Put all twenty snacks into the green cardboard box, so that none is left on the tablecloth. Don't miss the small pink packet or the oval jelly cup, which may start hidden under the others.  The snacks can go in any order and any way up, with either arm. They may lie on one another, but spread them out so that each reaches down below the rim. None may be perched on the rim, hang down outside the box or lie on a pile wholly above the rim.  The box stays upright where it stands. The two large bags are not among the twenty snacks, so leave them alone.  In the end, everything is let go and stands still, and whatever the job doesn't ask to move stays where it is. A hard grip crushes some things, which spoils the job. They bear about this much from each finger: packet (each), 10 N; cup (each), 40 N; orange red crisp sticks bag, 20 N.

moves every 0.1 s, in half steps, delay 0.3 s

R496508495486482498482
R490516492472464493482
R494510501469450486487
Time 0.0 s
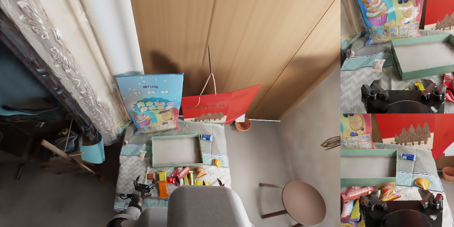C561 R556814305489559580599503511088e582734164 L457815309515560579599498483088e424736168

R488516497464440484500
R493520499468434478500
R490526498470430474500e725406762
R494538492475428470500e682378793
R514546487479424464500e600382778
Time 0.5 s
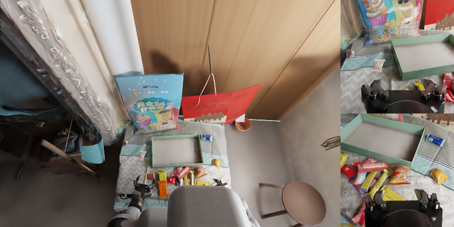C561 R553820301469581550587503550070e606734183 L457815309515560579599498483088e424736168

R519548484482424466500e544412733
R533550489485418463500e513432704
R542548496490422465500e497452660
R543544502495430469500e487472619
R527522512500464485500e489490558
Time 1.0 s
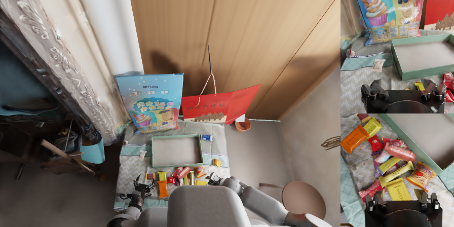C561 R545827299465592518549502587070e636719234 L457815309515560579599498483088e424736168

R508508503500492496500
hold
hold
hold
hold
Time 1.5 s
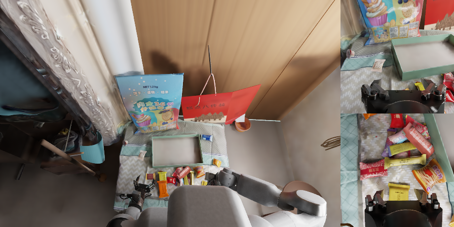C561 R550833298476597504515500599070e635714254 L457815309515560579599498483088e424736168

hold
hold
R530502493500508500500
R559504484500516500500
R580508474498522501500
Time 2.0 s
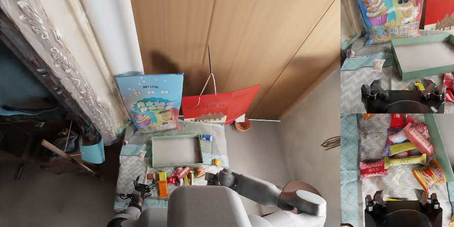C561 R550834298476597504515500599070e635713253 L457815309515560579599498483088e424736168

R578506473498522501500
R571506478499514498500
R554506484500506500500
R529504491
R513502494
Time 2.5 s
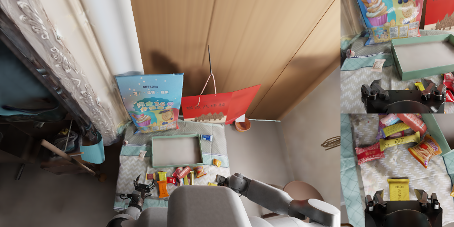C561 R566835294477597507529500596070e639706244 L457815309515560579599498483088e424736168

hold
R498500496
R500500496
hold
hold
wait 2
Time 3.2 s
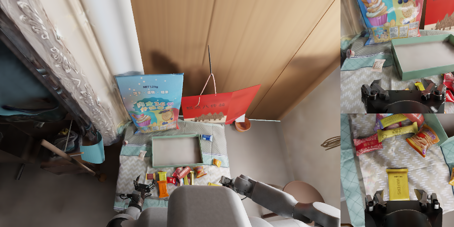C561 R571835293477597508531500595070e640703241 L457815309515560579599498483088e424736168

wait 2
R501504502
R503508503
R505512502
R505512502
R501514502
R499516503
R500512500
R501512502
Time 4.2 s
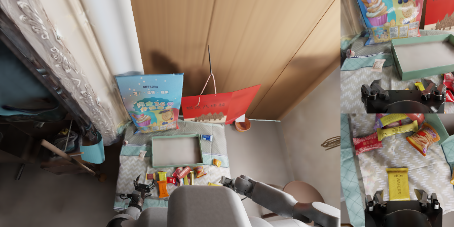C561 R571837293476597508531500595070e640704242 L457815309515560579599498483088e424736168

R499516503
R501512502
R503512501
R501514502
R498512501
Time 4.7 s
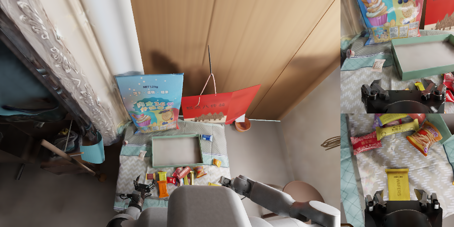C561 R571840293476597508531500595070e639706243 L457815309515560579599498483088e424736168

R498512501
R498516501
R500512500
R501512502e498502514
R501516502e497504517
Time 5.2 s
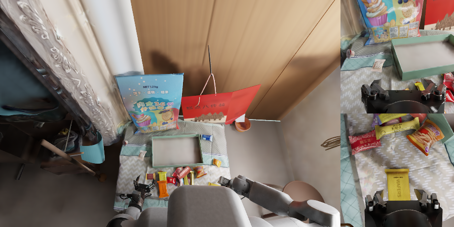C561 R570842293476597508531500595070e639708244 L457815309515560579599498483088e424736168

R500510504
R502506504
R501504506
R500506504
R499506503
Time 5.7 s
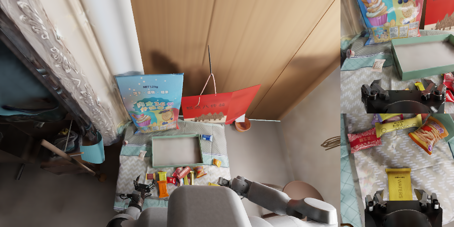C561 R570845293476597507531500595070e638709246 L457815309515560579599498483088e424736168

R501506502
R501506502
R501506502
R500506500
R500506500
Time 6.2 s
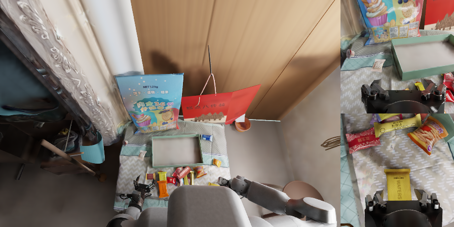C561 R570846294477597508531500595070e638710247 L457815309515560579599498483088e424736168

R500506500
R500506500
R500506500
R500500500
hold
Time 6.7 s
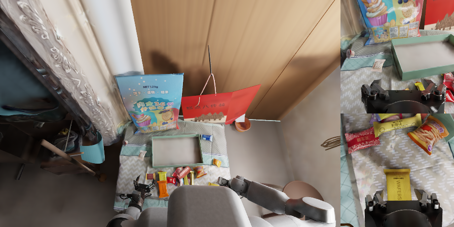C561 R569847294476597508531500595070e638710247 L457815309515560579599498483088e424736168

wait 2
R500500500500500500495
R500498500500500500495
R500498500500500500494
R503498501500500500494
R503498501500500500494
R503500501500500500494
R501500502500500500495
hold
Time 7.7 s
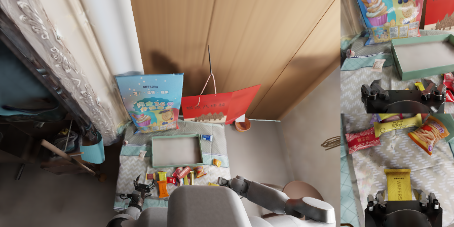C561 R569847294476597508531500595062e638710247 L457815309515560579599498483088e424736168

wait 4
R500500500500500500495
R500500500500500500507
hold
hold
hold
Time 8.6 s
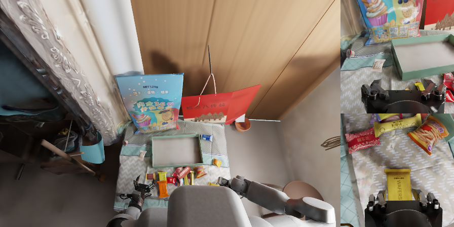C561 R569846294476597507531500595059e638710247 L457815309515560579599498483088e424736168

hold
R500498500
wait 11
R500484500
R500468500
R497438503
R495416503501498502500
R475410531503490501500
R459416559503486501500
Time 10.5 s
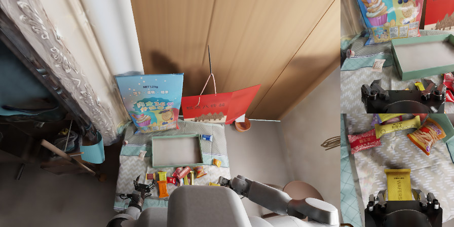C561 R570842293477597507531501595059e639707246 L457815309515560579599498483088e424736168

R439448592503484503500
R432484606503484501500
R431500613502486499500
R439500616502486499500
R439500616502486499500
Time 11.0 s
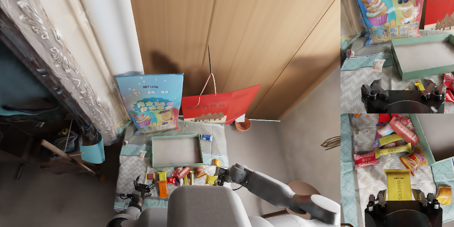C561 R561824305475597504521501598059e638705251 L457815309515560579599498483088e424736168

R441502615502486499500
R439504612502486499500
R442504613501486497500
R453534594501486497500
R465562578502488499500
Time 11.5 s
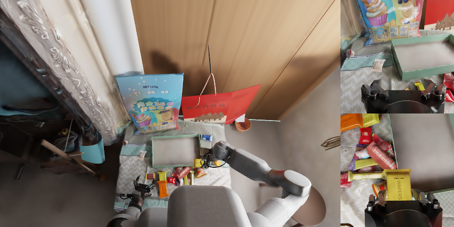C561 R542824333475597501506500600059e623715276 L457815309515560579599498483088e424736168

R491582537498494496500
R504582514498498496500
R508568498
R507550497e484530494
R503526501e492520493
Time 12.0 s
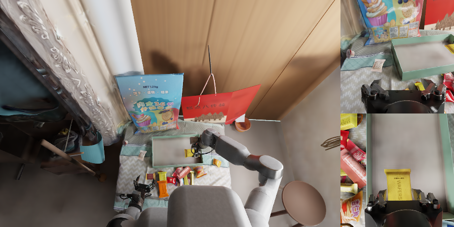C561 R531835351475597499495499600059e606722292 L457815309515560579599498483088e424736168

R499510498
hold
hold
hold
R498502501501498502514
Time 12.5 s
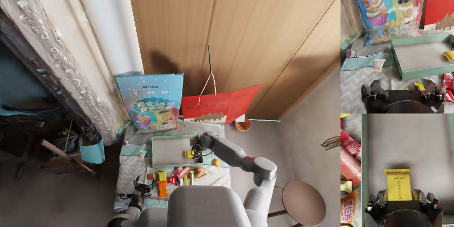C561 R533843351476597499495500600059e602727291 L457815309515560579599498483088e424736168

R498500501501498502509
R502468499500500500505
R502438499
R495420494502528499495
R491420480502556499495
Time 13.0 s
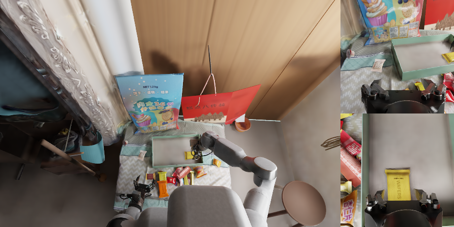C561 R533842351476597498494500600068e603725291 L457815309515560579599498483088e424736168

R485448443500564500494
R497472427500568496494
R517490408496586491494e497370546
R534500387491602486494e511434510
R540506371489612485494e518486487
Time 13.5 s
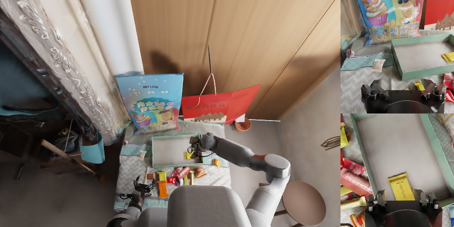C561 R529827348474596507527500596062e611712292 L457815309515560579599498483088e424736168

R541510355486616484494e520520476
R535520347483616486494e513548472
R528528346482612489494e505572469
R517534360483602492494e497586466
R498536391488582499494
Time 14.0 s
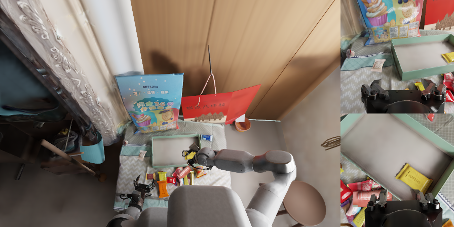C561 R529826334484597520580501560052e612705294 L457815309515560579599498483088e424736168

R490530432496548502494
R491528447497520503494
R497514470498508501494
R499504487500502500494
R497500499500500500494
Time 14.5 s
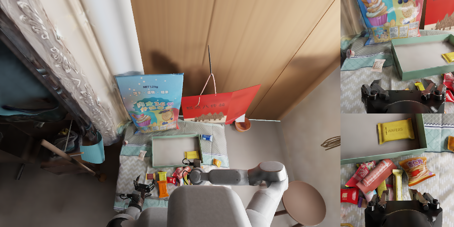C561 R531834308501599517600500494043e611721288 L457815309515560579599498483088e424736168

R499500498500500500494
hold
hold
hold
hold
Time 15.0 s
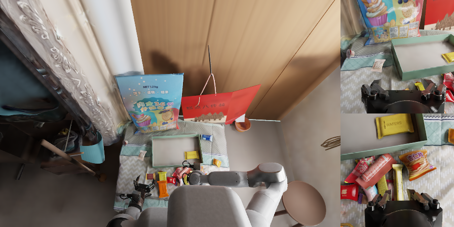C561 R531836306501599516600500492034e612722286 L457815309515560579599498483088e424736168

hold
R502504499500500515500
R504508500502498528500
R518512496501498530500
R511510495502498532500
R510512498501500517500
R506516499
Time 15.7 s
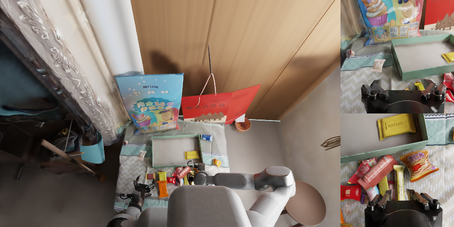C561 R531836306487598518599515493033e618720281 L457815309515560579599498483088e424736168

R498510501
R499512503
R499514503
R499512503
R501512502
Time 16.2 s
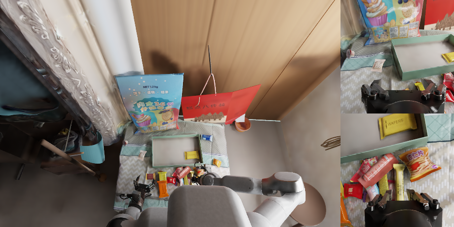C561 R532839306476595518597525494033e623718275 L457815309515560579599498483088e424736168

R499514503e496514495
R498510501e497514495
R497510503
R498512505
R499510503
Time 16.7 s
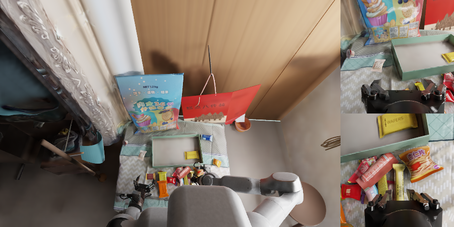C561 R531842306476595518597525494033e622720275 L457815309515560579599498483088e424736168

R499508503
R499506503
R499506503
R499506503
R499508503
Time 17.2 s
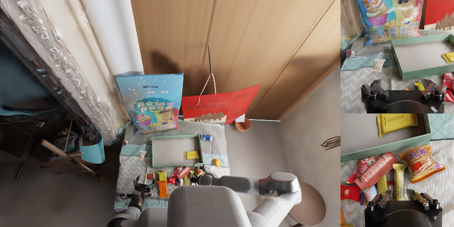C561 R531844307476595518597525494033e621721275 L457815309515560579599498483088e424736168

R499508503
R499504503
hold
R501502502500500500495
R501502502500500500495
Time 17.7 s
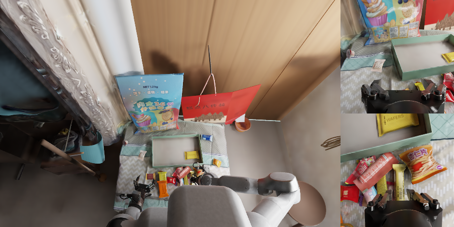C561 R530845307476595518597525494033e621722275 L457815309515560579599498483088e424736168

R501500502500500500495
hold
hold
hold
hold
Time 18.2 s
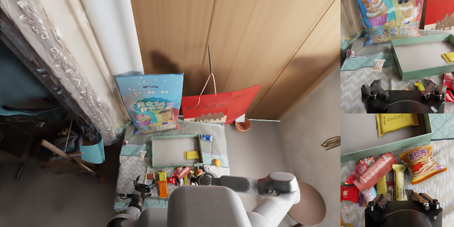C561 R531845307476595518597525494027e621722276 L457815309515560579599498483088e424736168

hold
hold
R500500500
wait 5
R500502500500500500495
R500502500500500500495
R500500500500500500495
R500500500500500500495
hold
R499500498500500500507
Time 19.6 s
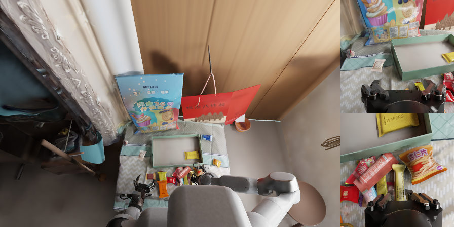C561 R530845307476595518597525494025e621722276 L457815309515560579599498483088e424736168

hold
hold
R500502500
hold
hold
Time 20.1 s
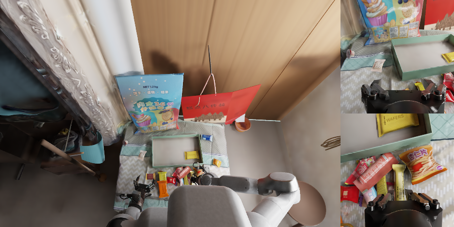C561 R530845307476595518597525494024e621721275 L457815309515560579599498483088e424736168

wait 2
R500484500
R500468500
R499434503
R497412503499500498500
R484408536501496493500
R472412568501492488500e478488539
R463446605503492488500e452508558
R460480622502492486500
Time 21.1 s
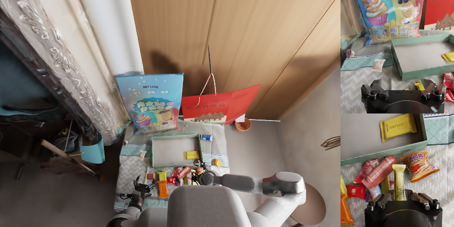C561 R531833307479596517597522494024e623717276 L457815309515560579599498483088e424736168

R470498631501494484500
R470496635501496484500
R477518621501496484500e415522555
R478536609504496485500e416530541
R495562560501498488500
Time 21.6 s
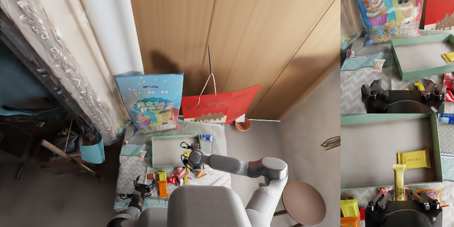C561 R521824333490598515599510502024e608718291 L457815309515560579599498483088e424736168

R504572527501500493500
R512566503
R508546498
R505520502
R503506501
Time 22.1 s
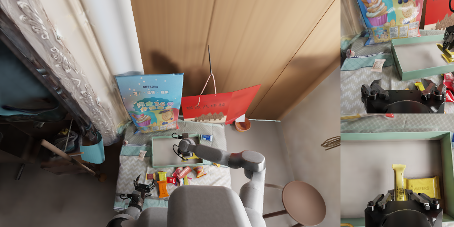C561 R517836350498599517600501505024e591724300 L457815309515560579599498483088e424736168

hold
hold
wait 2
R503500501500500500514
R503498501500500500509
R503470501500498500505
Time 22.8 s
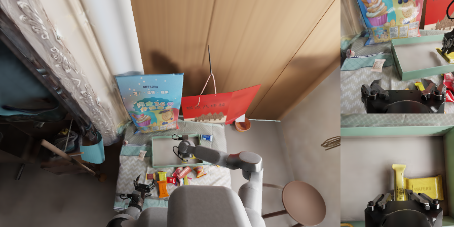C561 R517840350499599516600500505024e590726300 L457815309515560579599498483088e424736168

R503442501
R518430476504492498500
R537432447505486496500
R559462418504482494538
R566486405505480496538
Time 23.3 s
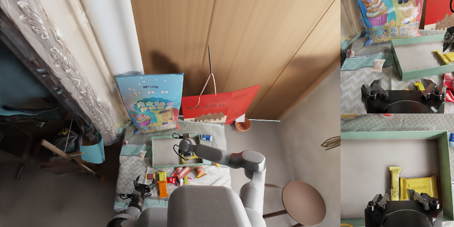C561 R519833350500599517600499506034e594723299 L457815309515560579599498483088e424736168

R573500396502480495527
R567500396502482495509
R551516415503484497500
R539536431501486497500
R522544457499492498500
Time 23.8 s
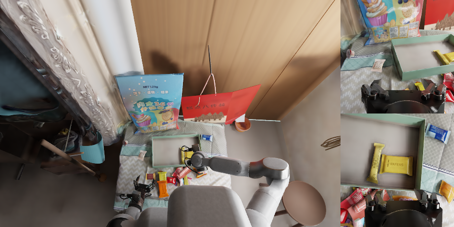C561 R537826331503598522598492521070e612716289 L457815309515560579599498483088e424736168

R510544478
R504526494
R503510497
hold
hold
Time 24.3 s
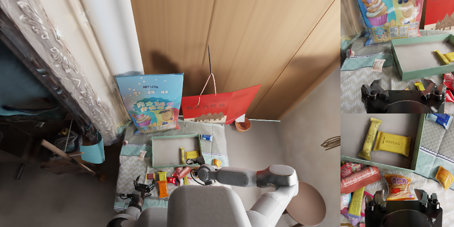C561 R544834320503597524595490528071e618717282 L457815309515560579599498483088e424736168

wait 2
R499518503
R501536506498504501500
R504540505
R505534506
R503522505
R503510503
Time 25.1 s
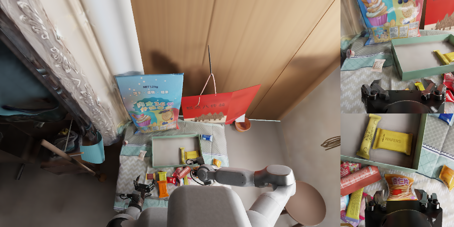C561 R544840320503597523596491527071e617719283 L457815309515560579599498483088e424736168

hold
R501500497
R501500497500500500495
R501500497500500500495
R499498498500500500492
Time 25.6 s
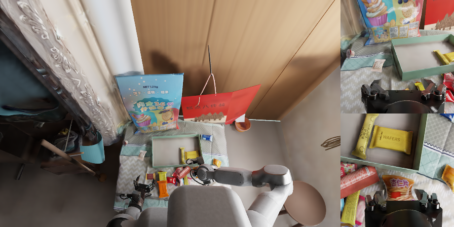C561 R545843321503597523596491527071e615721283 L457815309515560579599498483088e424736168

R500498500500500500493
R500498500500500500494
hold
hold
hold
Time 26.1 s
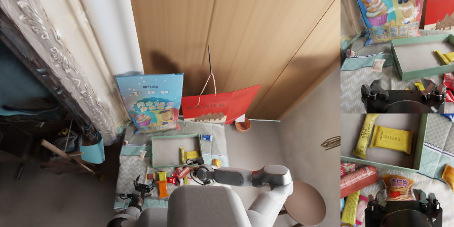C561 R544843321503597523596491527063e615721283 L457815309515560579599498483088e424736168

hold
hold
hold
R500500500500500500495
R500500500500500500506
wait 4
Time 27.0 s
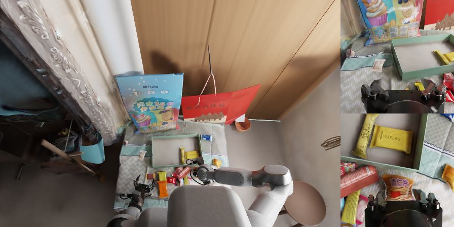C561 R545843321503597523596491527061e616720283 L457815309515560579599498483088e424736168

R500498500
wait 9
R502486495
R501470488
R498440490
R494418496
R489408523502472504500
R484408541500446504500
R486446579500438504500
R479486607500432504500
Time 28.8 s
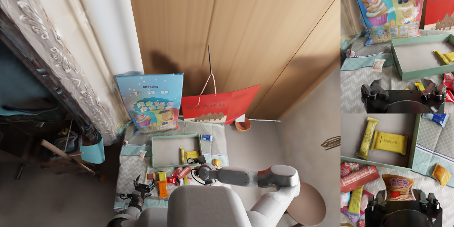C561 R545830320502598522595491531061e619714283 L457815309515560579599498483088e424736168

R492506621498434501500e432396600
R500504628499432498500e417410593
R501504636501432497500
R499506635498432496500
R503530620498434496500e384494569
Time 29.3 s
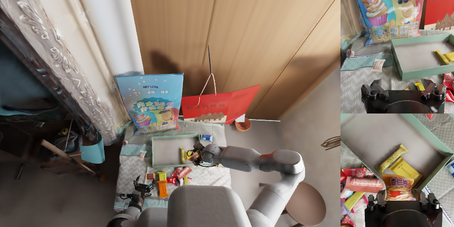C561 R537821340483597515560498580061e613695294 L457815309515560579599498483088e424736168

R506556603501438497500
R516576559500456496500
R516580526500474496500
R513564505498488496500
R508548503
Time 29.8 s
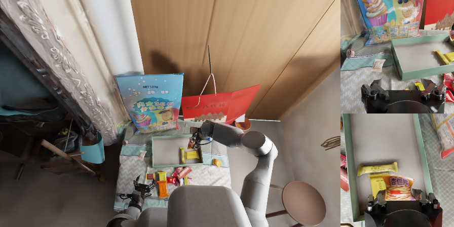C561 R533828366477597501503500600061e589691311 L457815309515560579599498483088e424736168

R504524505e501530493
R504510500e508518494
hold
hold
hold
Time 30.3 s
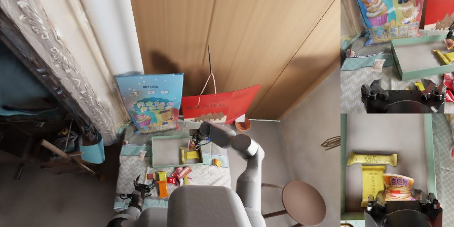C561 R534840367479598499494500600061e581702312 L457815309515560579599498483088e424736168

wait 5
R500500500500500500514
R500498500500500500509
R499470498500502500505
R499442498500506500500
R494428468502530499500
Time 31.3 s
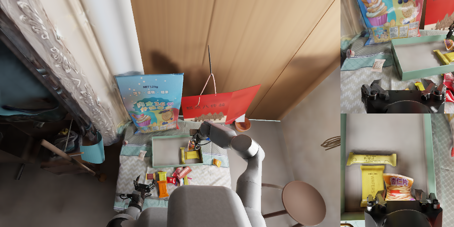C561 R535840368479598499494500600067e583702312 L457815309515560579599498483088e424736168

R490434430501552497500
R481464379496558500495e600488449
R476486361496560500495e590522443
R479500349494560501492
R476500353494560501492
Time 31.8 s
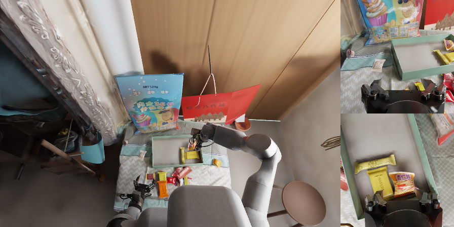C561 R537827361483598507525498597070e596693307 L457815309515560579599498483088e424736168

R486500359495560498492e537530465
R487502354493562499495e530536469
R487508356493562499500
R486516361494562501500
R488522365494560501500
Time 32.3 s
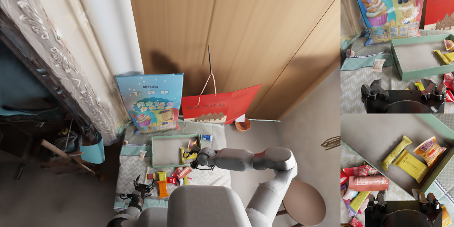C561 R535827328491599513576499564059e611700296 L457815309515560579599498483088e424736168

R491524370492560502500
R489522386492552502500e505574458
R492520402494544501500e504568456
R492514426496526502500
R495510441498508501500
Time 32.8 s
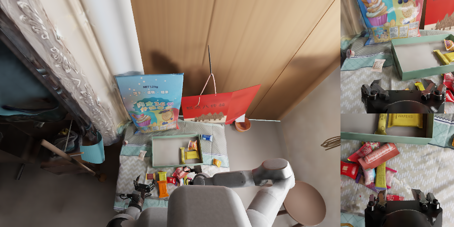C561 R534832296499599512599500511057e614714288 L457815309515560579599498483088e424736168

R498504468
R499502483
hold
hold
hold
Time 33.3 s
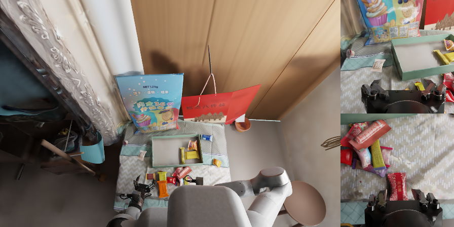C561 R533835282501599510600500494057e614724282 L457815309515560579599498483088e424736168

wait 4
R499512498
R498526501
R503542503
R504550505
R506540504
R505530502
R503518501499500498495
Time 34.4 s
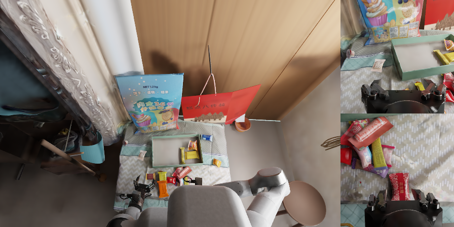C561 R532841282500599511600501495057e613726282 L457815309515560579599498483088e424736168

R504510500497500499495
R504504500500500500494e505504491
R503502503500502500495
R504502498499502498494
R503500501500500500495
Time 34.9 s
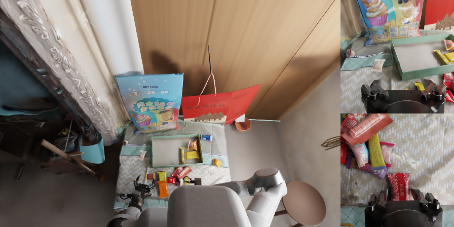C561 R532846283500600510600500495053e611728282 L457815309515560579599498483088e424736168

hold
hold
hold
hold
hold
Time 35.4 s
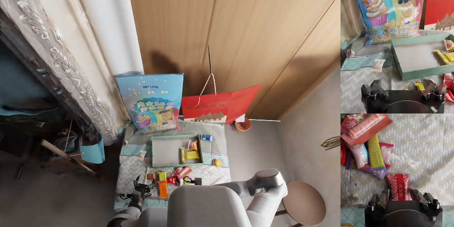C561 R533846283500600510600501495047e612728282 L457815309515560579599498483088e424736168

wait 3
R500500500500500500495
R500500500500500500495
R500500500500500500494
R500500500500500500495
R500500500500500500494
R500500500500500500495
R500500500500500500507
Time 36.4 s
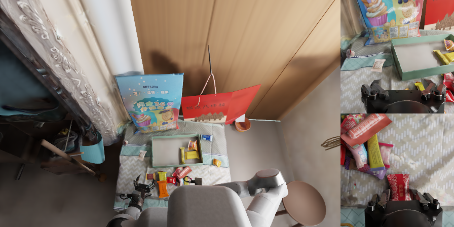C561 R533846283500600510600500495044e612728281 L457815309515560579599498483088e424736168

hold
hold
hold
R500482500
R500464500
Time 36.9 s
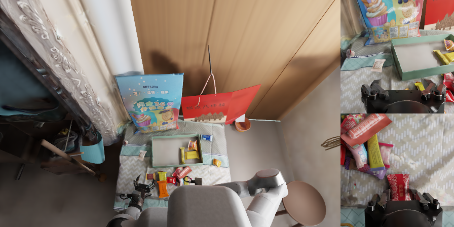C561 R533846283500600510600500495043e612728281 L457815309515560579599498483088e424736168

R495432504
R494408505
R476412544501496502500
R460426580501494502500
R451458618503496501500e466488542
R449488629503496501500e454500543
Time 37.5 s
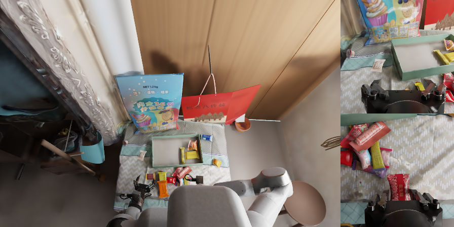C561 R533832284501600509600499495043e614723283 L457815309515560579599498483088e424736168

R454502634502498499500
R454500634504498498500
R453500636504496500500
R454500634
R459512627502500499500
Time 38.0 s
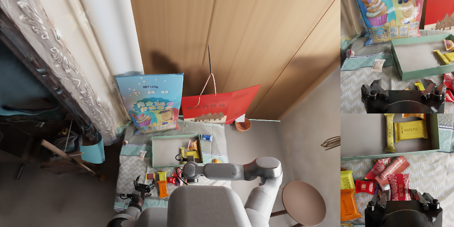C561 R520824311500600509600500501043e605720294 L457815309515560579599498483088e424736168

R461526620502498499500
R479552578
R495570542501502497500
R504568509e475538489
R503552501e486532489
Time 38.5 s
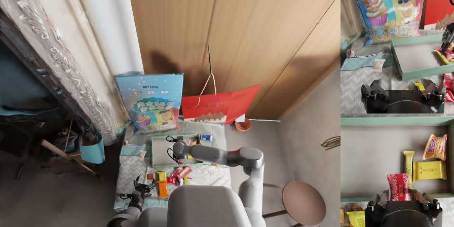C561 R508828341498599510600501505043e588720303 L457815309515560579599498483088e424736168

R499524503
R498506501
hold
hold
R498500501501498502514
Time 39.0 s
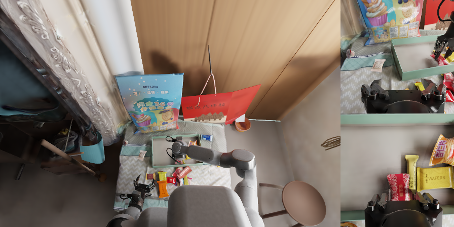C561 R508840344500600510600500505043e583726303 L457815309515560579599498483088e424736168

R498500501501498502509
R503470501500498500505
R503442501
R531430501503476503500
R564434495506454504500
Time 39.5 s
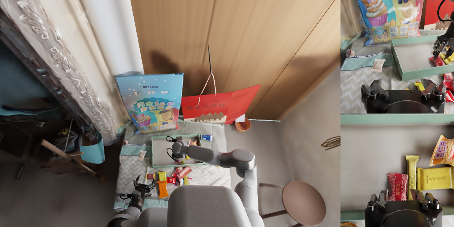C561 R508839343500600510600500506052e584725302 L457815309515560579599498483088e424736168

R603464490507448501509
R609488483508444503509
R624500478505446502506e592414462
R622498479503446503500e575394472
R626496486505446502500
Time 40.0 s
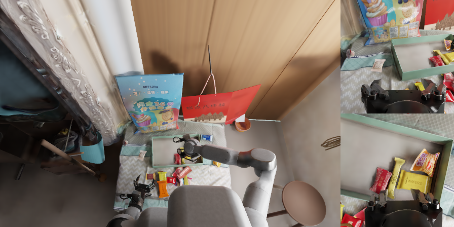C561 R524827344494599514593500537056e602713299 L457815309515560579599498483088e424736168

R628500481503448503500
R621508481502450504500
R619516487502450504500e529448471
R607528493503458503500e515468484
R594536494503466501500
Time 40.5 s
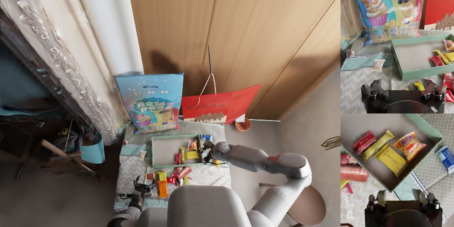C561 R555827339483598513562500579060e621694288 L457815309515560579599498483088e424736168

R569532492500480500500
R557526496500494500500
R528516494
R515508493
hold
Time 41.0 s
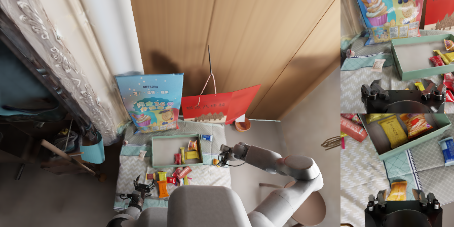C561 R576833338477597509535499594060e624689284 L457815309515560579599498483088e424736168

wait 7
R496514500499506498500
R493528499499514498500
R487538501498514501500
R488544503498514501500
R490534507500508500500
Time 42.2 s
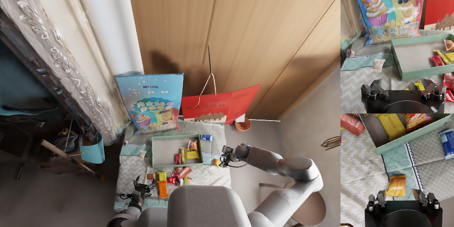C561 R579837337478597509538500593060e624691284 L457815309515560579599498483088e424736168

R493524503
R494512507502500499496
R495506504
R495502503500500500494
R497500503500500500495
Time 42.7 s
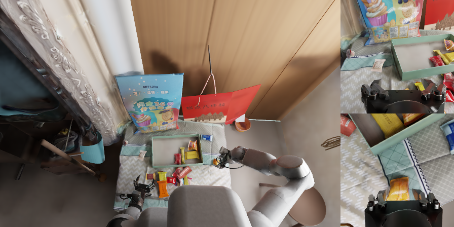C561 R577845337478597510544501590059e622697286 L457815309515560579599498483088e424736168

R497498503501500502494
R496498502501500502495
hold
hold
hold
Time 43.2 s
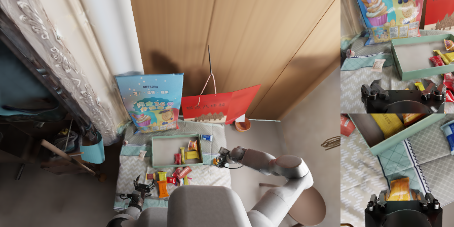C561 R577846337478597510544500590051e621697287 L457815309515560579599498483088e424736168

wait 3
R500500500500500500495
R500500500500500500495
hold
R500500500500500500507
hold
hold
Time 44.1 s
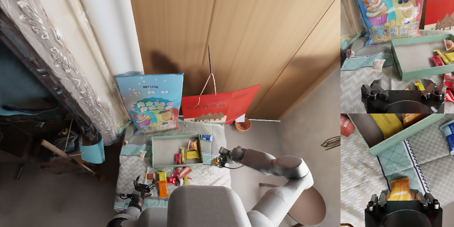C561 R577846338478597511544500590049e622697286 L457815309515560579599498483088e424736168

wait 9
R500482500
R500466500
R499436503
R498416501500496500500
R460414514500486500500
R425422524500480500500
R392454532501476502500e465492543
R382484539503476501500e446514560
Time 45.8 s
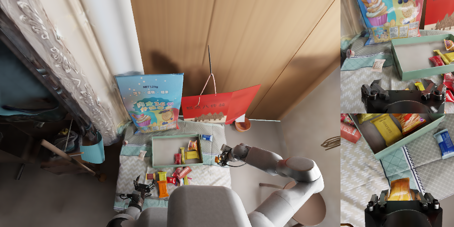C561 R576832338478597510543500590049e624690284 L457815309515560579599498483088e424736168

R378502537500478500500
R383502538500478500500
R385500542500478500500
R385500542500480500500
R384500545502480499500
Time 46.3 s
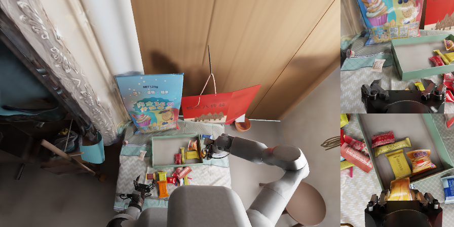C561 R548824346476597505523501597049e613688296 L457815309515560579599498483088e424736168

R385500542502480499500
R393514541502480499500
R404530540502480499500
R445554528501486497500
R481568520501494497500
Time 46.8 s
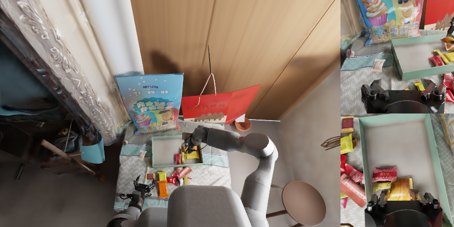C561 R516825355475597500503501600049e590693310 L457815309515560579599498483088e424736168

R506562508e483560492
R504544505e497550488
R500520504
R503506505
R498498505
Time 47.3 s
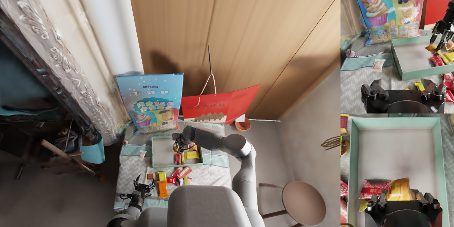C561 R505838359476597498494501600049e574704314 L457815309515560579599498483088e424736168

hold
hold
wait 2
R500500500500498500514
R500498500500498500509
R503468503500502500505
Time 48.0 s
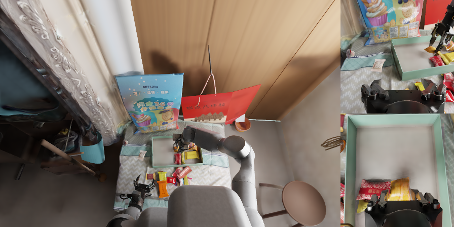C561 R506840359476597498495501600049e574707313 L457815309515560579599498483088e424736168

R505436502
R542430520501504502500
R579444532499506503500e569470483
R615472548501512502500e571490476
R617490554501512502500
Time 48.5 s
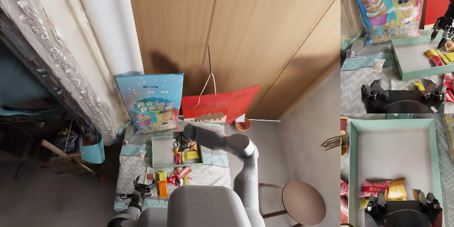C561 R507832360476597499496500600058e578703313 L457815309515560579599498483088e424736168

R627500556500510500500
R634502561502512499500
R635504559502514499500e531522481
R633508553500512500500e521532484
R608524547501512502500
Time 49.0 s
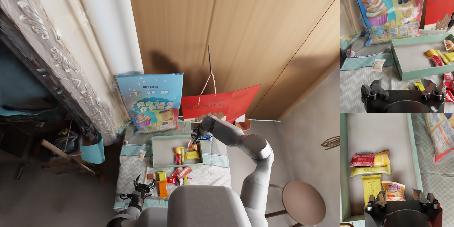C561 R535826373474596501504500600058e591700309 L457815309515560579599498483088e424736168

R594540542502510499500
R562546524500506500500
R544544519
R524524509
R512508503
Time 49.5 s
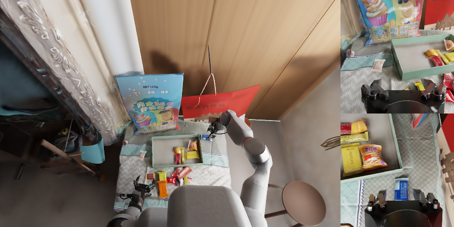C561 R562831384473596503512500599058e592708307 L457815309515560579599498483088e424736168

R503500503
hold
hold
R498502496
hold
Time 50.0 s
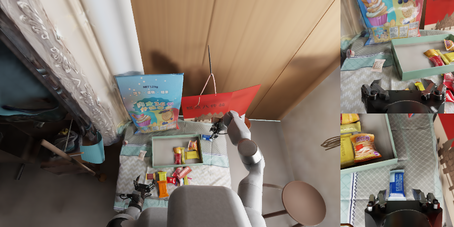C561 R567835386474596504513499599058e586715307 L457815309515560579599498483088e424736168

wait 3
R497512499
R495526498499496498500
R491538500
R494542505499496498500
R503534505e414564489
R510524508
R518510509501504497495
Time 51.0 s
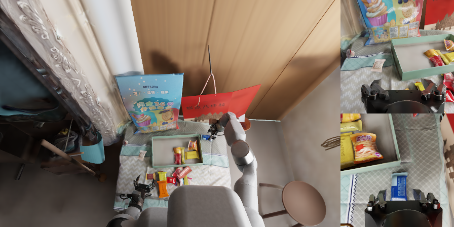C561 R563841385473596502509501600058e579720307 L457815309515560579599498483088e424736168

R503506505498500501495
R500502504498500501494
R500500504498498501494
R502500504496498502494
R499502503496498502494
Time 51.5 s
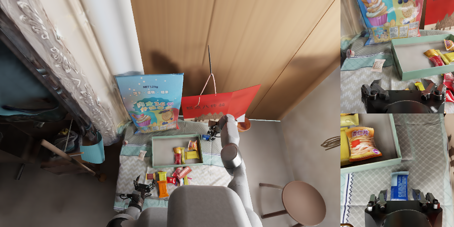C561 R564846385474596504511499599054e570728305 L457815309515560579599498483088e424736168

R501502502496498502495
hold
hold
hold
hold
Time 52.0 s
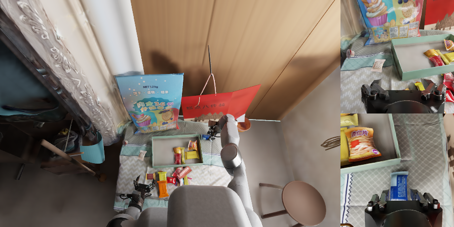C561 R564846386474596504511499599045e569728305 L457815309515560579599498483088e424736168

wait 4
R500502500496498502495
R500502500496498502495
R500502500496498502494
R500502500496498502507
hold
hold
hold
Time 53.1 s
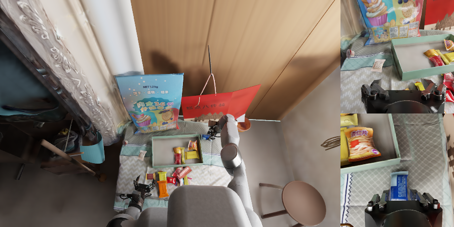C561 R564846386474596504511499599043e570728305 L457815309515560579599498483088e424736168

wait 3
R500482500500500500500
R500464500
R499430503e637392510
R488404488501494502500e623388503
R426408477498488505500
R395426469499486503500
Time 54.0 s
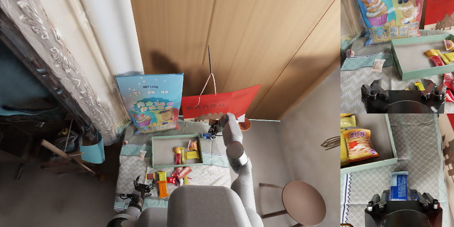C561 R566841387476597505513498599043e577721307 L457815309515560579599498483088e424736168

R374462461499486503500
R371488458498486501500
R364502455498486501500
R363498460501488502500e471516509
R377510462499490503500e464530508
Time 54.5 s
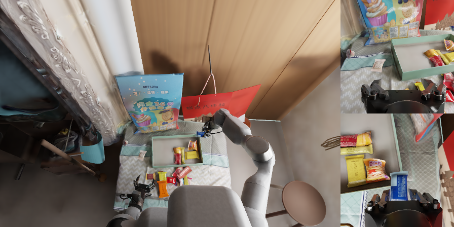C561 R547824382475597503506498600043e592703308 L457815309515560579599498483088e424736168

R379526463497490503500
R427554476498492501500
R470570492
R507566501
R507548501
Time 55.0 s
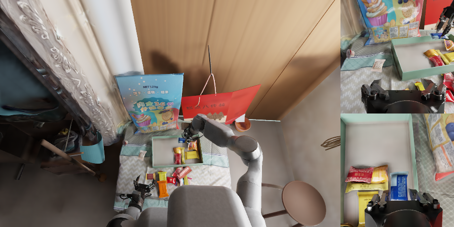C561 R515828372473596500496499600043e582707311 L457815309515560579599498483088e424736168

R504524505e492524493
R503508501e502514495
hold
hold
hold
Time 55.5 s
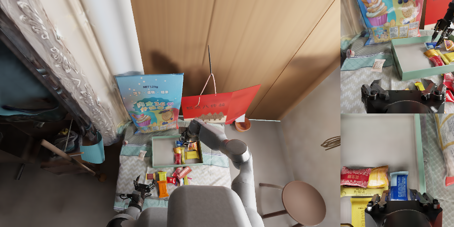C561 R514840372474597500495499600043e575716310 L457815309515560579599498483088e424736168

hold
hold
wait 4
R500500500502498499514
R500498500502498499509
R500470500500504500505
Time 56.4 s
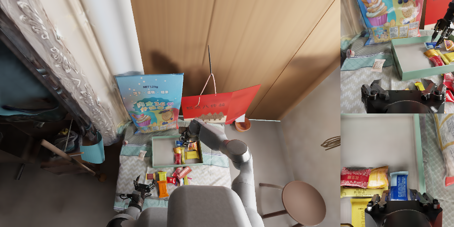C561 R514840372474596500496499600043e576716310 L457815309515560579599498483088e424736168

R503442501500510500500
R496434491503538501500
R490444474504562500500
R485466443503566501500
R481480430501566502500
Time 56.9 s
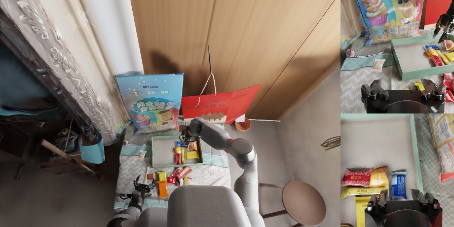C561 R516833373475597503506498600052e581712310 L457815309515560579599498483088e424736168

R502492424502574495500e508430516
R518498419500584491500e518480496
R519504403498590490500e519522484
R516506396496594491500
R511506391494594492500e501556482
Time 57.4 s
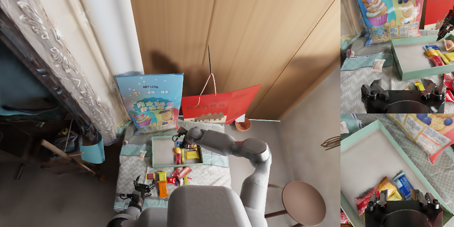C561 R513826365479596520558496581052e591705308 L457815309515560579599498483088e424736168

R508504393493592494500
R498502404494582496500
R490502421496572500500
R493500433497570499500
R496502434497570499500
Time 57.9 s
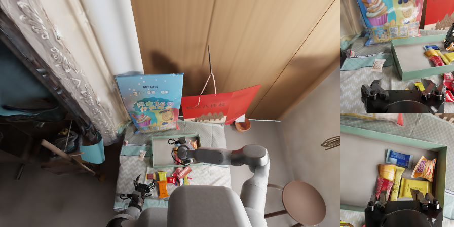C561 R517827345504597526598492517052e592714304 L457815309515560579599498483088e424736168

R493502433497570499500
R495504432496570500500
R495520441496570500500e472522497
R499534450495572498500e474524497
R504542472497546497500
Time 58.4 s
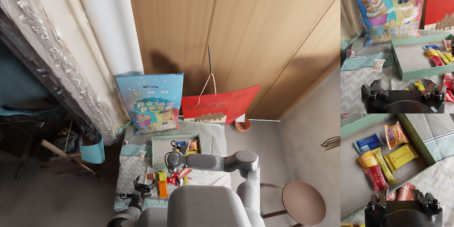C561 R517827328520597516587490451052e586726301 L457815309515560579599498483088e424736168

R504548485497522499500
R501530493500510500500
R500508496
hold
hold
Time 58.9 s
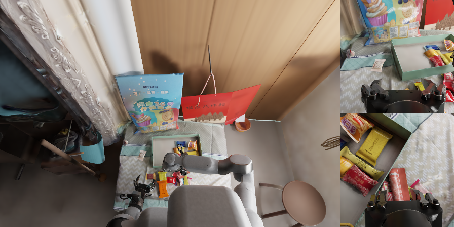C561 R516835319524597504558488420052e581733299 L457815309515560579599498483088e424736168

hold
R502504499496492506500
R504508500494484511500
R508510498492482512500
R505510497492482512500
R505512497496490506500
R505514496
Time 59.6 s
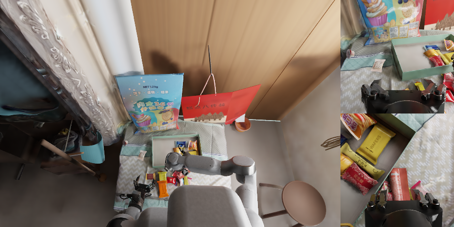C561 R517837320519598503564490424052e584734297 L457815309515560579599498483088e424736168

R500510496
R501512497
R502514499
R501512497
R502512499
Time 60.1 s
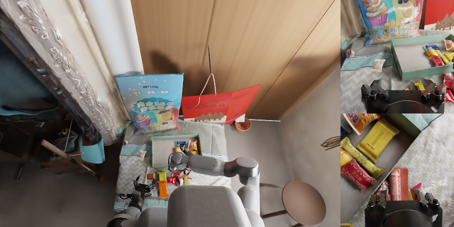C561 R518839320514599501569491428052e588734295 L457815309515560579599498483088e424736168

R501514497
R503512497
R501508497
R499506498
R501508497
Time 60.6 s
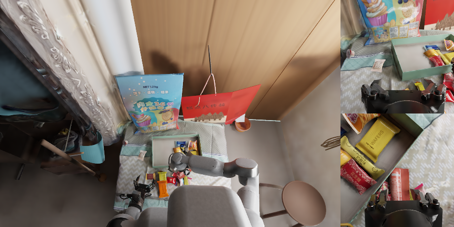C561 R518842320514599501569491428052e587735295 L457815309515560579599498483088e424736168

R501508497
R501508497
R501506497
R501506497
R502508499
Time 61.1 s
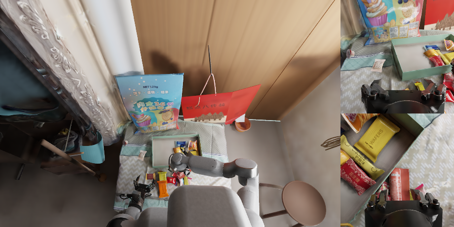C561 R518843320514599501569491428052e587736294 L457815309515560579599498483088e424736168

R502506499
hold
R499500498500500500495
R499500498500500500495
R499500498500500500495
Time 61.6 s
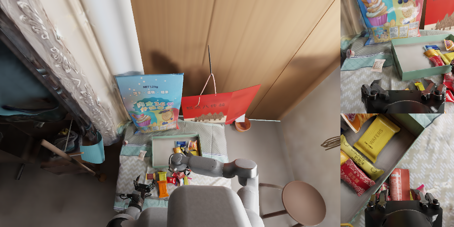C561 R519844320515599501569491428052e587736294 L457815309515560579599498483088e424736168

hold
hold
hold
hold
hold
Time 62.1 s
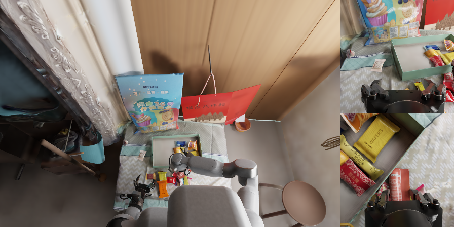C561 R519844320515599501569491428046e587736294 L457815309515560579599498483088e424736168

hold
hold
hold
hold
R500500500500500500495
R500500500500500500495
R500500500500500500495
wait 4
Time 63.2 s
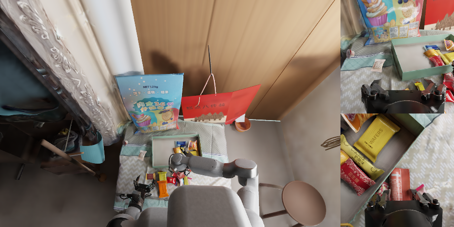C561 R518844320515599501569491428042e587736294 L457815309515560579599498483088e424736168

hold
R501484493500500500495
R502466486500500500495
R501430493500498500495
R499404503501498502507
R469406538504470505500
R449422566505440506500
R427458591505432506500
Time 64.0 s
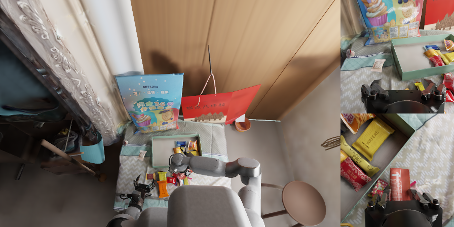C561 R519835317515599500569490429041e589732296 L457815309515560579599498483088e424736168

R421490605505434506500
R428518606503440505500
R439532605503442505500
R468558570502458504500
R495574537502474499500
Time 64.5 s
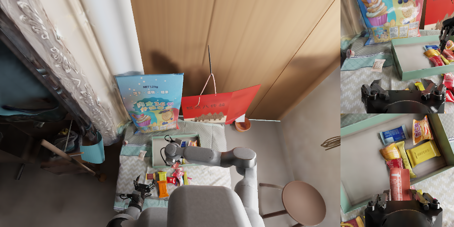C561 R501823335505599509597497476041e581723305 L457815309515560579599498483088e424736168

R508570512499486498500
R506550504e488534484
R507524506e496524486
R502508499
R498498505
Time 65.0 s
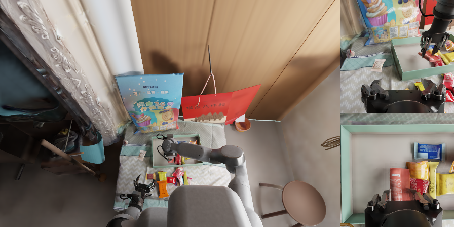C561 R494838347499599511600500506041e570725307 L457815309515560579599498483088e424736168

R500498504
R500498504
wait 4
R500498500500500500514
R500498500500500500509
R500470500500500500505
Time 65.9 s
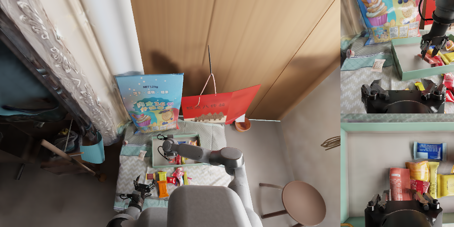C561 R495840347500599511600500506041e570727306 L457815309515560579599498483088e424736168

R501442497
R517432470505498502500
R537440437507498501500
R554468402504494500495
R557488390505492502495
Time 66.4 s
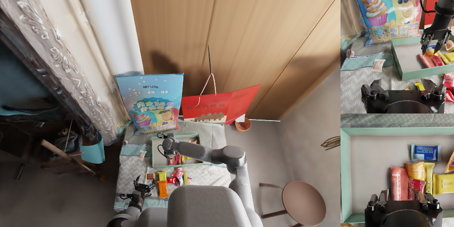C561 R496832347500599511600500505050e574725306 L457815309515560579599498483088e424736168

R564512385503494501494e585516450
R557522385503494501494e574520446
R548534403503496501494
R537542419501496502494
R530538442500498500494
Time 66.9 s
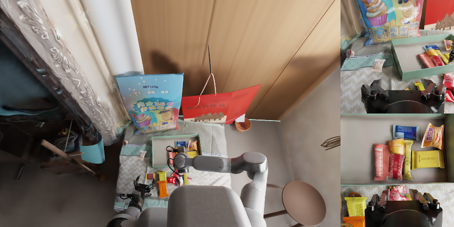C561 R511828325499598518600499508044e595723298 L457815309515560579599498483088e424736168

R525532453498498501494
R511516475498498501494
R507506486
R500500496
R500500496
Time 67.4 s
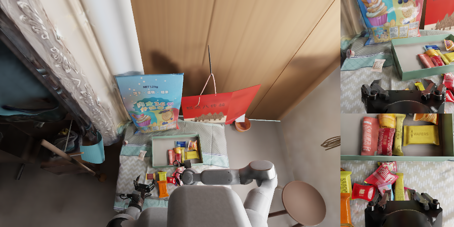C561 R519836310498598519599500510034e603727290 L457815309515560579599498483088e424736168

R500502496
R500502496
R500500496
hold
hold
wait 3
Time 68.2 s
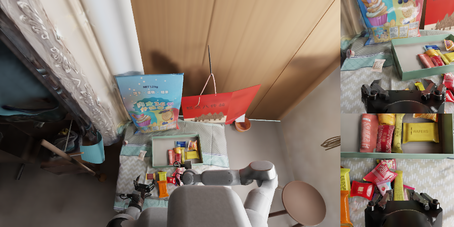C561 R520836309498598519599500511032e604727290 L457815309515560579599498483088e424736168

R500504504500502500500
R500508509500504500500
R499508512
R497506512500504500500
R495506513500506500500
R497504512
R498508510
R498512505
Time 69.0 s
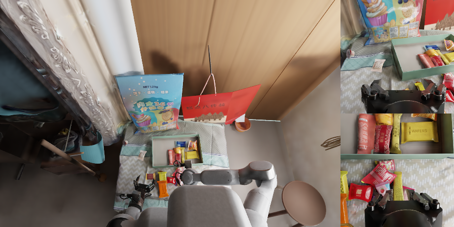C561 R520838311499598518600500508032e603728290 L457815309515560579599498483088e424736168

R497510503
R500510504
R498514505
R500512504
R500510504
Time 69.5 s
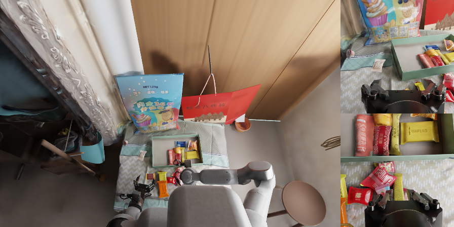C561 R520840312499598518600500506032e602729290 L457815309515560579599498483088e424736168

R498512505
R499510503
R499512503
R498514505
R500510504
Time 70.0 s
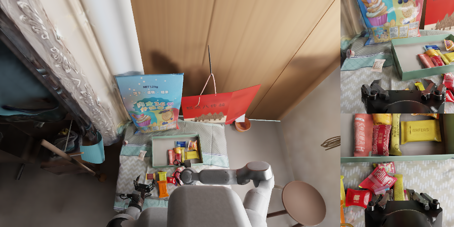C561 R520843313499598518600500506032e601730290 L457815309515560579599498483088e424736168

R500506504
R499506503
R499506503
R499506503
R499506503
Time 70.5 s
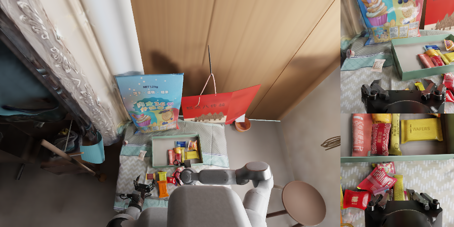C561 R520845313499598518600500506032e600731290 L457815309515560579599498483088e424736168

R499506503
R499504503
R497504503
R496504502
hold
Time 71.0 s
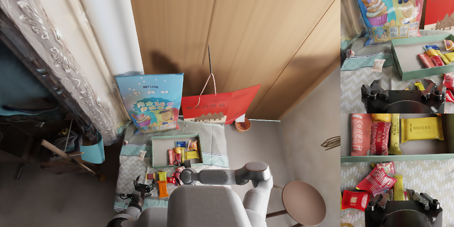C561 R520846313499598518600500506032e600731290 L457815309515560579599498483088e424736168

R499500503500500500495
R499500503501500502495
R499500503501498502495
hold
hold
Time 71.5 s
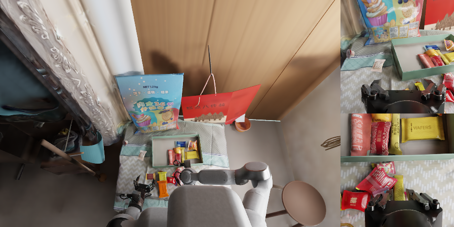C561 R519847313499598518600500506029e600731290 L457815309515560579599498483088e424736168

hold
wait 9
R500500500500500500495
R500500500500500500495
R500500500500500500495
hold
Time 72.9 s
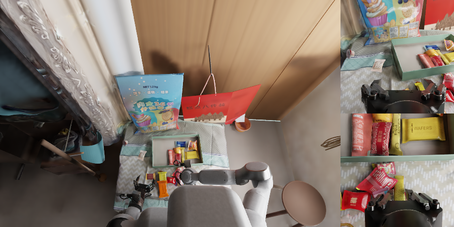C561 R520847313498598519600500507025e600731290 L457815309515560579599498483088e424736168

hold
hold
R500500500500500500507
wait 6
R500484500
R500466500
R496434502
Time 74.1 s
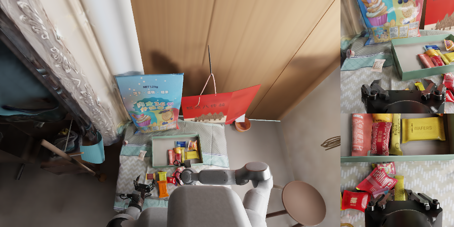C561 R520847313498598519600500507023e600731290 L457815309515560579599498483088e424736168

R496412502
R467408529
R445416552500502500500e469484534
R421450583e437498545
R416486599
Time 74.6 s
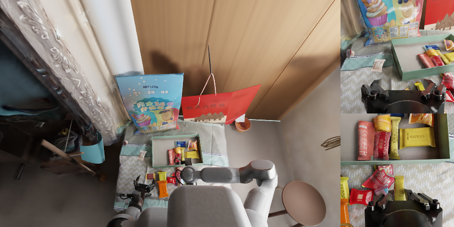C561 R520833314499598518600499507023e602726292 L457815309515560579599498483088e424736168

R418502604
R419500606
R423510600
R428518597
R456544567
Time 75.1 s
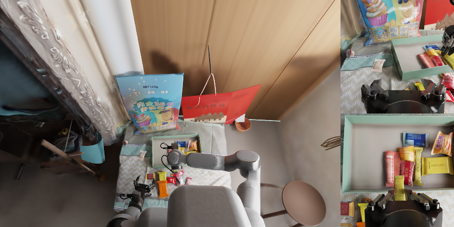C561 R499824334499598518600500507023e585725302 L457815309515560579599498483088e424736168

R479564541
R501566513
R504550500e485532483
R503526501e494522487
R497510495
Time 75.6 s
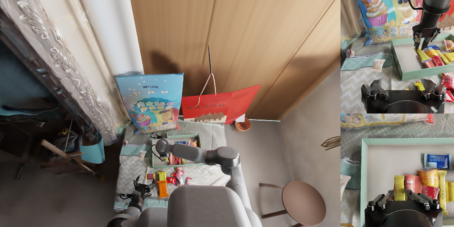C561 R485833351499598519600500506023e565728306 L457815309515560579599498483088e424736168

hold
hold
hold
R497500499499502503514
R497498499499502503509
R502470495501498502505
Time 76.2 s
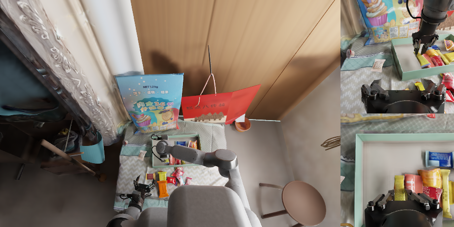C561 R486838351500598519600499506023e564731304 L457815309515560579599498483088e424736168

R505438491501496502500
R525436458502488508508
R545452422501480513508
R563480389500478513506
R558490378500476515500e625506438
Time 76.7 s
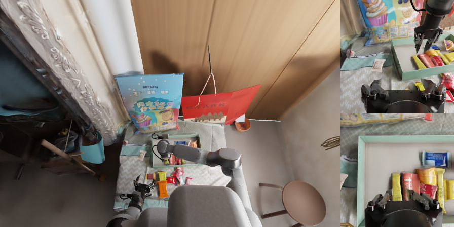C561 R487831349497598519600501508033e570729304 L457815309515560579599498483088e424736168

R562506372500476513500e617508428
R559512376498478514500
R549526396496480511500
R544540414497482508500
R532538437498490505500
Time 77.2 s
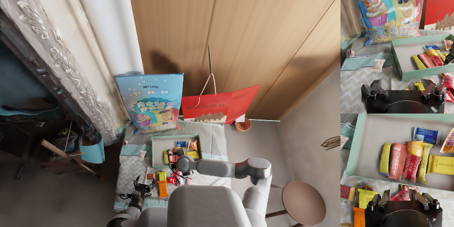C561 R504828323483597519596512526039e600728292 L457815309515560579599498483088e424736168

R529534449
R511514475
R506504489
hold
hold
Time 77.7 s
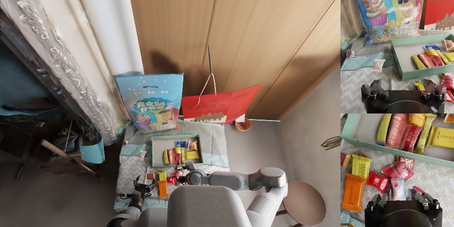C561 R513836307476596515592517536039e613727282 L457815309515560579599498483088e424736168

hold
R498504501501498502500
R494510501
R498516501500496500500
R496516500
R497516499499498498500
R497514497499496498500
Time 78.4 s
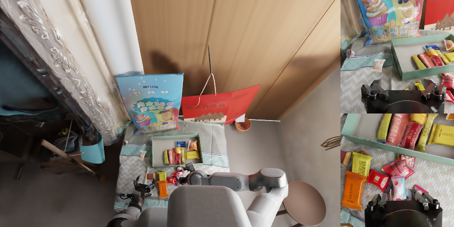C561 R513837306475596515591518537039e613727281 L457815309515560579599498483088e424736168

R497514499
R499516503
R498516501
R500516500
R498516501
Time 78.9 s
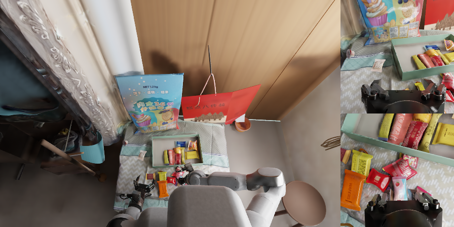C561 R511840306475596515590518539039e611728282 L457815309515560579599498483088e424736168

R498516501
R498512501
R500510500
R500508500
R499508498
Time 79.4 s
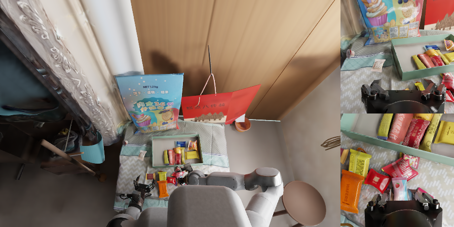C561 R511843307475596514590518539039e609730283 L457815309515560579599498483088e424736168

R499508498
R500508500
R500508500
R498506501
R499504498
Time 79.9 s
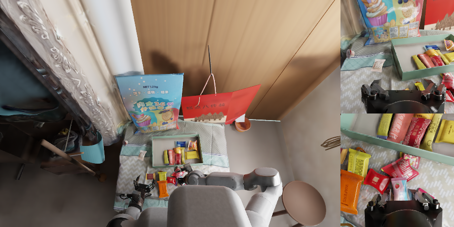C561 R511844307475596514590518539039e609730283 L457815309515560579599498483088e424736168

hold
R501502497500500500496
hold
R500502500500500500495e497494508
Re497494508
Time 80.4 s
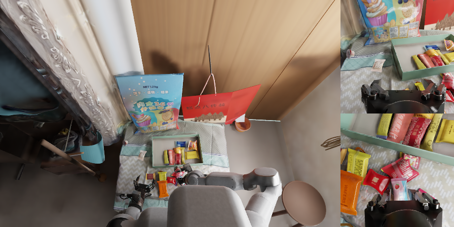C561 R510845307475596515590518539039e608731283 L457815309515560579599498483088e424736168

hold
hold
R500500500500500500495
R500500500500500500495
R500500500500500500495
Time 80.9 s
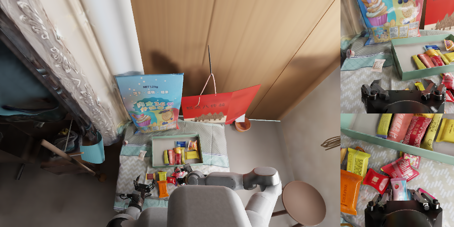C561 R510845307475596515590518539035e608730284 L457815309515560579599498483088e424736168

R500500500500502500507
hold
hold
hold
hold
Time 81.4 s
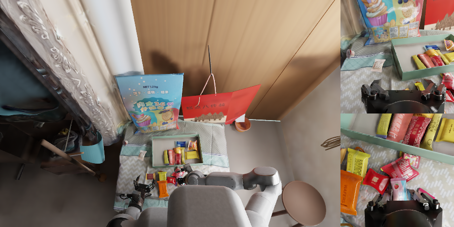C561 R510845307475596515590518539034e608730284 L457815309515560579599498483088e424736168

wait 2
R500482500
R500464500
R498428505
R496402506502502499500
R484408551504510498500
R475424589505514496500
R475458626506516493500
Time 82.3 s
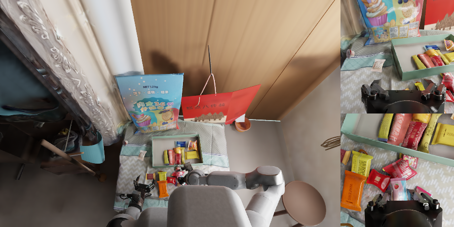C561 R511836307477596514591516538034e609727285 L457815309515560579599498483088e424736168

R475486637506516493500e441510543
R484500646505518491500e433512542
R482500643503520492500
R481498645502520490500
R483498644502520490500
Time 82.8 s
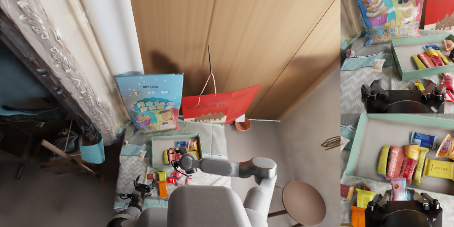C561 R505824331484597519596511527034e600724294 L457815309515560579599498483088e424736168

R487514638503518492500
R491530628503518492500
R500556581503516492500
R509572542501512493500
R513572509498506496500
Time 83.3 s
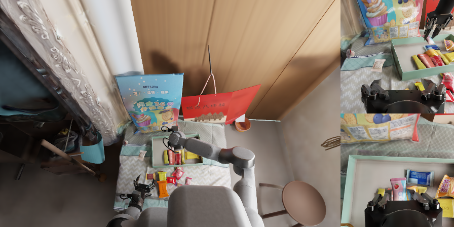C561 R498826365493597522599504512034e579725305 L457815309515560579599498483088e424736168

R510554502
R508526503
R503508501e494494505
Re496490506
R503498505
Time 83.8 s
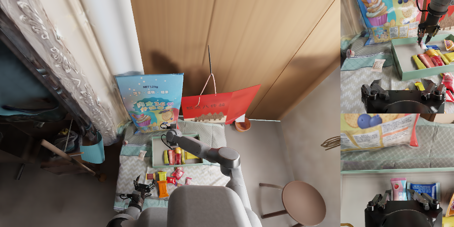C561 R498840373498597523600501506034e566729305 L457815309515560579599498483088e424736168

hold
hold
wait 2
R500498500500500500514
R500498500500500500509
R500470500500500500505
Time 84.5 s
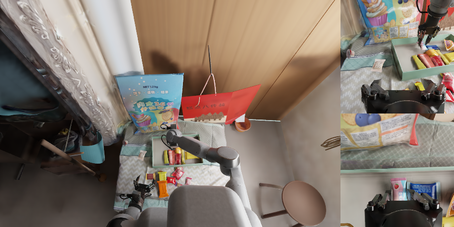C561 R499840373498597523600501505034e565728306 L457815309515560579599498483088e424736168

R501440497
R509428467498506501500
R519432432496510502500
R525464396496508502508
R529486381496508502508
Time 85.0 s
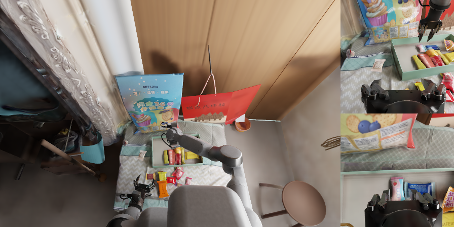C561 R500833372499597523600500503043e570726306 L457815309515560579599498483088e424736168

R532502364492508502506
R535502367492510502500
R536502369495510503500
R538502368495508503500
R537510370494508501500
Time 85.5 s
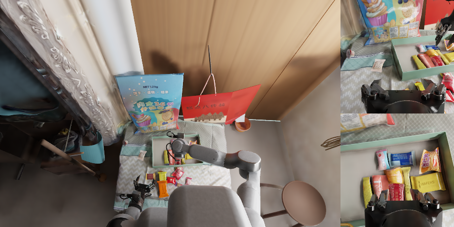C561 R510826347502598520600500491050e589727300 L457815309515560579599498483088e424736168

R535520376494510501500
R530534394494508501500
R528542412494506501500
R521536435e516504482
R516528449e511498490
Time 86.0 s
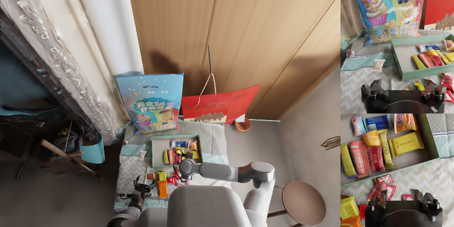C561 R520829316503599516598500481050e603730289 L457815309515560579599498483088e424736168

R508514474
R504504489
hold
hold
hold
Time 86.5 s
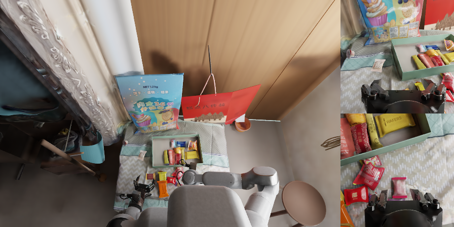C561 R524836305503599514598500479050e606732284 L457815309515560579599498483088e424736168

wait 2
R503516497
R504528498500498500500
R507542501
R503546505502496499500
R503540503
R503528501
R502516504
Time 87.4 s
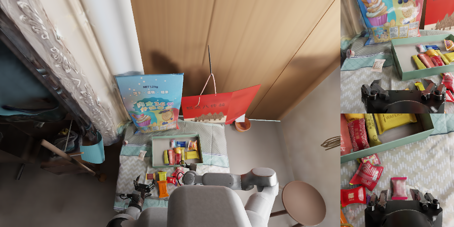C561 R525842304502599514598501480050e606733283 L457815309515560579599498483088e424736168

R501510502
R500504500500500500495
R500502500500500500495
R500500500500500500494
R500500500500500500494
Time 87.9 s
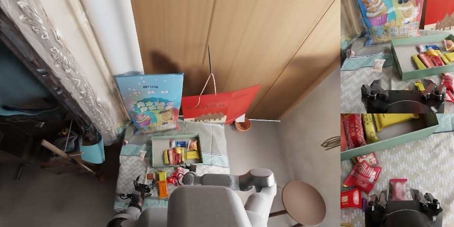C561 R525847305503599515598500481050e604735283 L457815309515560579599498483088e424736168

R500502500500500500494
hold
hold
hold
hold
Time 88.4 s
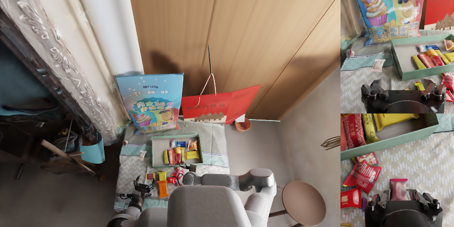C561 R525847305503599515598500481042e604735283 L457815309515560579599498483088e424736168

R500500500
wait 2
Re496494511
R498500501500500500495e496492511
R500500500500500500495
R500502500500500500495
R500502500500500500507
hold
R500500500
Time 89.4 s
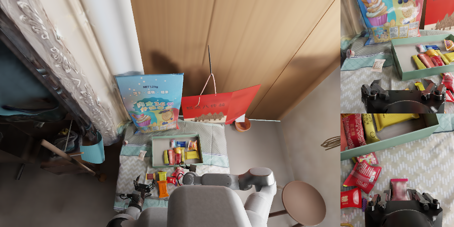C561 R525847305503599515598500481040e604734284 L457815309515560579599498483088e424736168

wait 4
R500484500
R500468500
R497434503
R496410506500498500500
R467404524501492502500
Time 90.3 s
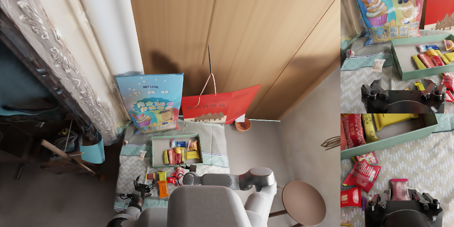C561 R525845304503599514598500481040e604733285 L457815309515560579599498483088e424736168

R441410543501488502500
R413444564501488502500
R399480577503488501500
R402498583502490499500
R404500584502490499500e399486558
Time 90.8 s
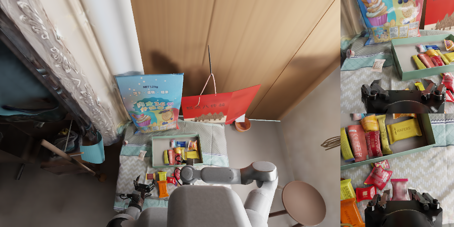C561 R518826309502599513599500487040e602727291 L457815309515560579599498483088e424736168

R404498588502490499500e396480552
R407498589501490497500
R415518579502492499500
R425538572502492499500
R463562544501494497500
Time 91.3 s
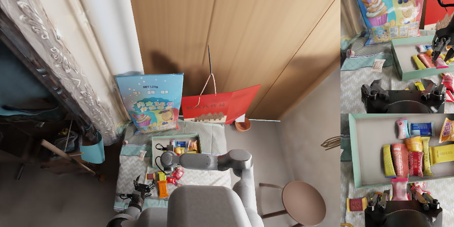C561 R490825328499599514600501499040e577727304 L457815309515560579599498483088e424736168

R492574521
R509564505
R505544502e487530482
R502522504e494520487
R500508500
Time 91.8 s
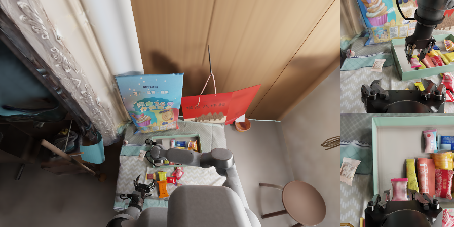C561 R477837340498599514600501505040e559730305 L457815309515560579599498483088e424736168

R497496503
R499496503
R499496503
R499496503
R499496503
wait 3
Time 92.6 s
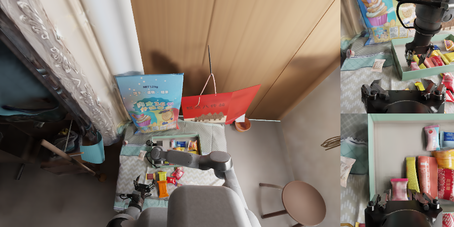C561 R478841340499599514600500505040e558734303 L457815309515560579599498483088e424736168

hold
R500500500500498500514
R500500500500498500509
R500472500500500500505
R500444500
R516426482501474502500
R537424456501446502500e585460513
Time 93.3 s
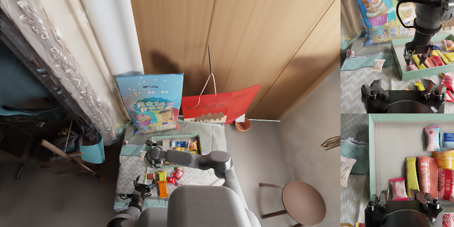C561 R478840340499599514600500505049e560733304 L457815309515560579599498483088e424736168

R562456429500436500495e602462501
R569484406500432500495
R580508397499432498494
R576512399498432501494
R576520403498436501494e566444496
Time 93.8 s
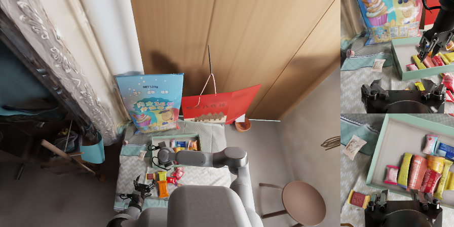C561 R487826330494599514591500541047e576724306 L457815309515560579599498483088e424736168

R576528407497438499494e545430508
R570526423499444498494
R564524433499454498500
R546518448499474498500e504462509
R536514459499490498500e491466515
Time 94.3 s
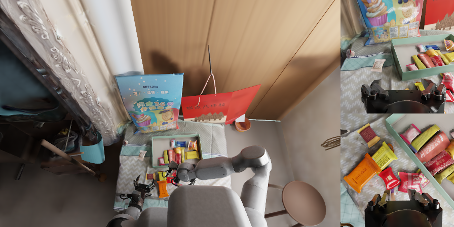C561 R506832307487599508552500585037e594712304 L457815309515560579599498483088e424736168

R518506481
R507502492
hold
hold
hold
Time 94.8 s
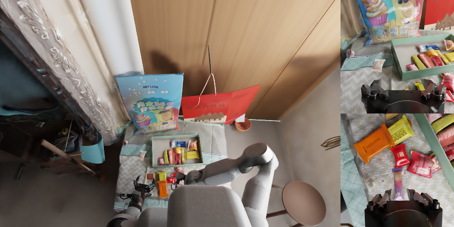C561 R515835297487599505537500593035e596706305 L457815309515560579599498483088e424736168

hold
R500506500
R497512499
R499514498e466484522
R499516498e457476526
R504514505
R503514503
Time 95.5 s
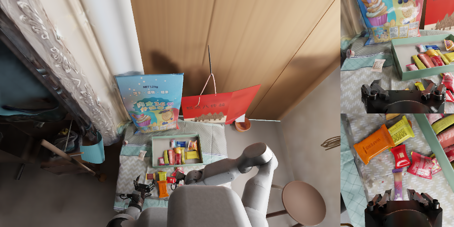C561 R514836296486599505537500593035e595706306 L457815309515560579599498483088e424736168

R501514502e465486519
R500516500e457482522
R505512506
R504512505
R499514503
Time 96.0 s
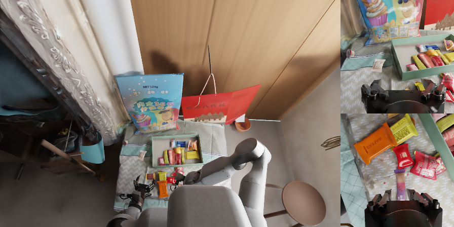C561 R514839296486599505537501593035e587702310 L457815309515560579599498483088e424736168

R500514500e477498508
R500514500e477498508
R503514505
R503512505
R500514500
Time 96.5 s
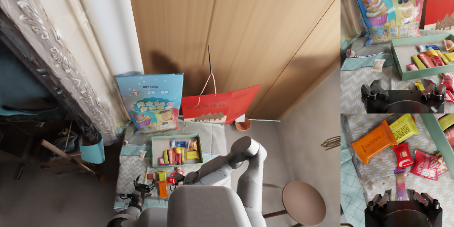C561 R514842296486599505537500593035e583702312 L457815309515560579599498483088e424736168

R498516501
R500512500
R503508501
R500506500
R500506500
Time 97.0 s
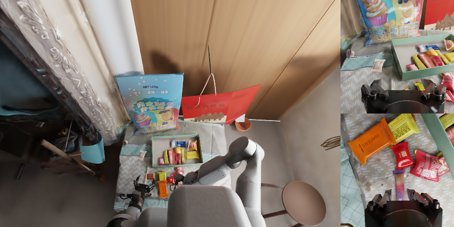C561 R514845297486599505537500593035e581703312 L457815309515560579599498483088e424736168

R500506500
R500508500
R500508500
R500506500
R501506502
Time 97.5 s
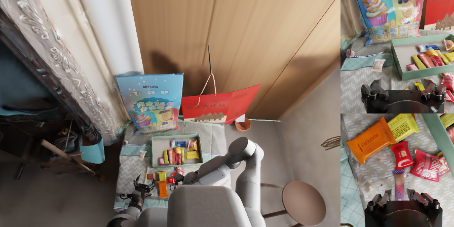C561 R513846297487599505537500593035e581704312 L457815309515560579599498483088e424736168

R502506499
R500500500
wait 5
R500500500500500500495
R500500500500500500495
R500500500500500500494
hold
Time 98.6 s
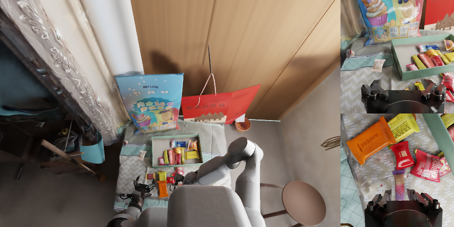C561 R513847297487599505537500593034e580704312 L457815309515560579599498483088e424736168

hold
hold
hold
hold
R500500500500500500495
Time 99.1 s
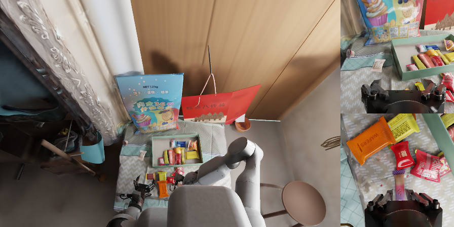C561 R513847297487599505537500593028e580704312 L457815309515560579599498483088e424736168

R500500500500500500495
R500500500500500500495
hold
hold
R500500500500500500507
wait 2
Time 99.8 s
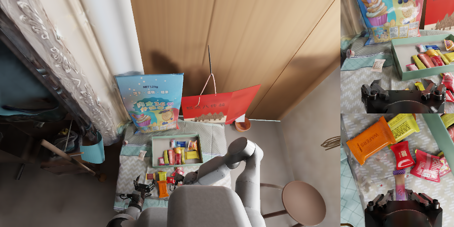C561 R513847297487599505537500593025e581703312 L457815309515560579599498483088e424736168

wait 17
R500484500
R500466500
R499434503
R498412501501496502500
R480408533503488505500
R468416563501484506500
R456450604503484505500e465430514
R449484623504482505500e446458516
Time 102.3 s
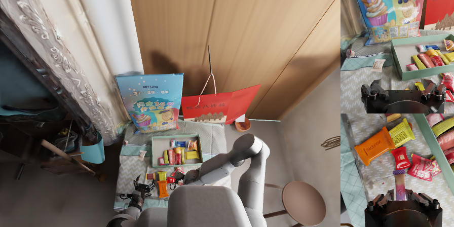C561 R513833298486599505534500594025e583694313 L457815309515560579599498483088e424736168

R450500635507484506500
R451500637506486504500
R448498636504484505500
R445496638505484506500
R449498638505486506500e456534505
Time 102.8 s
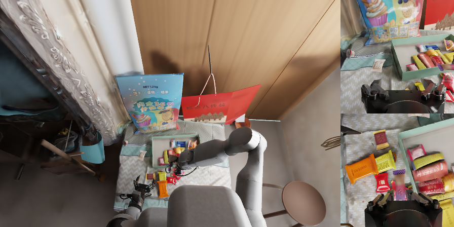C561 R500825322480598502518502598025e575683316 L457815309515560579599498483088e424736168

R451502633504484505500e455552503
R455520622503486505500
R457536612503488505500
R483562572503492503500e478620481
R492574535502498504500
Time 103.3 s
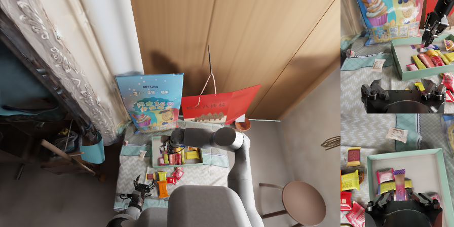C561 R486825352474597499501501600025e562690317 L457815309515560579599498483088e424736168

R498564505
R497544503
R496518506
R496506502
hold
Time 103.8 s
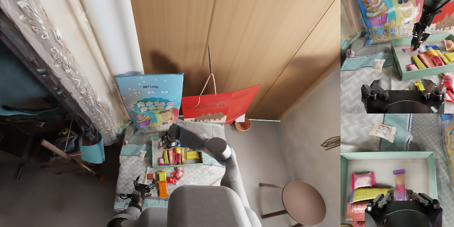C561 R482840364473596498493500600025e555714313 L457815309515560579599498483088e424736168

hold
hold
hold
R500500500500500500514
R500498500500500500509
R502470499500500500505
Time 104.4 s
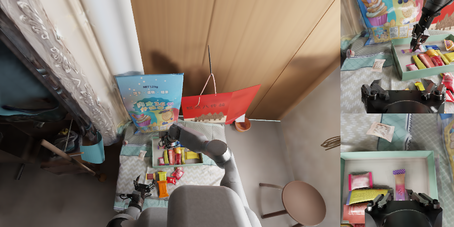C561 R482841364472596498494500600025e556718311 L457815309515560579599498483088e424736168

R502440499
R512422474501520502536
R524422443500540500536e627482490
R535454395498544501525e609450494
R532480373497546503508
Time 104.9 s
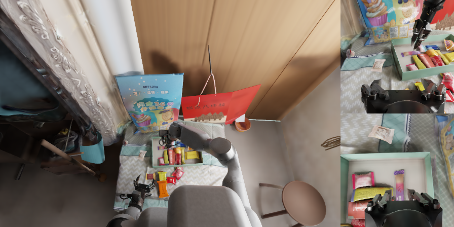C561 R484834364473596500499500600039e561714313 L457815309515560579599498483088e424736168

R568500361497550495500e574438492
R583502356497554493500e590486471
R570500351495552498500e592520455
R556500355494548501500
R538518388496540500500
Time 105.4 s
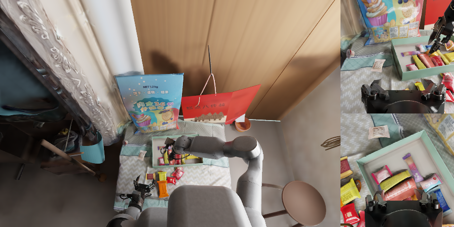C561 R495826344476596513542499591069e584704311 L457815309515560579599498483088e424736168

R524536418496534502500
R516546453498520501500e494520496
R508546479498508501500e480506509
R504524500
R506508504
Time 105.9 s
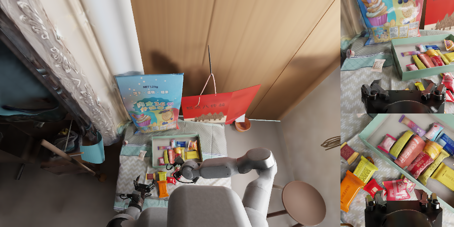C561 R508832317483597518574500568069e599713301 L457815309515560579599498483088e424736168

hold
hold
R498502501497524497500
R497502503493548494500
R493500503489558496500
R497500503490564498500
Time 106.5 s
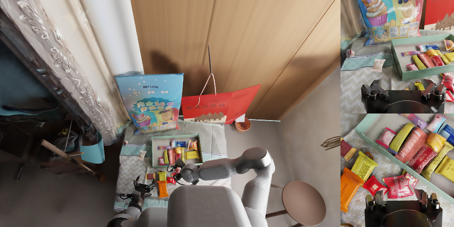C561 R508836316485597518578500563069e596714302 L457815309515560579599498483088e424736168

R497500503490568498500
R497500499487566500500e493552475
R497500503487566501500e498550472
R500502500488570503500
R500500500489568505500
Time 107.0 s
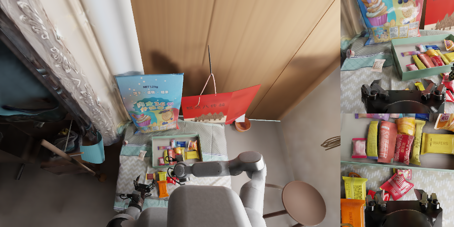C561 R508836316497599514599501511069e592724300 L457815309515560579599498483088e424736168

R500500500489566505500
R500502504491560504500
R496502506494554505500
R499500503495530504500
R500500500498506501500
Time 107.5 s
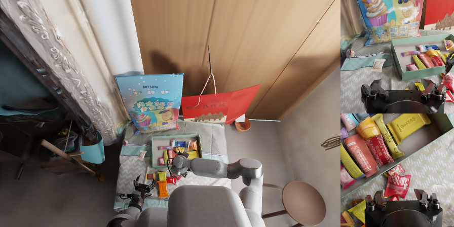C561 R507836316499600504587503451069e591734294 L457815309515560579599498483088e424736168

hold
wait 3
R503514501
R503528501
R501542497
R501548497
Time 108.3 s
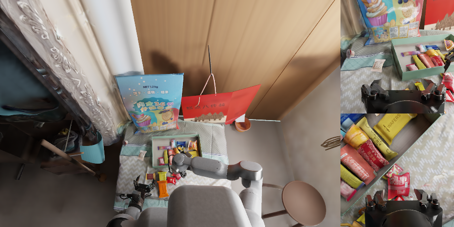C561 R507836317498600502577503436069e591737291 L457815309515560579599498483088e424736168

R502538499
R502528499
R497516499
R499508498e498512490
R499502498500500500495e500510491
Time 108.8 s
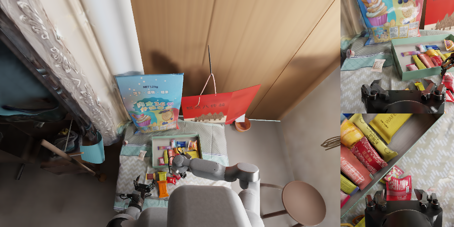C561 R507846317498600502577503436069e589740290 L457815309515560579599498483088e424736168

R499500498498500501495
R498500501498500501494
R498500501500500500494
R498500501501500502495
hold
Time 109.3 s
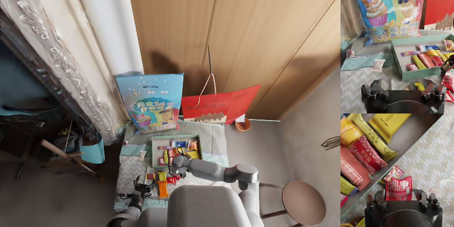C561 R507847317498600502577502436066e588741289 L457815309515560579599498483088e424736168

hold
hold
hold
hold
hold
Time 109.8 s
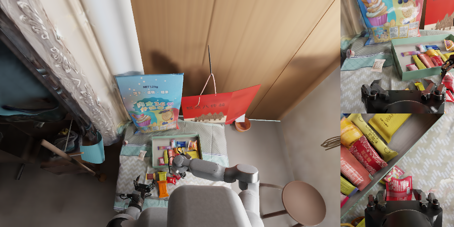C561 R507847317498600502577503436062e589741289 L457815309515560579599498483088e424736168

R499500498500500500495
R499500498500500500495
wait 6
R496500502500500500495
R496500502500500500495
hold
R498500501501500502507
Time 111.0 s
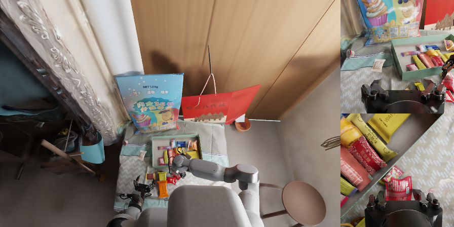C561 R507847317498600501577502436058e589741289 L457815309515560579599498483088e424736168

hold
hold
hold
hold
hold
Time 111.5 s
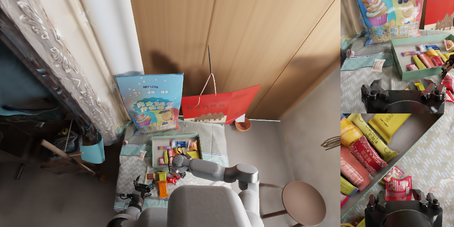C561 R507847317498600502577502436058e589741289 L457815309515560579599498483088e424736168

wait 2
R499484494
R499468489
R497436495
R496412502
R506398523501480502500
R521398536500462500500
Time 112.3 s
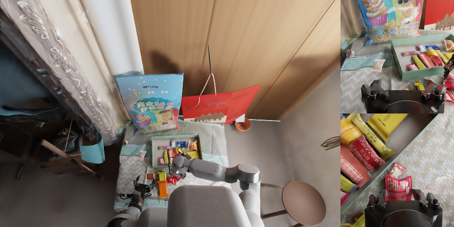C561 R508843315498600501576502435058e591739289 L457815309515560579599498483088e424736168

R550438576502456499500
R567482597502452499500
R589504607500456496500
R586504606500456496500
R579518600501458497500
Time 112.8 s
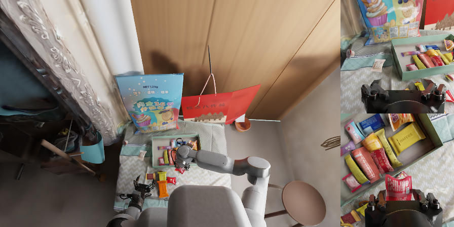C561 R514823325497600500592503460058e597728295 L457815309515560579599498483088e424736168

R576532593503460497500
R552554555500472496500
R525566526500484496500
R506560504499492498500
R508546498e480494514
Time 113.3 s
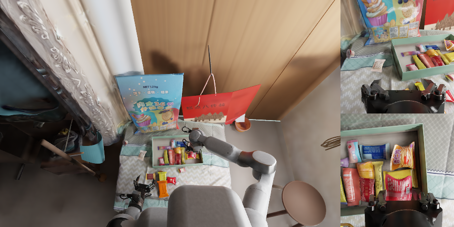C561 R532829349499600500600501500058e599720298 L457815309515560579599498483088e424736168

R505522502e487484515
R507504506
R501498506
hold
hold
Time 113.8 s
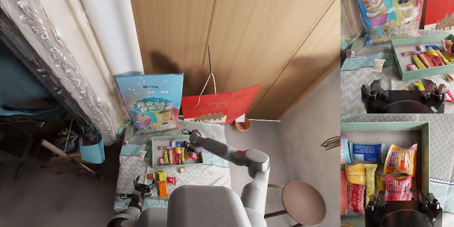C561 R534840351500600500600500505058e595721300 L457815309515560579599498483088e424736168

hold
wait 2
R500498500500500500514
R500498500500500500509
R499466498500500500505
R497434495502500499500e521444512
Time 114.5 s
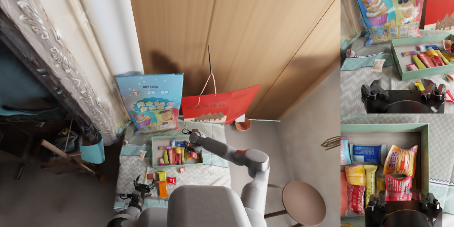C561 R534840351500600500600500505059e595720300 L457815309515560579599498483088e424736168

R461430467510500502495e526448508
R433444432516498501495
R406474392512496503500
R400492390512496503500
R414518399510496502500
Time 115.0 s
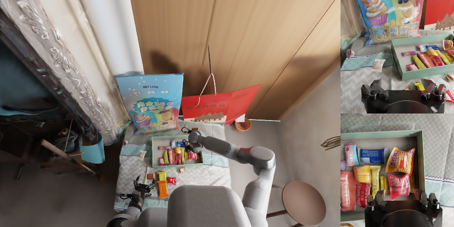C561 R531828348501600506600499502064e598714301 L457815309515560579599498483088e424736168

R428534416510498502500
R463546449e474550488
R484552470e484544485
R500532496
R499510498
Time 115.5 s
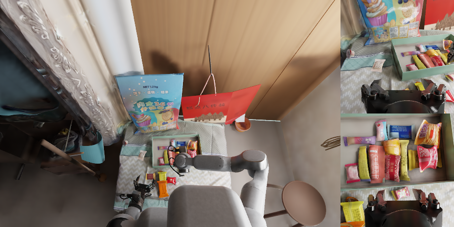C561 R511831327500598518600500503062e593721301 L457815309515560579599498483088e424736168

hold
hold
R501502497503492501500
R506504495503484501500
R509504491500488500500
R509502496502488499500
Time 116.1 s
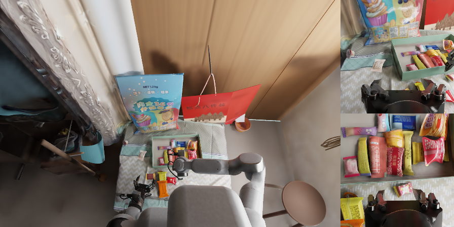C561 R510836325499598518600500504062e592725299 L457815309515560579599498483088e424736168

R511502495503484501500
R510502493503490501500
R509502496502490499500
R507502492503484501500
R511502495500490500500
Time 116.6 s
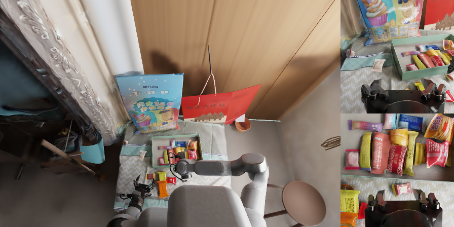C561 R512837324497598519599500516062e595724298 L457815309515560579599498483088e424736168

R510502493500488500500
R509502496503484501500
R512504492502490499500e514500491
R503506497e505508491
R497512497
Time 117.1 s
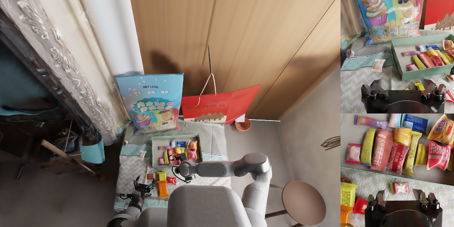C561 R514838323494598521596500528062e597722298 L457815309515560579599498483088e424736168

R500510500
R499510503
R499514503
R500514500
R501514497
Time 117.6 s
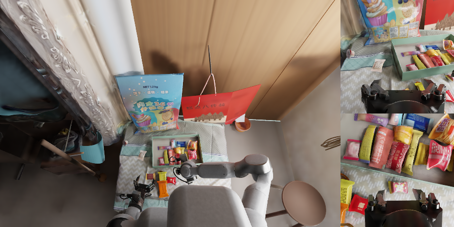C561 R514839323494598521595500530062e598723297 L457815309515560579599498483088e424736168

R500514500
R500512500
R500512500
R500516500
R500514500
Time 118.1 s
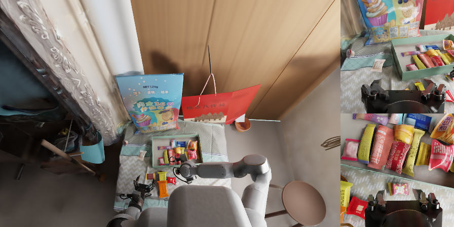C561 R514842324493598521595500530062e597724297 L457815309515560579599498483088e424736168

R502514499
R500514500
R502512499
R500508500
R499506498
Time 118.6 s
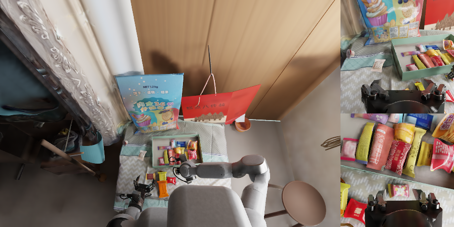C561 R514845324493598521595500530062e596726297 L457815309515560579599498483088e424736168

R499506498
R501506497
R501506497
R501506497
R499506498
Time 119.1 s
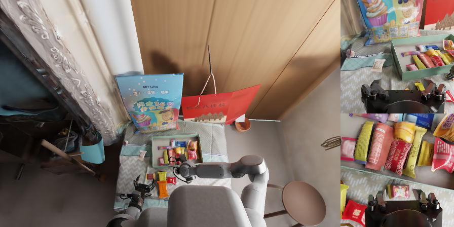C561 R514847325494598521595500530062e595726297 L457815309515560579599498483088e424736168

R500500500
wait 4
R500498500
R500498500500500500495
R500498500500500500495
R500498500500500500494
R500498500500500500494
hold
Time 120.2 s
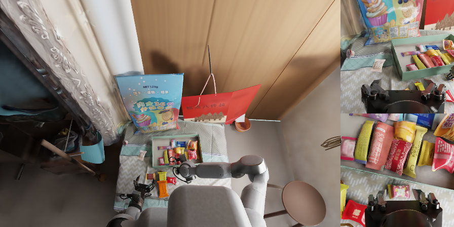C561 R514847325493598521595500530060e595726297 L457815309515560579599498483088e424736168

hold
hold
hold
hold
hold
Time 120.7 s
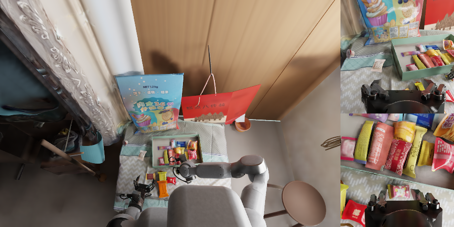C561 R514847325494598521595500530053e595726297 L457815309515560579599498483088e424736168

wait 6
R500500500500500500495
R500500500500500500495
R500500500500500500495
hold
hold
hold
hold
hold
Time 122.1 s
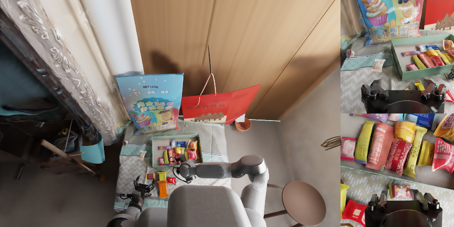C561 R514847325493598521595500530048e595726297 L457815309515560579599498483088e424736168

hold
hold
hold
hold
hold
R500498500
hold
hold
R500500500
R500500500500500500495
R500500500500500500495
R500500500500500500495
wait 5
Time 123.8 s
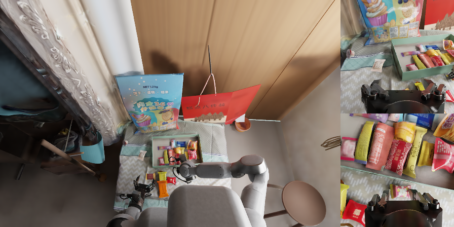C561 R514846325493598521595500530043e595726297 L457815309515560579599498483088e424736168

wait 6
R500500500500500500495
R500500500500500500495
R500500500500500500495
R500500500500500500507
hold
hold
hold
hold
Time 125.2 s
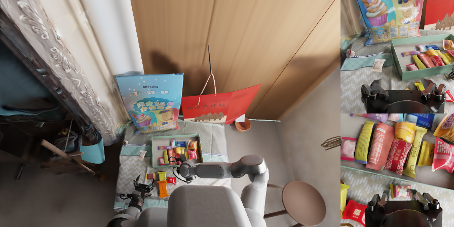C561 R514846325493598521595500530042e595726297 L457815309515560579599498483088e424736168

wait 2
R501482493
R500466487
R496430491
R494404496501500502507
R513402527502512504500e540470490
R500500500500500500500
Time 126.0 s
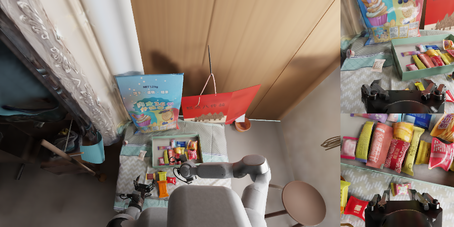C561 R515842323494598520595499530039e597724296 L457815309515560579599498483088e424736168

R500500500500500500507
R501492484
R500480513
R497498497500500500507
hold
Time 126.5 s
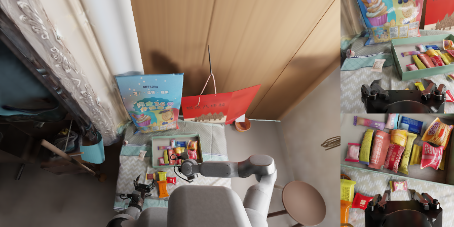C561 R516831324495598520596499527036e601721296 L457815309515560579599498483088e424736168

hold
R497500497501500502507
R497500497
hold
R500502500500500500507
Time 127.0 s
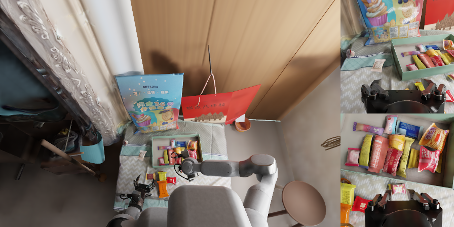C561 R516829325495598521596499526033e602720296 L457815309515560579599498483088e424736168

hold
hold
R501500502500500500507
hold
hold
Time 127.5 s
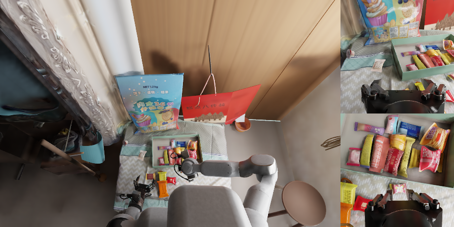C561 R516829324494598521596500527029e602720295 L457815309515560579599498483088e424736168

R501500502500500500507
hold
hold
R500500500500500500507
hold
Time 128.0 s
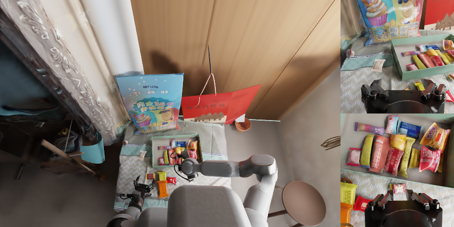C561 R516829324494598521596500527026e602720295 L457815309515560579599498483088e424736168

hold
R500500500500500500507
hold
hold
R500500500500500500507
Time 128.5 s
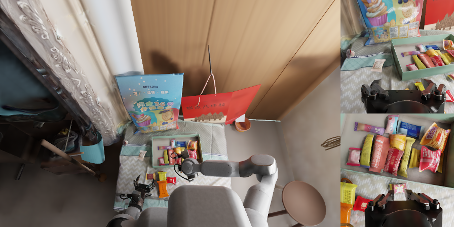C561 R516829324494598521596500527022e602720295 L457815309515560579599498483088e424736168

hold
hold
R500500500500500500507
hold
hold
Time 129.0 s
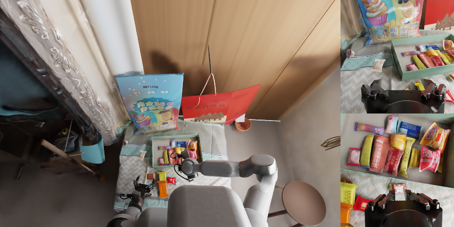C561 R516829324494598521596500527019e602720295 L457815309515560579599498483088e424736168

hold
R500500500500500500514
R488486488500468500536
R474474477502434499532
R465482468503424501518
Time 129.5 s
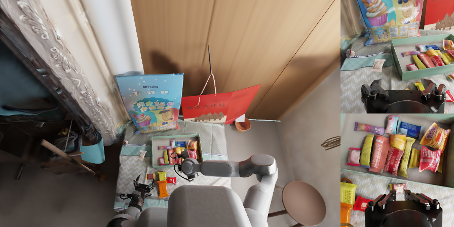C561 R516829324494598521596500527018e602719296 L457815309515560579599498483088e424736168

R461500459501424502505
R462516456500426500500e467454539
R461522459501424502500e452446549
R470526468503424501500
R475530470502426499500
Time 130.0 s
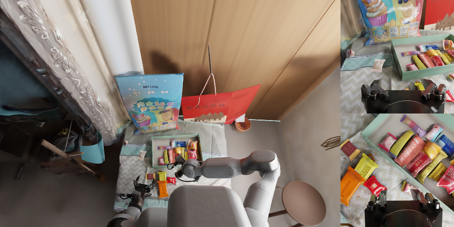C561 R508828317482597515564500577052e601712300 L457815309515560579599498483088e424736168

R473528471501450497500
R474526477502476499500e431478532
R482516484500490500500e453482522
R500504500
R503500505
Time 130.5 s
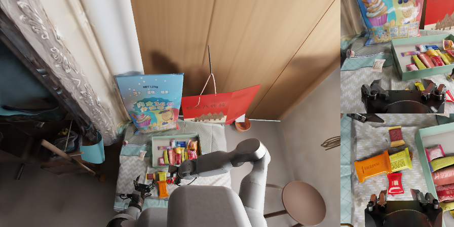C561 R498834307475597503511500599052e588703310 L457815309515560579599498483088e424736168

hold
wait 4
R498514501
R494528501500498500500
R490542498e466514507
R490546498e463518506
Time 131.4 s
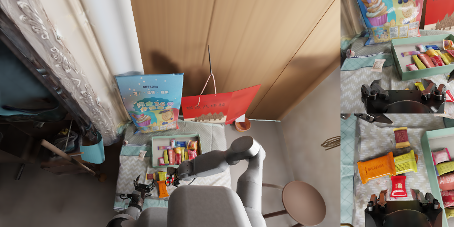C561 R497836307476597502509500600052e582702312 L457815309515560579599498483088e424736168

R495538503
R496528502
R496516500
R498510496
R498504496498498501495
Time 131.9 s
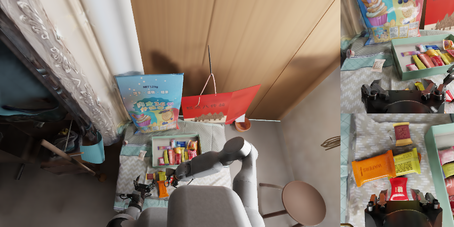C561 R495845307476597502508500600052e576706313 L457815309515560579599498483088e424736168

R498502496498498501495
R500500500501500502494
R498500501501500502495
Re493494503
Re493494503
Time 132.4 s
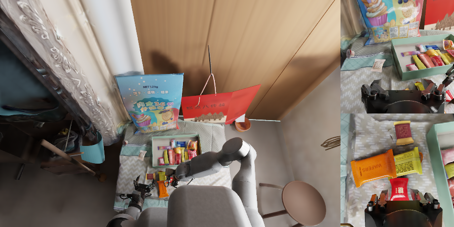C561 R495846307476597501507500600048e575707313 L457815309515560579599498483088e424736168

hold
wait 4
R502500499500500500495
R500500500500500500495
R499500498500500500495
R499498498
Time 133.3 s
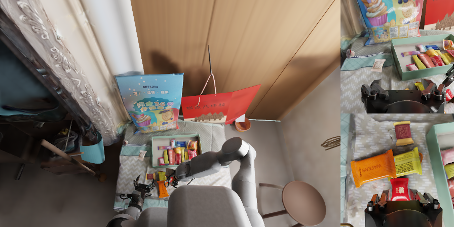C561 R495847307475597502507500600044e574706313 L457815309515560579599498483088e424736168

R499500498500500500495
R500500500500500500495
R500500500500500500507
hold
hold
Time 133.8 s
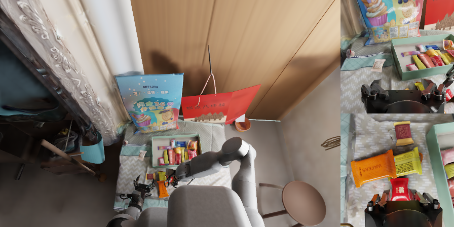C561 R495846307475597502507500600041e574706313 L457815309515560579599498483088e424736168

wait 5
R500482500
R500464500
R499430503
R497406503
R479408541501494502500
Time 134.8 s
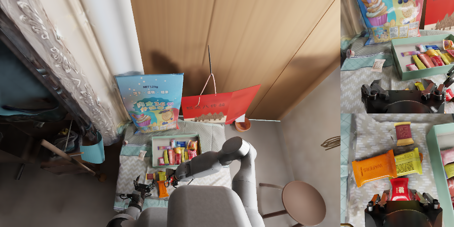C561 R495844306475597502507500600041e574704314 L457815309515560579599498483088e424736168

R464420574500492500500e469422514
R453456617504492500500e446448516
R447486633504492500500
R450500640502496499500
R447498643504496500500
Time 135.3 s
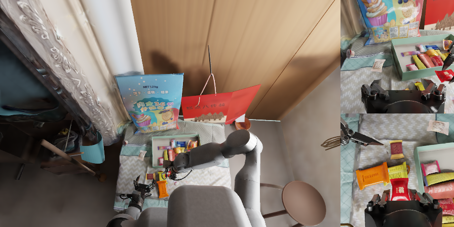C561 R490825315475597499503502600041e574690316 L457815309515560579599498483088e424736168

R456514637506496499500e441544501
R461534620504496498500e461594492
R475560575501500502500
R488576536499502503500
R500568509
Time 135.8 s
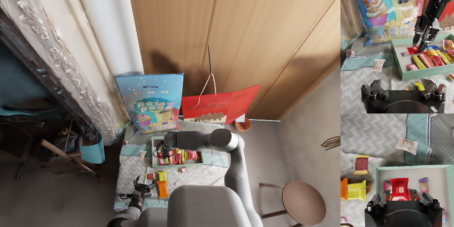C561 R477826346476597498494500600041e557693317 L457815309515560579599498483088e424736168

R497550503
R498522505
R499508498
hold
hold
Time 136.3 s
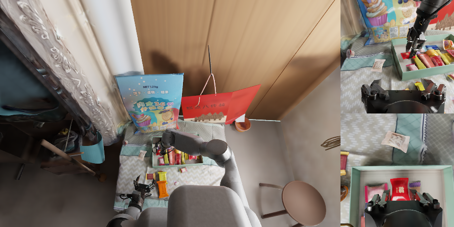C561 R474841354476597498494500600041e555717312 L457815309515560579599498483088e424736168

hold
R501500502502500499514
R501500502502500499509
R501468497500502500505
R502436499
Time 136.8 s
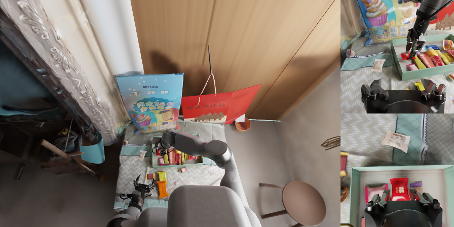C561 R474841354476597498494500600043e556718312 L457815309515560579599498483088e424736168

R524422485498532501513
R546428461496562502513
R571462430494568501510
R596482421494576496500e589434496
R626500406491586495500e622482472
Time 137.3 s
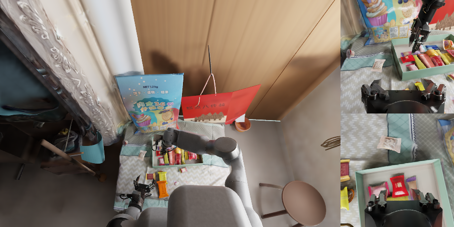C561 R478830353475597502512501599057e566711313 L457815309515560579599498483088e424736168

R626502396488586497500e628510456
R612502393487582501500e619520447
R590500403491570504500
R567516425494562505500
R555536437495558504500
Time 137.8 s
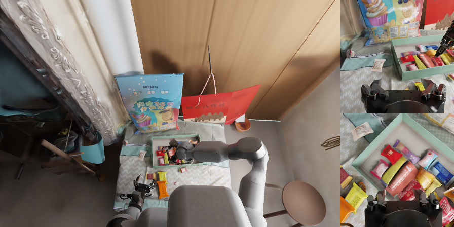C561 R502826337480597513573505568063e589703309 L457815309515560579599498483088e424736168

R532546459496536502500
R511548477496512502500
R503530497e499528489
R505512497e502518490
hold
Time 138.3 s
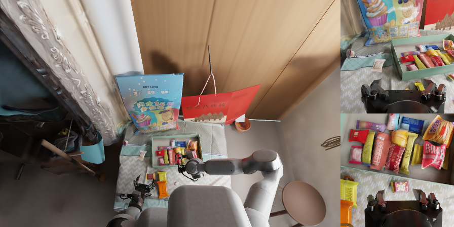C561 R516833323484597518596511526063e604712298 L457815309515560579599498483088e424736168

hold
hold
hold
R504506500502494499500
R504510500502490499500
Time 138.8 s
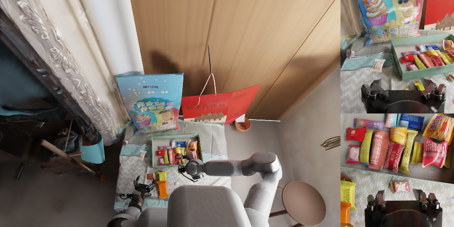C561 R517836323484597518596511525063e604715297 L457815309515560579599498483088e424736168

R508512498500488500500
R507510501502486499500
R507512506502492499500
R500514504
R499510503
R497510499
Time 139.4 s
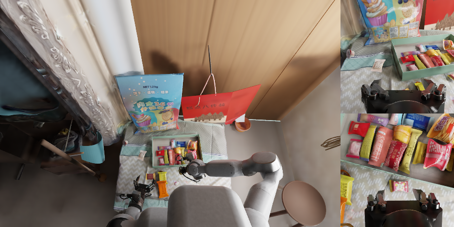C561 R518838323483597518593510534063e604714297 L457815309515560579599498483088e424736168

R498514501
R498512501
R498512501
R496514502
R498512501
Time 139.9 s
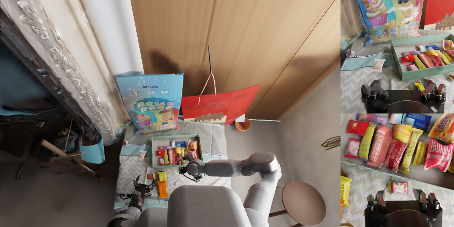C561 R518841323483597518593510535063e603715297 L457815309515560579599498483088e424736168

R498512501
R496512502
R498510501
R498512501e497514495
R496514502e496516495
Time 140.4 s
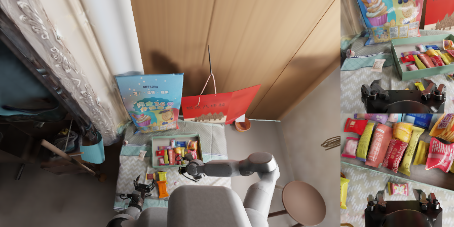C561 R517844324483597518593510535063e602717297 L457815309515560579599498483088e424736168

R496510502
R497504503
R496504502
R496504500
R496504500
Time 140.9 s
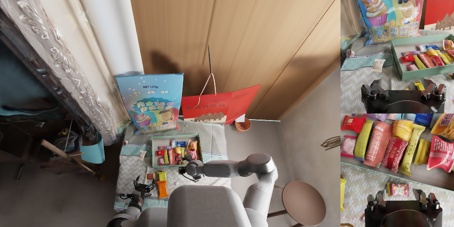C561 R517846324483597518593510535063e601719297 L457815309515560579599498483088e424736168

R496504502
R496504502
R498504501
R500500500
hold
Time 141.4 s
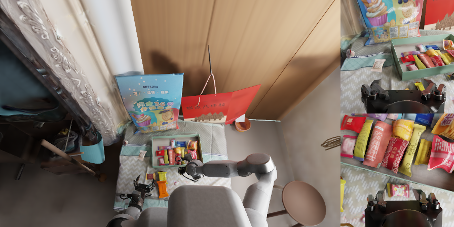C561 R517847324483597518593510535063e601720297 L457815309515560579599498483088e424736168

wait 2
R500500500500500500495
R500498500500500500495
R500498500500500500494
R499498498500500500495
R499498498500500500494
R500500500500500500495
hold
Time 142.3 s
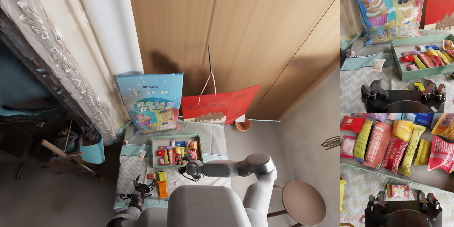C561 R517847325483597518593510535058e601720297 L457815309515560579599498483088e424736168

hold
hold
hold
R500498500
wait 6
R500500500500500500495
R500500500500500500495
R500500500500500500495
hold
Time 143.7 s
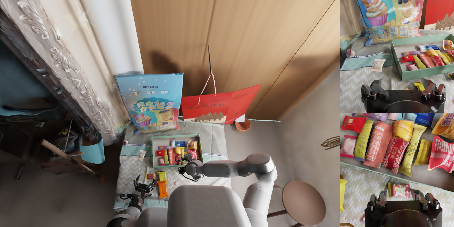C561 R516847324483597518593510535052e601720297 L457815309515560579599498483088e424736168

hold
R500500500500500500507
hold
hold
hold
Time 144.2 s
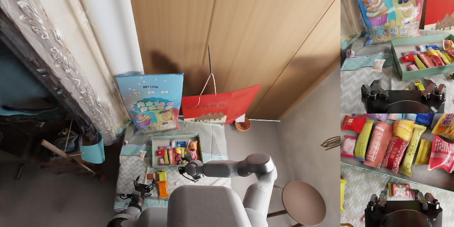C561 R516847324483597518593510535051e601719297 L457815309515560579599498483088e424736168

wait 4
R499482494
R500466487
R496432491
R495406498
R508400527503514497500e533470489
R526410547503528492500e525480488
R542466571503532492500
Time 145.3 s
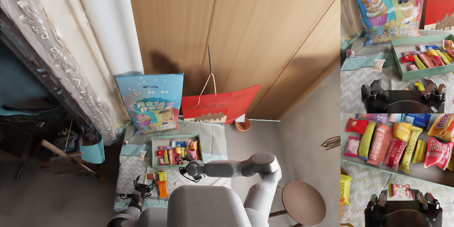C561 R518837323484597517593509534051e604716296 L457815309515560579599498483088e424736168

R555516591503532492500
R547560564502526490500
R523578531501518493500
R505570502499508498507e479550492
R506552504e490540487
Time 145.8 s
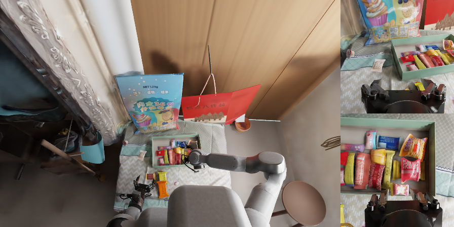C561 R527828338495597522599502511049e607713296 L457815309515560579599498483088e424736168

R501526502
R500508500499500498507
R497500503
R496502502
R499502503500500500507
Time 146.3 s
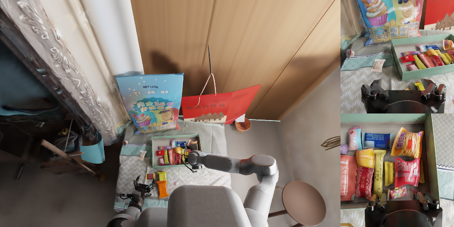C561 R529840340499597522600500505046e603720295 L457815309515560579599498483088e424736168

hold
hold
R497500499501500502507
hold
hold
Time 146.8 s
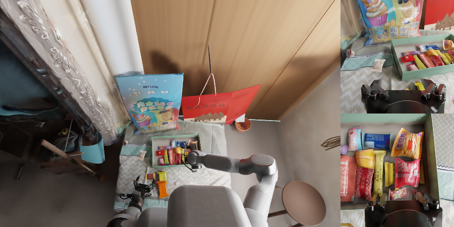C561 R529840340499597522600500505042e602721295 L457815309515560579599498483088e424736168

R500500500500500500507
hold
hold
R500500500500500500507
hold
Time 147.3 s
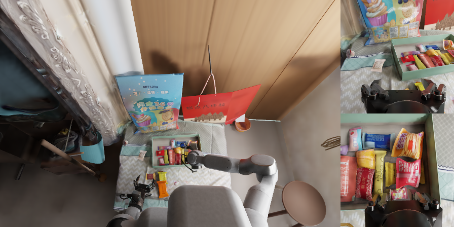C561 R529840340499597523600500505039e603721295 L457815309515560579599498483088e424736168

hold
R500500500500500500507
hold
hold
R500500500500500500507
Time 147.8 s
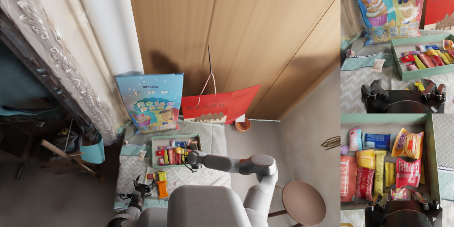C561 R529840340499597523600500505035e603721295 L457815309515560579599498483088e424736168

hold
hold
R500500500500500500507
hold
hold
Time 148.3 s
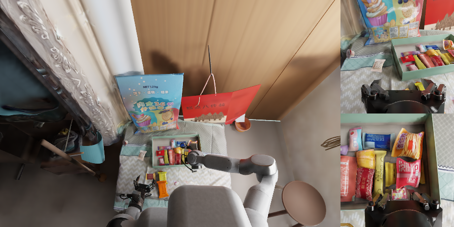C561 R529840340499597523600500505032e603721295 L457815309515560579599498483088e424736168

R500500500500500500507
hold
hold
hold
hold
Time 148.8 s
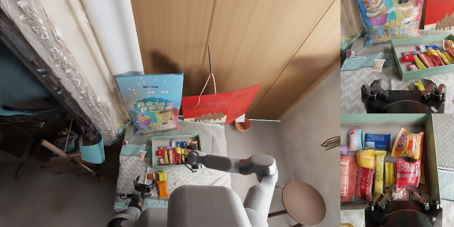C561 R529840340499597523600500505028e603721295 L457815309515560579599498483088e424736168

R500500500500500500525
R500498500500500500525
R500470500500500500517
R500442500 Le481498507
R507408501 L516508488484496503485e492510512
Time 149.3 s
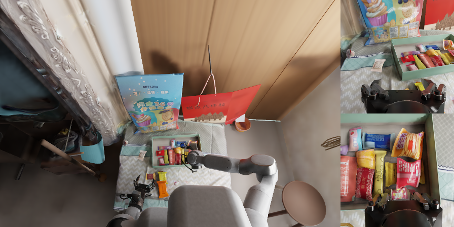C561 R529840340499597523600500505041e603720295 L457815309515560579599498483088e424736169

R518390496 L534514478468494506485
R559416488505498502500e575464448 L553506477460490503490
R593450477505498502500e590472419 L557508476455486503500
R618486459 L563510480457484502500e338572698
R612492466503498501500 L558532458445490510500e351576741
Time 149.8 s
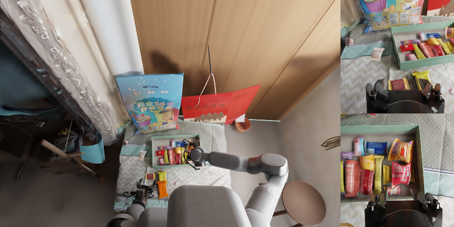C561 R534822339499597523600500505051e611712291 L460819304509574567599499487074e423740173

R618500465 L560544444438490509500e428580716
R619502463503500501500 L550550442437490511500e494578681
R610500467e549468405 L543546454447490509500e528566632
R604502467 L539538475462490504500e516538607
R580500478502502499500 L525530493480490500500
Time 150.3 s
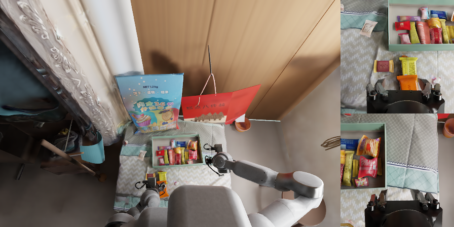C561 R564818332498596527600501506051e632703269 L473824298503592538600496504074e410754203

R569500482 L506528493486492504500e417460673
R535504486 L494514501494498507500e455470607
R513502494 L489504505498502505500
L494502496
L492502497
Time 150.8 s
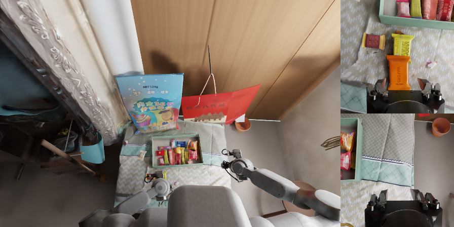C561 R586817326498596528600500505051e640696251 L482833291500599513599498515074e404758236

L492502497
L492502497
L495502498
hold
hold
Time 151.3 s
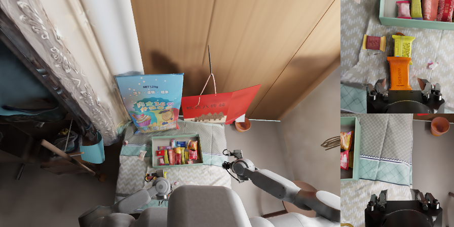C561 R586818326499596528600500505051e640695250 L481833292499599512599499514074e403757241

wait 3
L500506500
L500512500
L500512500
L500512500e491492518
L502514499500498500500e490490522
L499512503
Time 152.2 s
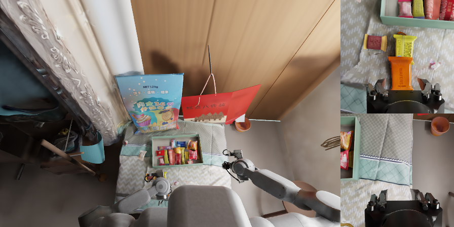C561 R586818326499596528600500505051e640695250 L480834292498599512599500514074e403756241

L500512500
L501514502
L501510502e492492517
L500510500e492490521
L500512504
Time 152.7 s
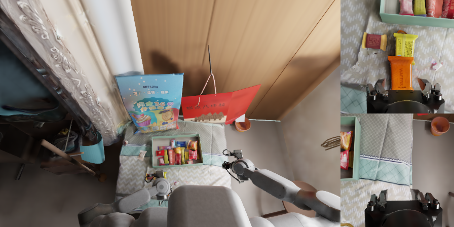C561 R586818326499596528600500505051e640695250 L480837292498599512599500515074e402755244

L501512502
L501510502
L503512503
L503510503e495494518
L503512501e495492522
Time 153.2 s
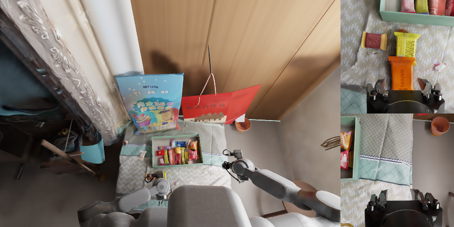C561 R586818326499596528600500505051e640695250 L480840292498599512599500515074e401754246

L500512504
L500510500
L501510502
L503514503
L503512501e498496514
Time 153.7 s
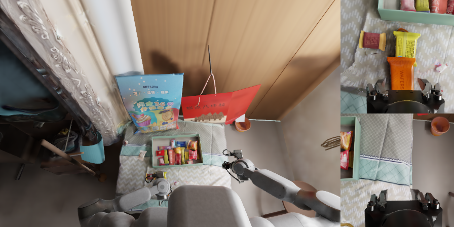C561 R586818326499596528600500505051e640695250 L480843292498599512599500515074e400753249

L504506500e497494517
L502502504
L501504502
L500504500
L501504502
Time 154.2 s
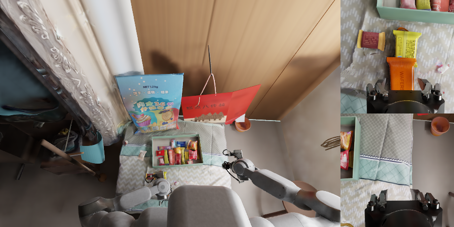C561 R586818326499596528600500505051e640695250 L480846293498599512599500515074e400753251

L503504501e496494515
L503504501e497492517
L501504502
L500500500
hold
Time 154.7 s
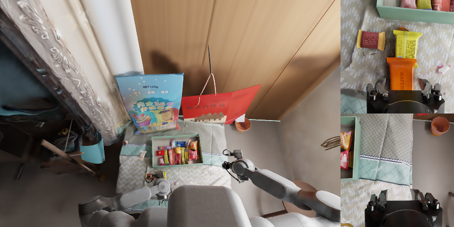C561 R586818326499596528600500505051e640695250 L480846293498599512599500515074e400752252

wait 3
L500498500
L500498500500500500495
L502498499500500500495
L502498499500500500494e497492517
L502498499500500500494e496490520
L501498502500502500494
L502498499500500500494
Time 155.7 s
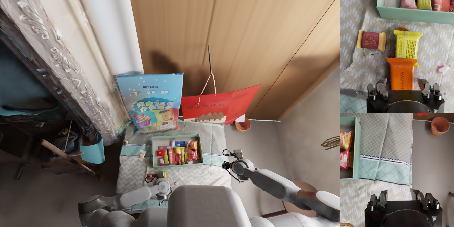C561 R586818326499596528600500505051e640695250 L480846293498599512599500515069e400752253

L500498500500500500495
L500500500500500500495
hold
L500500500500500500507
hold
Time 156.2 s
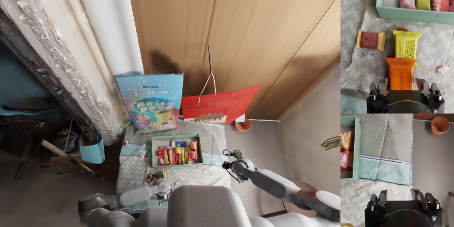C561 R586818326499596528600500505051e640695250 L480846293498599512599500515063e399751255

hold
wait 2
Le497494512
Le497494512
hold
hold
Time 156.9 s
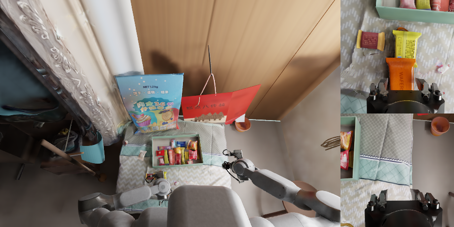C561 R586818326499596528600500505051e640695250 L480846293498599512599500515063e399751256

hold
L499500498
hold
hold
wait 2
L500480500
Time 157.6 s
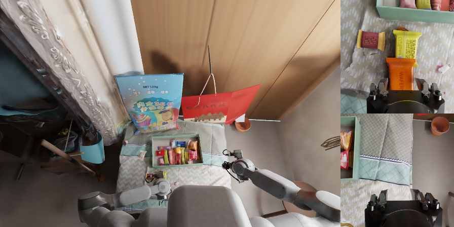C561 R586818326499596528600500505051e640695250 L480846293498599512599500515063e399750257

L500462500
L503430505
L502408508
L504410551504502498500
L501424592504504498500e496464568
L496456630504504498500e505462582
L488486646503506501500
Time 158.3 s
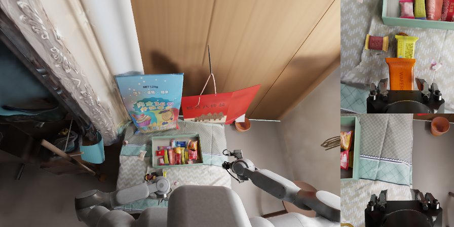C561 R586818326499596528600500505051e640695250 L480832293498599511599501514063e397747260

L486500645
L490498646503502501500
L491508638e530470570
L490520630503502501500e533466571
L486546588
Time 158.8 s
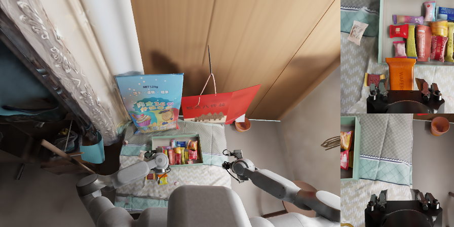C561 R586818326499596528600500505051e640695250 L479824324499599511600500509063e400740276

L490570544
L495568509
L496554495e510496513
L497530495e504490514
L494508501
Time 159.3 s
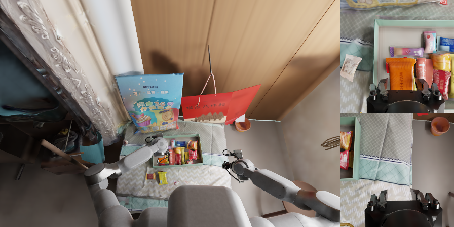C561 R586818326499596528600500505051e640695250 L478834347500599513600499507063e407737287

hold
hold
hold
hold
L501500502500500500514
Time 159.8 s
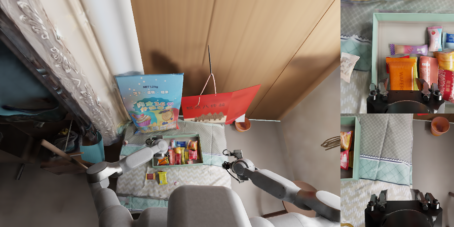C561 R586818326499596528600500505051e640695250 L478839346499599512600500507063e408737288

L501500502500500500509
L501468497500500500505
L501438493e478464515
L507432457504502498495e462462500
L504446414504504500495
L513476371500504500495
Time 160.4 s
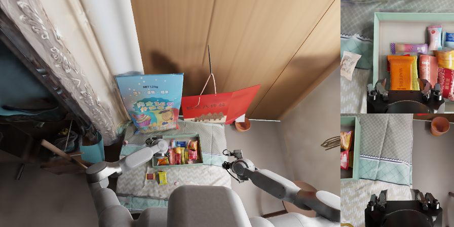C561 R586818326499596528600500505051e640695250 L478835345499599511600500508073e407736288

L515496361
L513522375500504500500
L508538397
L504546428
L503546454
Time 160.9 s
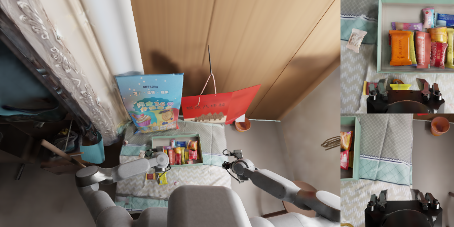C561 R586818326499596528600500505051e640695250 L479827323499599515600500508067e398732283

L500528480e503502501
L499512489e500496504
hold
hold
hold
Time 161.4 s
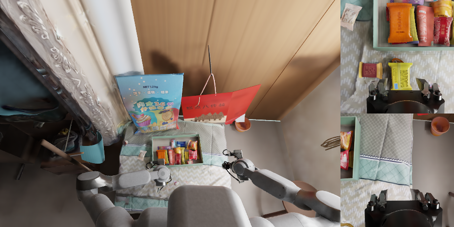C561 R586818326499596528600500505051e640695250 L480835310499599515600500506067e397736278

hold
L499514498
L498526496
L497538493
L497544495
L497538497
L497528497
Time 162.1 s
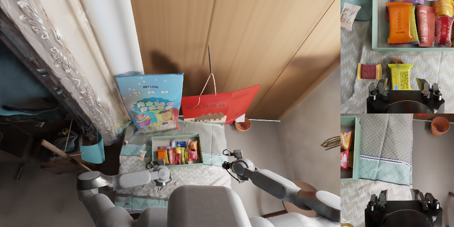C561 R586818326499596528600500505051e640695250 L480838311499599515600500506067e398736279

L499516498
L500510496
L500504496500500500495
L499502494500500500495
L499502494500500500494e499492507
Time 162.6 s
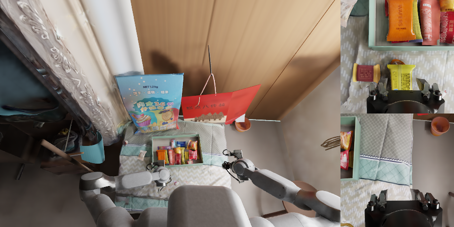C561 R586818326499596528600500505051e640695250 L480845311499599515600500507067e400738278

L499502494500500500494e500492509
L498498501500500500494
L501498502500500500494
L500498500500500500495
L498500501500500500495
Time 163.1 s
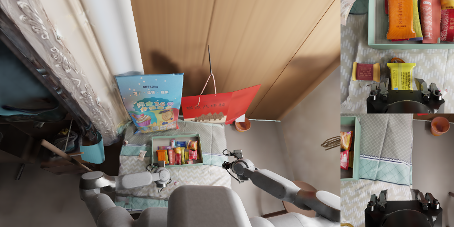C561 R586818326499596528600500505051e640695250 L480846310499599515600500507058e400738279

L500500500500500500495
L500500500500500500507
hold
hold
hold
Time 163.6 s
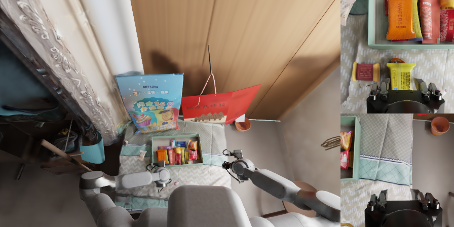C561 R586818326499596528600500505051e640695250 L480845310499599515600500507055e400738279

Le500492509
Le500492509
hold
hold
hold
L499484498
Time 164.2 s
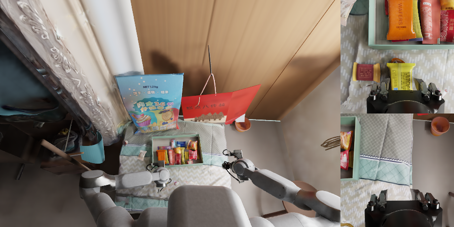C561 R586818326499596528600500505051e640695250 L480845310499599515600500507055e400736280

L500468500
L500438504
L501416506
L503412540
L501418574
L496450614
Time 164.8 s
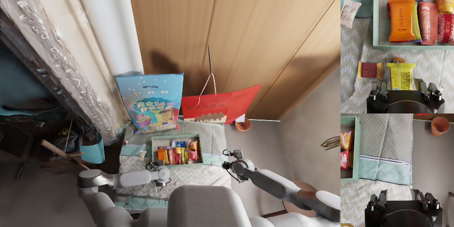C561 R586818326499596528600500505051e640695250 L480837310498599514600501507055e398734281

L491482632
L490498635
L488498636
L490498635
L487496634
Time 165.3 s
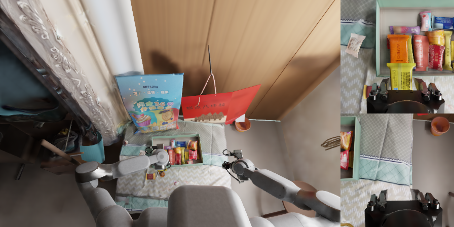C561 R586818326499596528600500505051e640695250 L479824332500599514600500505055e399727289

L490516621
L489536609
L489558562
L488568527e534506515
L494564501e523504511
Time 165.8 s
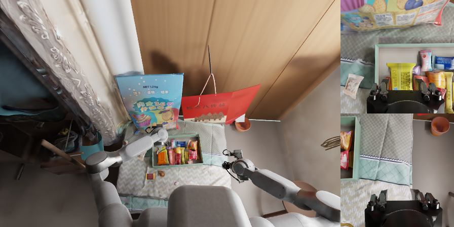C561 R586818326499596528600500505051e640695250 L478827363500599515600499505055e410725298

L491546500
L495520504
L497510499
L499504498
hold
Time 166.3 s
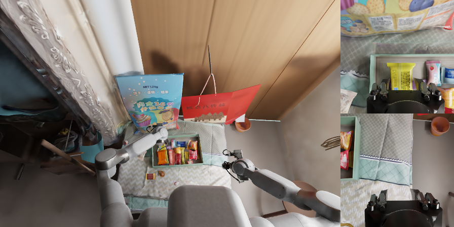C561 R586818326499596528600500505051e640695250 L477839369499599515600500506055e418727302

hold
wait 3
L500500500500498500514
L500500500500498500509
L499470498500504500505
L499440498500506500500e474458510
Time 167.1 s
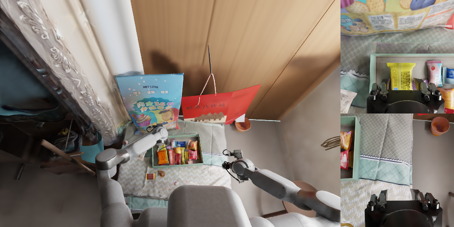C561 R586818326499596528600500505051e640695250 L477840369499599515600500507057e418727302

L491424480504534498500e441436501
L479428455506562499500
L467462418504570500495
L472484405505572497495
L467498396504572498494e440404486
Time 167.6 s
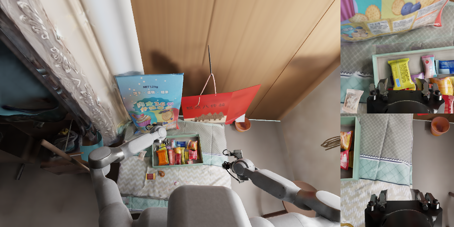C561 R586818326499596528600500505051e640695250 L476830365502599516599500489065e411719302

L459496398503570501494e450410483
L458494400503570501494
L462496399502570499500
L465498400501568497500
L464498402500568496500e476436480
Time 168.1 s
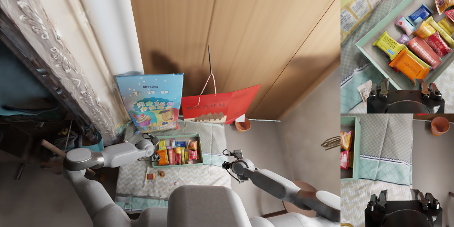C561 R586818326499596528600500505051e640695250 L468827342514598515571500430056e393701295

L466512412500564496500e491448495
L466528426500558500500
L477538451500534500500
L488540475500512500500
L494524492
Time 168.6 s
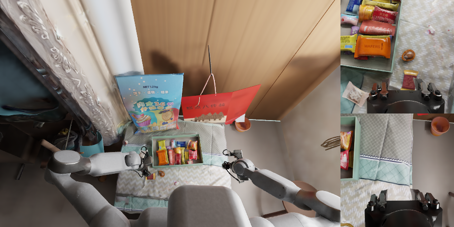C561 R586818326499596528600500505051e640695250 L459829318524597504515500401054e386689290

L497508495
hold
L502498504
L502498504
L502498504
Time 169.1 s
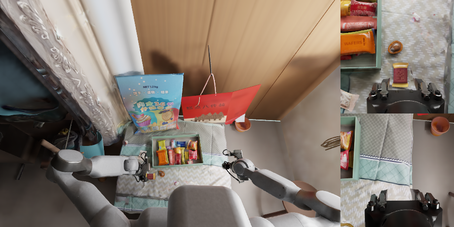C561 R586818326499596528600500505052e640695250 L457835312524597501505500400054e388690291

hold
L504512505
L507526506500502500500
L509540500
L511546499500502500500
L508538498
L505528497
L504516500
L504510498
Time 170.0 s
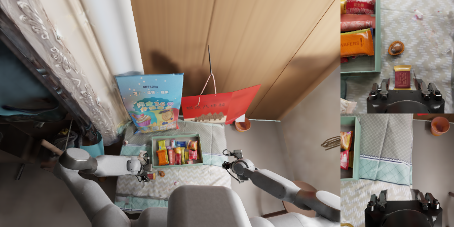C561 R586818326499596528600500505052e640695250 L459843313524597501503501400054e391695295

L502504499497500499495
L499502498498500501495
L498502496500500500494
L499504494500500500494
L498504492498500501495
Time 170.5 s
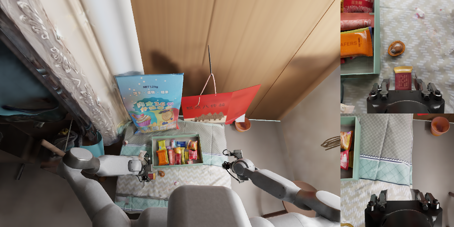C561 R586818326499596528600500505052e640695250 L460845314525597501503500400051e393697296

L498504490
L498504490
L498504490
L498504490
L498502490
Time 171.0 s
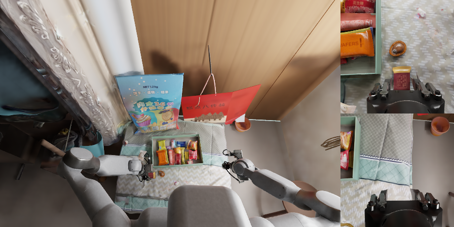C561 R586818326499596528600500505052e640695250 L460845315525597502503501400045e393697296

L498502490
L498502490498500501495
L498504490498500501495
L498502490498500501495
L498502490498500501507
L498504492
L498504492
L498502492
L498502492
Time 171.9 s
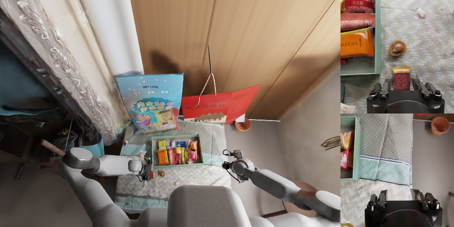C561 R586818326499596528600500505052e640695250 L460845314524597502503501400044e393697296

L498502492
L498504492
L498504492
L498502492
L498502492
L498504492
L498504492
L498502492
L498502492
L498504492
L497486493
L497468493
L502430504
L505404511
L529408548
L547424582501498497500
L565454617
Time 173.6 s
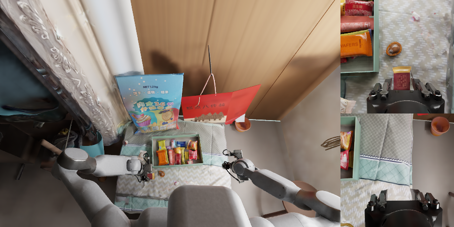C561 R586818326499596528600500505052e640695250 L459837312523597500503499400044e391692295

L567484630
L567496630504498500500
L565498626
L566498628503496501500
L567498630
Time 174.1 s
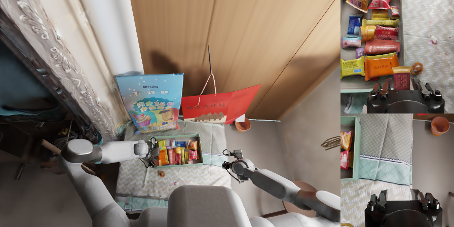C561 R586818326499596528600500505052e640695250 L473825334525597500504498400044e399687302

L562510624
L558522616
L535548576503496501500
L516568543
L500566513e522560494
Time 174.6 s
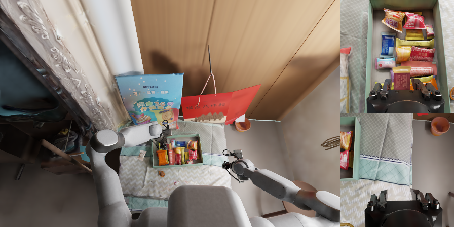C561 R586818326499596528600500505052e640695250 L490826363524597500505499400044e421693315

L498550505e510548493
L503522505
L503504503
L500498504
L500498504
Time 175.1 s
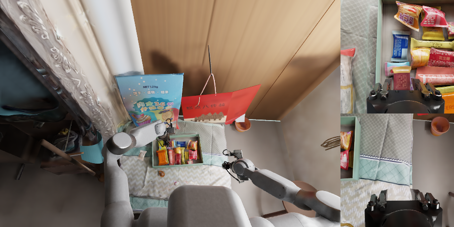C561 R586818326499596528600500505052e640695250 L493840370524597501507500400044e432706316

L502498504
L502498504
L500498504
hold
hold
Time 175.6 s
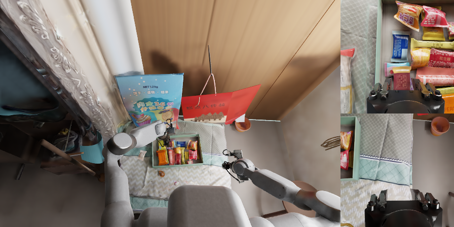C561 R586818326499596528600500505052e640695250 L493840370524597501507500400044e432707316

hold
hold
L500498500500500500514
L500498500500500500509
L500470500500494500505
L499440498500488500500
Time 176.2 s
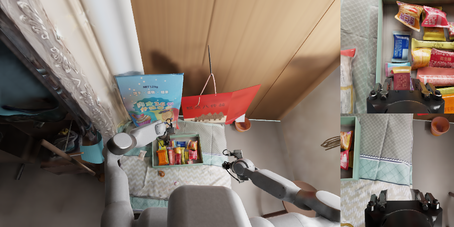C561 R586818326499596528600500505052e640695250 L493840370524597501507500400046e431706316

L498430481501460502500
L494438459500436504500
L497466422496434502500
L500486410496434500500
L480500404494430505500
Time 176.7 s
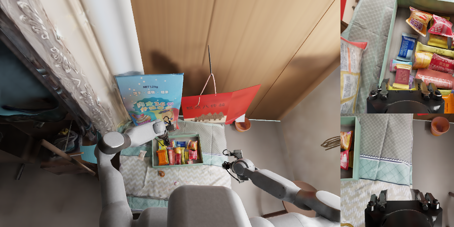C561 R586818326499596528600500505052e640695250 L490829370520598508530502405053e424701314

L476500405492430506500e461512478
L485502401492428502500e472512482
L486500407492432502500
L482504409492432502500
L486502412494432501500
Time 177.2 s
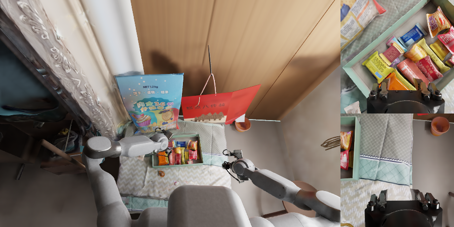C561 R586818326499596528600500505052e640695250 L487826351510598515583500444053e411701309

L489502408491432500500
L488502411490430498500e468554460
L487516420492430497500e469566453
L489532419491430495500
L494542443494458496500
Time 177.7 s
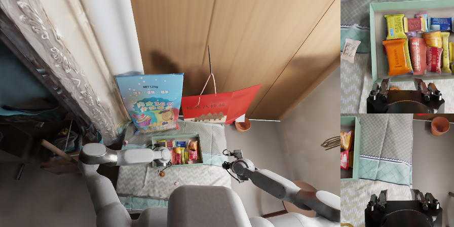C561 R586818326499596528600500505052e640695250 L481826330499599513600500508053e406708303

L497546470497484499500
L498528490498494501500
L499512494e499518489
Le498512490
L500502496
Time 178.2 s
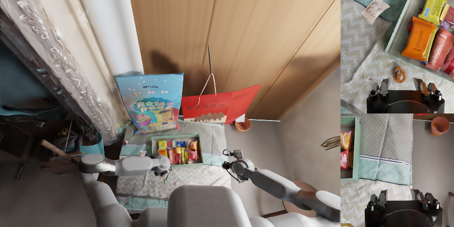C561 R586818326499596528600500505052e640695250 L479834318496600508588499547053e402720296

hold
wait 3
L499514498
L497528499
L497542499
L498548501
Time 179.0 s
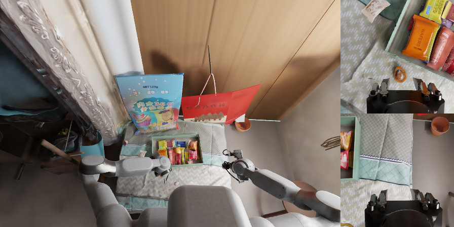C561 R586818326499596528600500505052e640695250 L479835317496600508588500547053e402722295

L500540500e509530487
L500528500e505526487
L502516499500498500495
L503508503502498499495
L505502502502500499491
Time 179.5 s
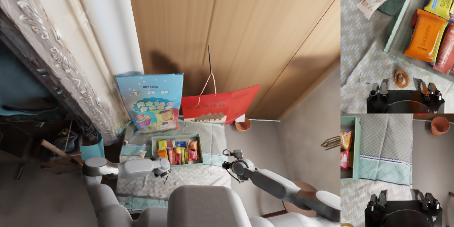C561 R586818326499596528600500505052e640695250 L478844317496600508588500547053e404727293

L504502500500500500493
L504502500499500498492
L504502500499500498495
L503500501
hold
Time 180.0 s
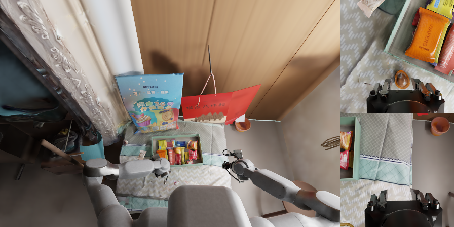C561 R586818326499596528600500505052e640695250 L478846318495600508588500548044e404728292

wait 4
L502500499502500499495
L502500499502500499495
L499500498500500500495
hold
hold
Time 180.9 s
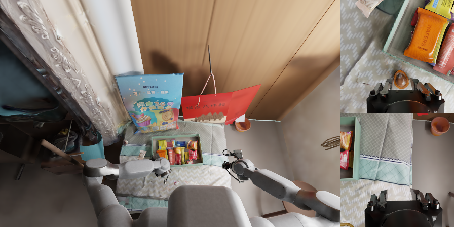C561 R586818326499596528600500505052e640695250 L479846318497600508588499548037e404728292

hold
L499500498500500500495
L499500498500500500505
hold
hold
hold
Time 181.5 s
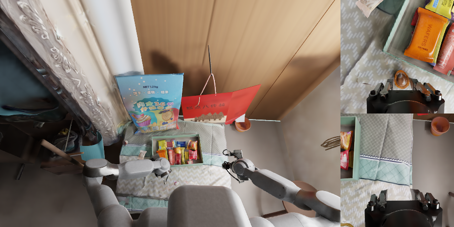C561 R586818326499596528600500505052e640695250 L478846318497600508588499548036e404728292

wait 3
L500482500
L500464500
L503432505
L504406509
L522402538502510499500
L538410564502518499500e516472530
L557448599504522498500e545492541
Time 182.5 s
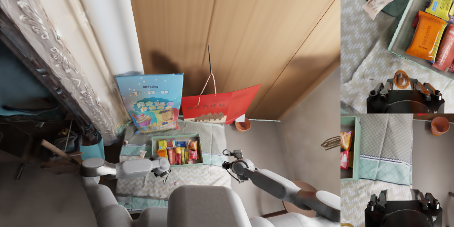C561 R586818326499596528600500505052e640695250 L477837316496600507588501548035e402725293

L567484617504520498500
L566500624502518499500
L564498629502518499500
L562498630503518501500
L563498627503518501500e598510536
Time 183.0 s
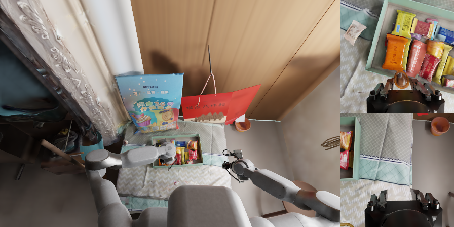C561 R586818326499596528600500505052e640695250 L490824335498600507595500531035e411721301

L559510618502518499500e602516526
L554526607502516499500
L530552570501510502500
L511568539501506502500
L495564513
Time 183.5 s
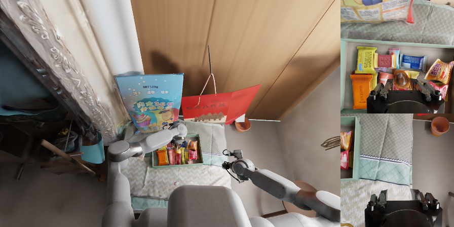C561 R586818326499596528600500505052e640695250 L507826364500600509599499511035e434722311

L494550501
L498524501
L499508498
hold
L503498501
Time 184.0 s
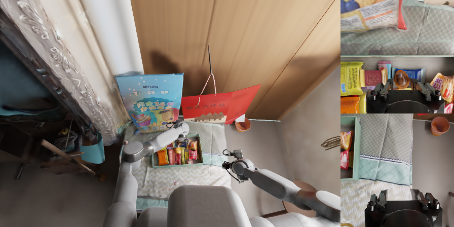C561 R586818326499596528600500505052e640695250 L509839372500600509600500507035e448726311

L503498501
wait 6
L501498502500500500514
L501498502500500500509
L499468503500500500505
L498442501
L464432493504508498500
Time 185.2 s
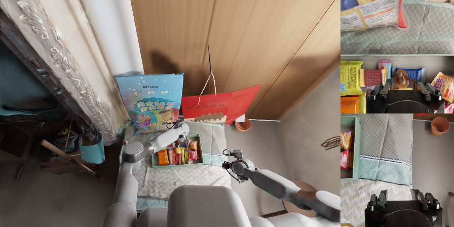C561 R586818326499596528600500505052e640695250 L509839371500600509600500507042e447726311

L428440478506514499500
L392468466505516502511
L390490458504518500511
L382502453504518500508
L379502452504516500500
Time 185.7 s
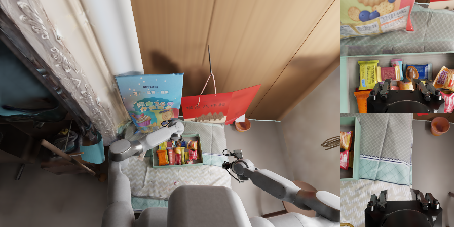C561 R586818326499596528600500505052e640695250 L499827369500599511600500501046e431720310

L382502449504516498500e392458448
L382504449504518498500e401452444
L380504454503518501500
L382506455503514501500
L404522463504512500500
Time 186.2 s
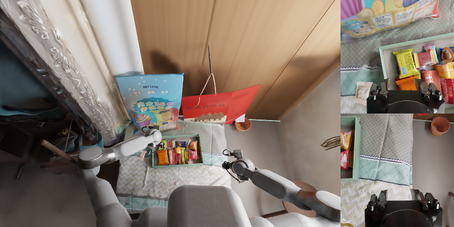C561 R586818326499596528600500505052e640695250 L469826359503599517599499485055e402712299

L423538467502510499500
L448544469498506501500e486484489
L455542479e497482503
L475522494
L488508499
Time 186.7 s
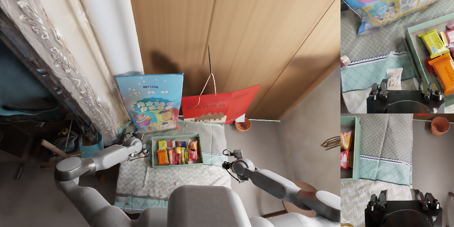C561 R586818326499596528600500505052e640695250 L445831351506598519596499473055e386706286

hold
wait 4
L501506502
L501510502500498500500
L502512499
L500516496499496498500e512492516
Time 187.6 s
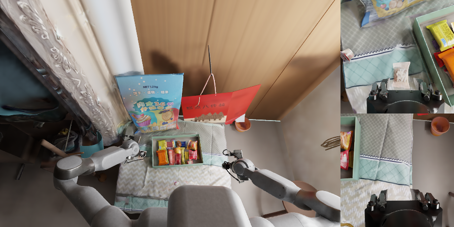C561 R586818326499596528600500505052e640695250 L441835349505598519596500473055e386704287

L501518497e514490520
L496512500499498503500
L499512503
L501514502
L498512496
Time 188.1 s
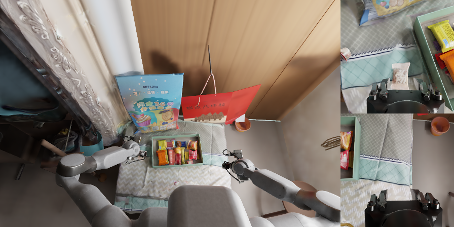C561 R586818326499596528600500505052e640695250 L441838350506598519597499475055e388703289

L498514496e511492515
L499516498e516490519
L496510502
L496510502
L501512502
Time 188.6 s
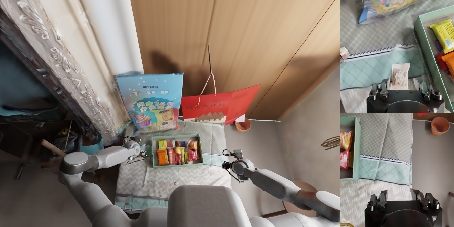C561 R586818326499596528600500505052e640695250 L442841350505598519597499475055e390704292

L501512497
L500514496
L499516498e513498514
L498514496e513494514
L496506500
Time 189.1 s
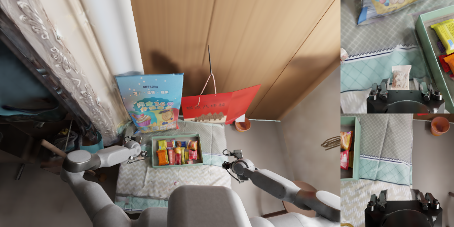C561 R586818326499596528600500505052e640695250 L442843351505598520597500475055e392704294

L498504501
L500500500
L500500500
hold
hold
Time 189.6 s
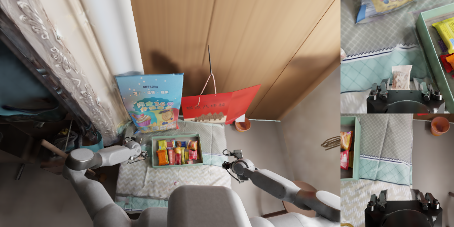C561 R586818326499596528600500505052e640695250 L442845351505598519597500475055e394704296

hold
L499498498
L499498498500500500495
L499498498500500500495
L499500498500500500494
L500500500500500500494e504492505
L500500500500500500495e505492506
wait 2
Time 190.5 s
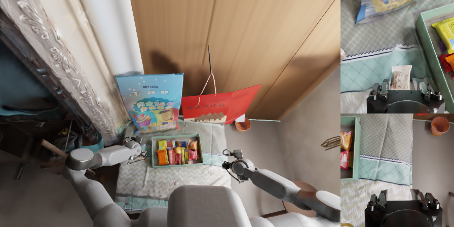C561 R586818326499596528600500505052e640695250 L442845351505598519597500475049e394703296

hold
hold
hold
hold
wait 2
L500500500500500500495
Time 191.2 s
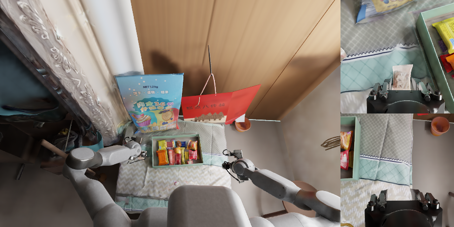C561 R586818326499596528600500505052e640695250 L442845351505598519597500475046e395702297

L500500500500500500495
L500500500500500500494e506490508
L500500500500500500495e507488510
L497500499500502500495
L497500499500500500495
L497500499500498500507
hold
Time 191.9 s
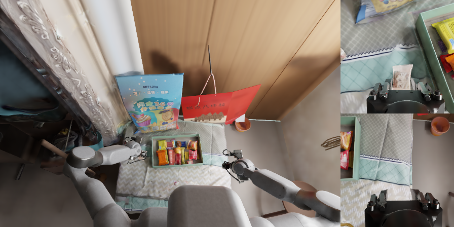C561 R586818326499596528600500505052e640695250 L442845351505598519597500475042e395701298

hold
hold
hold
hold
hold
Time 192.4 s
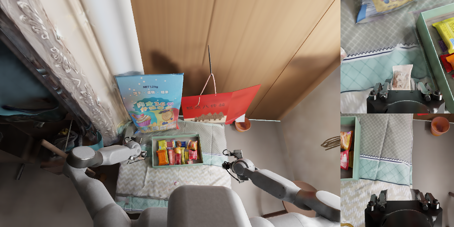C561 R586818326499596528600500505052e640695250 L441845351505598519597500476042e395701297

L502482499
L500466500
L499436503
L502414504500496500500
L542414525502486499500
L577426542502478499500
L610458553502480499500
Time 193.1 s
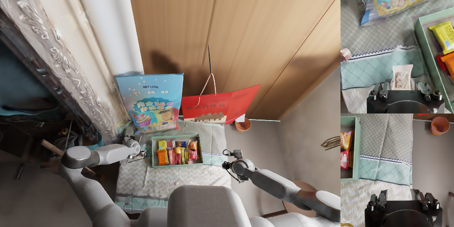C561 R586818326499596528600500505052e640695250 L441836351505598519597500476042e394697297

L616486561502478499500
L612508556500478500500
L600516555501478502500
L569538541500484500500e566564524
L540560525500490500500e547572507
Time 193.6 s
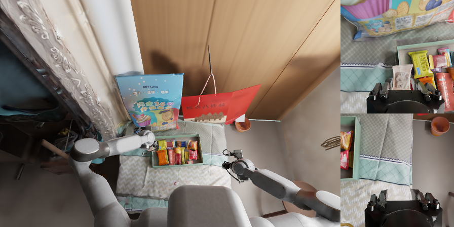C561 R586818326499596528600500505052e640695250 L463824362501598520600500496042e403696305

L506564504498492501500
L504550498
L496524502
L496510500
L496504500
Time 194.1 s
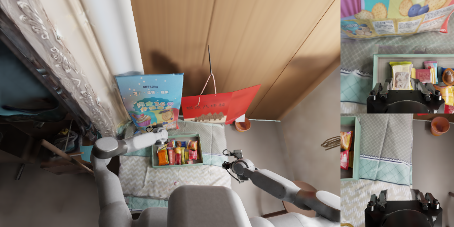C561 R586818326499596528600500505052e640695250 L477834369499598520600500506042e418708311

L497504499
L497504499
L497504499
hold
hold
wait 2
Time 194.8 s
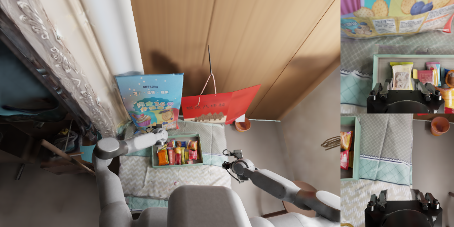C561 R586818326499596528600500505052e640695250 L476837369499598520600500507042e419709311

L502498499500500500514
L502498499500500500509
L496470500499496503500
L489444501500494504500
L449440515504488509495
L409456513504482514495e452492476
L382480511500478515494e448508469
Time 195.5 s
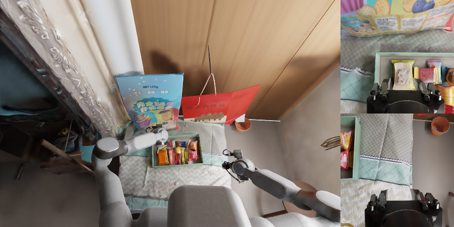C561 R586818326499596528600500505052e640695250 L476834368497598519600502509051e418709310

L381496509500476513495
L374510510500476515500
L371518511499476516500
L371526507497476517500e484530479
L376528509499478516500e488538479
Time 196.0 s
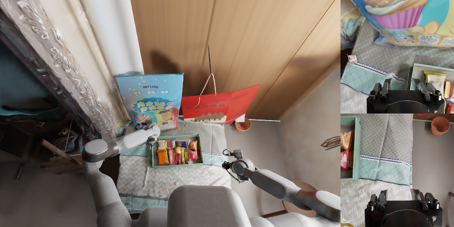C561 R586818326499596528600500505052e640695250 L451827372482596519596513525043e409707306

L396528504496480511500
L408522505496482511500
L426514508499488507500
L446514503499494503500
L470508501
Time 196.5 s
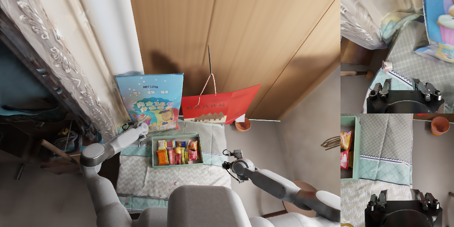C561 R586818326499596528600500505052e640695250 L421833374466593512587526542043e406712303

L484502499
hold
hold
L496512502496492506500
L494526505494484511500
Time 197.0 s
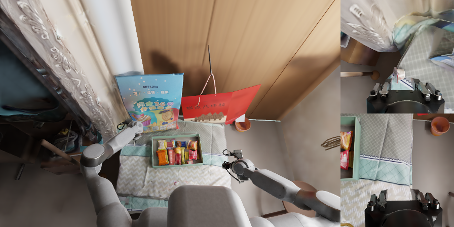C561 R586818326499596528600500505052e640695250 L413835375464593510585528545043e407713303

L490538507492484512500
L478540504492484512500
L474530501497488508500
L481522498499494503500
L487512500
L496508500
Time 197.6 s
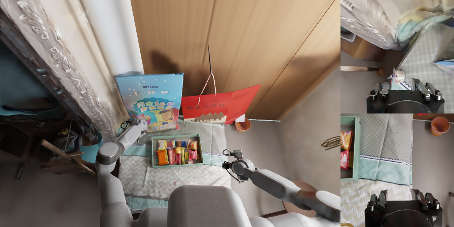C561 R586818326499596528600500505052e640695250 L411842376456590501577537552043e420721307

L498502501500500500494e495508494
L499500498500500500494e493506494
L501502497502498499490
L499500498500500500493
L499500498500500500492
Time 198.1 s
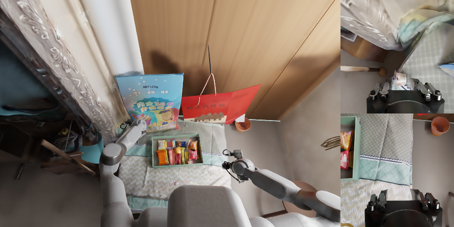C561 R586818326499596528600500505052e640695250 L409845376455589500576538553039e423724306

L500500500500500500495
hold
hold
hold
hold
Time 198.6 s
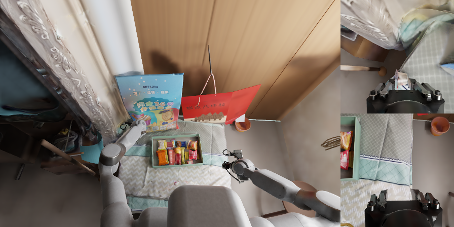C561 R586818326499596528600500505052e640695250 L408845375455589500575538553028e422724306

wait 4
L500500500500500500495
L500502500500500500495
L500502500500500500494
L500500500500500500504
hold
hold
hold
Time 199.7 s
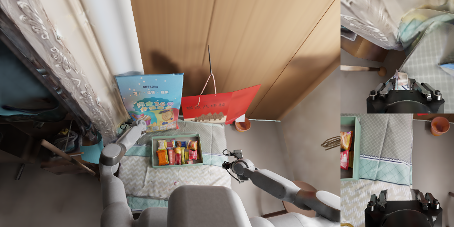C561 R586818326499596528600500505052e640695250 L408845376455589500576538553027e422723306

hold
L499502498
L499502498
L500502500
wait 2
L499482498
L499464498
L501428506502502499500
L503402512504504498500
L544404510506510493500
L587418508508516490500
L625454504508520488500e488488497
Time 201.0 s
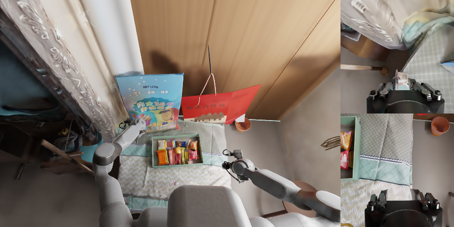C561 R586818326499596528600500505052e640695250 L408836374455589500576538552027e416719305

L635482501508520488500e511508504
L639500495506518489500
L639500495504518489500
L636496499504518489500
L634496500506518489500
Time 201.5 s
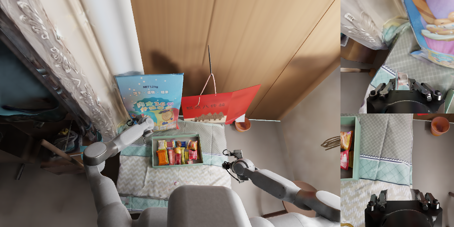C561 R586818326499596528600500505052e640695250 L433823375464593511586528544027e410713305

L633498498506518489500
L635498497504518489500
L633498498504518489500
L632498500504516489500
L630498500503516488500e563526508
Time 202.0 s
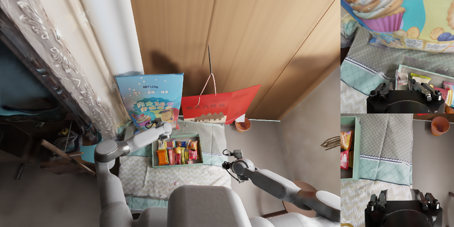C561 R586818326499596528600500505052e640695250 L469824374477595520594517530027e421716309

L631498501503516488500e564528506
L624506498501516488500
L621512499502516490500
L580538501501510493500
L543560502500506496500
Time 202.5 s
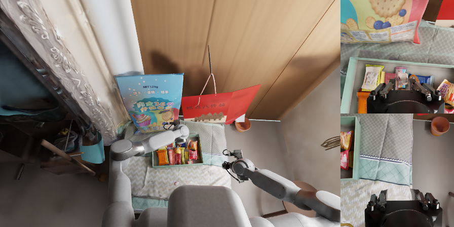C561 R586818326499596528600500505052e640695250 L504824373491596525599505514027e436721312

L503562503e528540480
L495548503e520536482
L497526499
L496506502
L498496505
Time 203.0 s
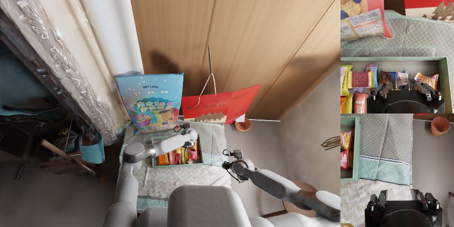C561 R586818326499596528600500505052e640695250 L520834373499597526600500506027e449727311

L498496505
L498496505
L498498505
L498498505
L499498503
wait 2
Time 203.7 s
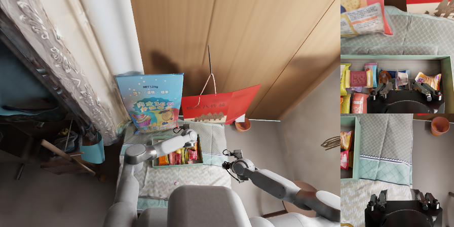C561 R586818326499596528600500505052e640695250 L519837373498597526600500507027e450730309

hold
L500498500500500500514
L500498500500500500509
L500470500500500500505
L500442500
L482414495
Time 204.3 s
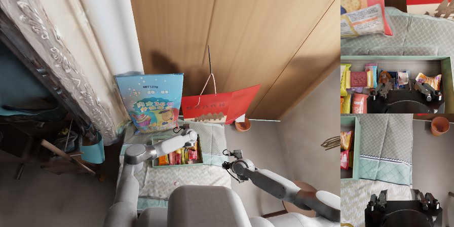C561 R586818326499596528600500505052e640695250 L519836373498597526600500507033e449729310

L461404483
L425436466e395486487
L406470453e382498469
L386500438
L387502437
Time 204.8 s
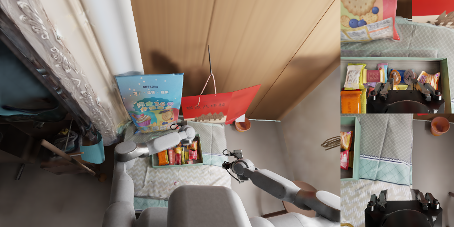C561 R586818326499596528600500505052e640695250 L512820371497597526600501507035e437723310

L390502438
L388504439
L387504437
L386504438
L387504437
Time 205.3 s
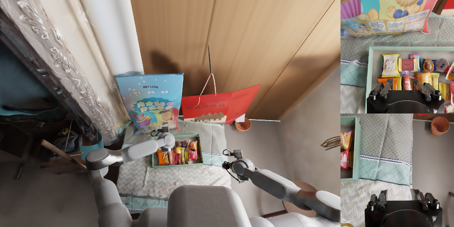C561 R586818326499596528600500505052e640695250 L483817358498596526600500507035e408720299

L385504436e416476409
L385504436e422474404
L386504438
L395504445
L402504446
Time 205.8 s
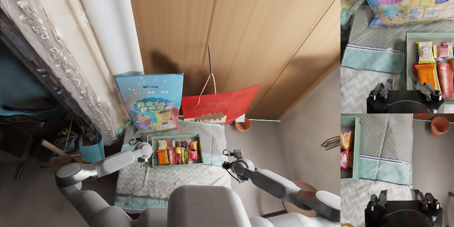C561 R586818326499596528600500505052e640695250 L453817344498596527600500507035e384713280

L421504453
L433504460
L468504478
L488504488
L501504493
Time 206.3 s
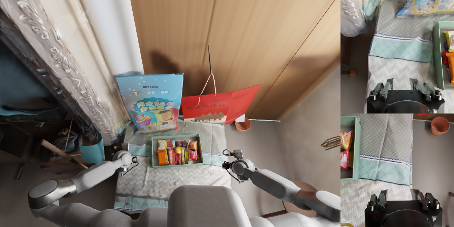C561 R586818326499596528600500505052e640695250 L429817333498596527600500507035e372703261

L502504495
L500504496
L500502496
L500502496
L500502496
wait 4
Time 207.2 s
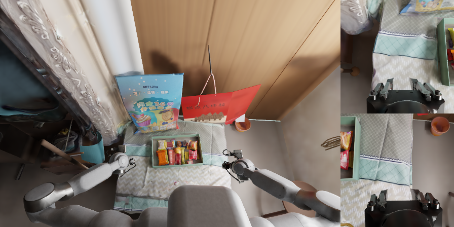C561 R586818326499596528600500505052e640695250 L427818331498597526600500507035e370701258

hold
hold
hold
hold
hold
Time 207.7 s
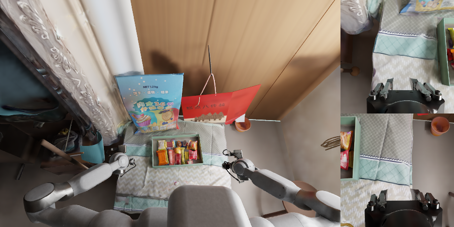C561 R586818326499596528600500505052e640695250 L427818331498597526600500507035e370701258

hold
hold
hold
hold
hold
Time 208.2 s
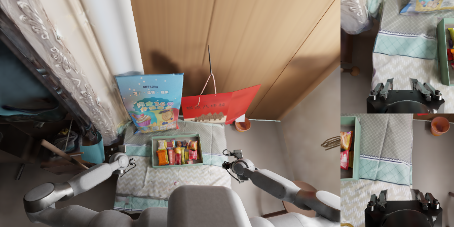C561 R586818326499596528600500505052e640695250 L427818331498597526600500507035e370701258

done
